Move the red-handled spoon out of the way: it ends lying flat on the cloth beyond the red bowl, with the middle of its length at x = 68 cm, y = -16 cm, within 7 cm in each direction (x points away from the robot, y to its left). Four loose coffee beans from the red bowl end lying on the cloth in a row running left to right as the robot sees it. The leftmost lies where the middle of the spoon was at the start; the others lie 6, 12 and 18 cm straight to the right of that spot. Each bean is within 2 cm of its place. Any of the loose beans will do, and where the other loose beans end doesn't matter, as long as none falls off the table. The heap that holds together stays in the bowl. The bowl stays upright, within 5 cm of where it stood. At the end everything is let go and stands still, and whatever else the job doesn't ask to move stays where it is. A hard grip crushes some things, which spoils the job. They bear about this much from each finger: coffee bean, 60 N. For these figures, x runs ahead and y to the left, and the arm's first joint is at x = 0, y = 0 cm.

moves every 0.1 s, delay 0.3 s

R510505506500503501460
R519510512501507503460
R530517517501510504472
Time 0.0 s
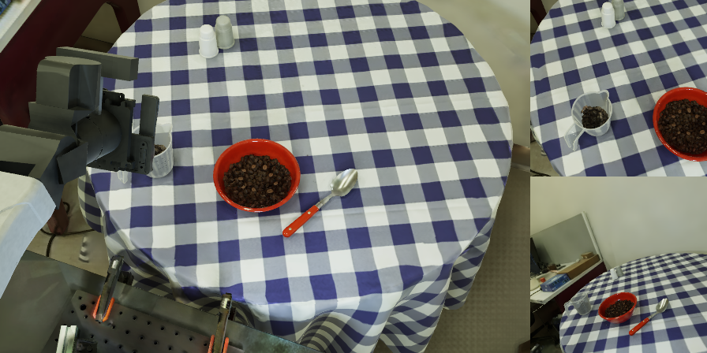C559 R448672364517569571597501476073

R536526521500512506493
R537532522499512508511
R526528517499508507500
R526528514500508507500
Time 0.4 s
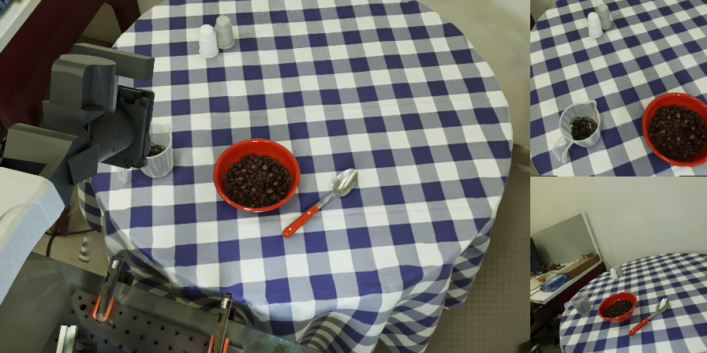C559 R455672366522566572595502469028

R528529513501508507500
R535536513500511508500
R528537509498509507500
R526540506497508508500
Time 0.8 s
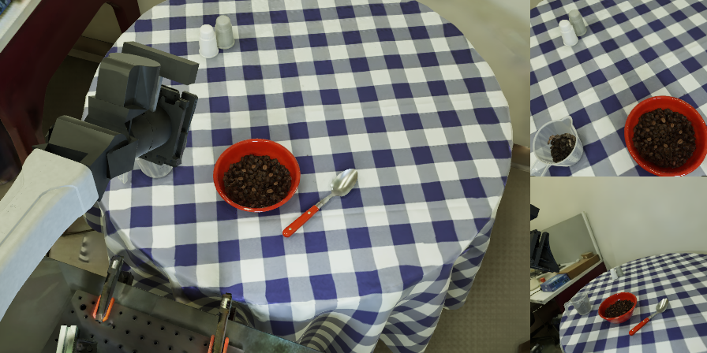C559 R465676371526566571591507459033

R527541504498508508500
R534545503498510509500
R527544500497509509500
R525546498497508509500
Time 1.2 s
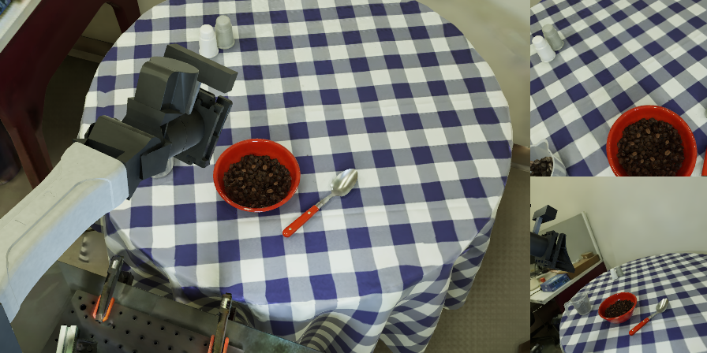C559 R476680375531564570586511451033

R525546496498508509500
R531550495499509509500
R524548494497508509500
R522550492497508510500
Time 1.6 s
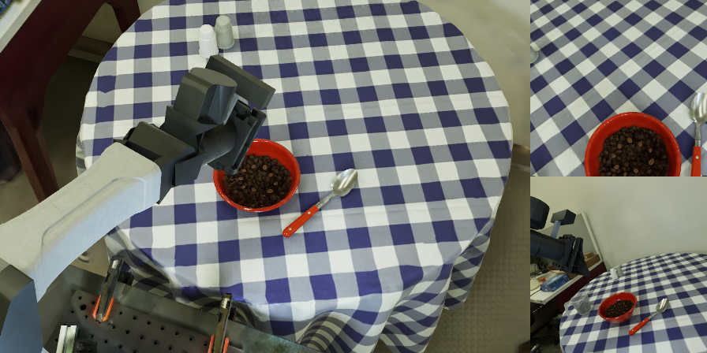C559 R487686376535564568580516443033

R522550491498508510500
R526552489499509510500
R522550487497508509500
R515550487497506510500
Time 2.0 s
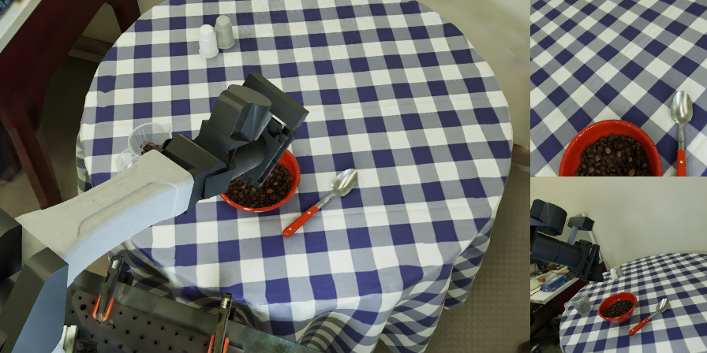C559 R497693375539564566574520436033

R509546490497505509500
R507545490497504509500
R507545488496505509500
R504544487496504509500
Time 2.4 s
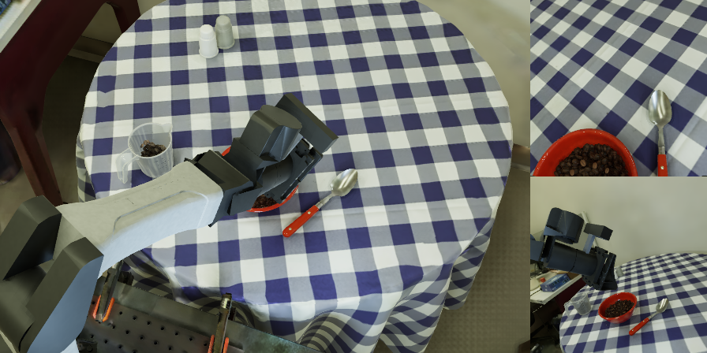C559 R506700373542565563568524430033

R501541488496503509500
R498539489496502508500
R496539489495502509500
R495540489495502509500
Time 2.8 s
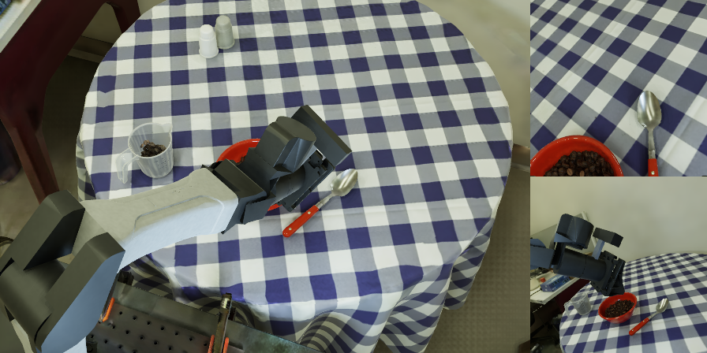C559 R511704372543565562564526428033

R494541489495502509500
R494540489495502509500
R493537489495501508500
R492535489495501508500
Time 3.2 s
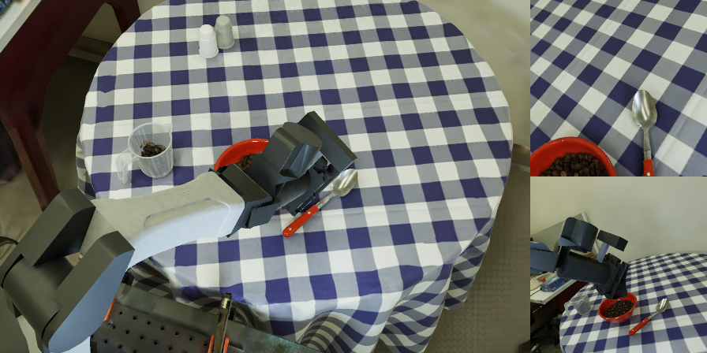C559 R512706372543565562563527427033

R492534489495501507500
R491534489495501507500
R491534489495501508500
R491534489494501508500
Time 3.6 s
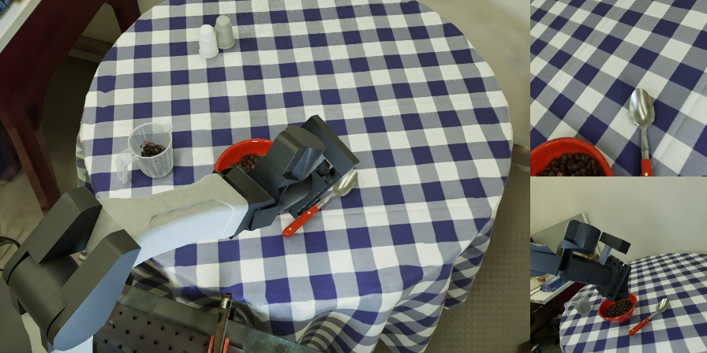C559 R513707371543566562562528427033

R492529490495501507500
R494519493497500505500
R496507497
hold
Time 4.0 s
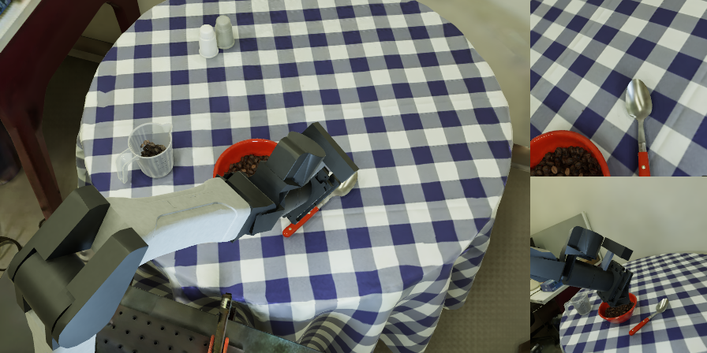C559 R512713370541569560560528426033

R500498500
R500498500
R500498500
R500498500
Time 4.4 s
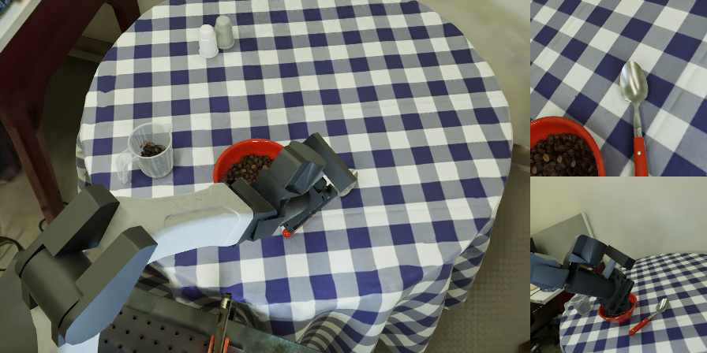C559 R511716369539571558559529425033

R500498500
R500498500
R500498500
R500498500
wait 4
R500498500
R501498501
R501498501
R507499506502500497500
R513500512504500494500
R523507521508500490500
R532513530511500487500
R529514527510500488500
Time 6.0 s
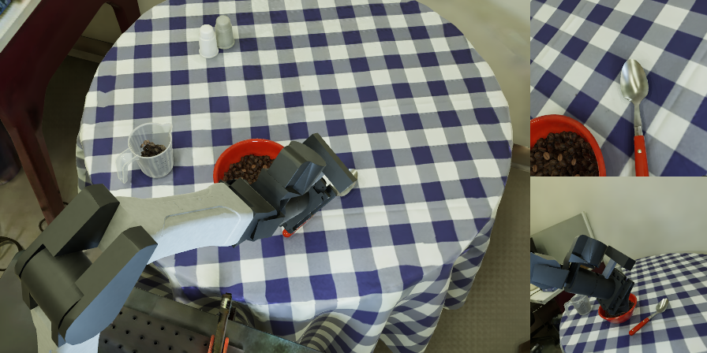C559 R510716369539571559559529425033

R524521523508500491500
R521523520507500492500
R515528515504500495500
R508532509501500498500
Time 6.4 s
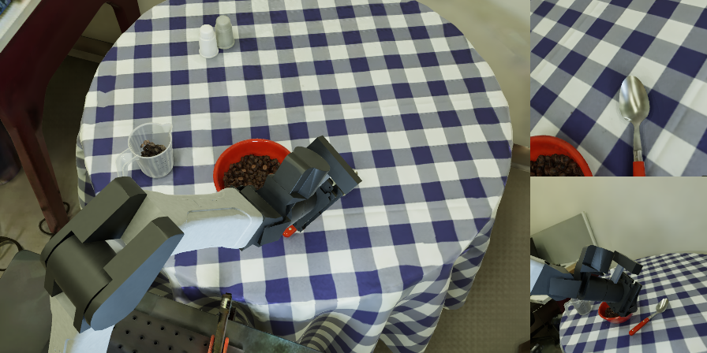C559 R516722373543566562561530427033

R505527505500500499500
R505517506
R504514505501500498500
R503514503500500499500
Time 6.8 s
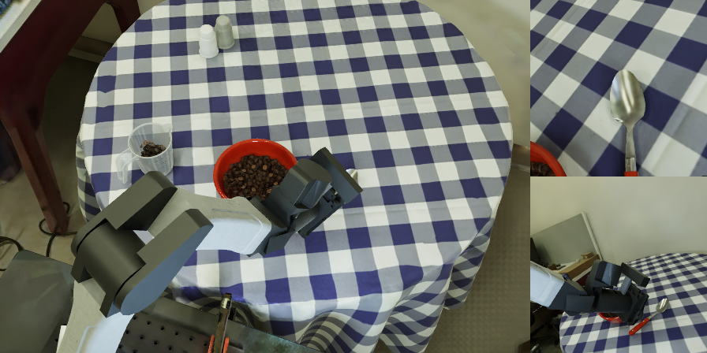C559 R517733375543565562561530427033

R501516502
R501515501499500500500
R500514501
R500513501499500500500
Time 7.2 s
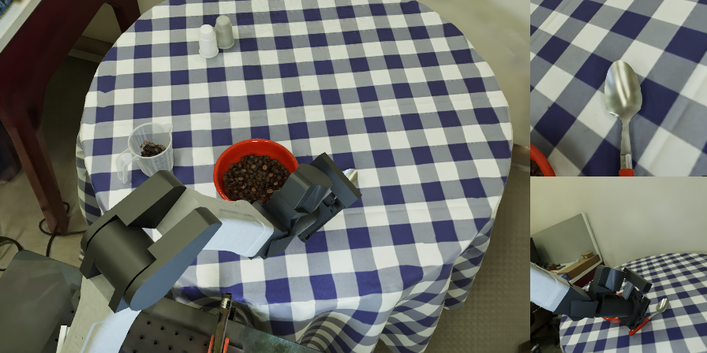C559 R517736375542566562561530427033

R500512501
R499514500498500501500
R498515499
R499513499
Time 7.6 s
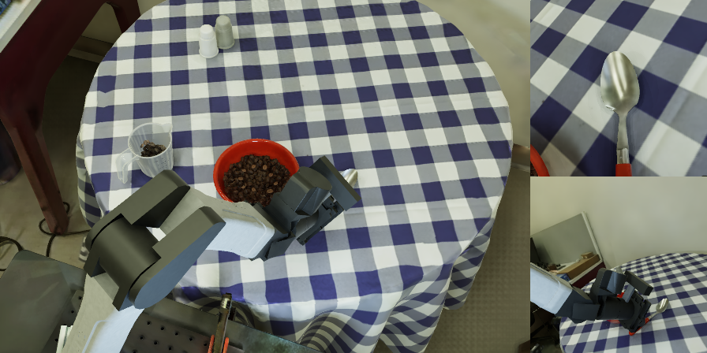C559 R517738375542567561561530426033

R499511500
R499510500
R499510500
R499510500
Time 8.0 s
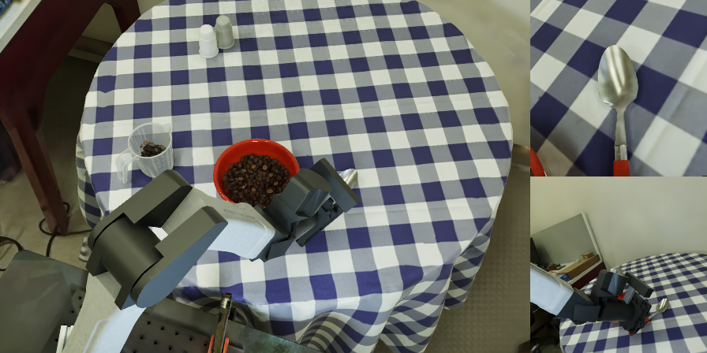C559 R517740374541568561560530426033

R499510500
R500509501
R501504501
R502502501
R502502501
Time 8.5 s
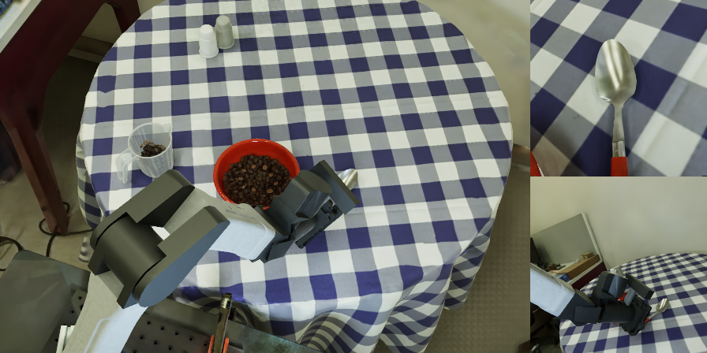C559 R516741374540569560560529426033

R502502502500500499468
R502502502500500499468
R502501502500500499482
R502501501500500499487
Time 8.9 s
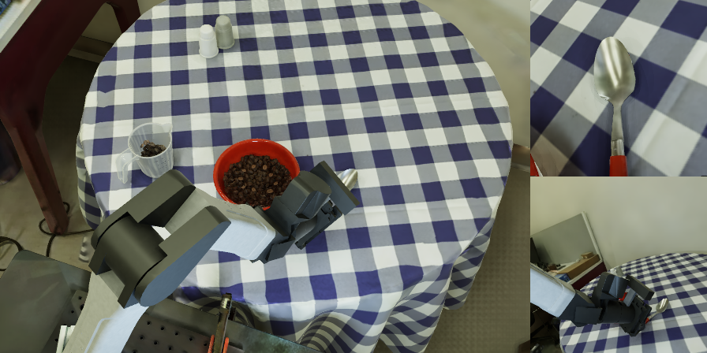C559 R516742374540569560560529426026

R507497497500496499487
R513494492500493498487
R521479494502488495490
R529464495503486493490
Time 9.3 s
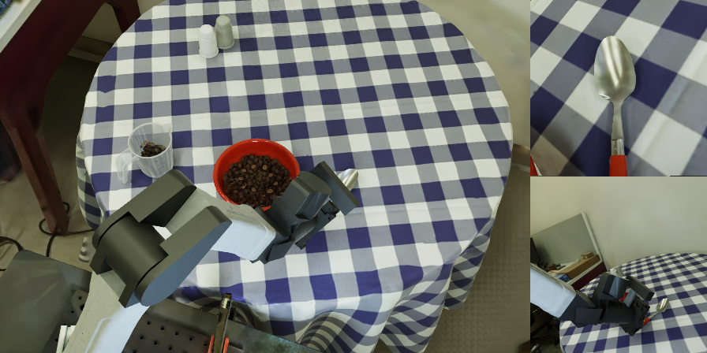C559 R516742374540569560560530426013

R527450515505485491490
R520441535507486490490
R508445545507488492490
R495455548507490495490
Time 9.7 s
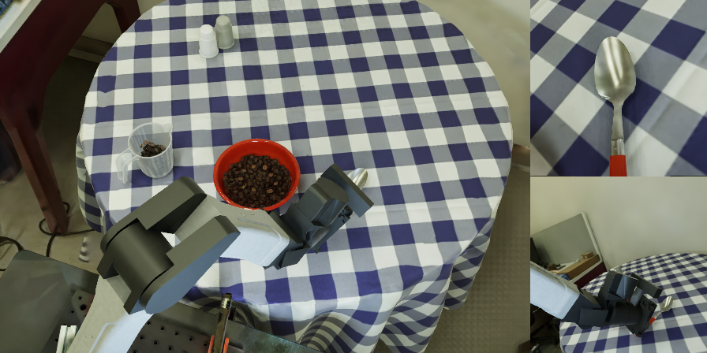C559 R523739371539567563566528430013

R488466545505492498490
R488481530502495501490
R489484529502497503490
R489485530503499504490
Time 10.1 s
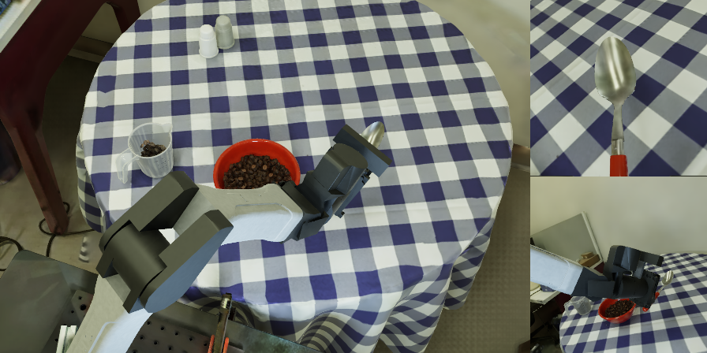C559 R530723384540557572575525439013

R489482536504500503490
R489483529504500503490
R487482531504501503490
R488482532504502503490
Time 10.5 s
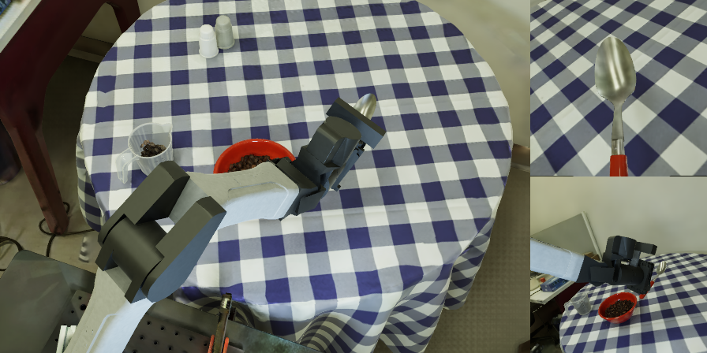C559 R528718394537554576578527443013

R489480536505503503490
R491484528503503503490
R487486529503504504490
R486487530502505505490
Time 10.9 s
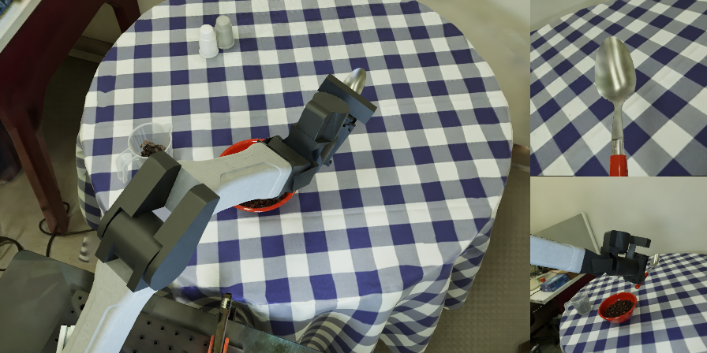C559 R524714405535550579579531446013

R484487534502506505490
R486490526501505504490
R482493526501506505490
R481496527500507506490
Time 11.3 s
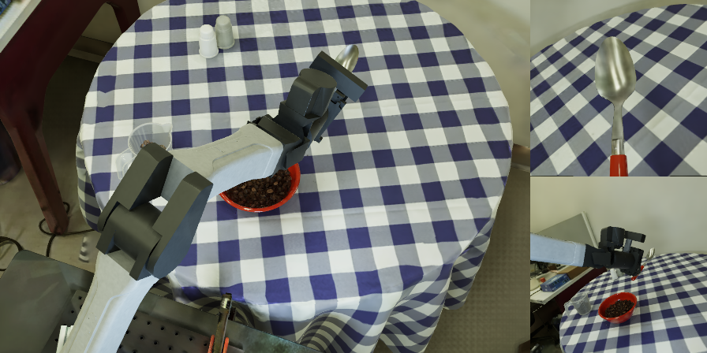C559 R520710415535547581578534447013

R480497531500509507490
R483498523500508506490
R478501522499509507490
R477503522499511508490
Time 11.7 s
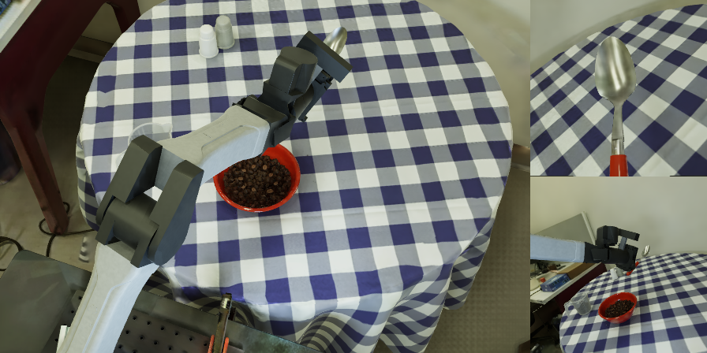C559 R514708426535546581575538446013

R477503527499513508490
R481502520499511507490
R478508517498513507490
R477513514497516509490
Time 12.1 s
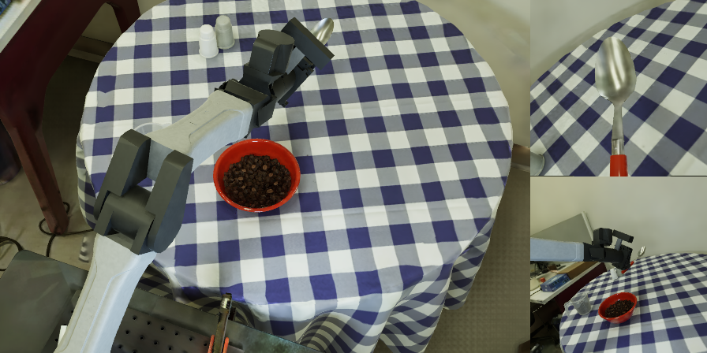C559 R507709435537547580569543442013

R478516515497518509490
R478526510496521509490
R479534504494522509490
R487530498494520508490
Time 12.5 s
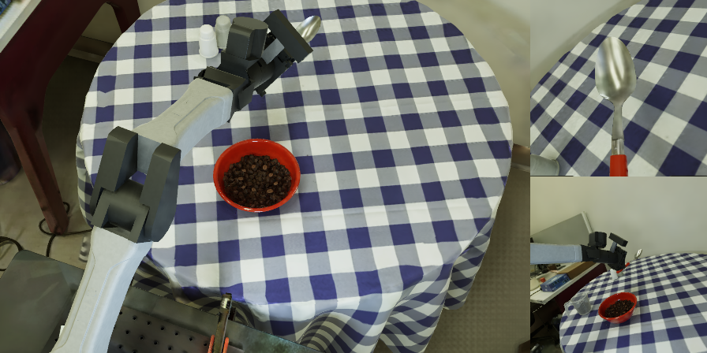C559 R499712443542550576561547436013

R497533491493518506490
R504534485492516504490
R507528485493514502490
R510524483492511500490
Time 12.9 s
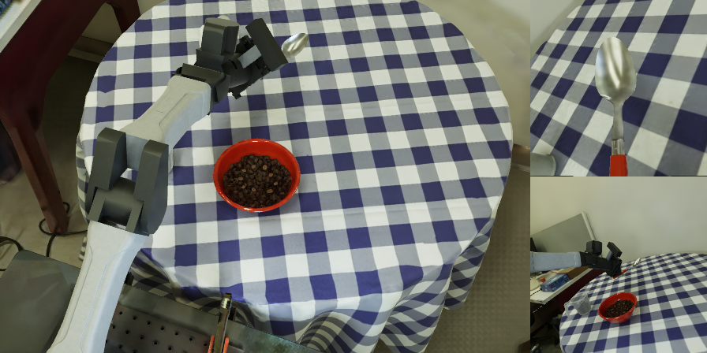C559 R490723447548557567547548426013

R510518483491508499490
R511512484492506498490
R509508486493505498490
R508503489495504498490
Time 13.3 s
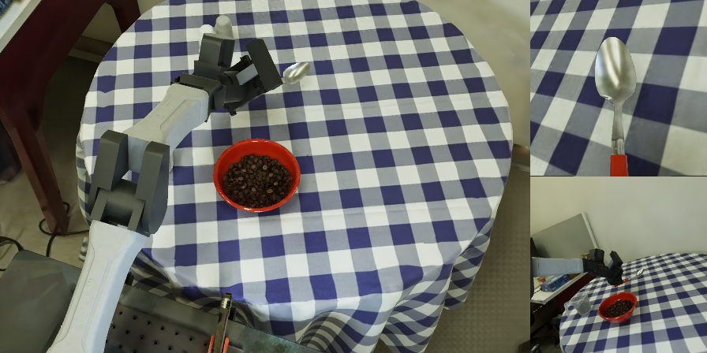C559 R491734443553563556538542417013

R509503489495503498490
R509505488494503498490
R509506487494503498490
R509507486493503498490
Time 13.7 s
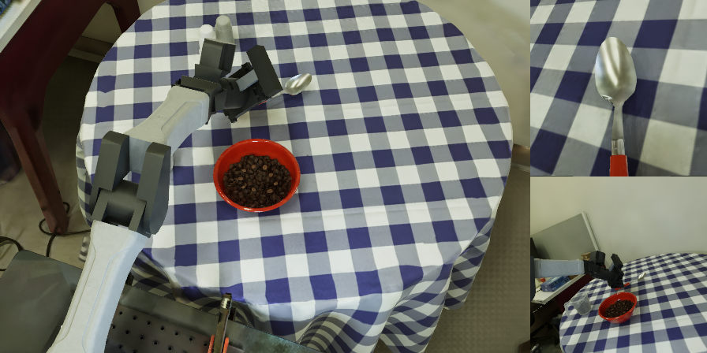C559 R492737440555566552536538415013

R509507486493503498490
R509508485493502498490
R509508486493502498490
R509506488494502498490
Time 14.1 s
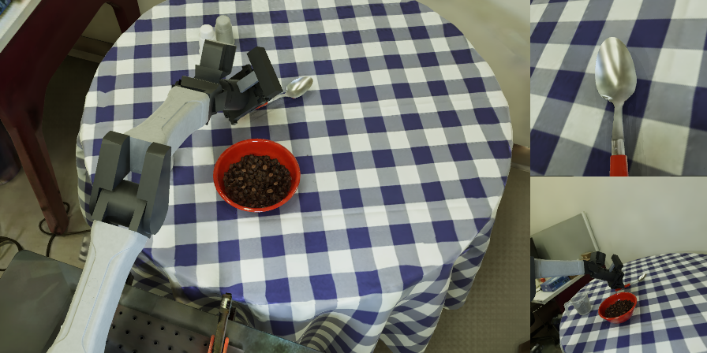C559 R492738439556567550535536413013

R508506488495502499490
R507505490495502499490
R506503491496502499490
R506502491496502499490
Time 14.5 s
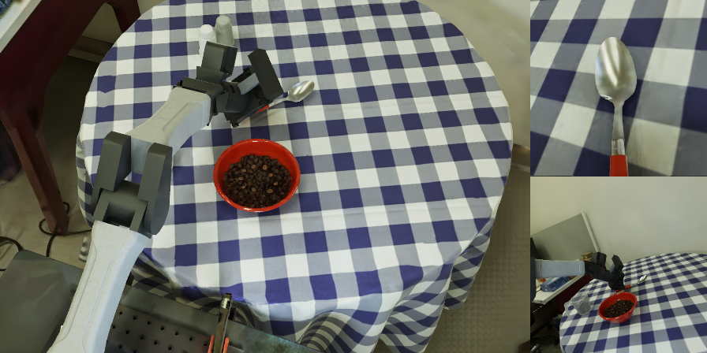C559 R493740438556568548535533412013

R506502492496501499490
R506501493497501499490
R505499495
R503498498
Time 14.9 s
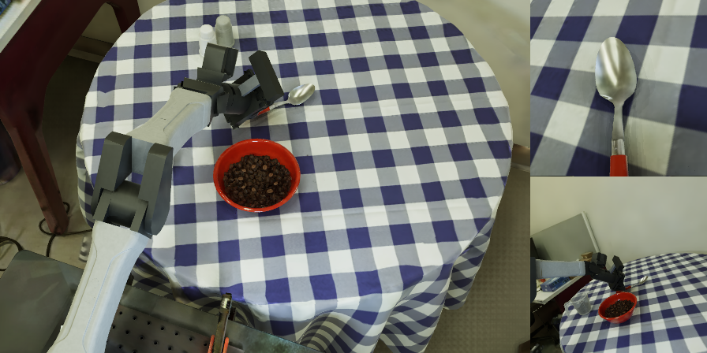C559 R493741437556568546534532412013

R500498500
R498498501
R498497502
R498497502
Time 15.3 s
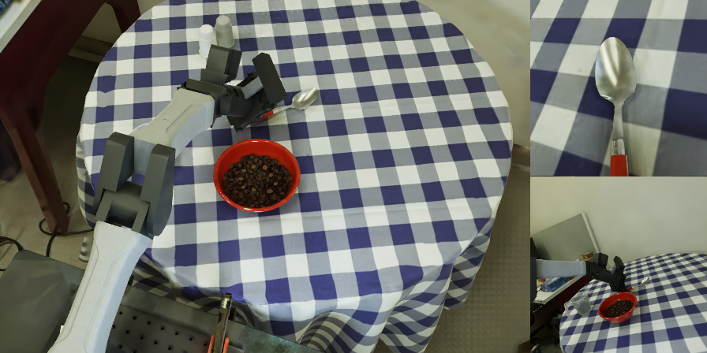C559 R495741435557569544533529410013

R498497502
R498497502
R498497502
R499498502
R500498501
R500497501
R500498501
R499498501
R500498501
R500498501
R500498501
R500498501
R500498501501500500520
R500498501501500500519
R500498501501500500519
R500498501
R500486504503500499500
R501474507505500498500
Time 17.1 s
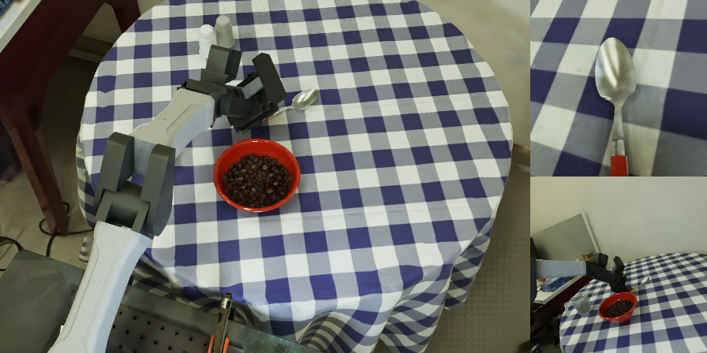C559 R495741435557569544533529410033

R504450508507499497500
R507427509510499496500
R506430509510499496500
R506423499506496496500
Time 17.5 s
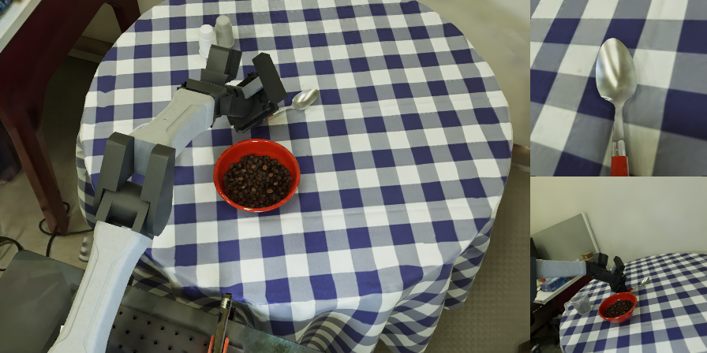C559 R495741435557569544534529410033

R508427487501493496500
R510447470492489497500
R511464458486487499500
R509481459485488500500
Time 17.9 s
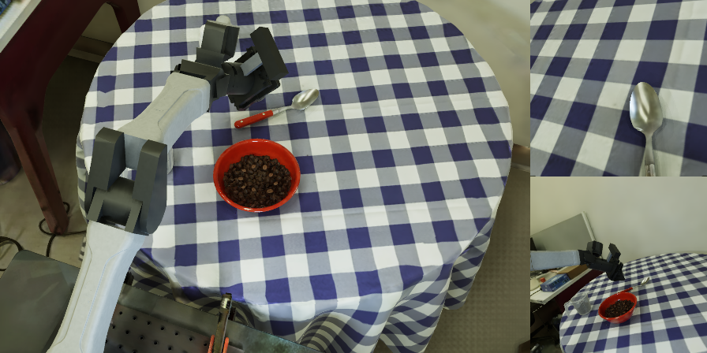C559 R496722438560562551537535414033

R505495455481486502500
R499503453479484503500
R494505460481485504500
R493503457482485505500
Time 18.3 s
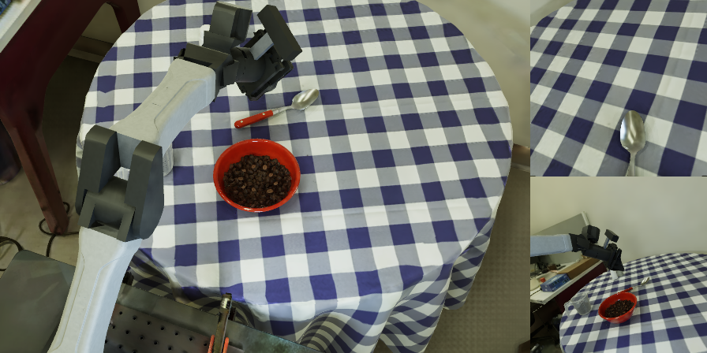C559 R502708429558563551545528415033

R494500454482484505500
R494498459485486505500
R495497457485485505500
R494498454485484506500
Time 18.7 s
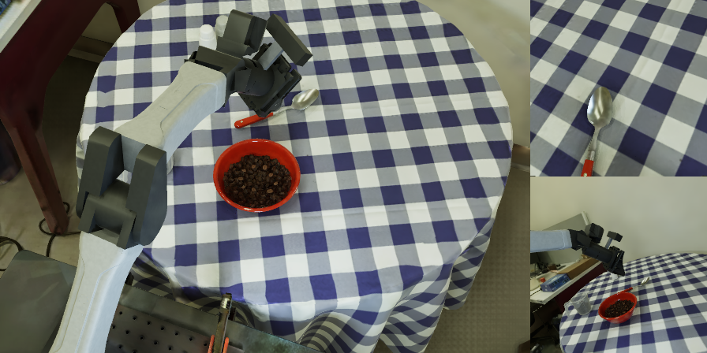C559 R502712418551573546555514417033

R491500458486485507500
R490501456485485508500
R489502457486485508500
R487502457487485509500
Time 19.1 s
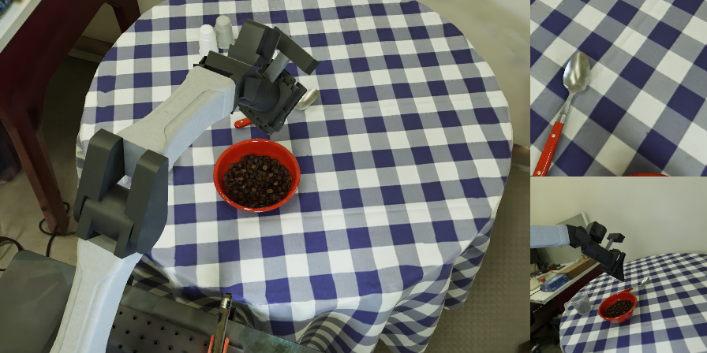C559 R502713406543581540564504423033

R487501461488486509500
R489499467491488508500
R489498473493490507500
R488497476494491507500
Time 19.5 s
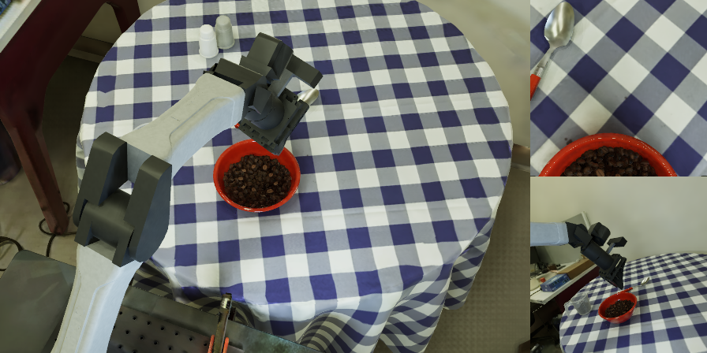C559 R501716395534588533572498431033

R490496480495493506500
R491494483497494505500
R492495484497496505500
R492496485497496505500
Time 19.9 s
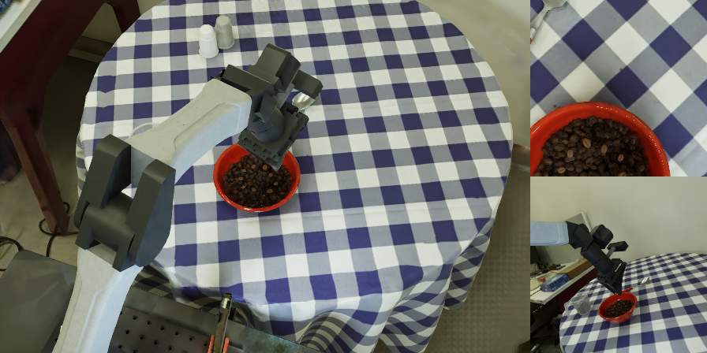C559 R500717388527592529578497438033

R493497487497497505500
R493498487497497505500
R493498488498498505500
R493497490499498504500
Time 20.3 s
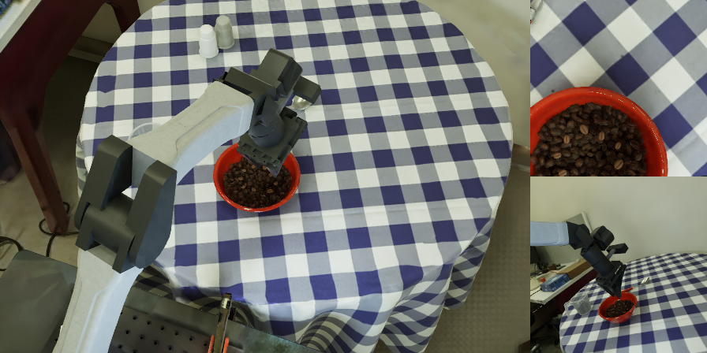C559 R499718385524593527580497441033

R494497491499499504500
R494495493499499503500
R495493495
R495493495
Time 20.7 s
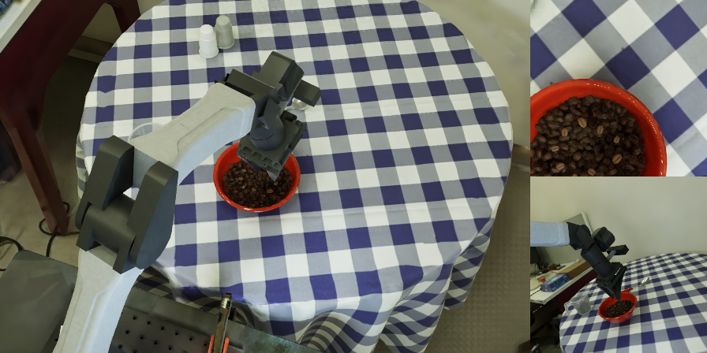C559 R499719384522594525581497442033

R496493495
R498493496
R499495498
hold
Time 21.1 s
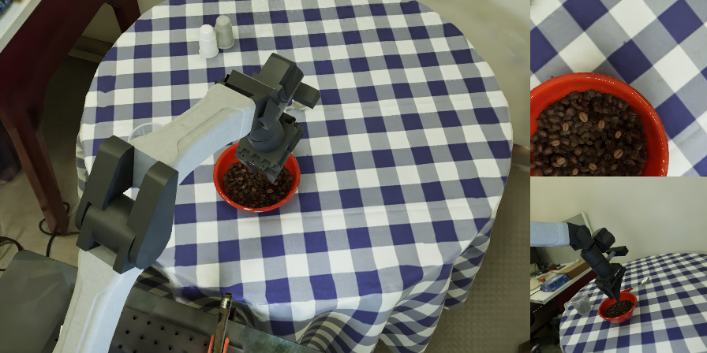C559 R498719383520595525582498442033

R499502499
R499503500
R500503500
R500503500
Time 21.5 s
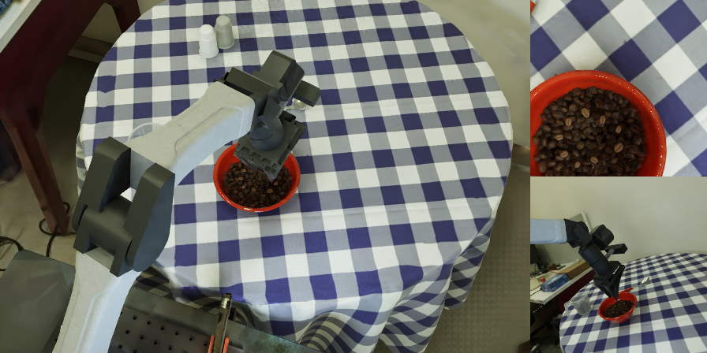C559 R498717382519595525582499442033

R500503500
R500503500
R500502501
R500502501
R500502501
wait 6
R505504508503500498488
R510507515506500497488
R515518522507500496500
R518529528508500495500
R516531523506500496500
R510540514501500500500
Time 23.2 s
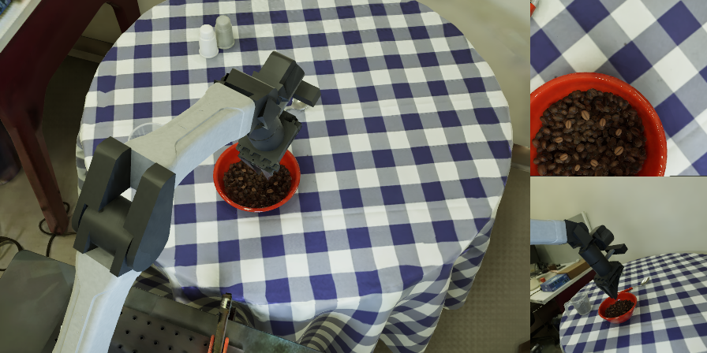C559 R498717383521594527582499442019

R504540506498500502500
R502538503497500502500
R502530502498500502500
R501526500497500502500
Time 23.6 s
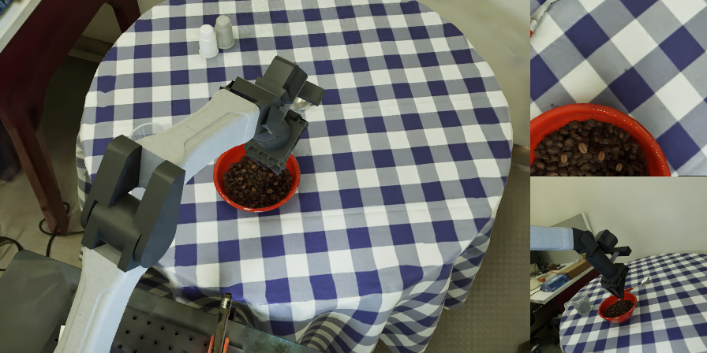C559 R502724388523592532582499442021

R499525499497500502500
R499525498497500503500
R499525497497500503500
R498524496496500503500
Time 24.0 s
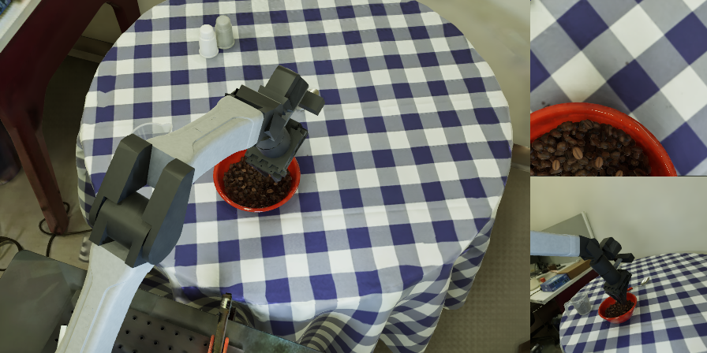C559 R502729388522593529582499442021

R498523496496500503500
R497521496496500503500
R497521495496500503500
R496519494496500503500
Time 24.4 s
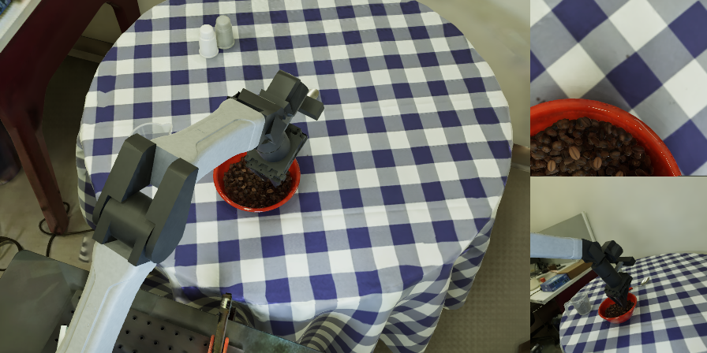C559 R501732387521594527582499442021

R497518494496500503500
R497518494496500503500
R497517494496500503500
R497517495496500503500
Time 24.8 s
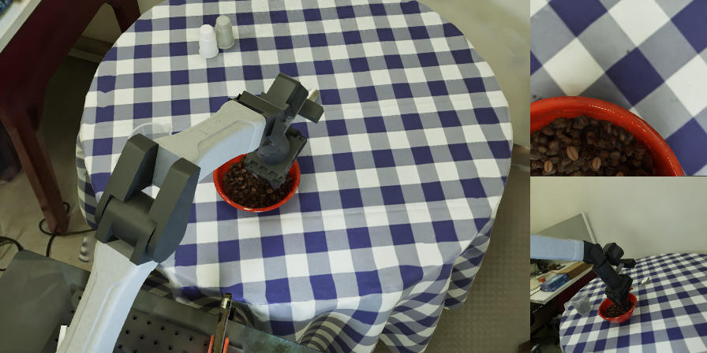C559 R501734387520594526582499442021

R497517495496500503500
R497515495497500502500
R498507497
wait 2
R500499500500500500480
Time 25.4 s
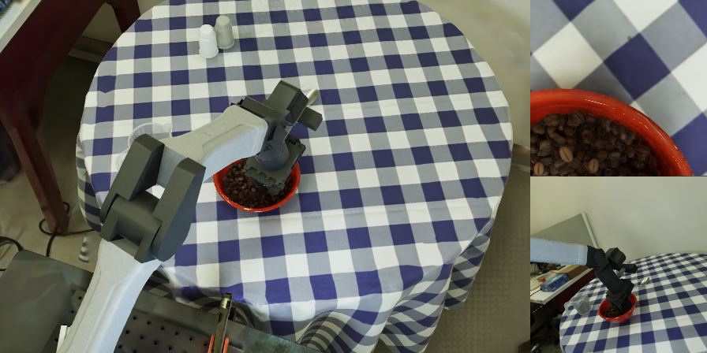C559 R500738386518596523582499442021

R500500500500500500480
R500500499500500500492
hold
hold
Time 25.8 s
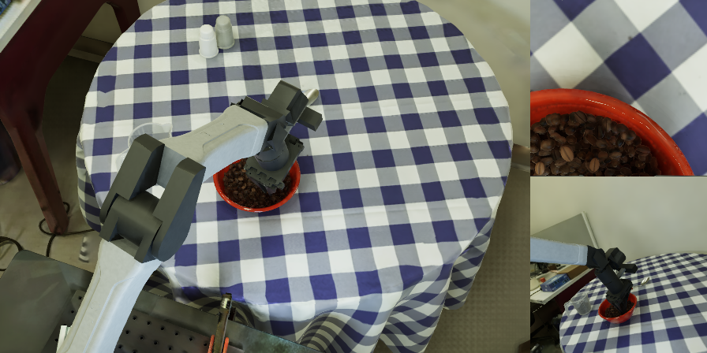C559 R500738386518596524582499442006

hold
R502489502502500499496
R503478506504500497496
R507457510508500494496
R512436515512500491496
R524418518516502487496
R523424518515502488496
R533421519517504486496
R543436516514506486496
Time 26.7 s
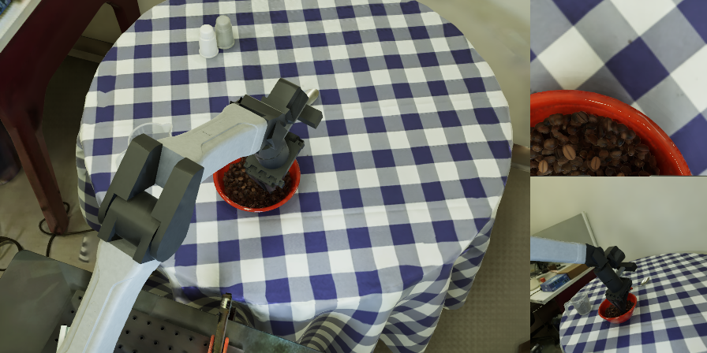C559 R500735386519595526582499442005

R551446512512508486496
R546454509510508488496
R544477503505508491496
R540501498500508495496
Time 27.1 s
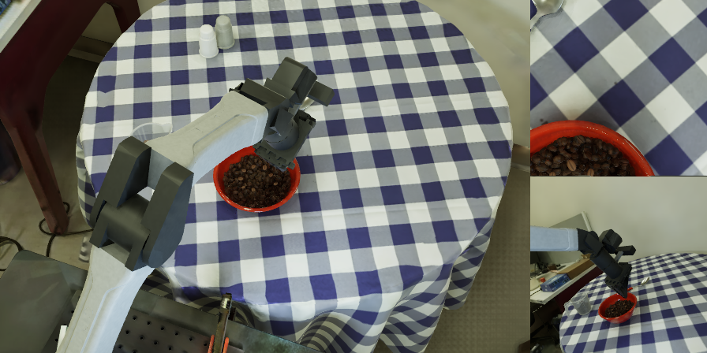C559 R508722390527590535580499440005

R534514496497507498496
R530527490494507501496
R527530485493507502496
R528529485493507501496
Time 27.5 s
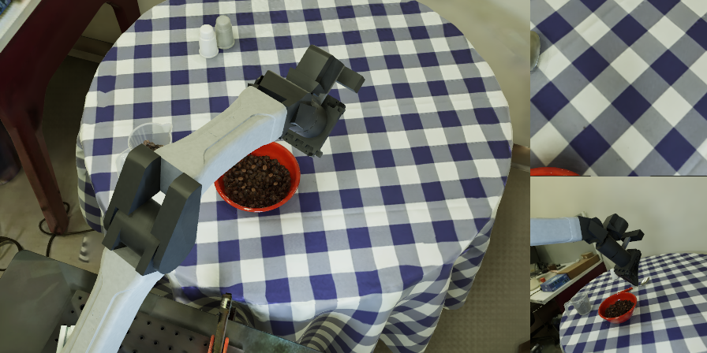C559 R521715392536585539576499434005

R522516489495505500496
R519518490495505500496
R515518490495504500496
R513516493496503499496
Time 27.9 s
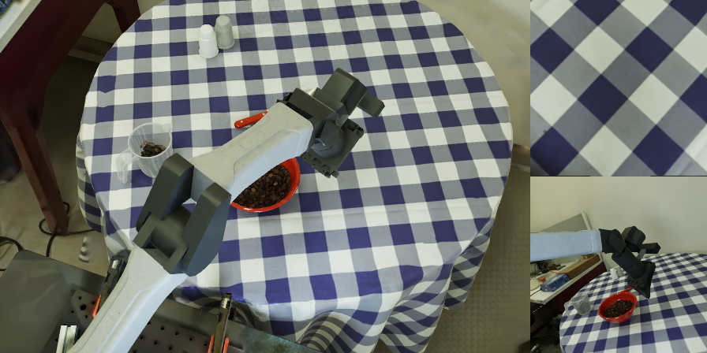C559 R528728388533589531572498430005

R504516492496502501496
R498513492496501503496
R496510495497500503496
R495509496497500503496
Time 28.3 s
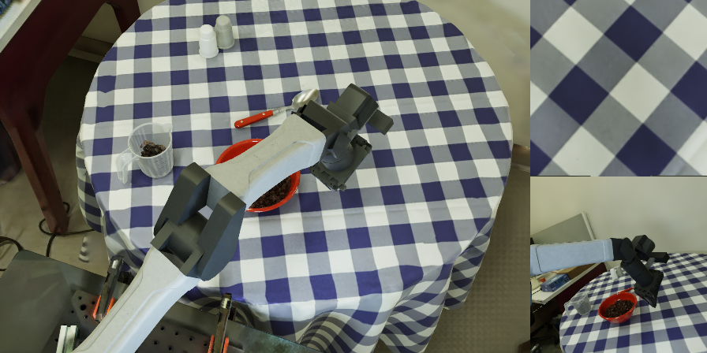C559 R530736385530592526570497429005

R494509497497500503496
R493507499498499503496
R494504501499499503496
R494502503
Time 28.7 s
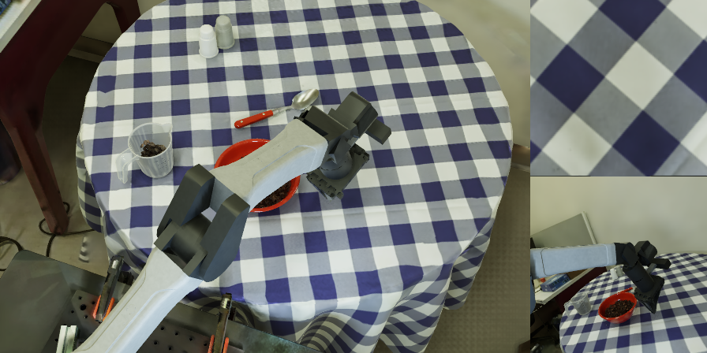C559 R528740383527594522570497429005

R494502503500499502496
R493503504500499502496
R493504503
R494503502
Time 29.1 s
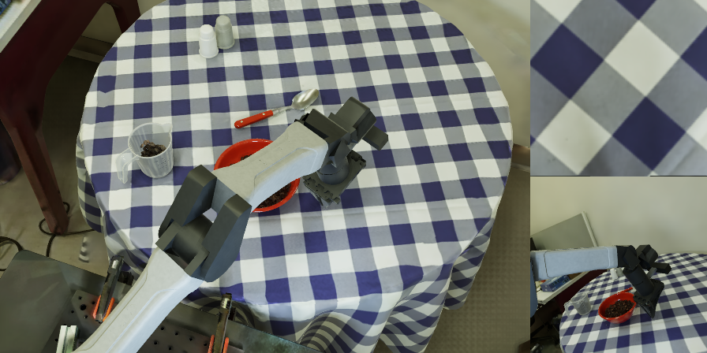C559 R527742381524595520570497429005

R495503502
R496502502
R498500504
R498499504
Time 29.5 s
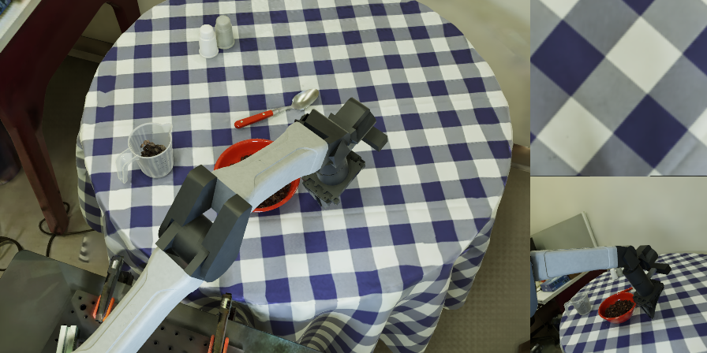C559 R526742381523595519570498429005

R498499504
R498500504
R498500504
R499500504
R499499503
R499499503
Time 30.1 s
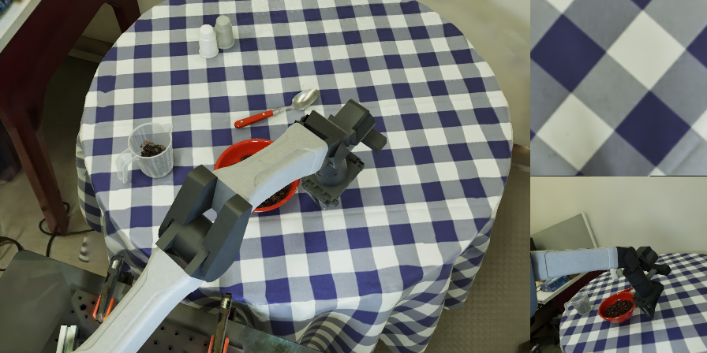C559 R526743380522596519570498429005

R500500502
hold
hold
hold
hold
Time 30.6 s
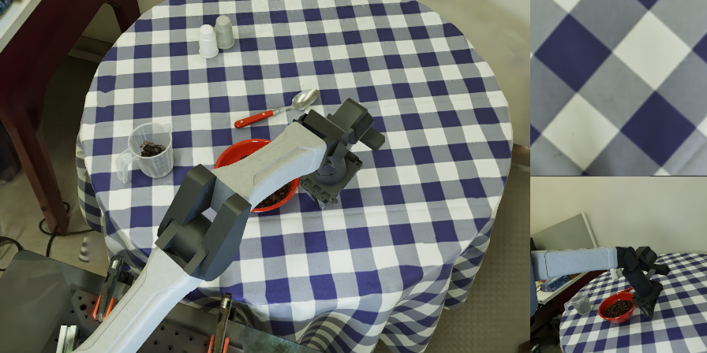C559 R525743381522596520571498429005

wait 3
R501499500500500500516
R501499500500499501516
R503489502502500499515
R505479505503500497500
R509457508506500494500
R512435512510500491500
R508416516512498489500
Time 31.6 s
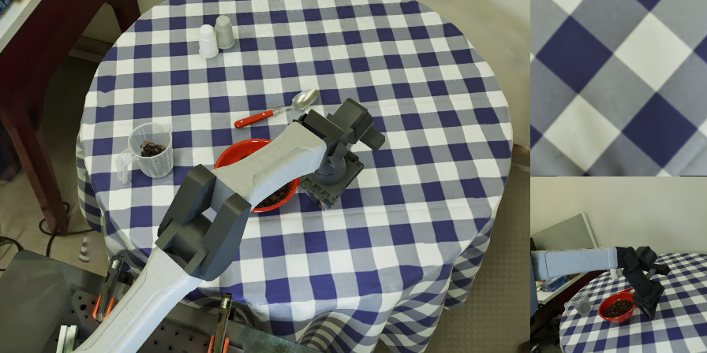C559 R525743381522596520571499429021

R507418515512498489500
R501411516512497489500
R485427515509495492500
R470444514506493495500
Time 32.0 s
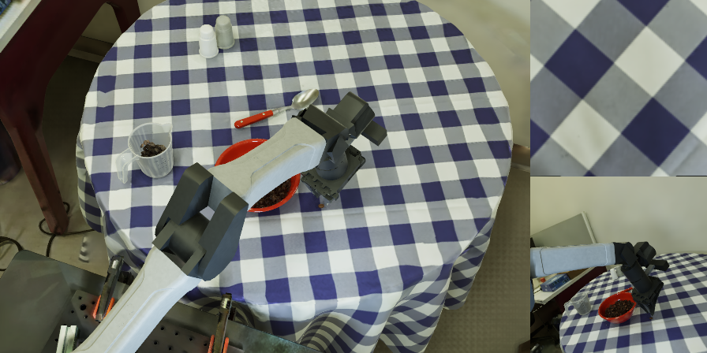C559 R526736383525594523571499429020

R463456512503492497500
R459464512502491498500
R459468510502491498500
R458469506502492499500
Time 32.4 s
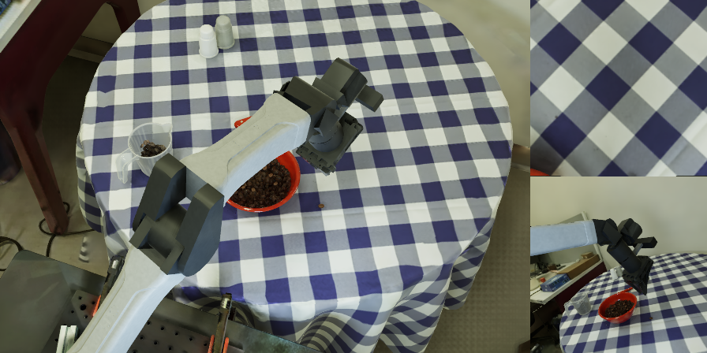C559 R522720387529590531574499432020

R472469505503494498500
R473469505503494498500
R469473503503493498500
R463476499501493499500
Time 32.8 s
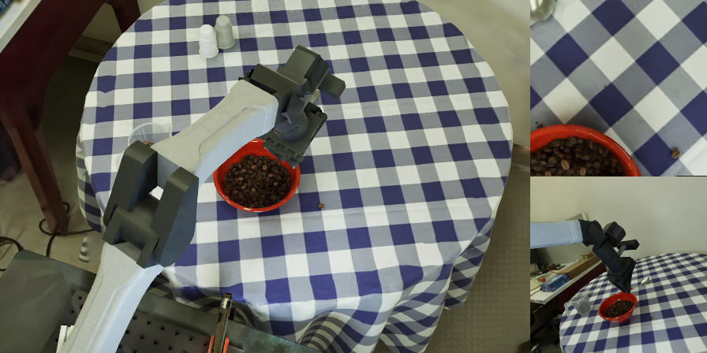C559 R507718390524592530580499440020

R469476501502493498500
R474477503503494498500
R480480500503495498500
R482481498502496499500
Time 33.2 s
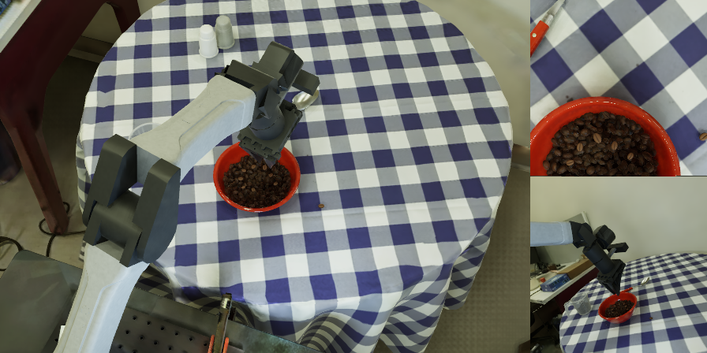C559 R497718389520594529584499445020

R486481499502497498500
R487480501503497498500
R488479500503497498500
R492480500503498498500
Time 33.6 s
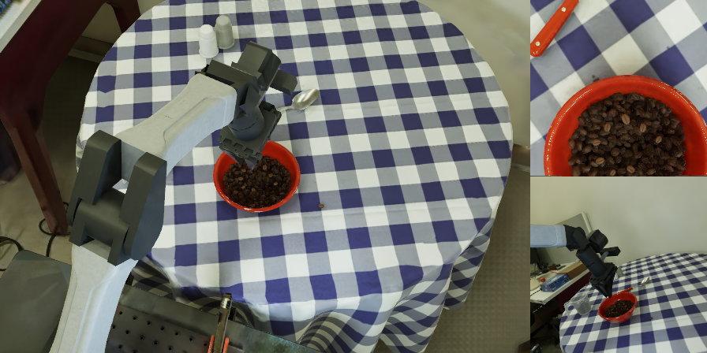C559 R489720389517595527586499449020

R496480501504498498500
R498482501504499498500
R497484501503499498500
R498483502503499498500
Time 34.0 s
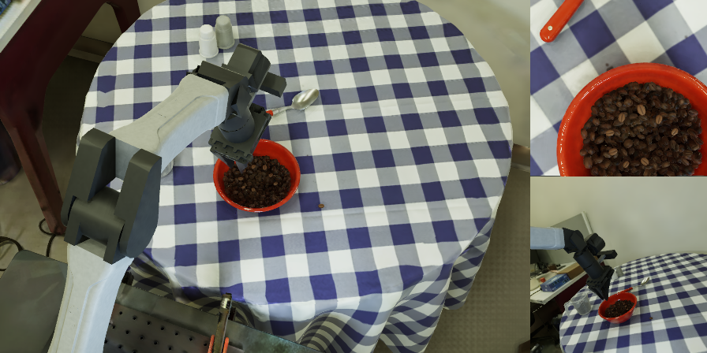C559 R485721388515596525588499452020

R498481503504499498500
R499481503504499498500
R500481502504499498500
R500481502504499498500
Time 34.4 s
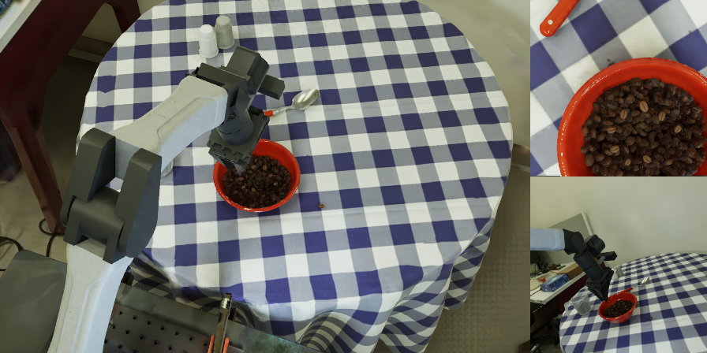C559 R484722388514596524588499452020

R500481502504499498500
R500481502504499498500
R500484503503499498500
R500490502
R500498501
R500503500
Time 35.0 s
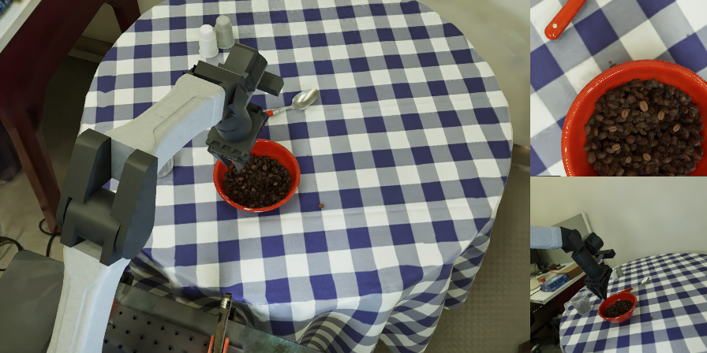C559 R484719388515595526588499452020

R501503499
R501503500
R501503499
R501503499
R501503499
R501503500
R501503500
R501503500
R501502500
R500503500
R500503499
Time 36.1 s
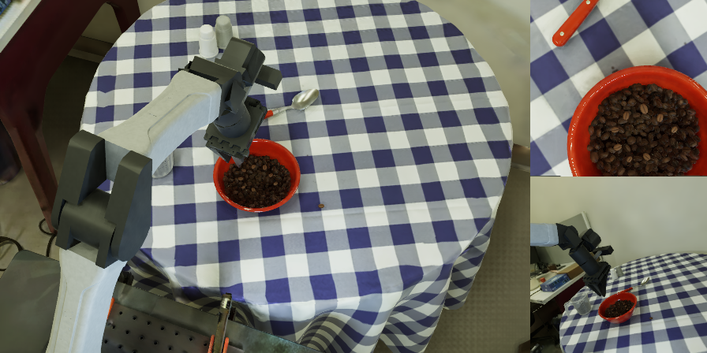C559 R484717388516595528588499453020

R500504499
R500504498
R500504499
R499504498
R499502498
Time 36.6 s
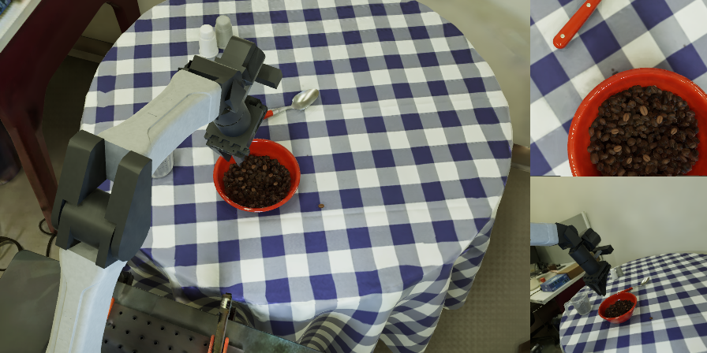C559 R484716389516594528588499453020

R500501499
hold
hold
R503503507503500499500
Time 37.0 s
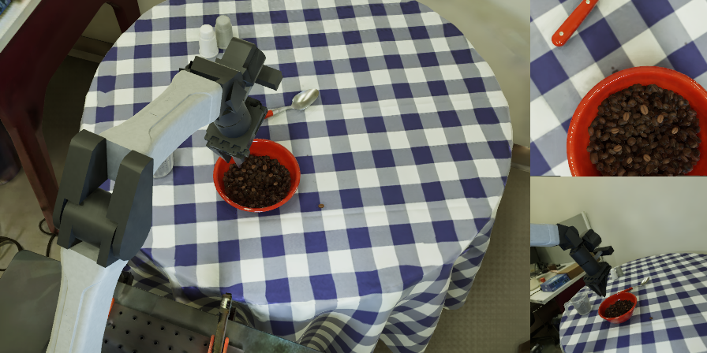C559 R484717389516595528588499453020

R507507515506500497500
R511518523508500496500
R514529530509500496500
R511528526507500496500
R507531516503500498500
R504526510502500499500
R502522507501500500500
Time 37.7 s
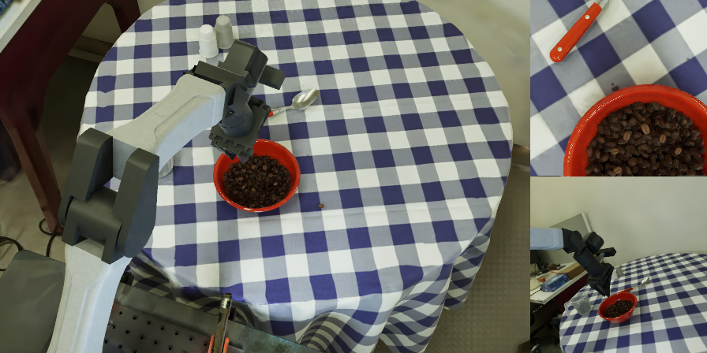C559 R486722393518593531588499453020

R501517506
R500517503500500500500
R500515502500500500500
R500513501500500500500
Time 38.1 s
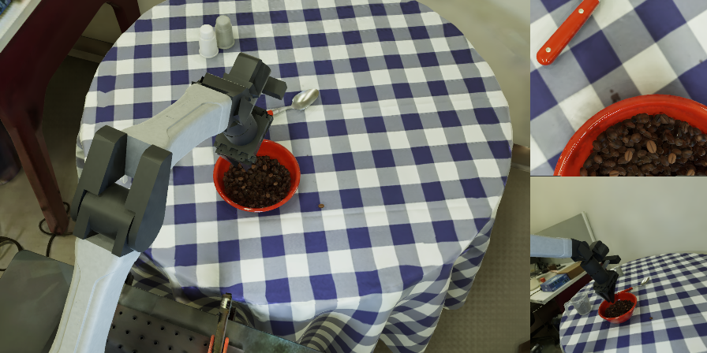C559 R487731394517594530588499453020

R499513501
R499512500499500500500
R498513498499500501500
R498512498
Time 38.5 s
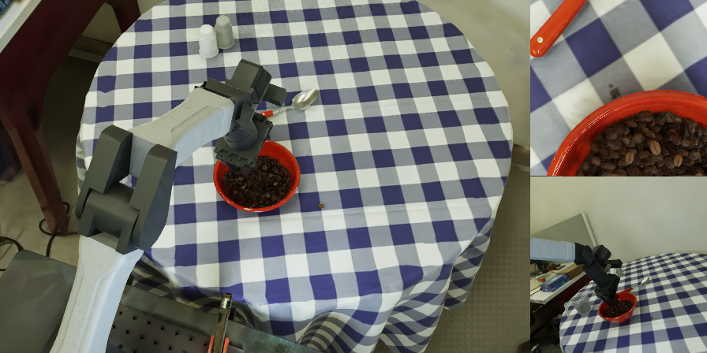C559 R487734394516595528588499453020

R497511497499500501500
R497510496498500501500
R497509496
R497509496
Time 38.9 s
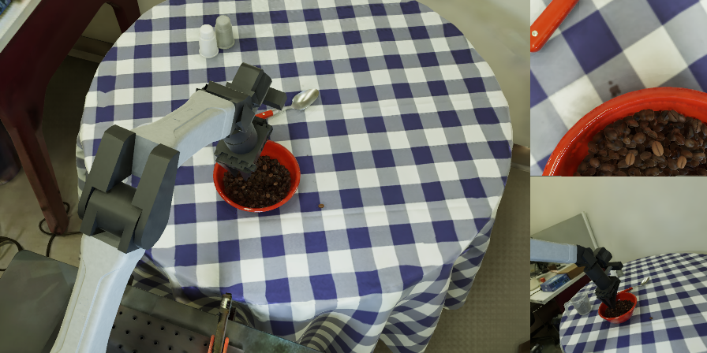C559 R487736393515595527588499453020

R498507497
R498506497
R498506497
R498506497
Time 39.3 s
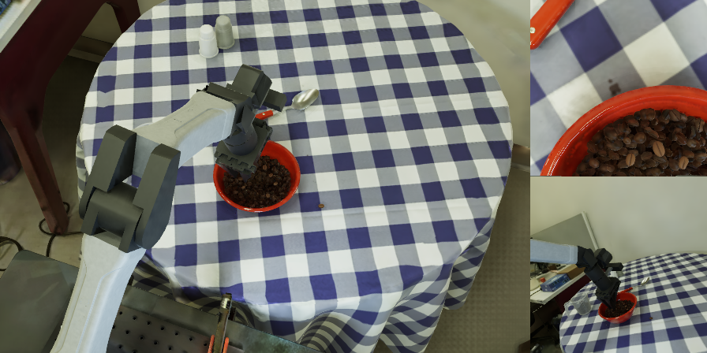C559 R486737393515595526588499453020

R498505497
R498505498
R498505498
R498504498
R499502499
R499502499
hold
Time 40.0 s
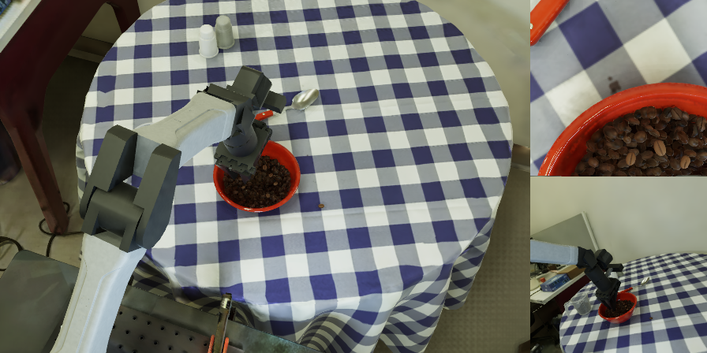C559 R486738392515596525588499453020

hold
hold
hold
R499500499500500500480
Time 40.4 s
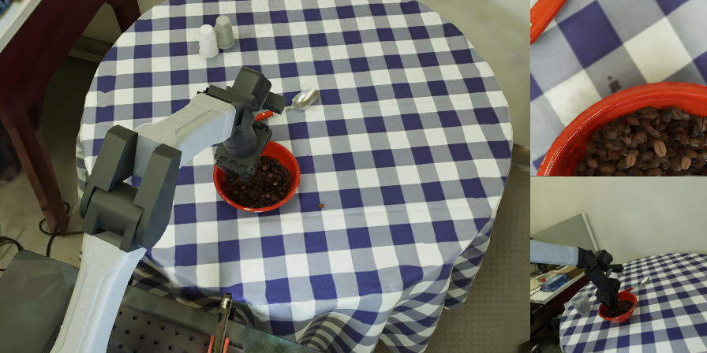C559 R486738392515596525588499453020

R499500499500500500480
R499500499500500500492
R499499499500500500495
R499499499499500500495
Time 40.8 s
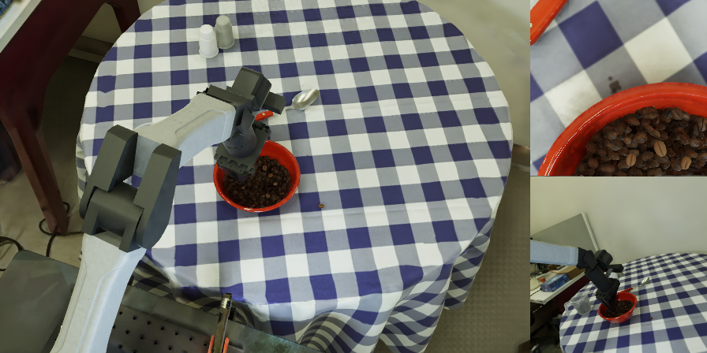C559 R486739393515596526588499453007

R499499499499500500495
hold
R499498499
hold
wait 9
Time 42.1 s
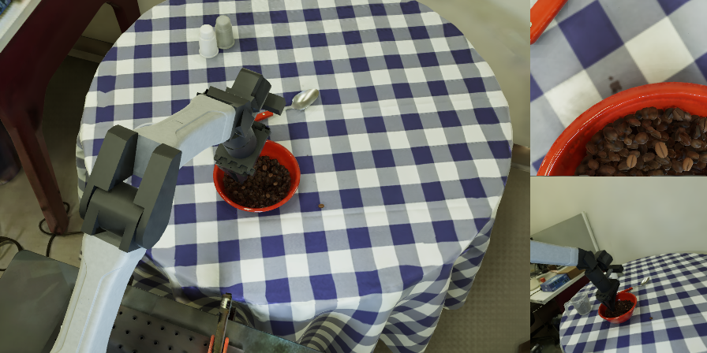C559 R486739392515596526588499453005

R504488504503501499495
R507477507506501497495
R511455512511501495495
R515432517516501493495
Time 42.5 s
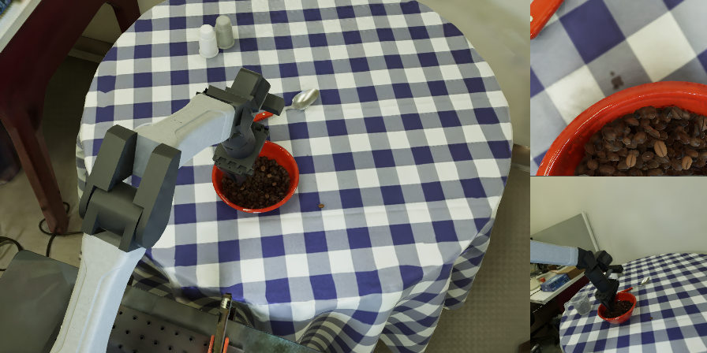C559 R485739392514596524588499453005

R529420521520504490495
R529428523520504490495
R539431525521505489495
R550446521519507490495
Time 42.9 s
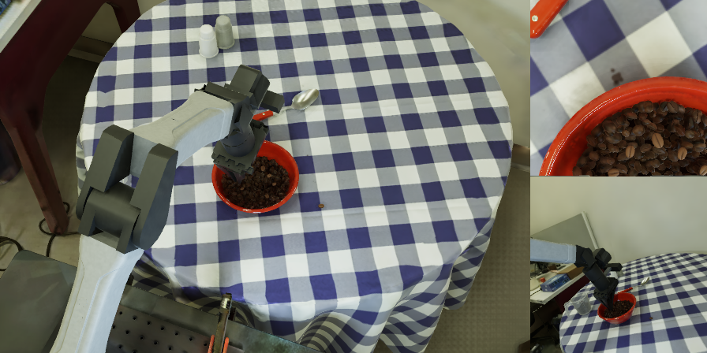C559 R485734392514596525588499453005

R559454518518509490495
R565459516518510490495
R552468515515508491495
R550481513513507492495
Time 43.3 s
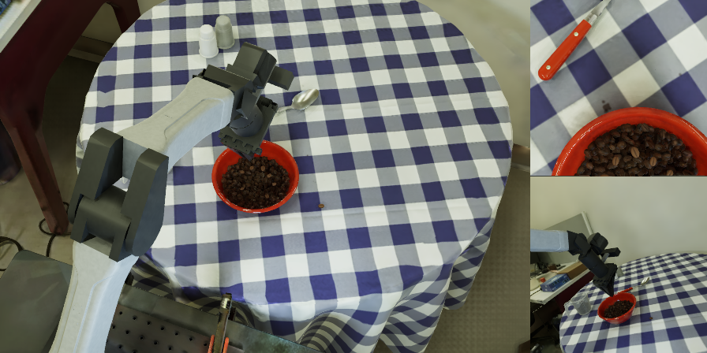C559 R492722395521591535587499450005

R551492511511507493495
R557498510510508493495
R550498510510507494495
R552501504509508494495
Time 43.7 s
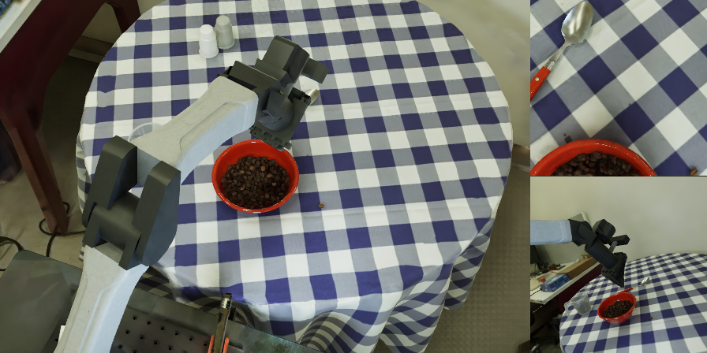C559 R506715395528587540582500443005

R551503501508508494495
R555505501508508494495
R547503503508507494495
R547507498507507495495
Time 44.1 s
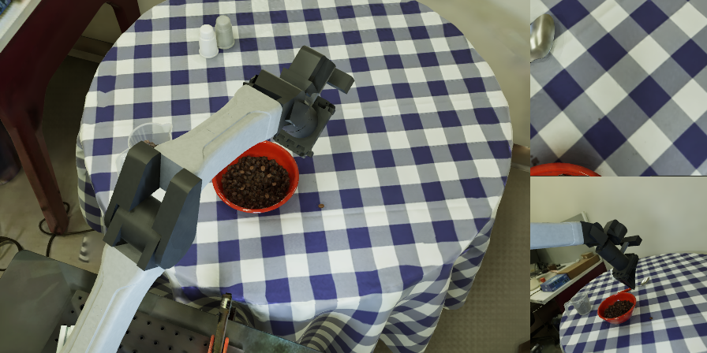C559 R516718394531587539578500437005

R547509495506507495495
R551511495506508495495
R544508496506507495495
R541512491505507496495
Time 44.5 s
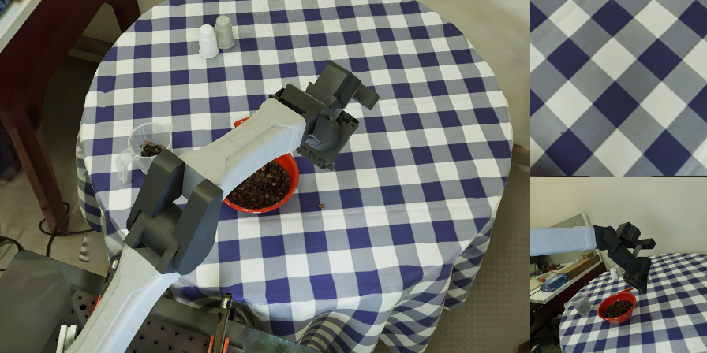C559 R526723390534587536574500432005

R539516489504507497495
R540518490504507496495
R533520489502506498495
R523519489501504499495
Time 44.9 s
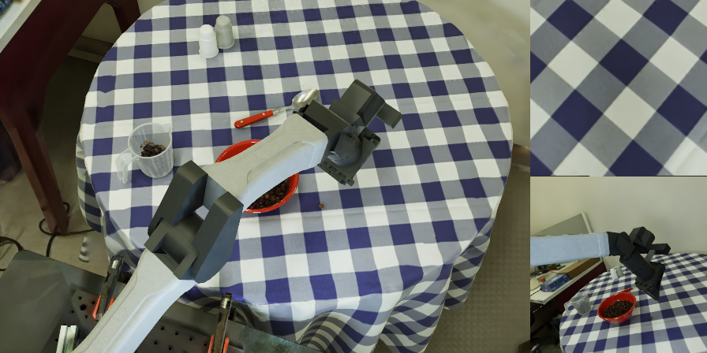C559 R535729386536587534569500428005

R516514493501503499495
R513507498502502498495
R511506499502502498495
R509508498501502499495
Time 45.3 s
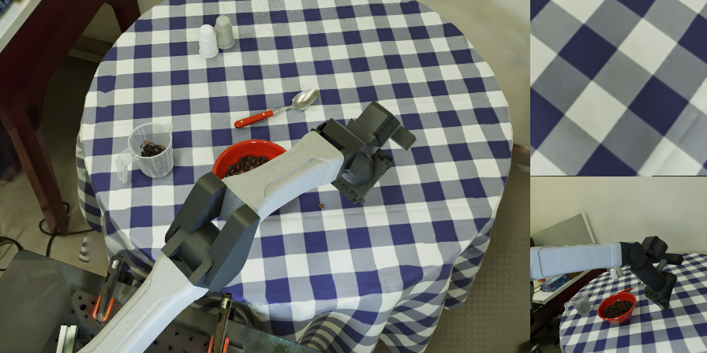C559 R540737381535589530566500425005

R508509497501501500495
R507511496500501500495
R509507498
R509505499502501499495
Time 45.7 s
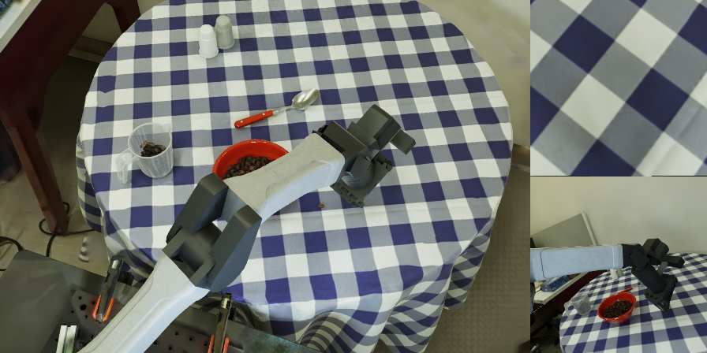C559 R539739380533590528566500424005

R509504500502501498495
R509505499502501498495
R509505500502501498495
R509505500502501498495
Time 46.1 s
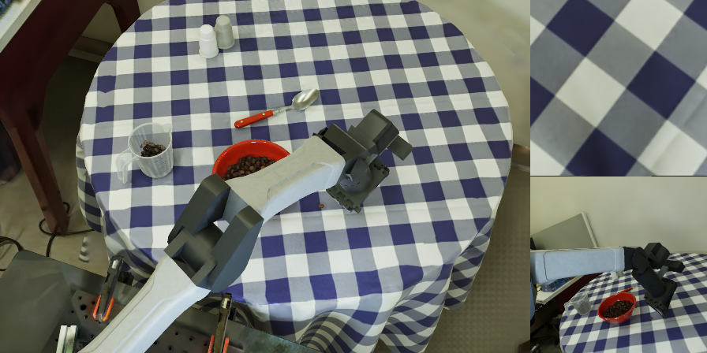C559 R537741379531592526566499424005

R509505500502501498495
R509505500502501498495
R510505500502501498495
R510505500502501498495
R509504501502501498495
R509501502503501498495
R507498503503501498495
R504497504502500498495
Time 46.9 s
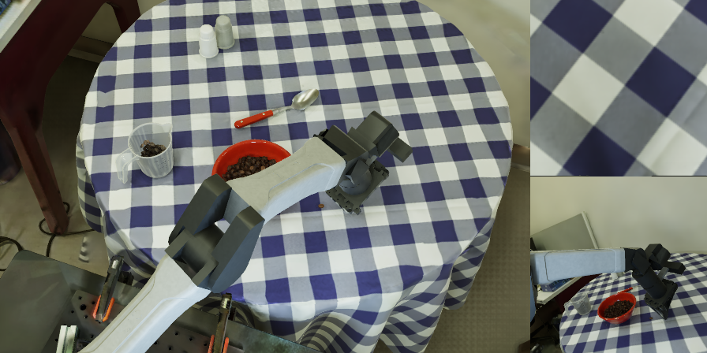C559 R538743378530592525565499424005

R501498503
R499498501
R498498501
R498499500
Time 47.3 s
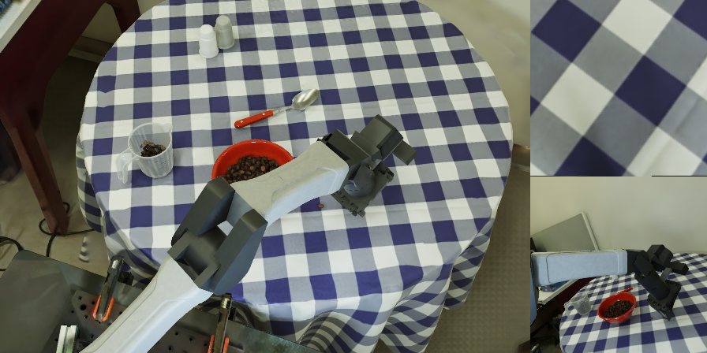C559 R540743378532591527564499424005

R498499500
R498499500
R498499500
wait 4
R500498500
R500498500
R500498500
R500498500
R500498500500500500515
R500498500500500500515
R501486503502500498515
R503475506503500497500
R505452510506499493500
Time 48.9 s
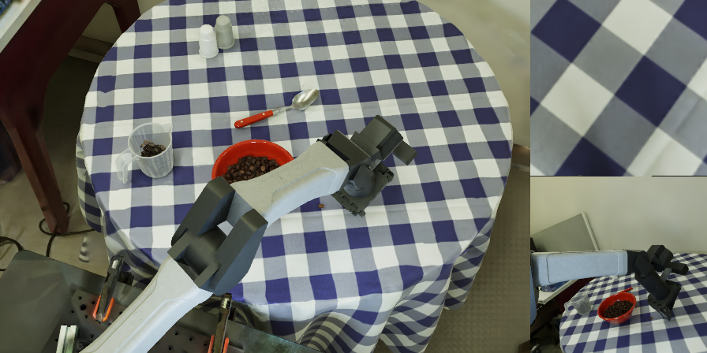C559 R540743378532591527564500424014

R508428513509499490500
R508430513509499490500
R498423517509497490500
R484426519508495492500
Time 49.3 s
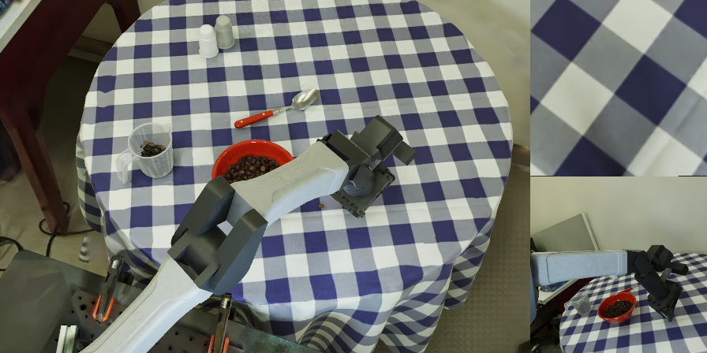C559 R540742378533591527564500424021

R468444518504493496500
R457457517502492498500
R453468513500492500500
R465477507499494501500
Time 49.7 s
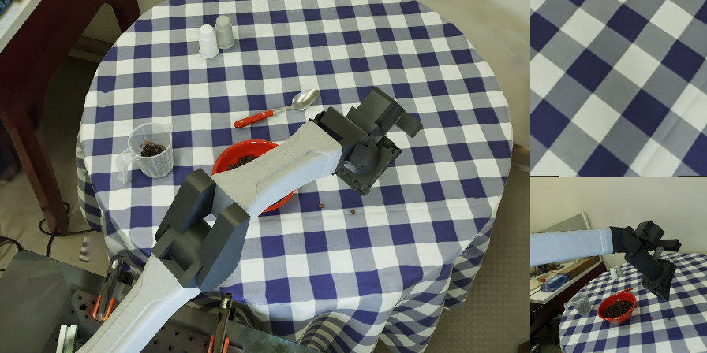C559 R540724382539586534566500425021

R468480505499495501500
R465481502499494501500
R456481499497493502500
R465478501499494501500
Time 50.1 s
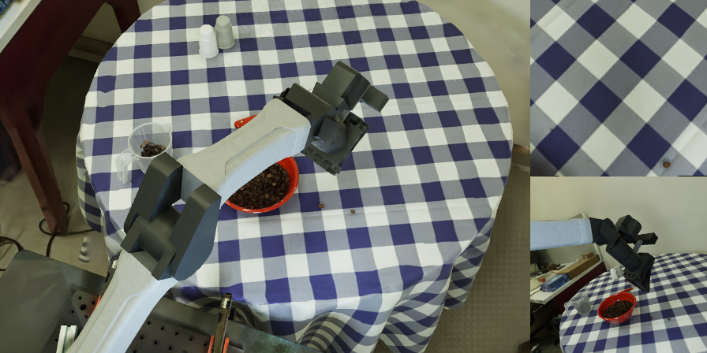C559 R526718387535587536572500431021

R463478503499494501500
R461482500498493501500
R456486494497493502500
R464487495497494502500
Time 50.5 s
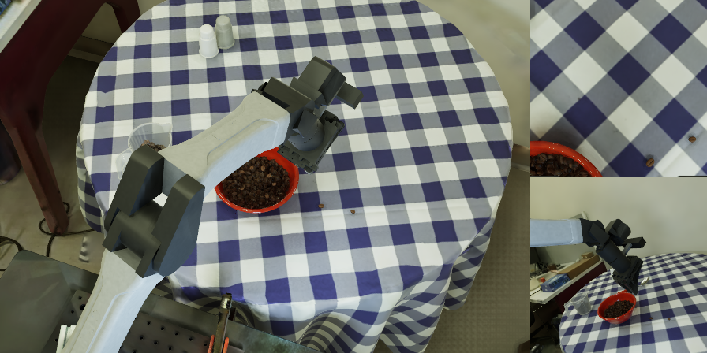C559 R515718387529590534576500435021

R468487496498495502500
R474487496499496501500
R475489493499496501500
R478488494499496501500
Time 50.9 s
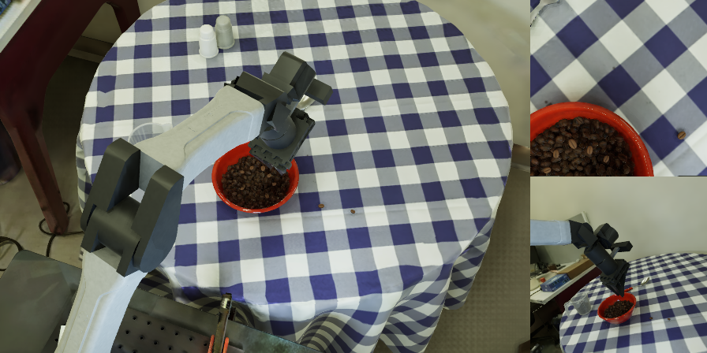C559 R503718386523592531581499441021

R481487497500497500500
R485486498500497499500
R489486498
R491487499501498499500
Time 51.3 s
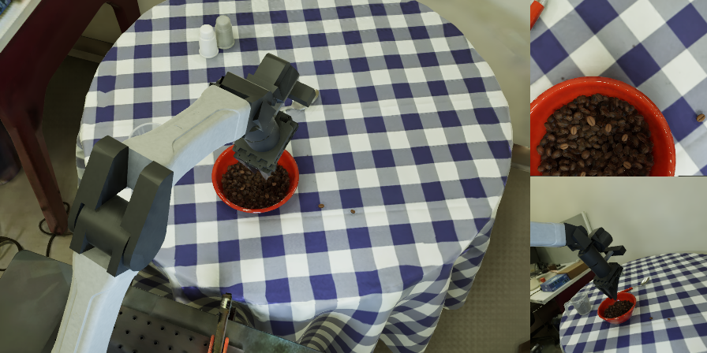C559 R496719384520594528583499444021

R492488498
R491490498501499500500
R491490498500498500500
R492489500
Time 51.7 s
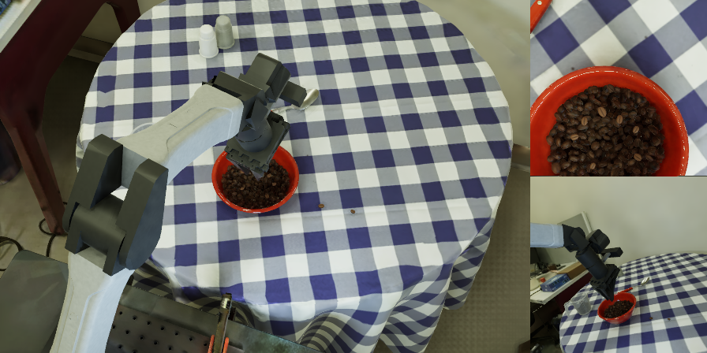C559 R493720383518595527584499446021

R493489500
R495488500
R496488500
R497488500
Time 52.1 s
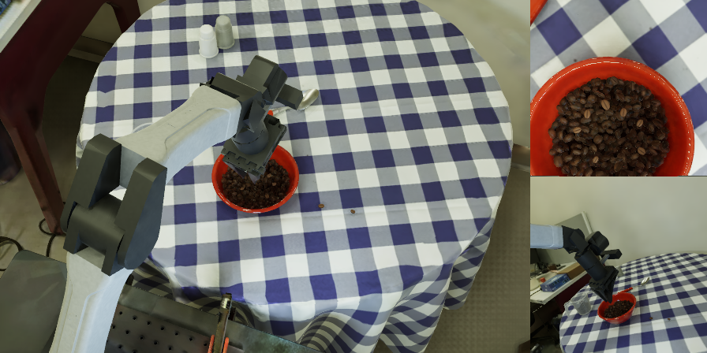C559 R491720382517595525584499446021

R497488500
R497488500
R497488501
R498490501
R499494501
hold
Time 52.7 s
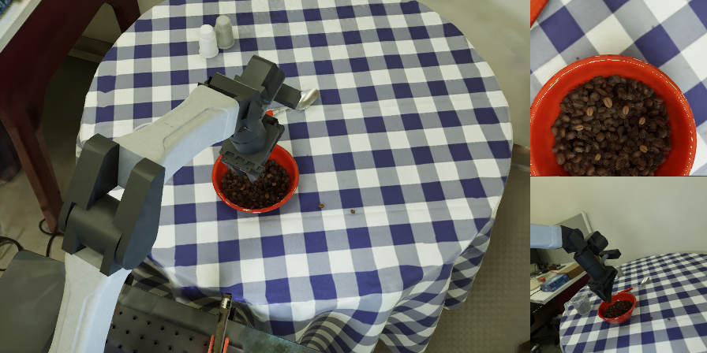C559 R490720382517595526585499447021

R500502499
R500503499
R500503499
R500503500
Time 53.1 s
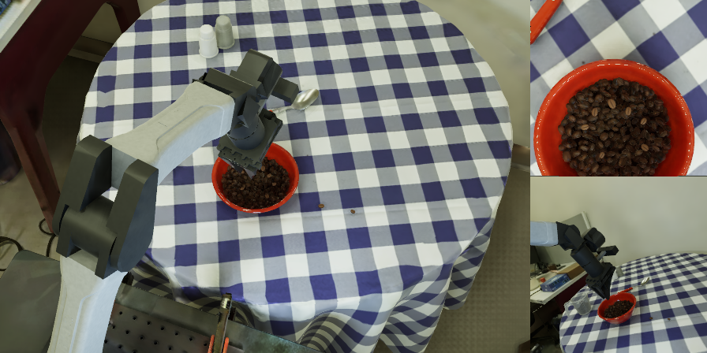C559 R490717383518595527585499447021

R500503500
R501502500
R501502500
R501502500
R501502500
R500502500
R501502500
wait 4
R496502501
R493502501500499500500
R490502502500498500500
R490501502
R490498504
R491496505502498499500
R491496504502498499500
R493494505503498499500
R496492505504499499500
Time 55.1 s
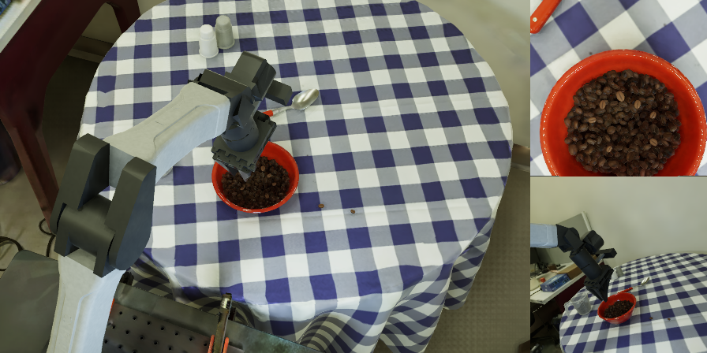C559 R487719382516595526586499449021

R499490506504499498500
R501490506504500498500
R501489507505500498500
R501489507505500498500
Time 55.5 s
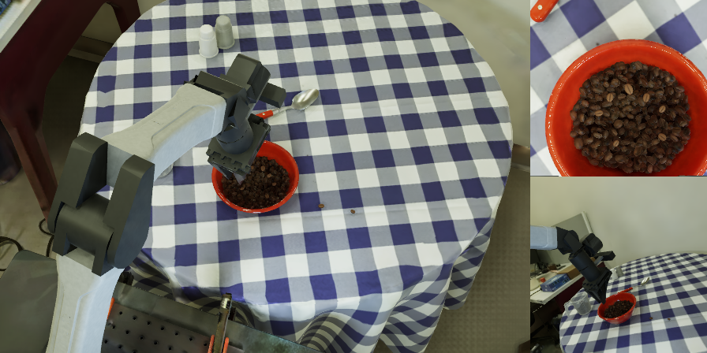C559 R485720382515596524587499450021

R501489507504500498500
R501490506504500498500
R501493505503500498500
R501497503
hold
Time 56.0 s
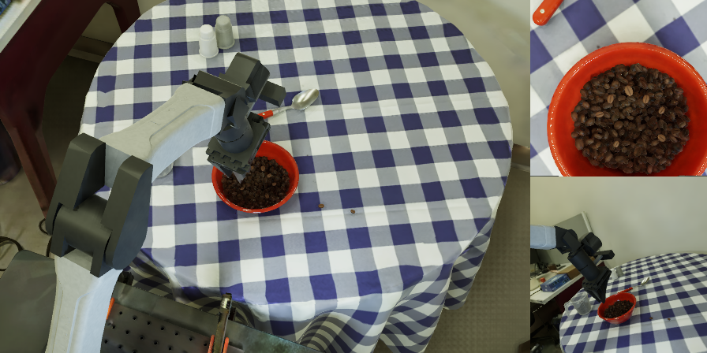C559 R485719382516595526587499451021

R500503498
R499503498
R499503498
R499502499
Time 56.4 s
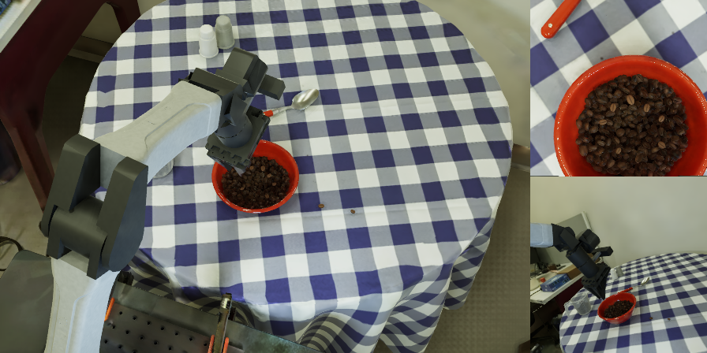C559 R485717384517594529587499451021

R499502499
R499502499
R499502499
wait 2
R503504507502500499500
R507506514505500498500
R512518523506500497500
R514530528507500497500
R512533523505500498500
R507542514500500500500
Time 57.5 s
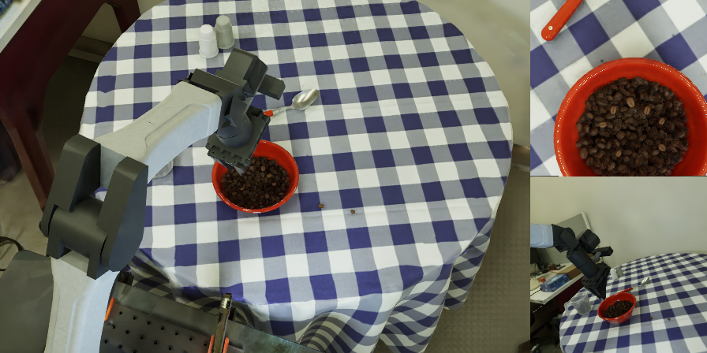C559 R486717385518593531587499451021

R503544504496500502500
R501544500494500503500
R500539498494500503500
R499535496494500503500
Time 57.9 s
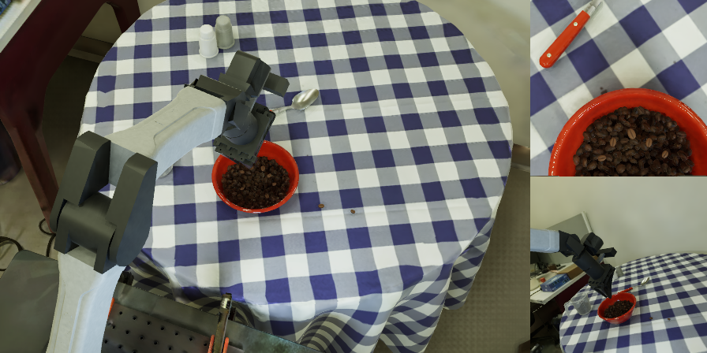C559 R489722391521591536587499451021

R499530496495500502500
R499528495495500502500
R498529495494500503500
R497531493493500503500
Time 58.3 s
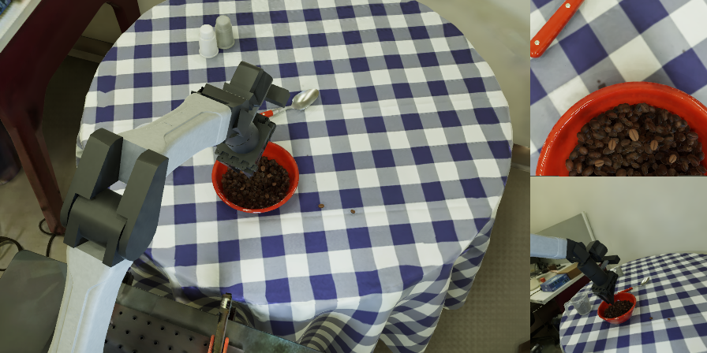C559 R488729390519593533587499451021

R496531492493500504500
R496526492494500503500
R496523492494500503500
R496524491493500503500
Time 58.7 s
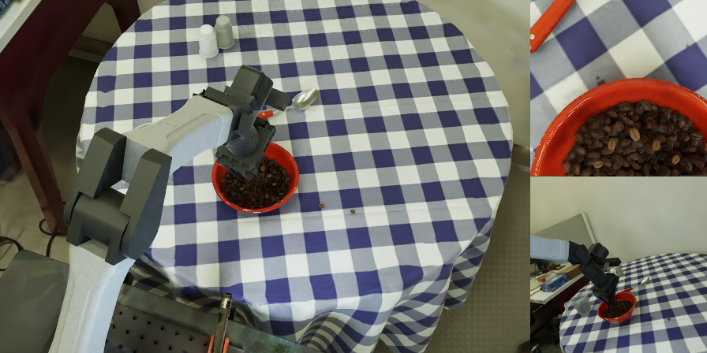C559 R488731390518593531587499451021

R496524491494500503500
R496523491494500503500
R496522491494500503500
R496522492494500503500
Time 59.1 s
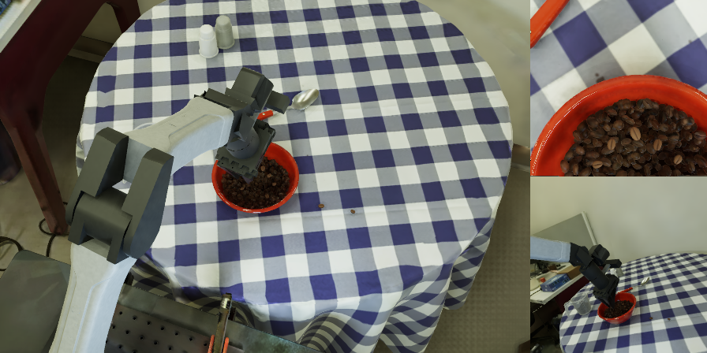C559 R488733389518594530587499451021

R496522492494500503500
R496522492494500503500
R496519492495500503500
R497511495496500502500
R499502498
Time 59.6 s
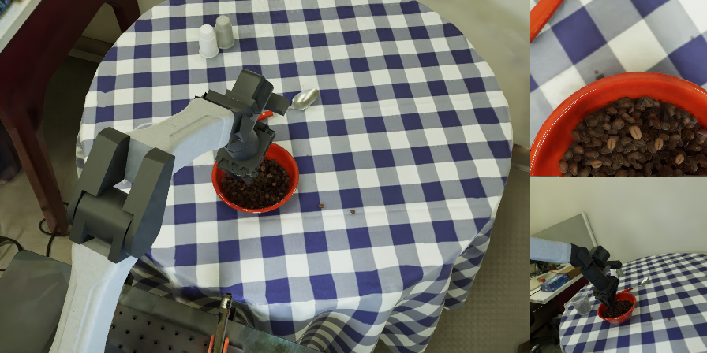C559 R488735389517594529587499451021

R499500498
R499500498
hold
R499500499499500501480
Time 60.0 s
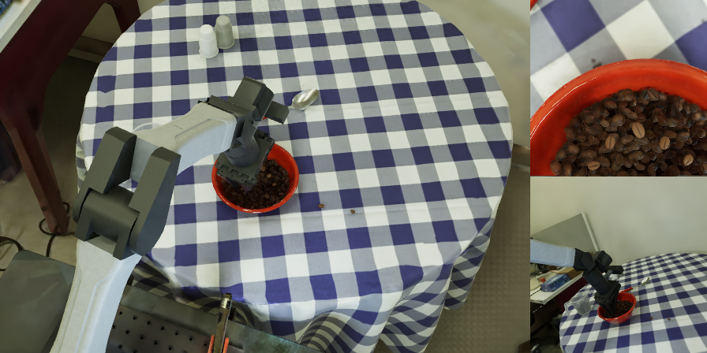C559 R487738388516595526587499451021

R500500499500500501480
R500501499500500500492
hold
hold
hold
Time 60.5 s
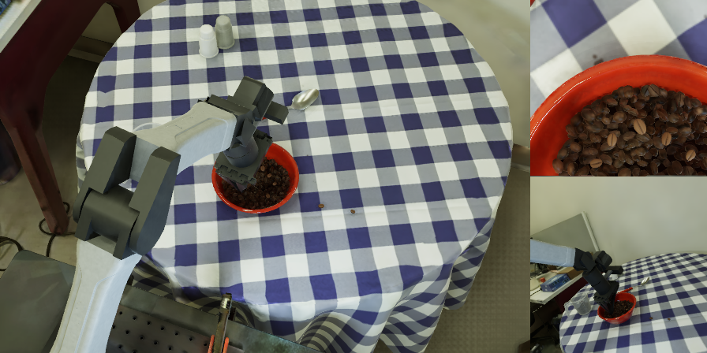C559 R487738387515596525587499451003

R504490503503501499498
R506480505505501497498
R512460510509501495498
R516440516514502493498
R528433519517504491498
R528436520516503491498
R538438522518505490498
R540445520516506491498
R546450519516507491498
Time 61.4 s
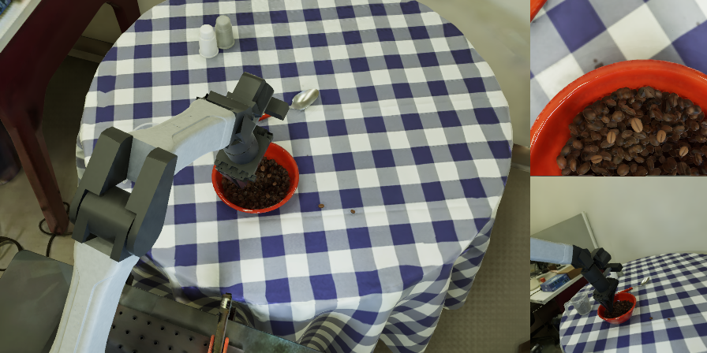C559 R488734388516595528587499450003

R552452520517507490498
R556458519516508490498
R543469516513506491498
R544477515512506492498
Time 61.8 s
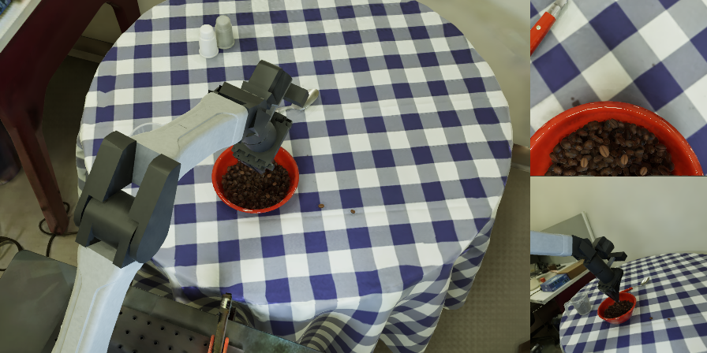C559 R498726391523591535584500446003

R544485513511506492498
R552487513511507492498
R545486512510506492498
R548486508510507492498
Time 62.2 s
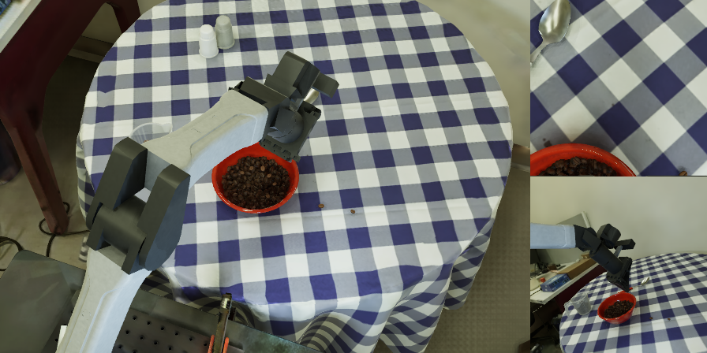C559 R510719393530586540580500440003

R549488505510507492498
R554490504510507492498
R545490504509506493498
R545492500508506493498
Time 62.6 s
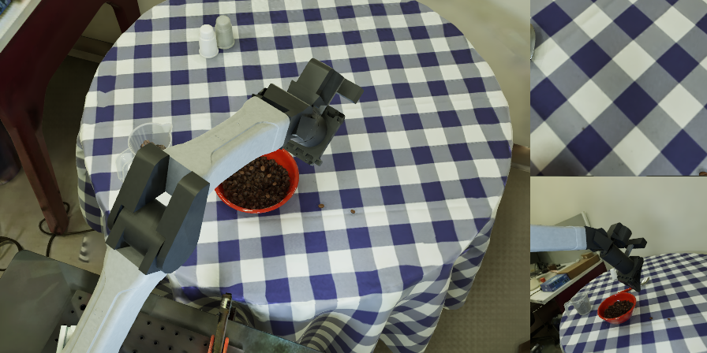C559 R521721393535584541576500435003

R545494498507507493498
R550495498508507492498
R542493500507506493498
R542496495507506493498
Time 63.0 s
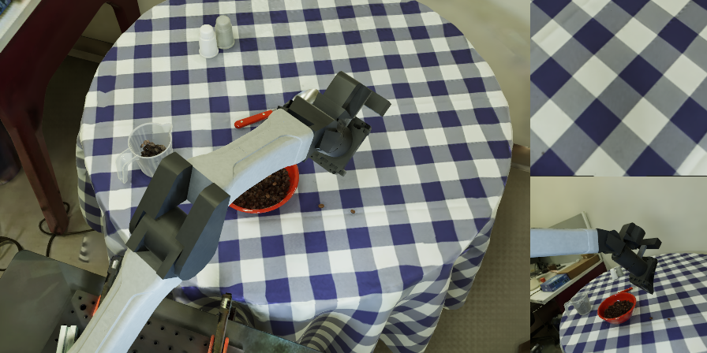C559 R532724390539583540571500430003

R544497493506506493498
R547500492506507493498
R541496495506506493498
R538500490505506494498
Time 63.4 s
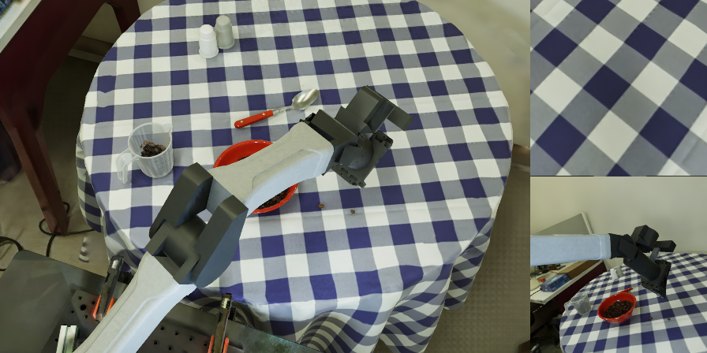C559 R542728386543582539567500426003

R537502489505506494498
R537501492505505494498
R528505492504504496498
R519505493502503497498
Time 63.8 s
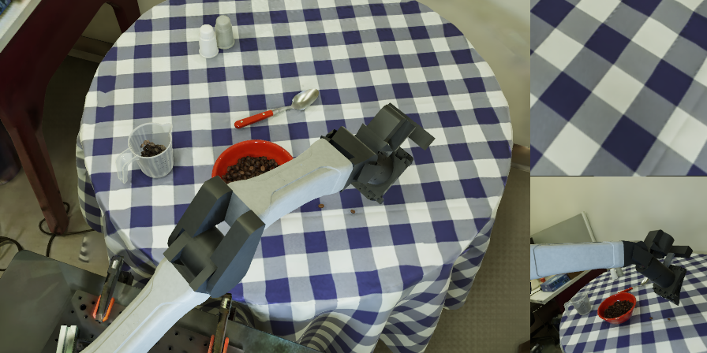C559 R550733382546581536562500422003

R511504495501502499498
R508501499
R505502500501501499498
R503501499500501499498
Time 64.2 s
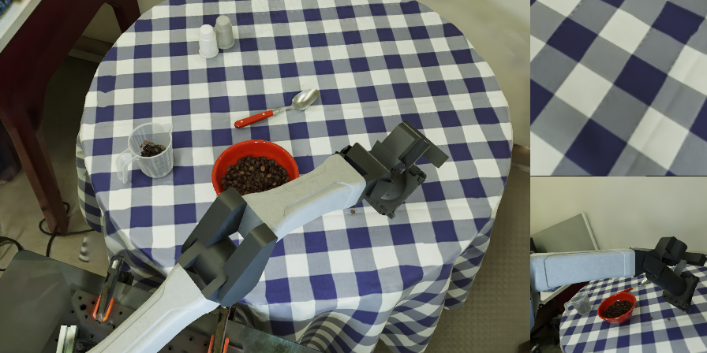C559 R556738377547582534559500419003

R502500499500501500498
R501503498
R499504497499500501498
R499505497
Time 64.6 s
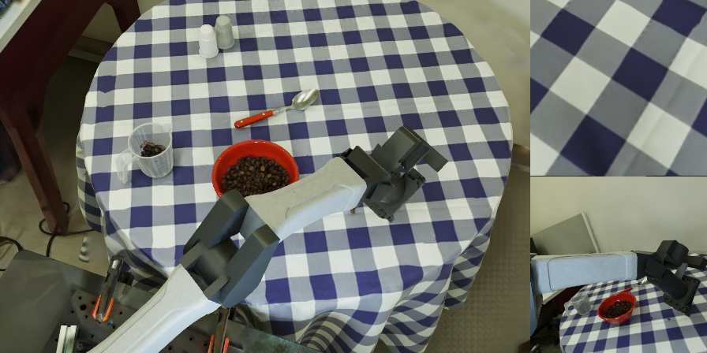C559 R556740377546582533559500419003

R497506497499500502498
R498506497
R500503498
R502501499
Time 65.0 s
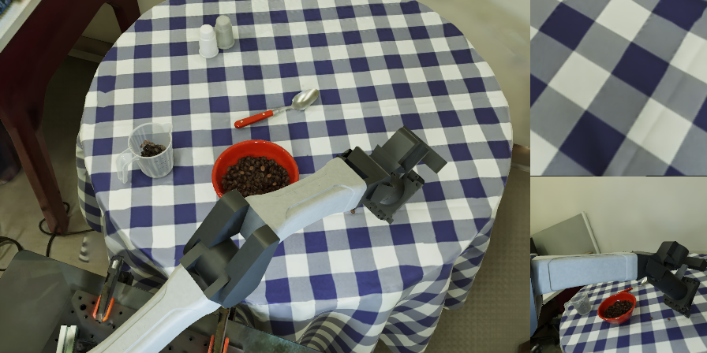C559 R555741376545583533559500419003

R503499500
R504498500
R504497501
R504497501
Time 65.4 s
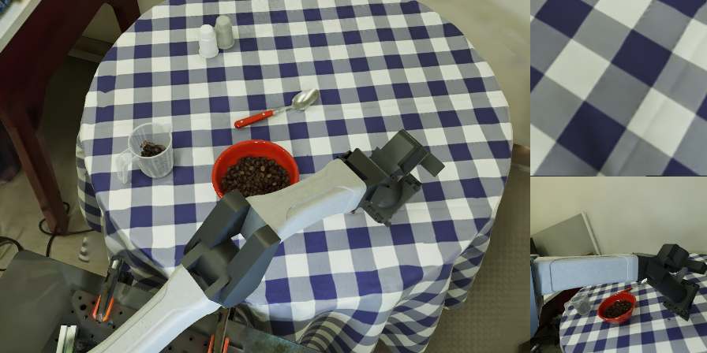C559 R554743376543585531559500419003

R504497501
R504498501
R504498501
R504497501
R504497501
R504497501
R503497501
R503497501
R503497502
R502497502
R501498501
R501498501
R501498501
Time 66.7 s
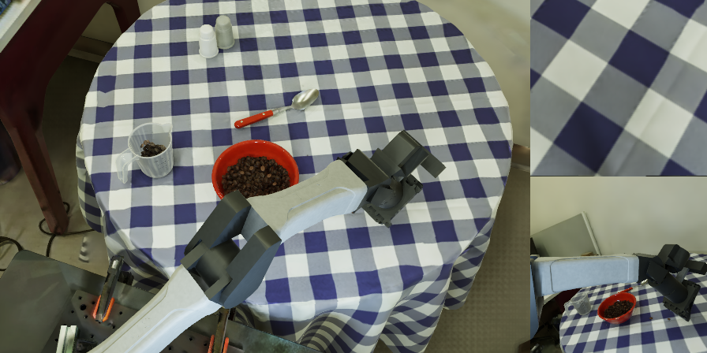C559 R554743375543584531559500419003

hold
hold
hold
hold
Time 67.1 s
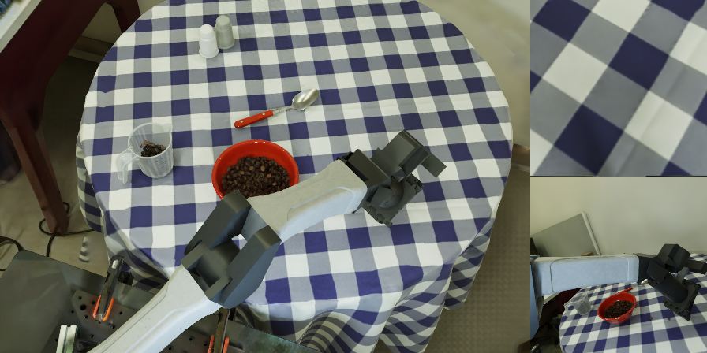C559 R555743376544584532559500419003

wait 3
R498501499
R498502499
R498501499499500500518
R498501499499500500518
R500491502501500499516
R501480505502500497500
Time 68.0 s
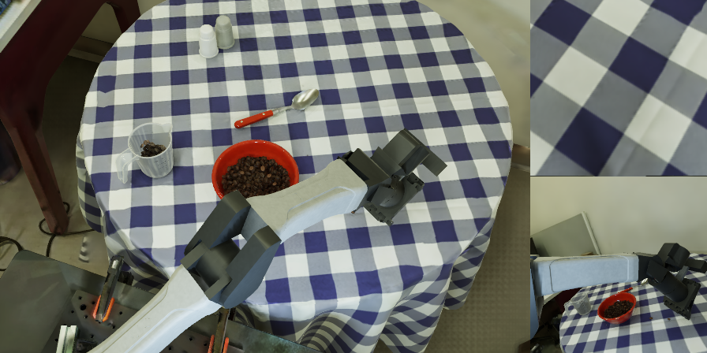C559 R555742376544584532559500419003

R503458509504500495500
R504436513507499492500
R495422519508499492500
R496424517508500492500
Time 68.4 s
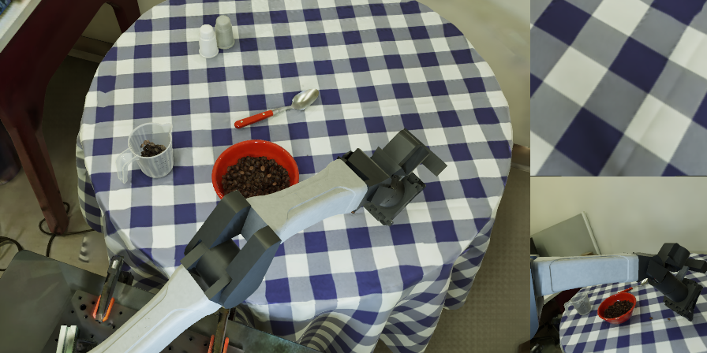C559 R555742376544584532559500419019

R486420522508500493500
R471438523505499497500
R458457522502499502500
R449471520499499505500
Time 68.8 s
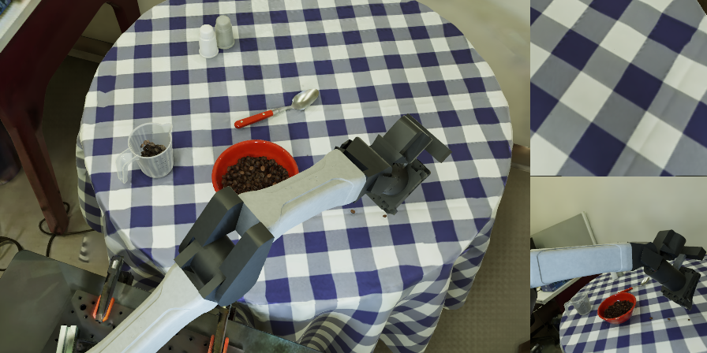C559 R556730379549580536559501419019

R460480511498501505500
R461481506497502505500
R461479503497503505500
R456476503496503505500
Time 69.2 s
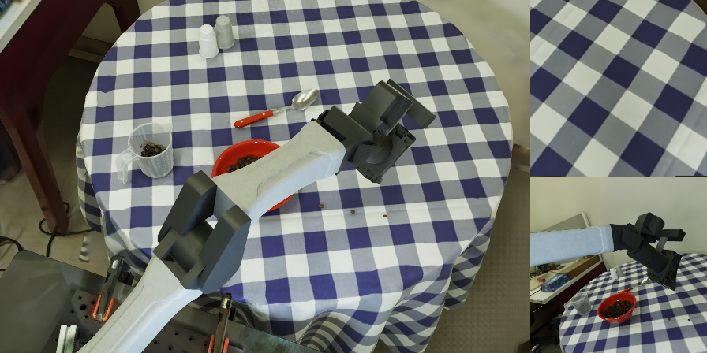C559 R546720388547578541562504421019

R467473500497503503500
R462473503497502503500
R457476503497502503500
R452479501496503505500
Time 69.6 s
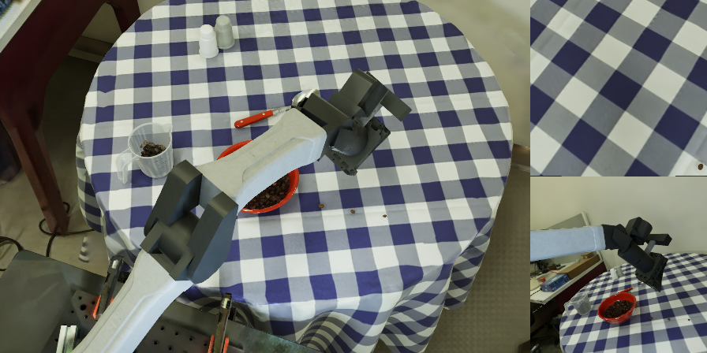C559 R536721391541582539562506422019

R461480499496503503500
R461480499496502503500
R459481496495503503500
R454481494494503504500
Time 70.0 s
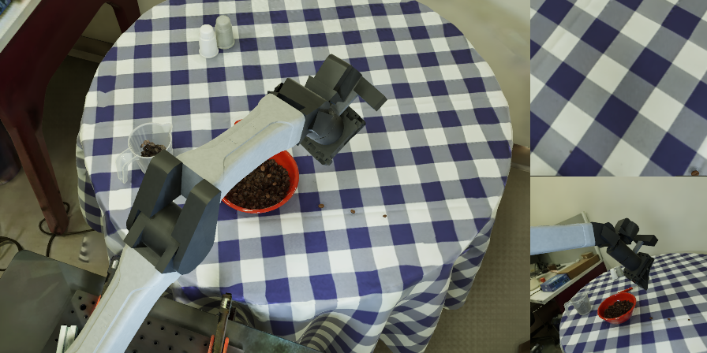C559 R524719394537585537562507422019

R463480494495503502500
R461480494495502502500
R459482492495502502500
R457483489494503503500
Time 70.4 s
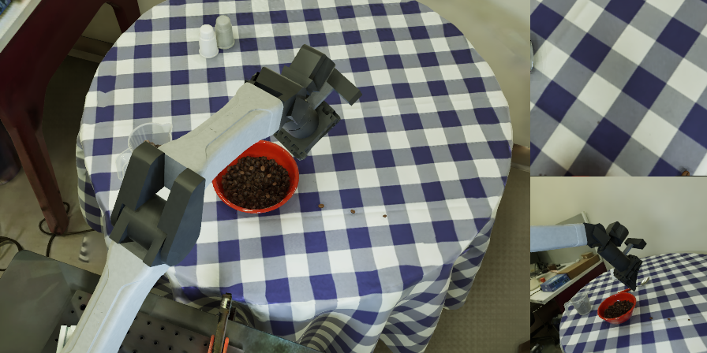C559 R512719396532589533562507422019

R463482490495503502500
R467482491495502501500
R472483489495503500500
R475484487495503500500
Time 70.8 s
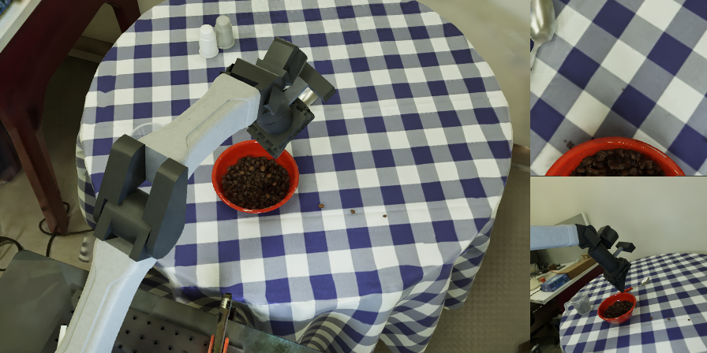C559 R501720397527592529562506422019

R477484487495503500500
R480483489496502499500
R483482490497502499500
R488481490498502498500
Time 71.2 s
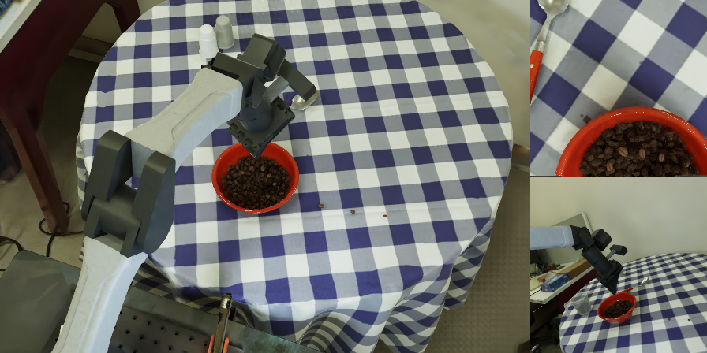C559 R493720396524594525562504422019

R490483490498502498500
R491484490498502498500
R490486490498501498500
R488487490497501498500
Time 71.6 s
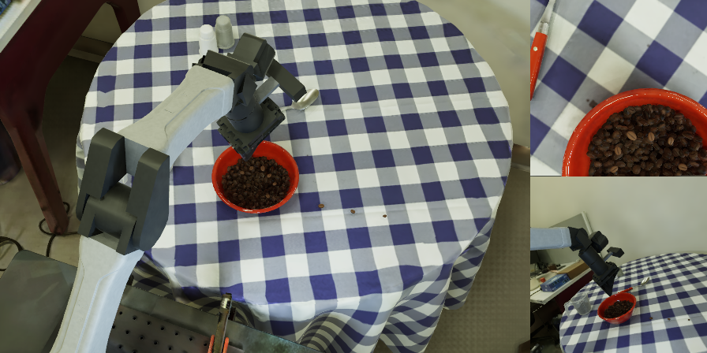C559 R489721396523595522562503422019

R489485491498501498500
R492483493
R495482493
R497482493
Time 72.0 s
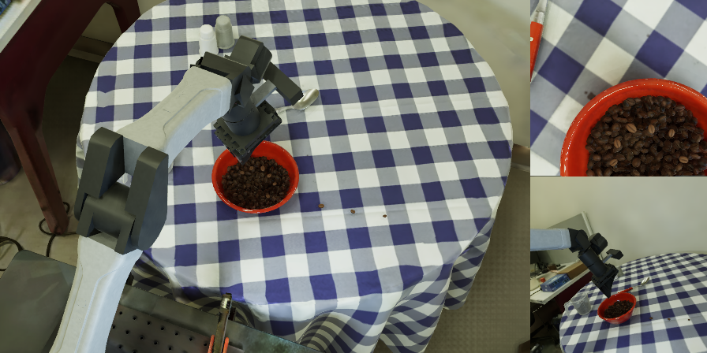C559 R487722395522595520562502421019

R497482493500501497500
R497482493500501497500
R497483494
R498486498
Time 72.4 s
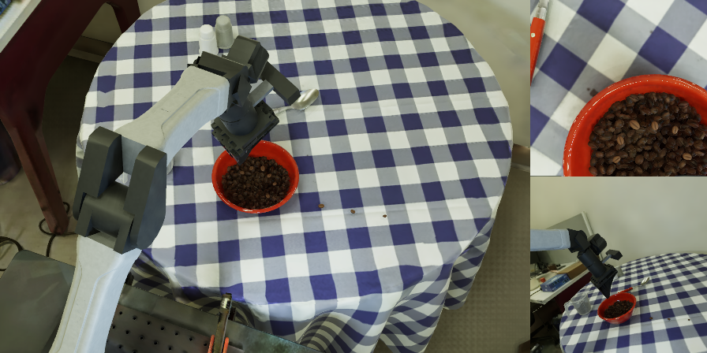C559 R486722395522596519562502421019

R499494499
R499502498
R499506498
R499505498
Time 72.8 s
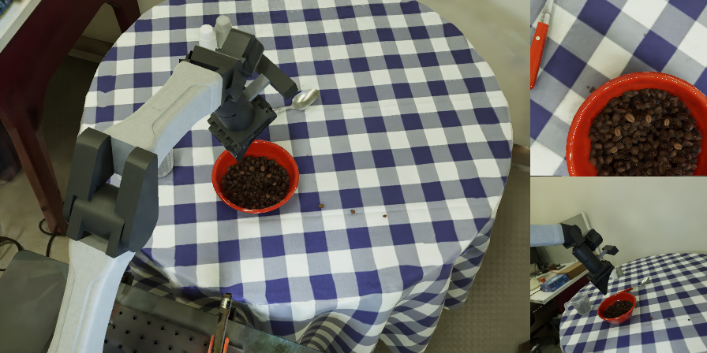C559 R485717394525595520561501421019

R500504500
R500504500
R500504500
R500503500
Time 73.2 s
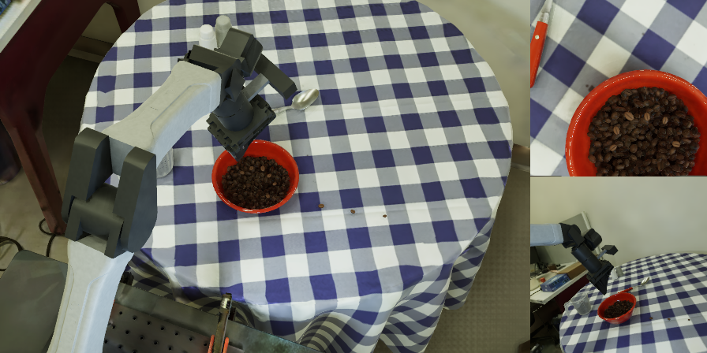C559 R485717393525595520561500421019

R500503500
R500503500
R500503500
R500503500
R500503500
R500503500
R500503501
R500503501
R500502501
R500502501
R504505508502500499500
R508508516505500498500
R512519524507501497500
R516529531509501496500
R514527528508501497500
R510528520505501498500
R507525513502500499500
R505525509501500500500
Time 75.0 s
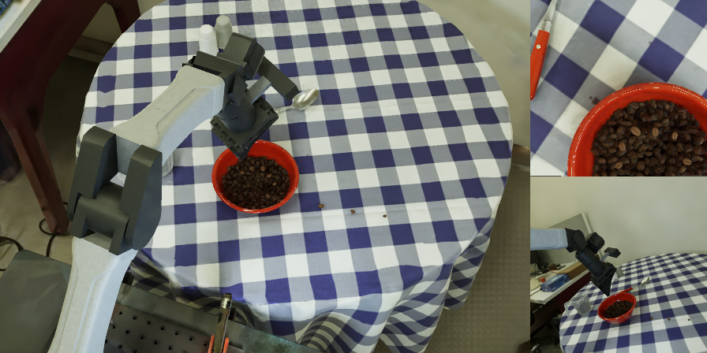C559 R487722397526594522561502421019

R504520506
R503518504500500500500
R502515503500500500500
R502516501499500501500
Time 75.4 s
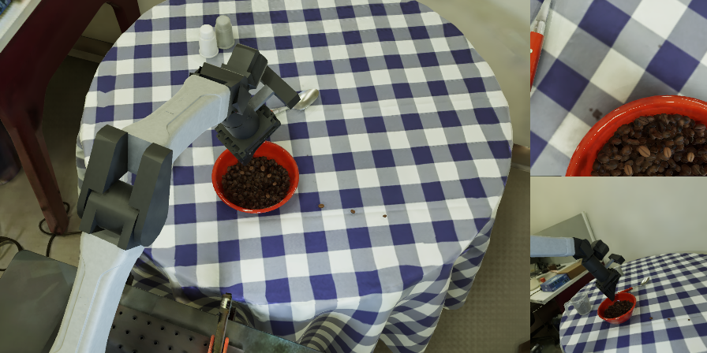C559 R488730399526594522561502421019

R501517500
R500517498498500501500
R500514498498500501500
R500512498
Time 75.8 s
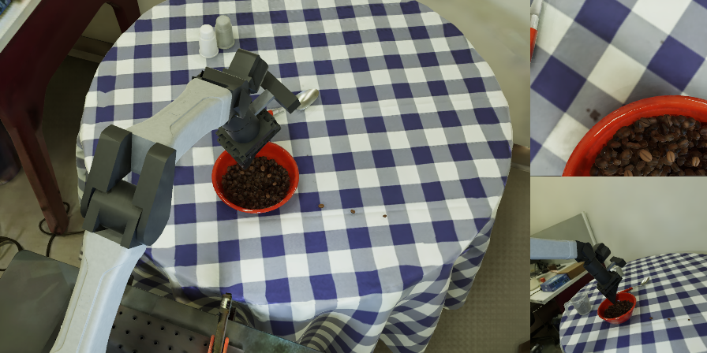C559 R488733399526594521561501421019

R500512497498500501500
R499513496497500502500
R500512497
R500510498
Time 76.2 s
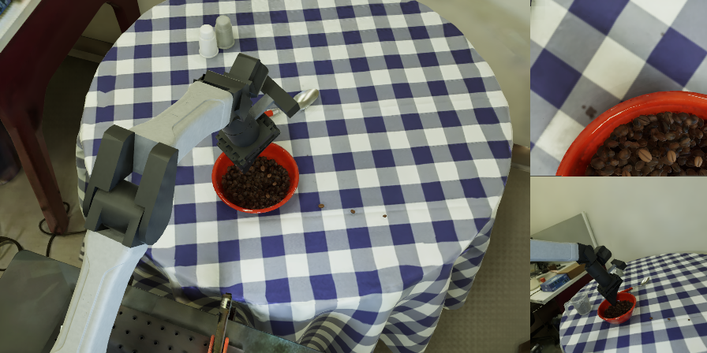C559 R487735398525595519561500421019

R500507499
R500504500
R500503500
R500503500
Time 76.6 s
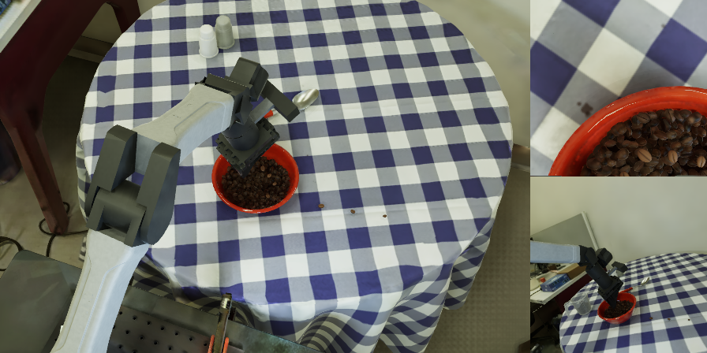C559 R487738397524595518561499421019

R500502500
R500501501
hold
hold
hold
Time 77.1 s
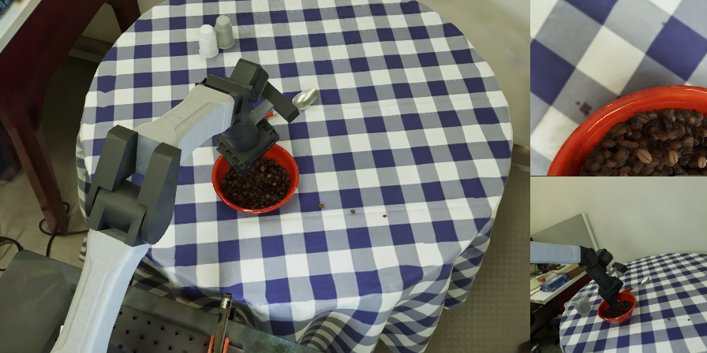C559 R487738397524596517561499421019

hold
R500500501501500500481
R500500501501500500481
R499501500500500500492
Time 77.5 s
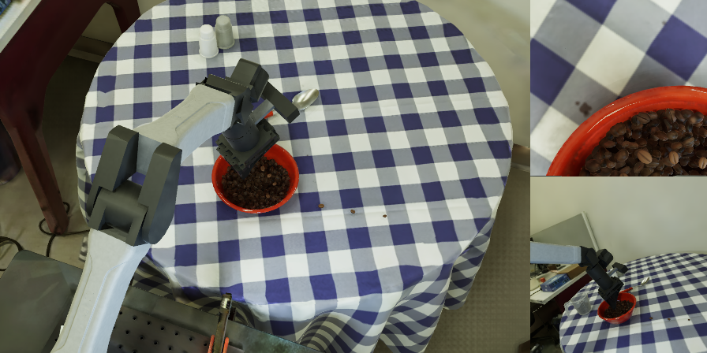C559 R487738397524596517561499421019

hold
hold
hold
hold
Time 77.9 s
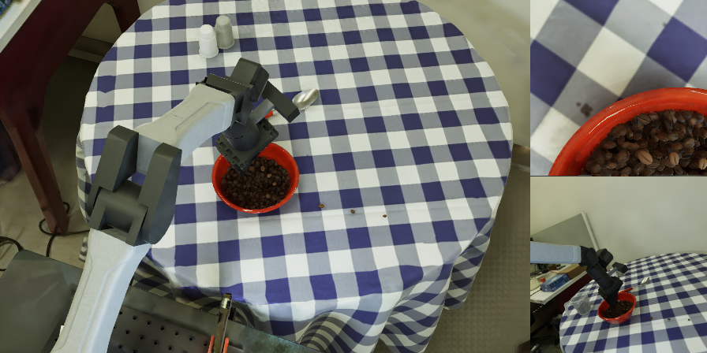C559 R487738397524596517561499421004

hold
R500501500500500500514
R500501500500500500514
R502492502502501499514
R504482504504501498500
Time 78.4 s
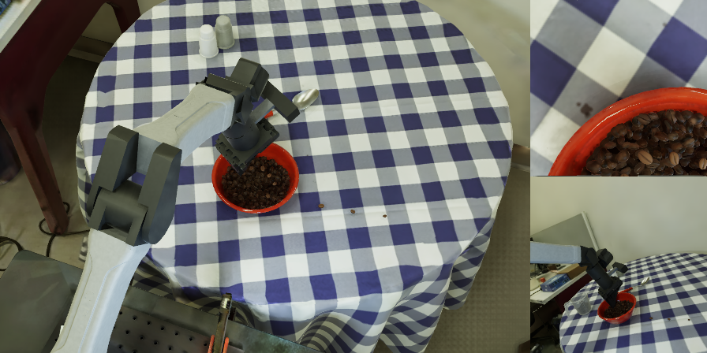C559 R487738397524596517561499421000

R507462505508499496500
R510442507511498495500
R515425499512494493500
R515429500512494494500
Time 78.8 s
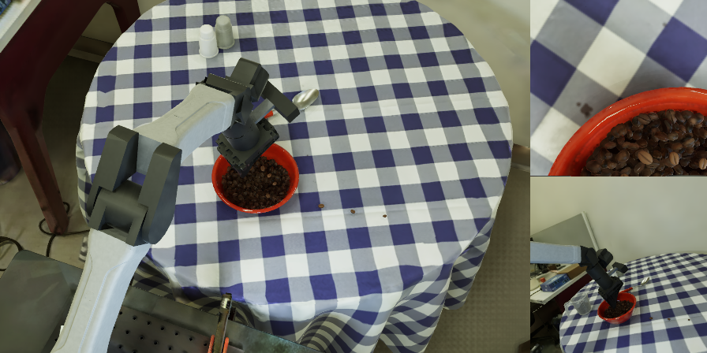C559 R487738397524596517561499421015

R519425491510491493500
R520440479506487495500
R518454469502484496500
R515464465499484497500
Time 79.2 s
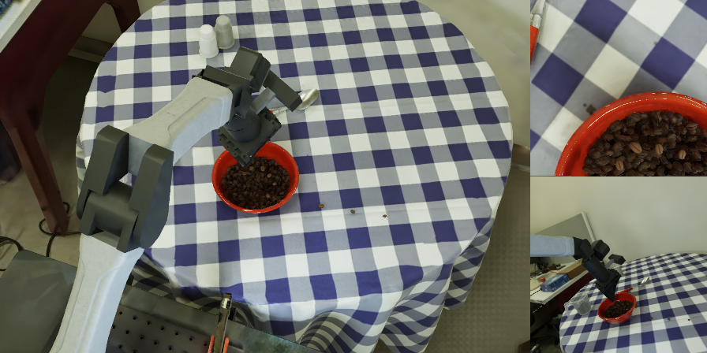C559 R489727397526594524564502423015

R510470475500487497500
R506475481500488498500
R502479483500488499500
R502480483500489499500
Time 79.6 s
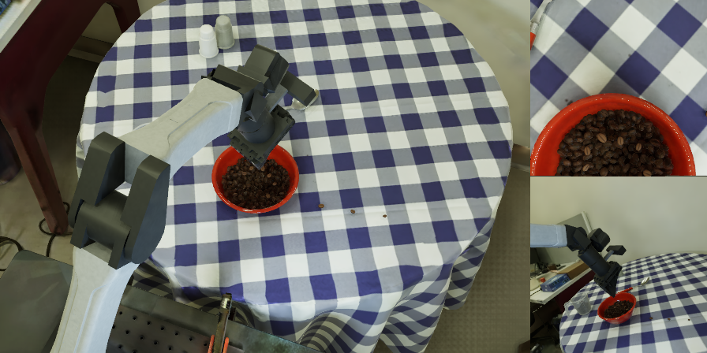C559 R495719388525593527571501430015

R503480483500491499500
R505477485501493498500
R504474491502495497500
R502476494502496498500
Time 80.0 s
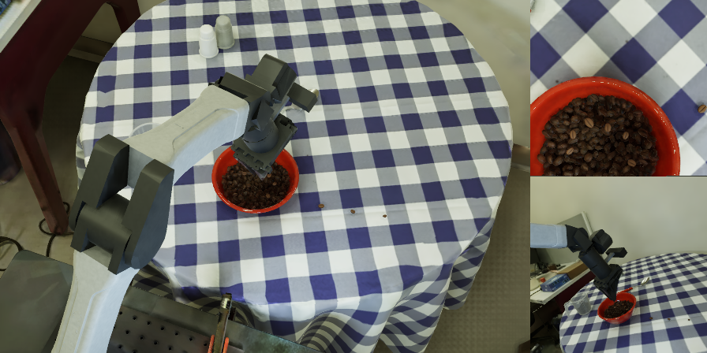C559 R496721383521595525578500437015

R501478496502496498500
R501481495502497499500
R501483495502497499500
R501483496
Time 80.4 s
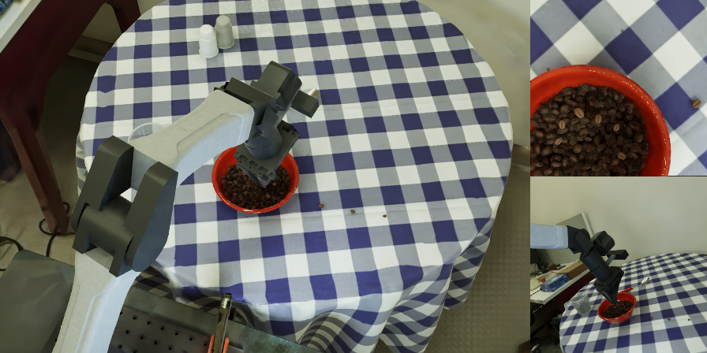C559 R496722381519595524580499440015

R501483496
R502482496
R502482496
R502482496
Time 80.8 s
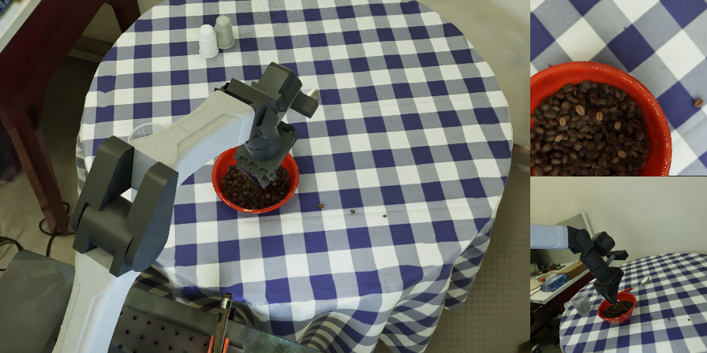C559 R496722380518595524581499441015

R502482497
R502481498
R502482499502500498500
R501487500
R500495500
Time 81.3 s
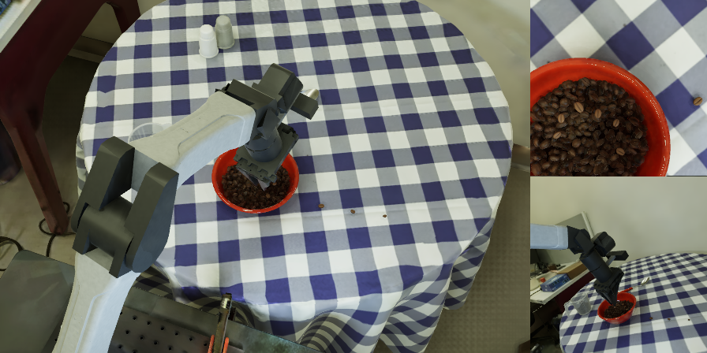C559 R496721379518595524581499442015

hold
R500503501
R500503501
R501502502
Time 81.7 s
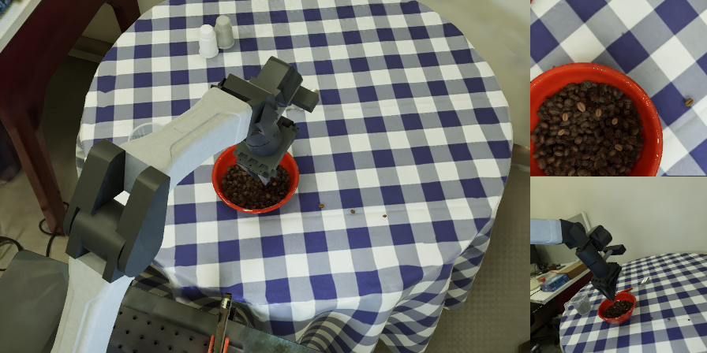C559 R497717379519595526581499442015

R501502502
R501502502
R501502502
R501502502
R501502502
R500502502
R500502502
R500503501
R500503501
R500503501
R500503501
R500503501
R500504500
R499504499
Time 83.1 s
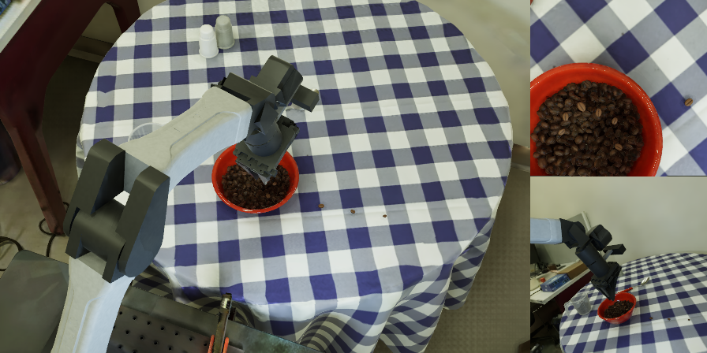C559 R497716379519595526581499442015

R500502499
hold
hold
R500500501500497500506
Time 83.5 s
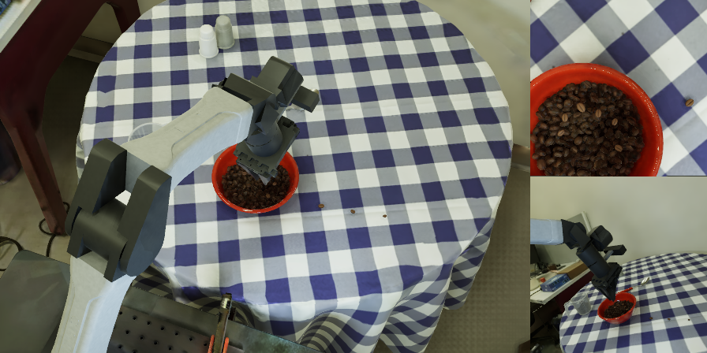C559 R497717380519595526581499442015

R501500503500495500506
R502500506499488500500
R504500509498482500500
R503499509498478500500
R502500507498477500500
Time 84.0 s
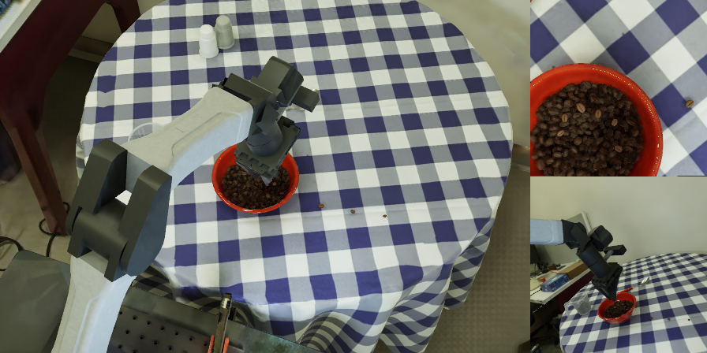C559 R497717380519595526582499443020

R499500503498480501500
R499500503498480501500
R499500504498480501500
R499500503498483501500
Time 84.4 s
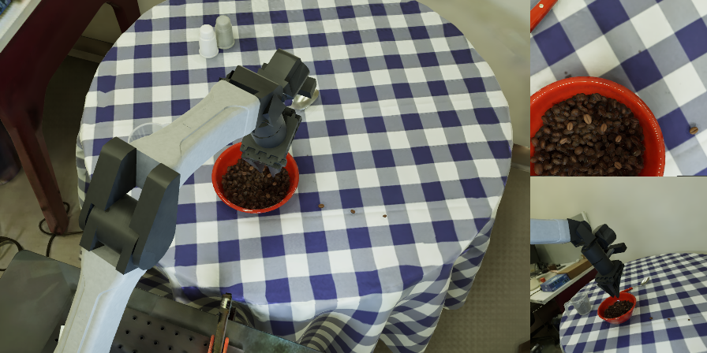C559 R499717383515595529591498459020

R499501501498486501500
R498501499498488501500
R498501499498491501500
R498501498499494501500
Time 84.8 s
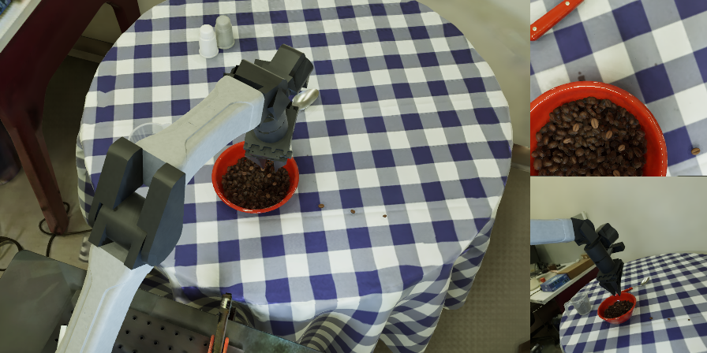C559 R500717385511595530596497474020

R498500498499496501500
R498500498499497501500
R498501498
R499500499
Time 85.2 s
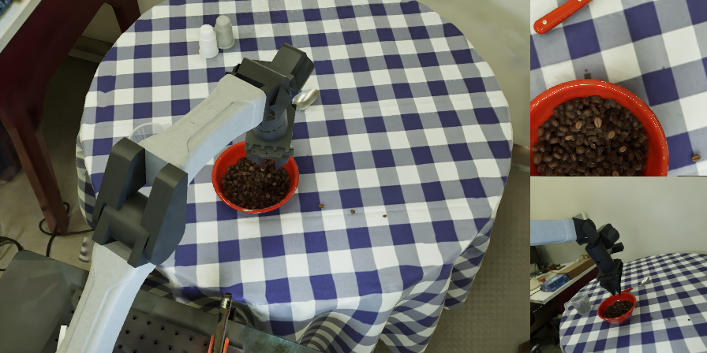C559 R500717385509595530598497480020

hold
hold
hold
hold
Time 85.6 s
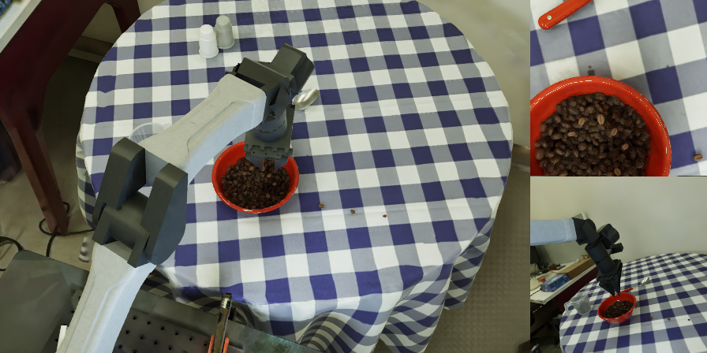C559 R500717385507595529598498483020

R505503507503500498500
R510506514506500497500
R515517522508500495500
R520527529509501494500
R518526525508501495500
R513529517504501497500
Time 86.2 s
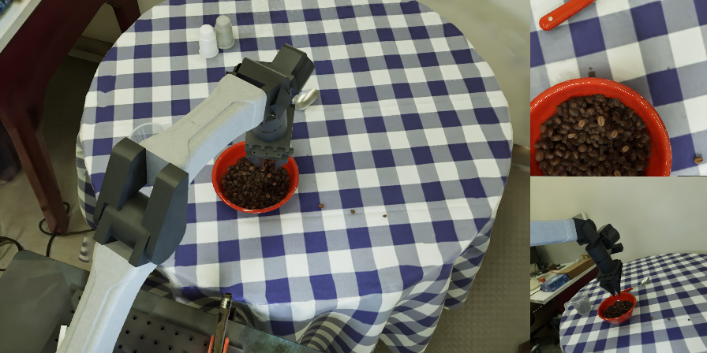C559 R500718386507595531599498483020

R508525511503501498500
R507521508502501499500
R506515507
R503515503500501500500
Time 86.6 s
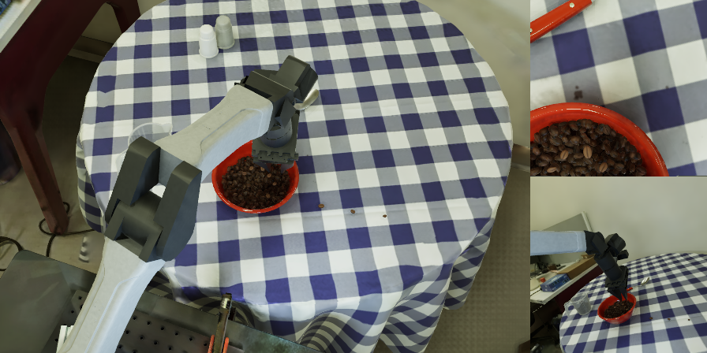C559 R503728390509594533599497483020

R502514501
R502512501500501500500
R502510501
R501512499499501501500
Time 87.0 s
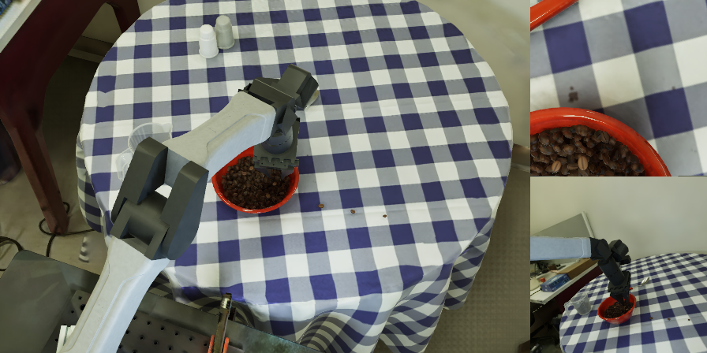C559 R503733390508595531599498483020

R500513498
R500511498
R500508498499501501500
R499508497
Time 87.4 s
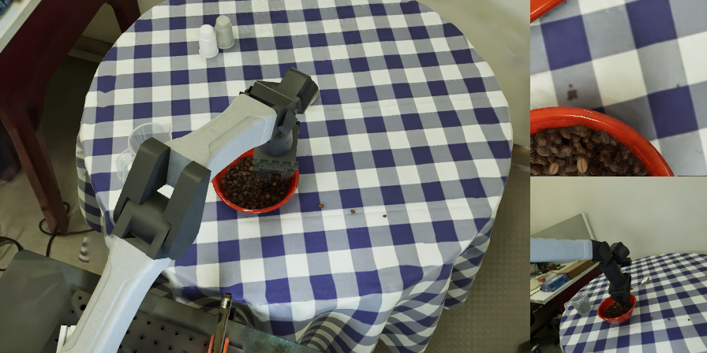C559 R503736390507595530599498483020

R499508497
R500506497
R500506497
R500506497
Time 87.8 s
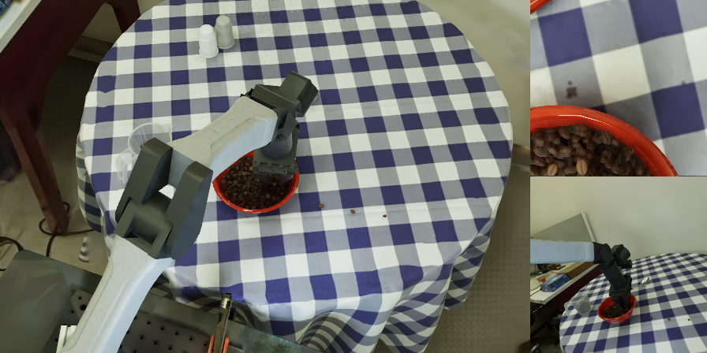C559 R502737390506595529599499483020

R500506497
R500506497
R500506497
R500504498
R501502499
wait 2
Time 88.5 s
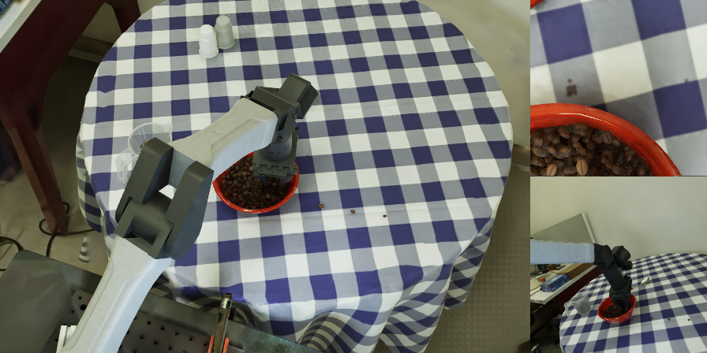C559 R502738389506596529599499483020

hold
hold
R500500499499500500480
R500500499499500500480
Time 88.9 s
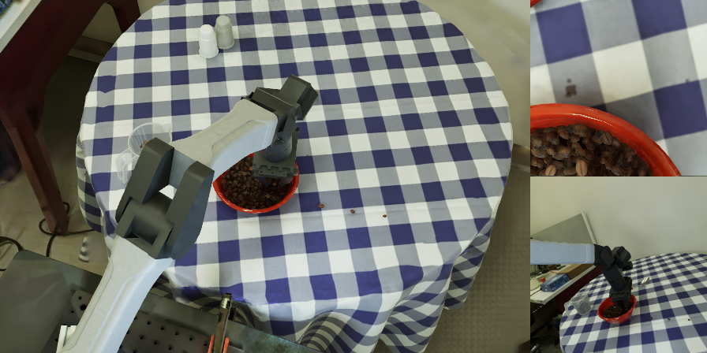C559 R502739389506595529599499483020

R501500499499500500492
hold
hold
hold
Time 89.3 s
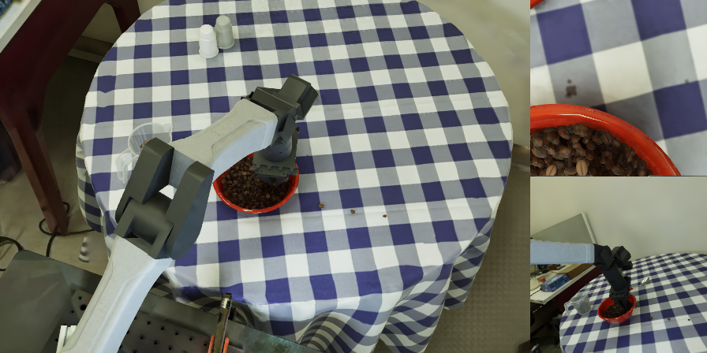C559 R502739389506595530599499483004

R502489502501500499497
R504477505503500497497
R507453509508500495497
R510431513512500492497
R516408517517502489497
R516412517517501489497
R513425516515501490497
R514422517517501489497
R527425517519504488497
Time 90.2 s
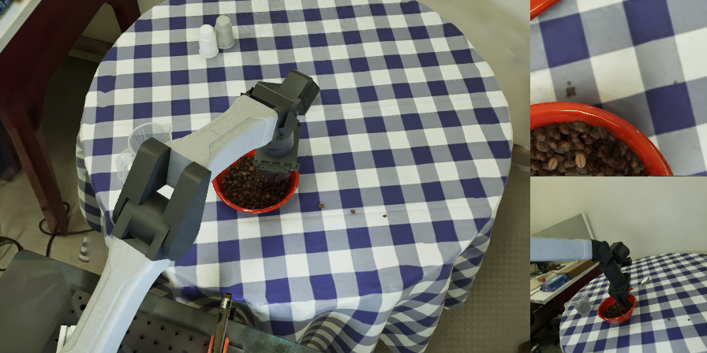C559 R504732390508594533598498482004

R525433516518504490497
R540425518523507487497
R531432517520505488497
R536437518520506488497
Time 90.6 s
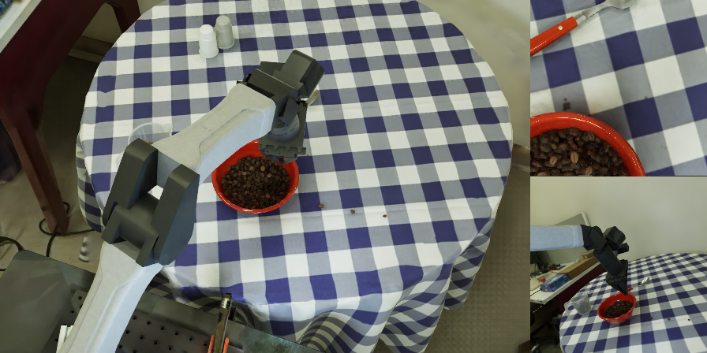C559 R508721391514591540598494480004

R540441519521506488497
R547444519522508488497
R540452516519506490497
R540462512517506491497
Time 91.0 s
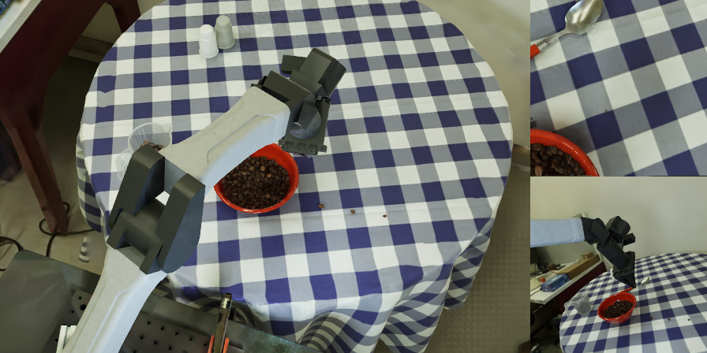C559 R518715391522586546596490472004

R539475511515506493497
R541486510515506494497
R534490511512505495497
R534497506511505496497
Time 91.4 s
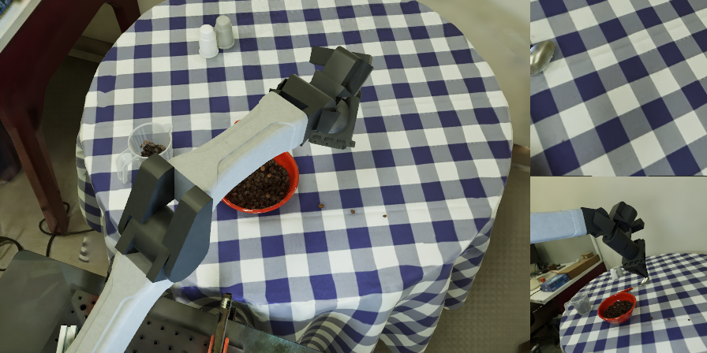C559 R531708392533577554592487462004

R534499504511505496497
R537499503511506496497
R531495505510505496497
R532498502510505496497
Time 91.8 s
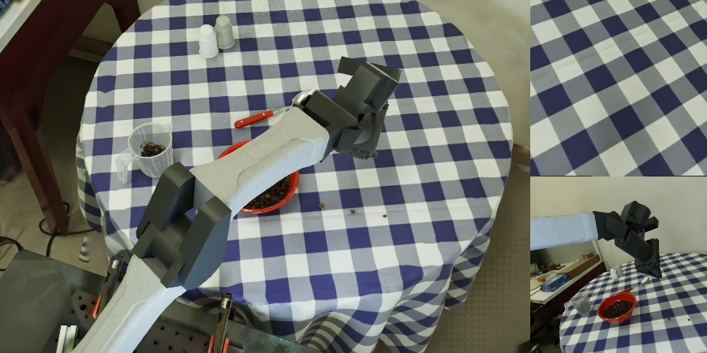C559 R542711390539573556588488454004

R532499501510505496497
R535501500511505496497
R530499502509504496497
R530501499509504496497
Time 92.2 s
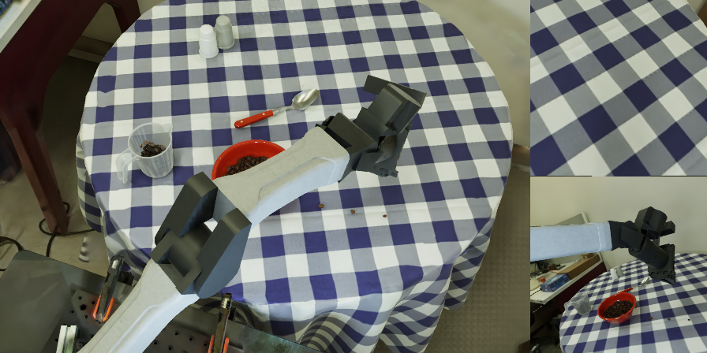C559 R552717386543571555584490447004

R530502498509504496497
R532503497510504496497
R527499500509503495497
R527503497508504496497
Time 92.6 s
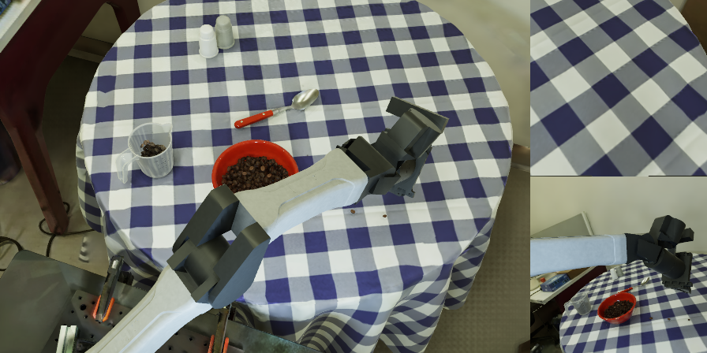C559 R560724381547570554580492441004

R526505496508504496497
R526507497508504496497
R517511498506502498497
R510509501505501500497
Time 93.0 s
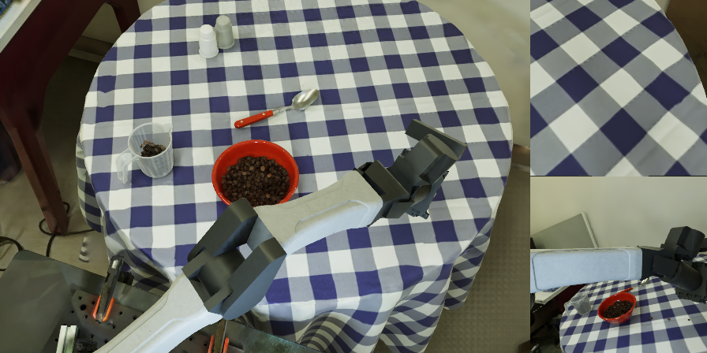C559 R568730376550568553576494435004

R504504505504500500497
R502496510504499499497
R500493511504498498497
R499493511503498499497
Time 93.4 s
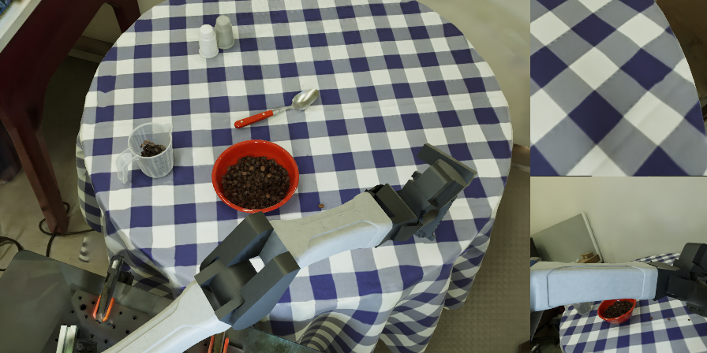C559 R572740370551570551573497432004

R498495510503498499497
R496497509502498500497
R496498509502498500497
R494500509502498501497
R493503508501498502497
R491505507501498503497
R491505507501498503497
R492503508501498502497
R492502507501498502497
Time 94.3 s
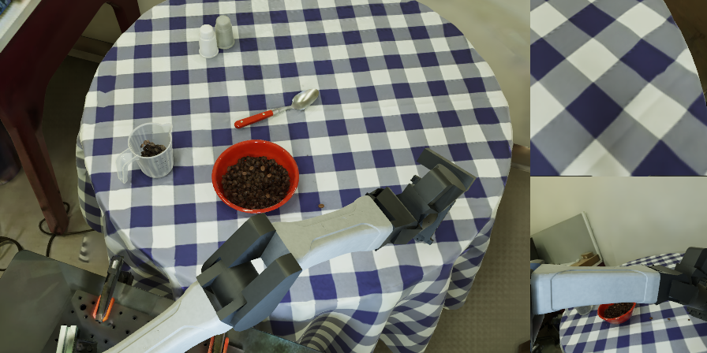C559 R571742370550570551573498431004

R492502507501498502497
R492502508501498502497
R492502508501498502497
R493502506
R495502503
R496502503
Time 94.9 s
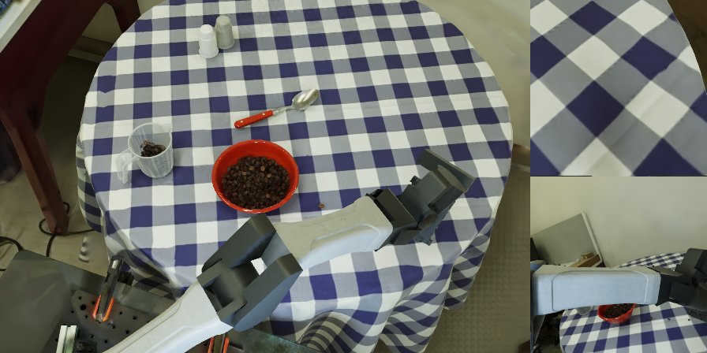C559 R571742370549571551573499432004

R496501502
R497501502
R498501502
hold
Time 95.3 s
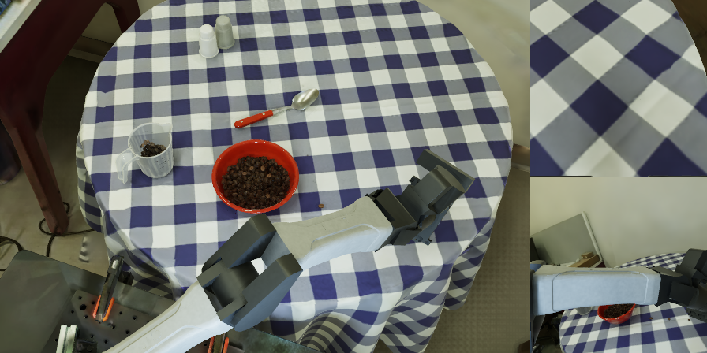C559 R570742371548571552573500432004

R501498501
R501498500
R502498499
R502498499
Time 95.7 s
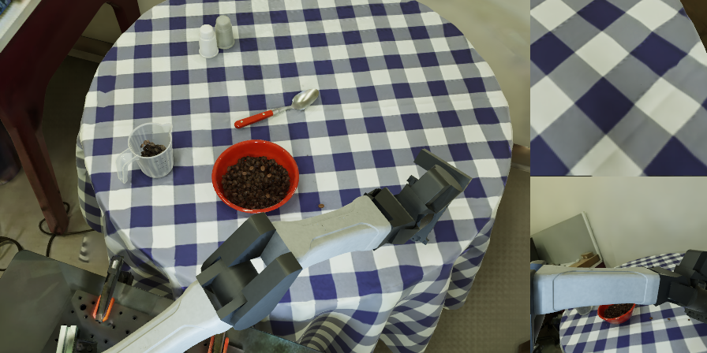C559 R569743371547571552574501432004

R502498500
R502498500
R502498500
R502498500
R502497500
R502498500
R502498500
R502497500
R502497500500500499517
R502497500500500499517
R503490501501500498515
R505482502502500497500
R508463503503500494500
R510444505505500492500
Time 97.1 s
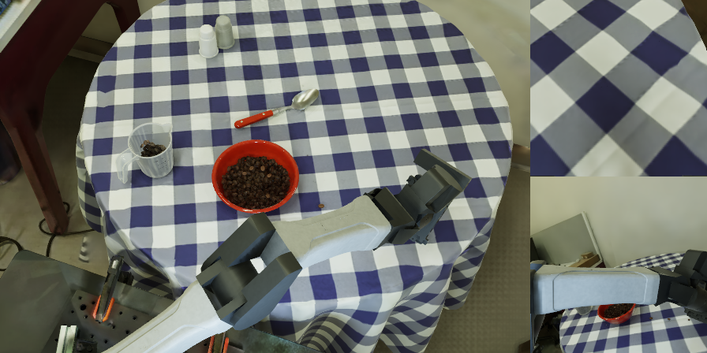C559 R569743371547571552574501432022

R507429504505500491500
R504415501505500491500
R504419502505500491500
R498432497503500494500
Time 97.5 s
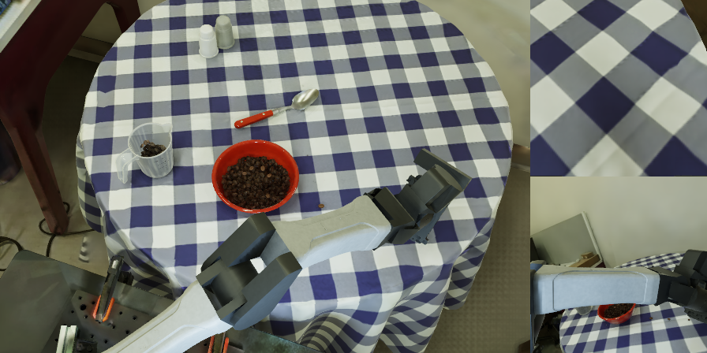C559 R569743371547571552574501432019

R491456493501500498500
R484477489498500502500
R482486488497500504500
R485484489498500503500
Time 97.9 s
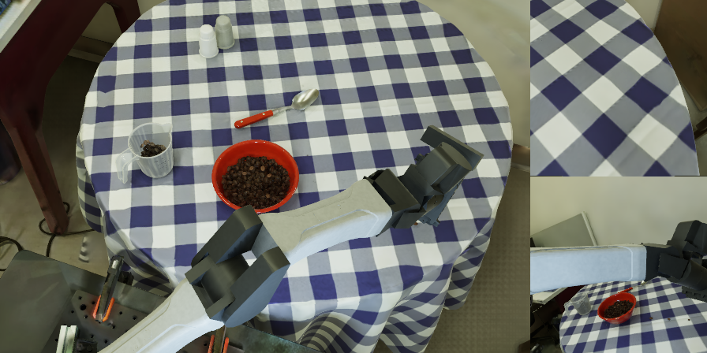C559 R571725372552566555574498432019

R488477491499500501500
R490471493500500499500
R492468494501500499500
R492468494501500498500
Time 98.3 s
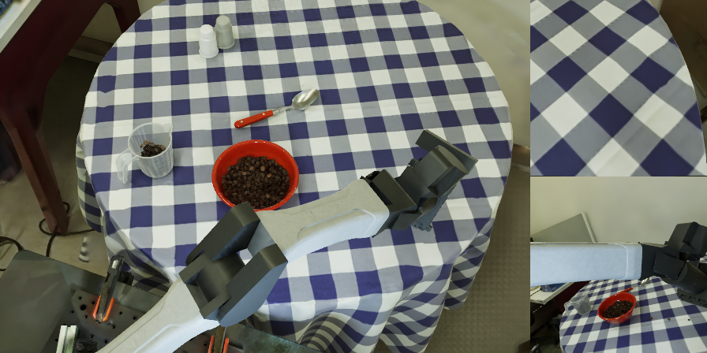C559 R566728370547571552574500432019

R494471495
R495473496
R498474498
R498474498
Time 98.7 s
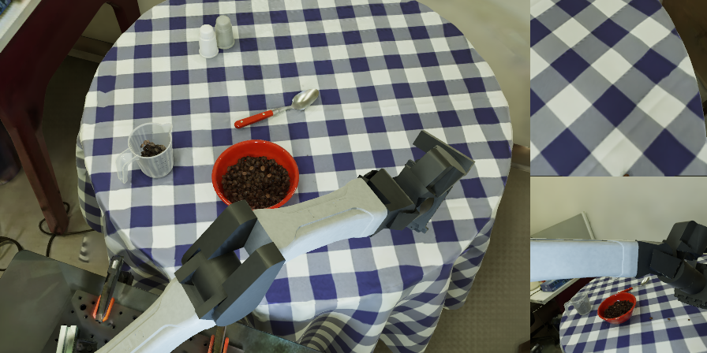C559 R564727368546573551574501432019

R498474498
R498474498
R499474499501500497500
R501477501501500497500
R501484500
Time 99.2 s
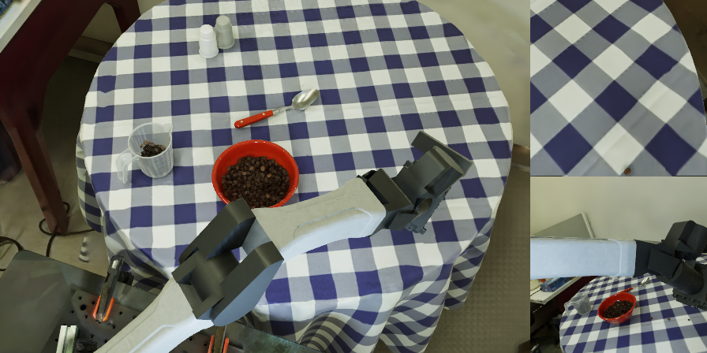C559 R563727368545573551574501432019

R501495499
R500503499
R500506499
R500505500
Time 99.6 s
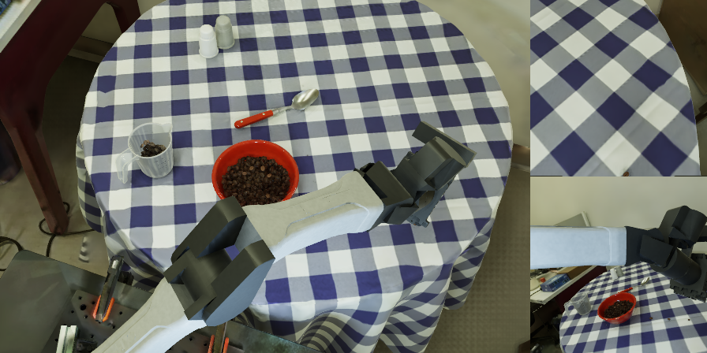C559 R563719368548571552574500432019

R501504500
R501504500
R502503500
R502503500
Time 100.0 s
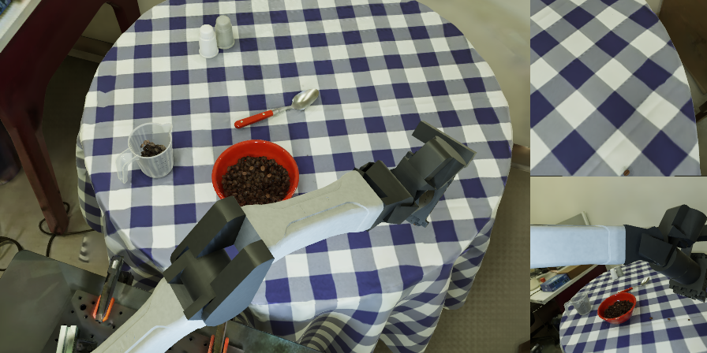C559 R563719368547571552574501432019

R502503501
R501503501
R501502501
R501503501
R501503501
R501503501
R501504500
R500505500
R499506499
R499507499
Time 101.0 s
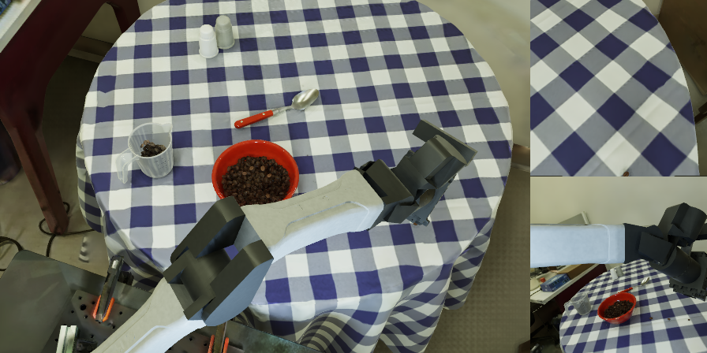C559 R563719368548571552574500432019

R499507499
R499506500
R499504500
hold
hold
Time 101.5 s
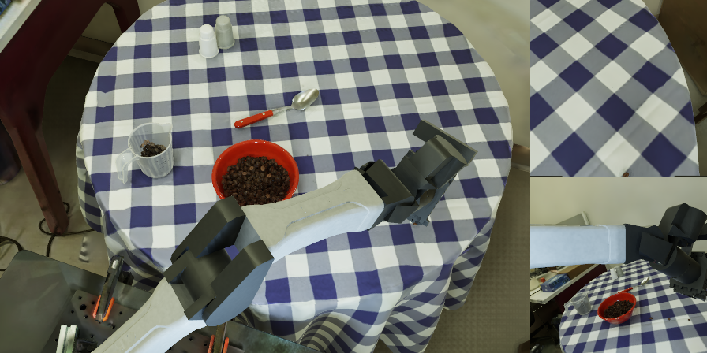C559 R563719368547571552574500432019

hold
hold
hold
hold
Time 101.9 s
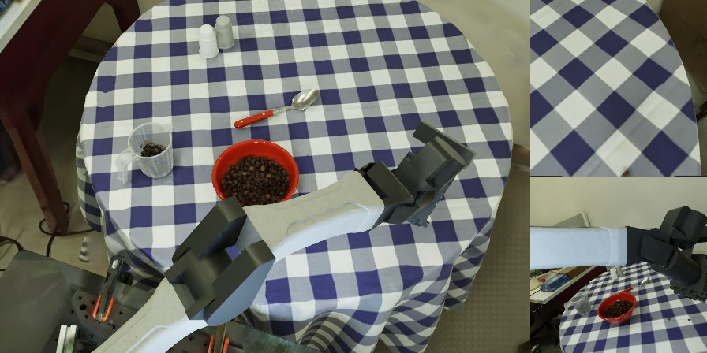C559 R563720368547571552574501432019

hold
hold
hold
hold
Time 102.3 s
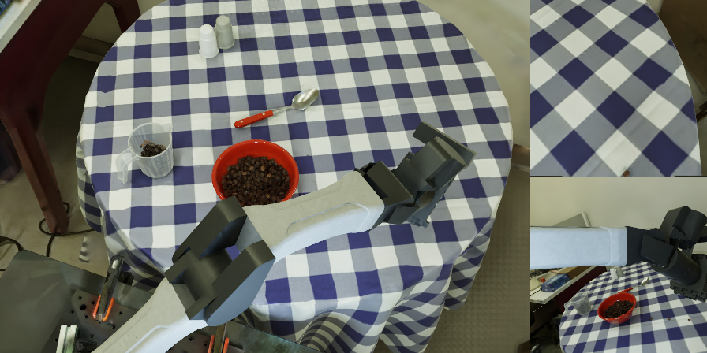C559 R563720368547571552574501432019

hold
hold
hold
hold
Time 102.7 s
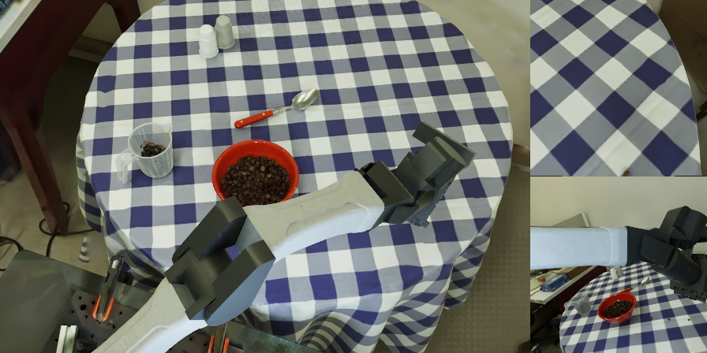C559 R563720368547571552574501432019

done
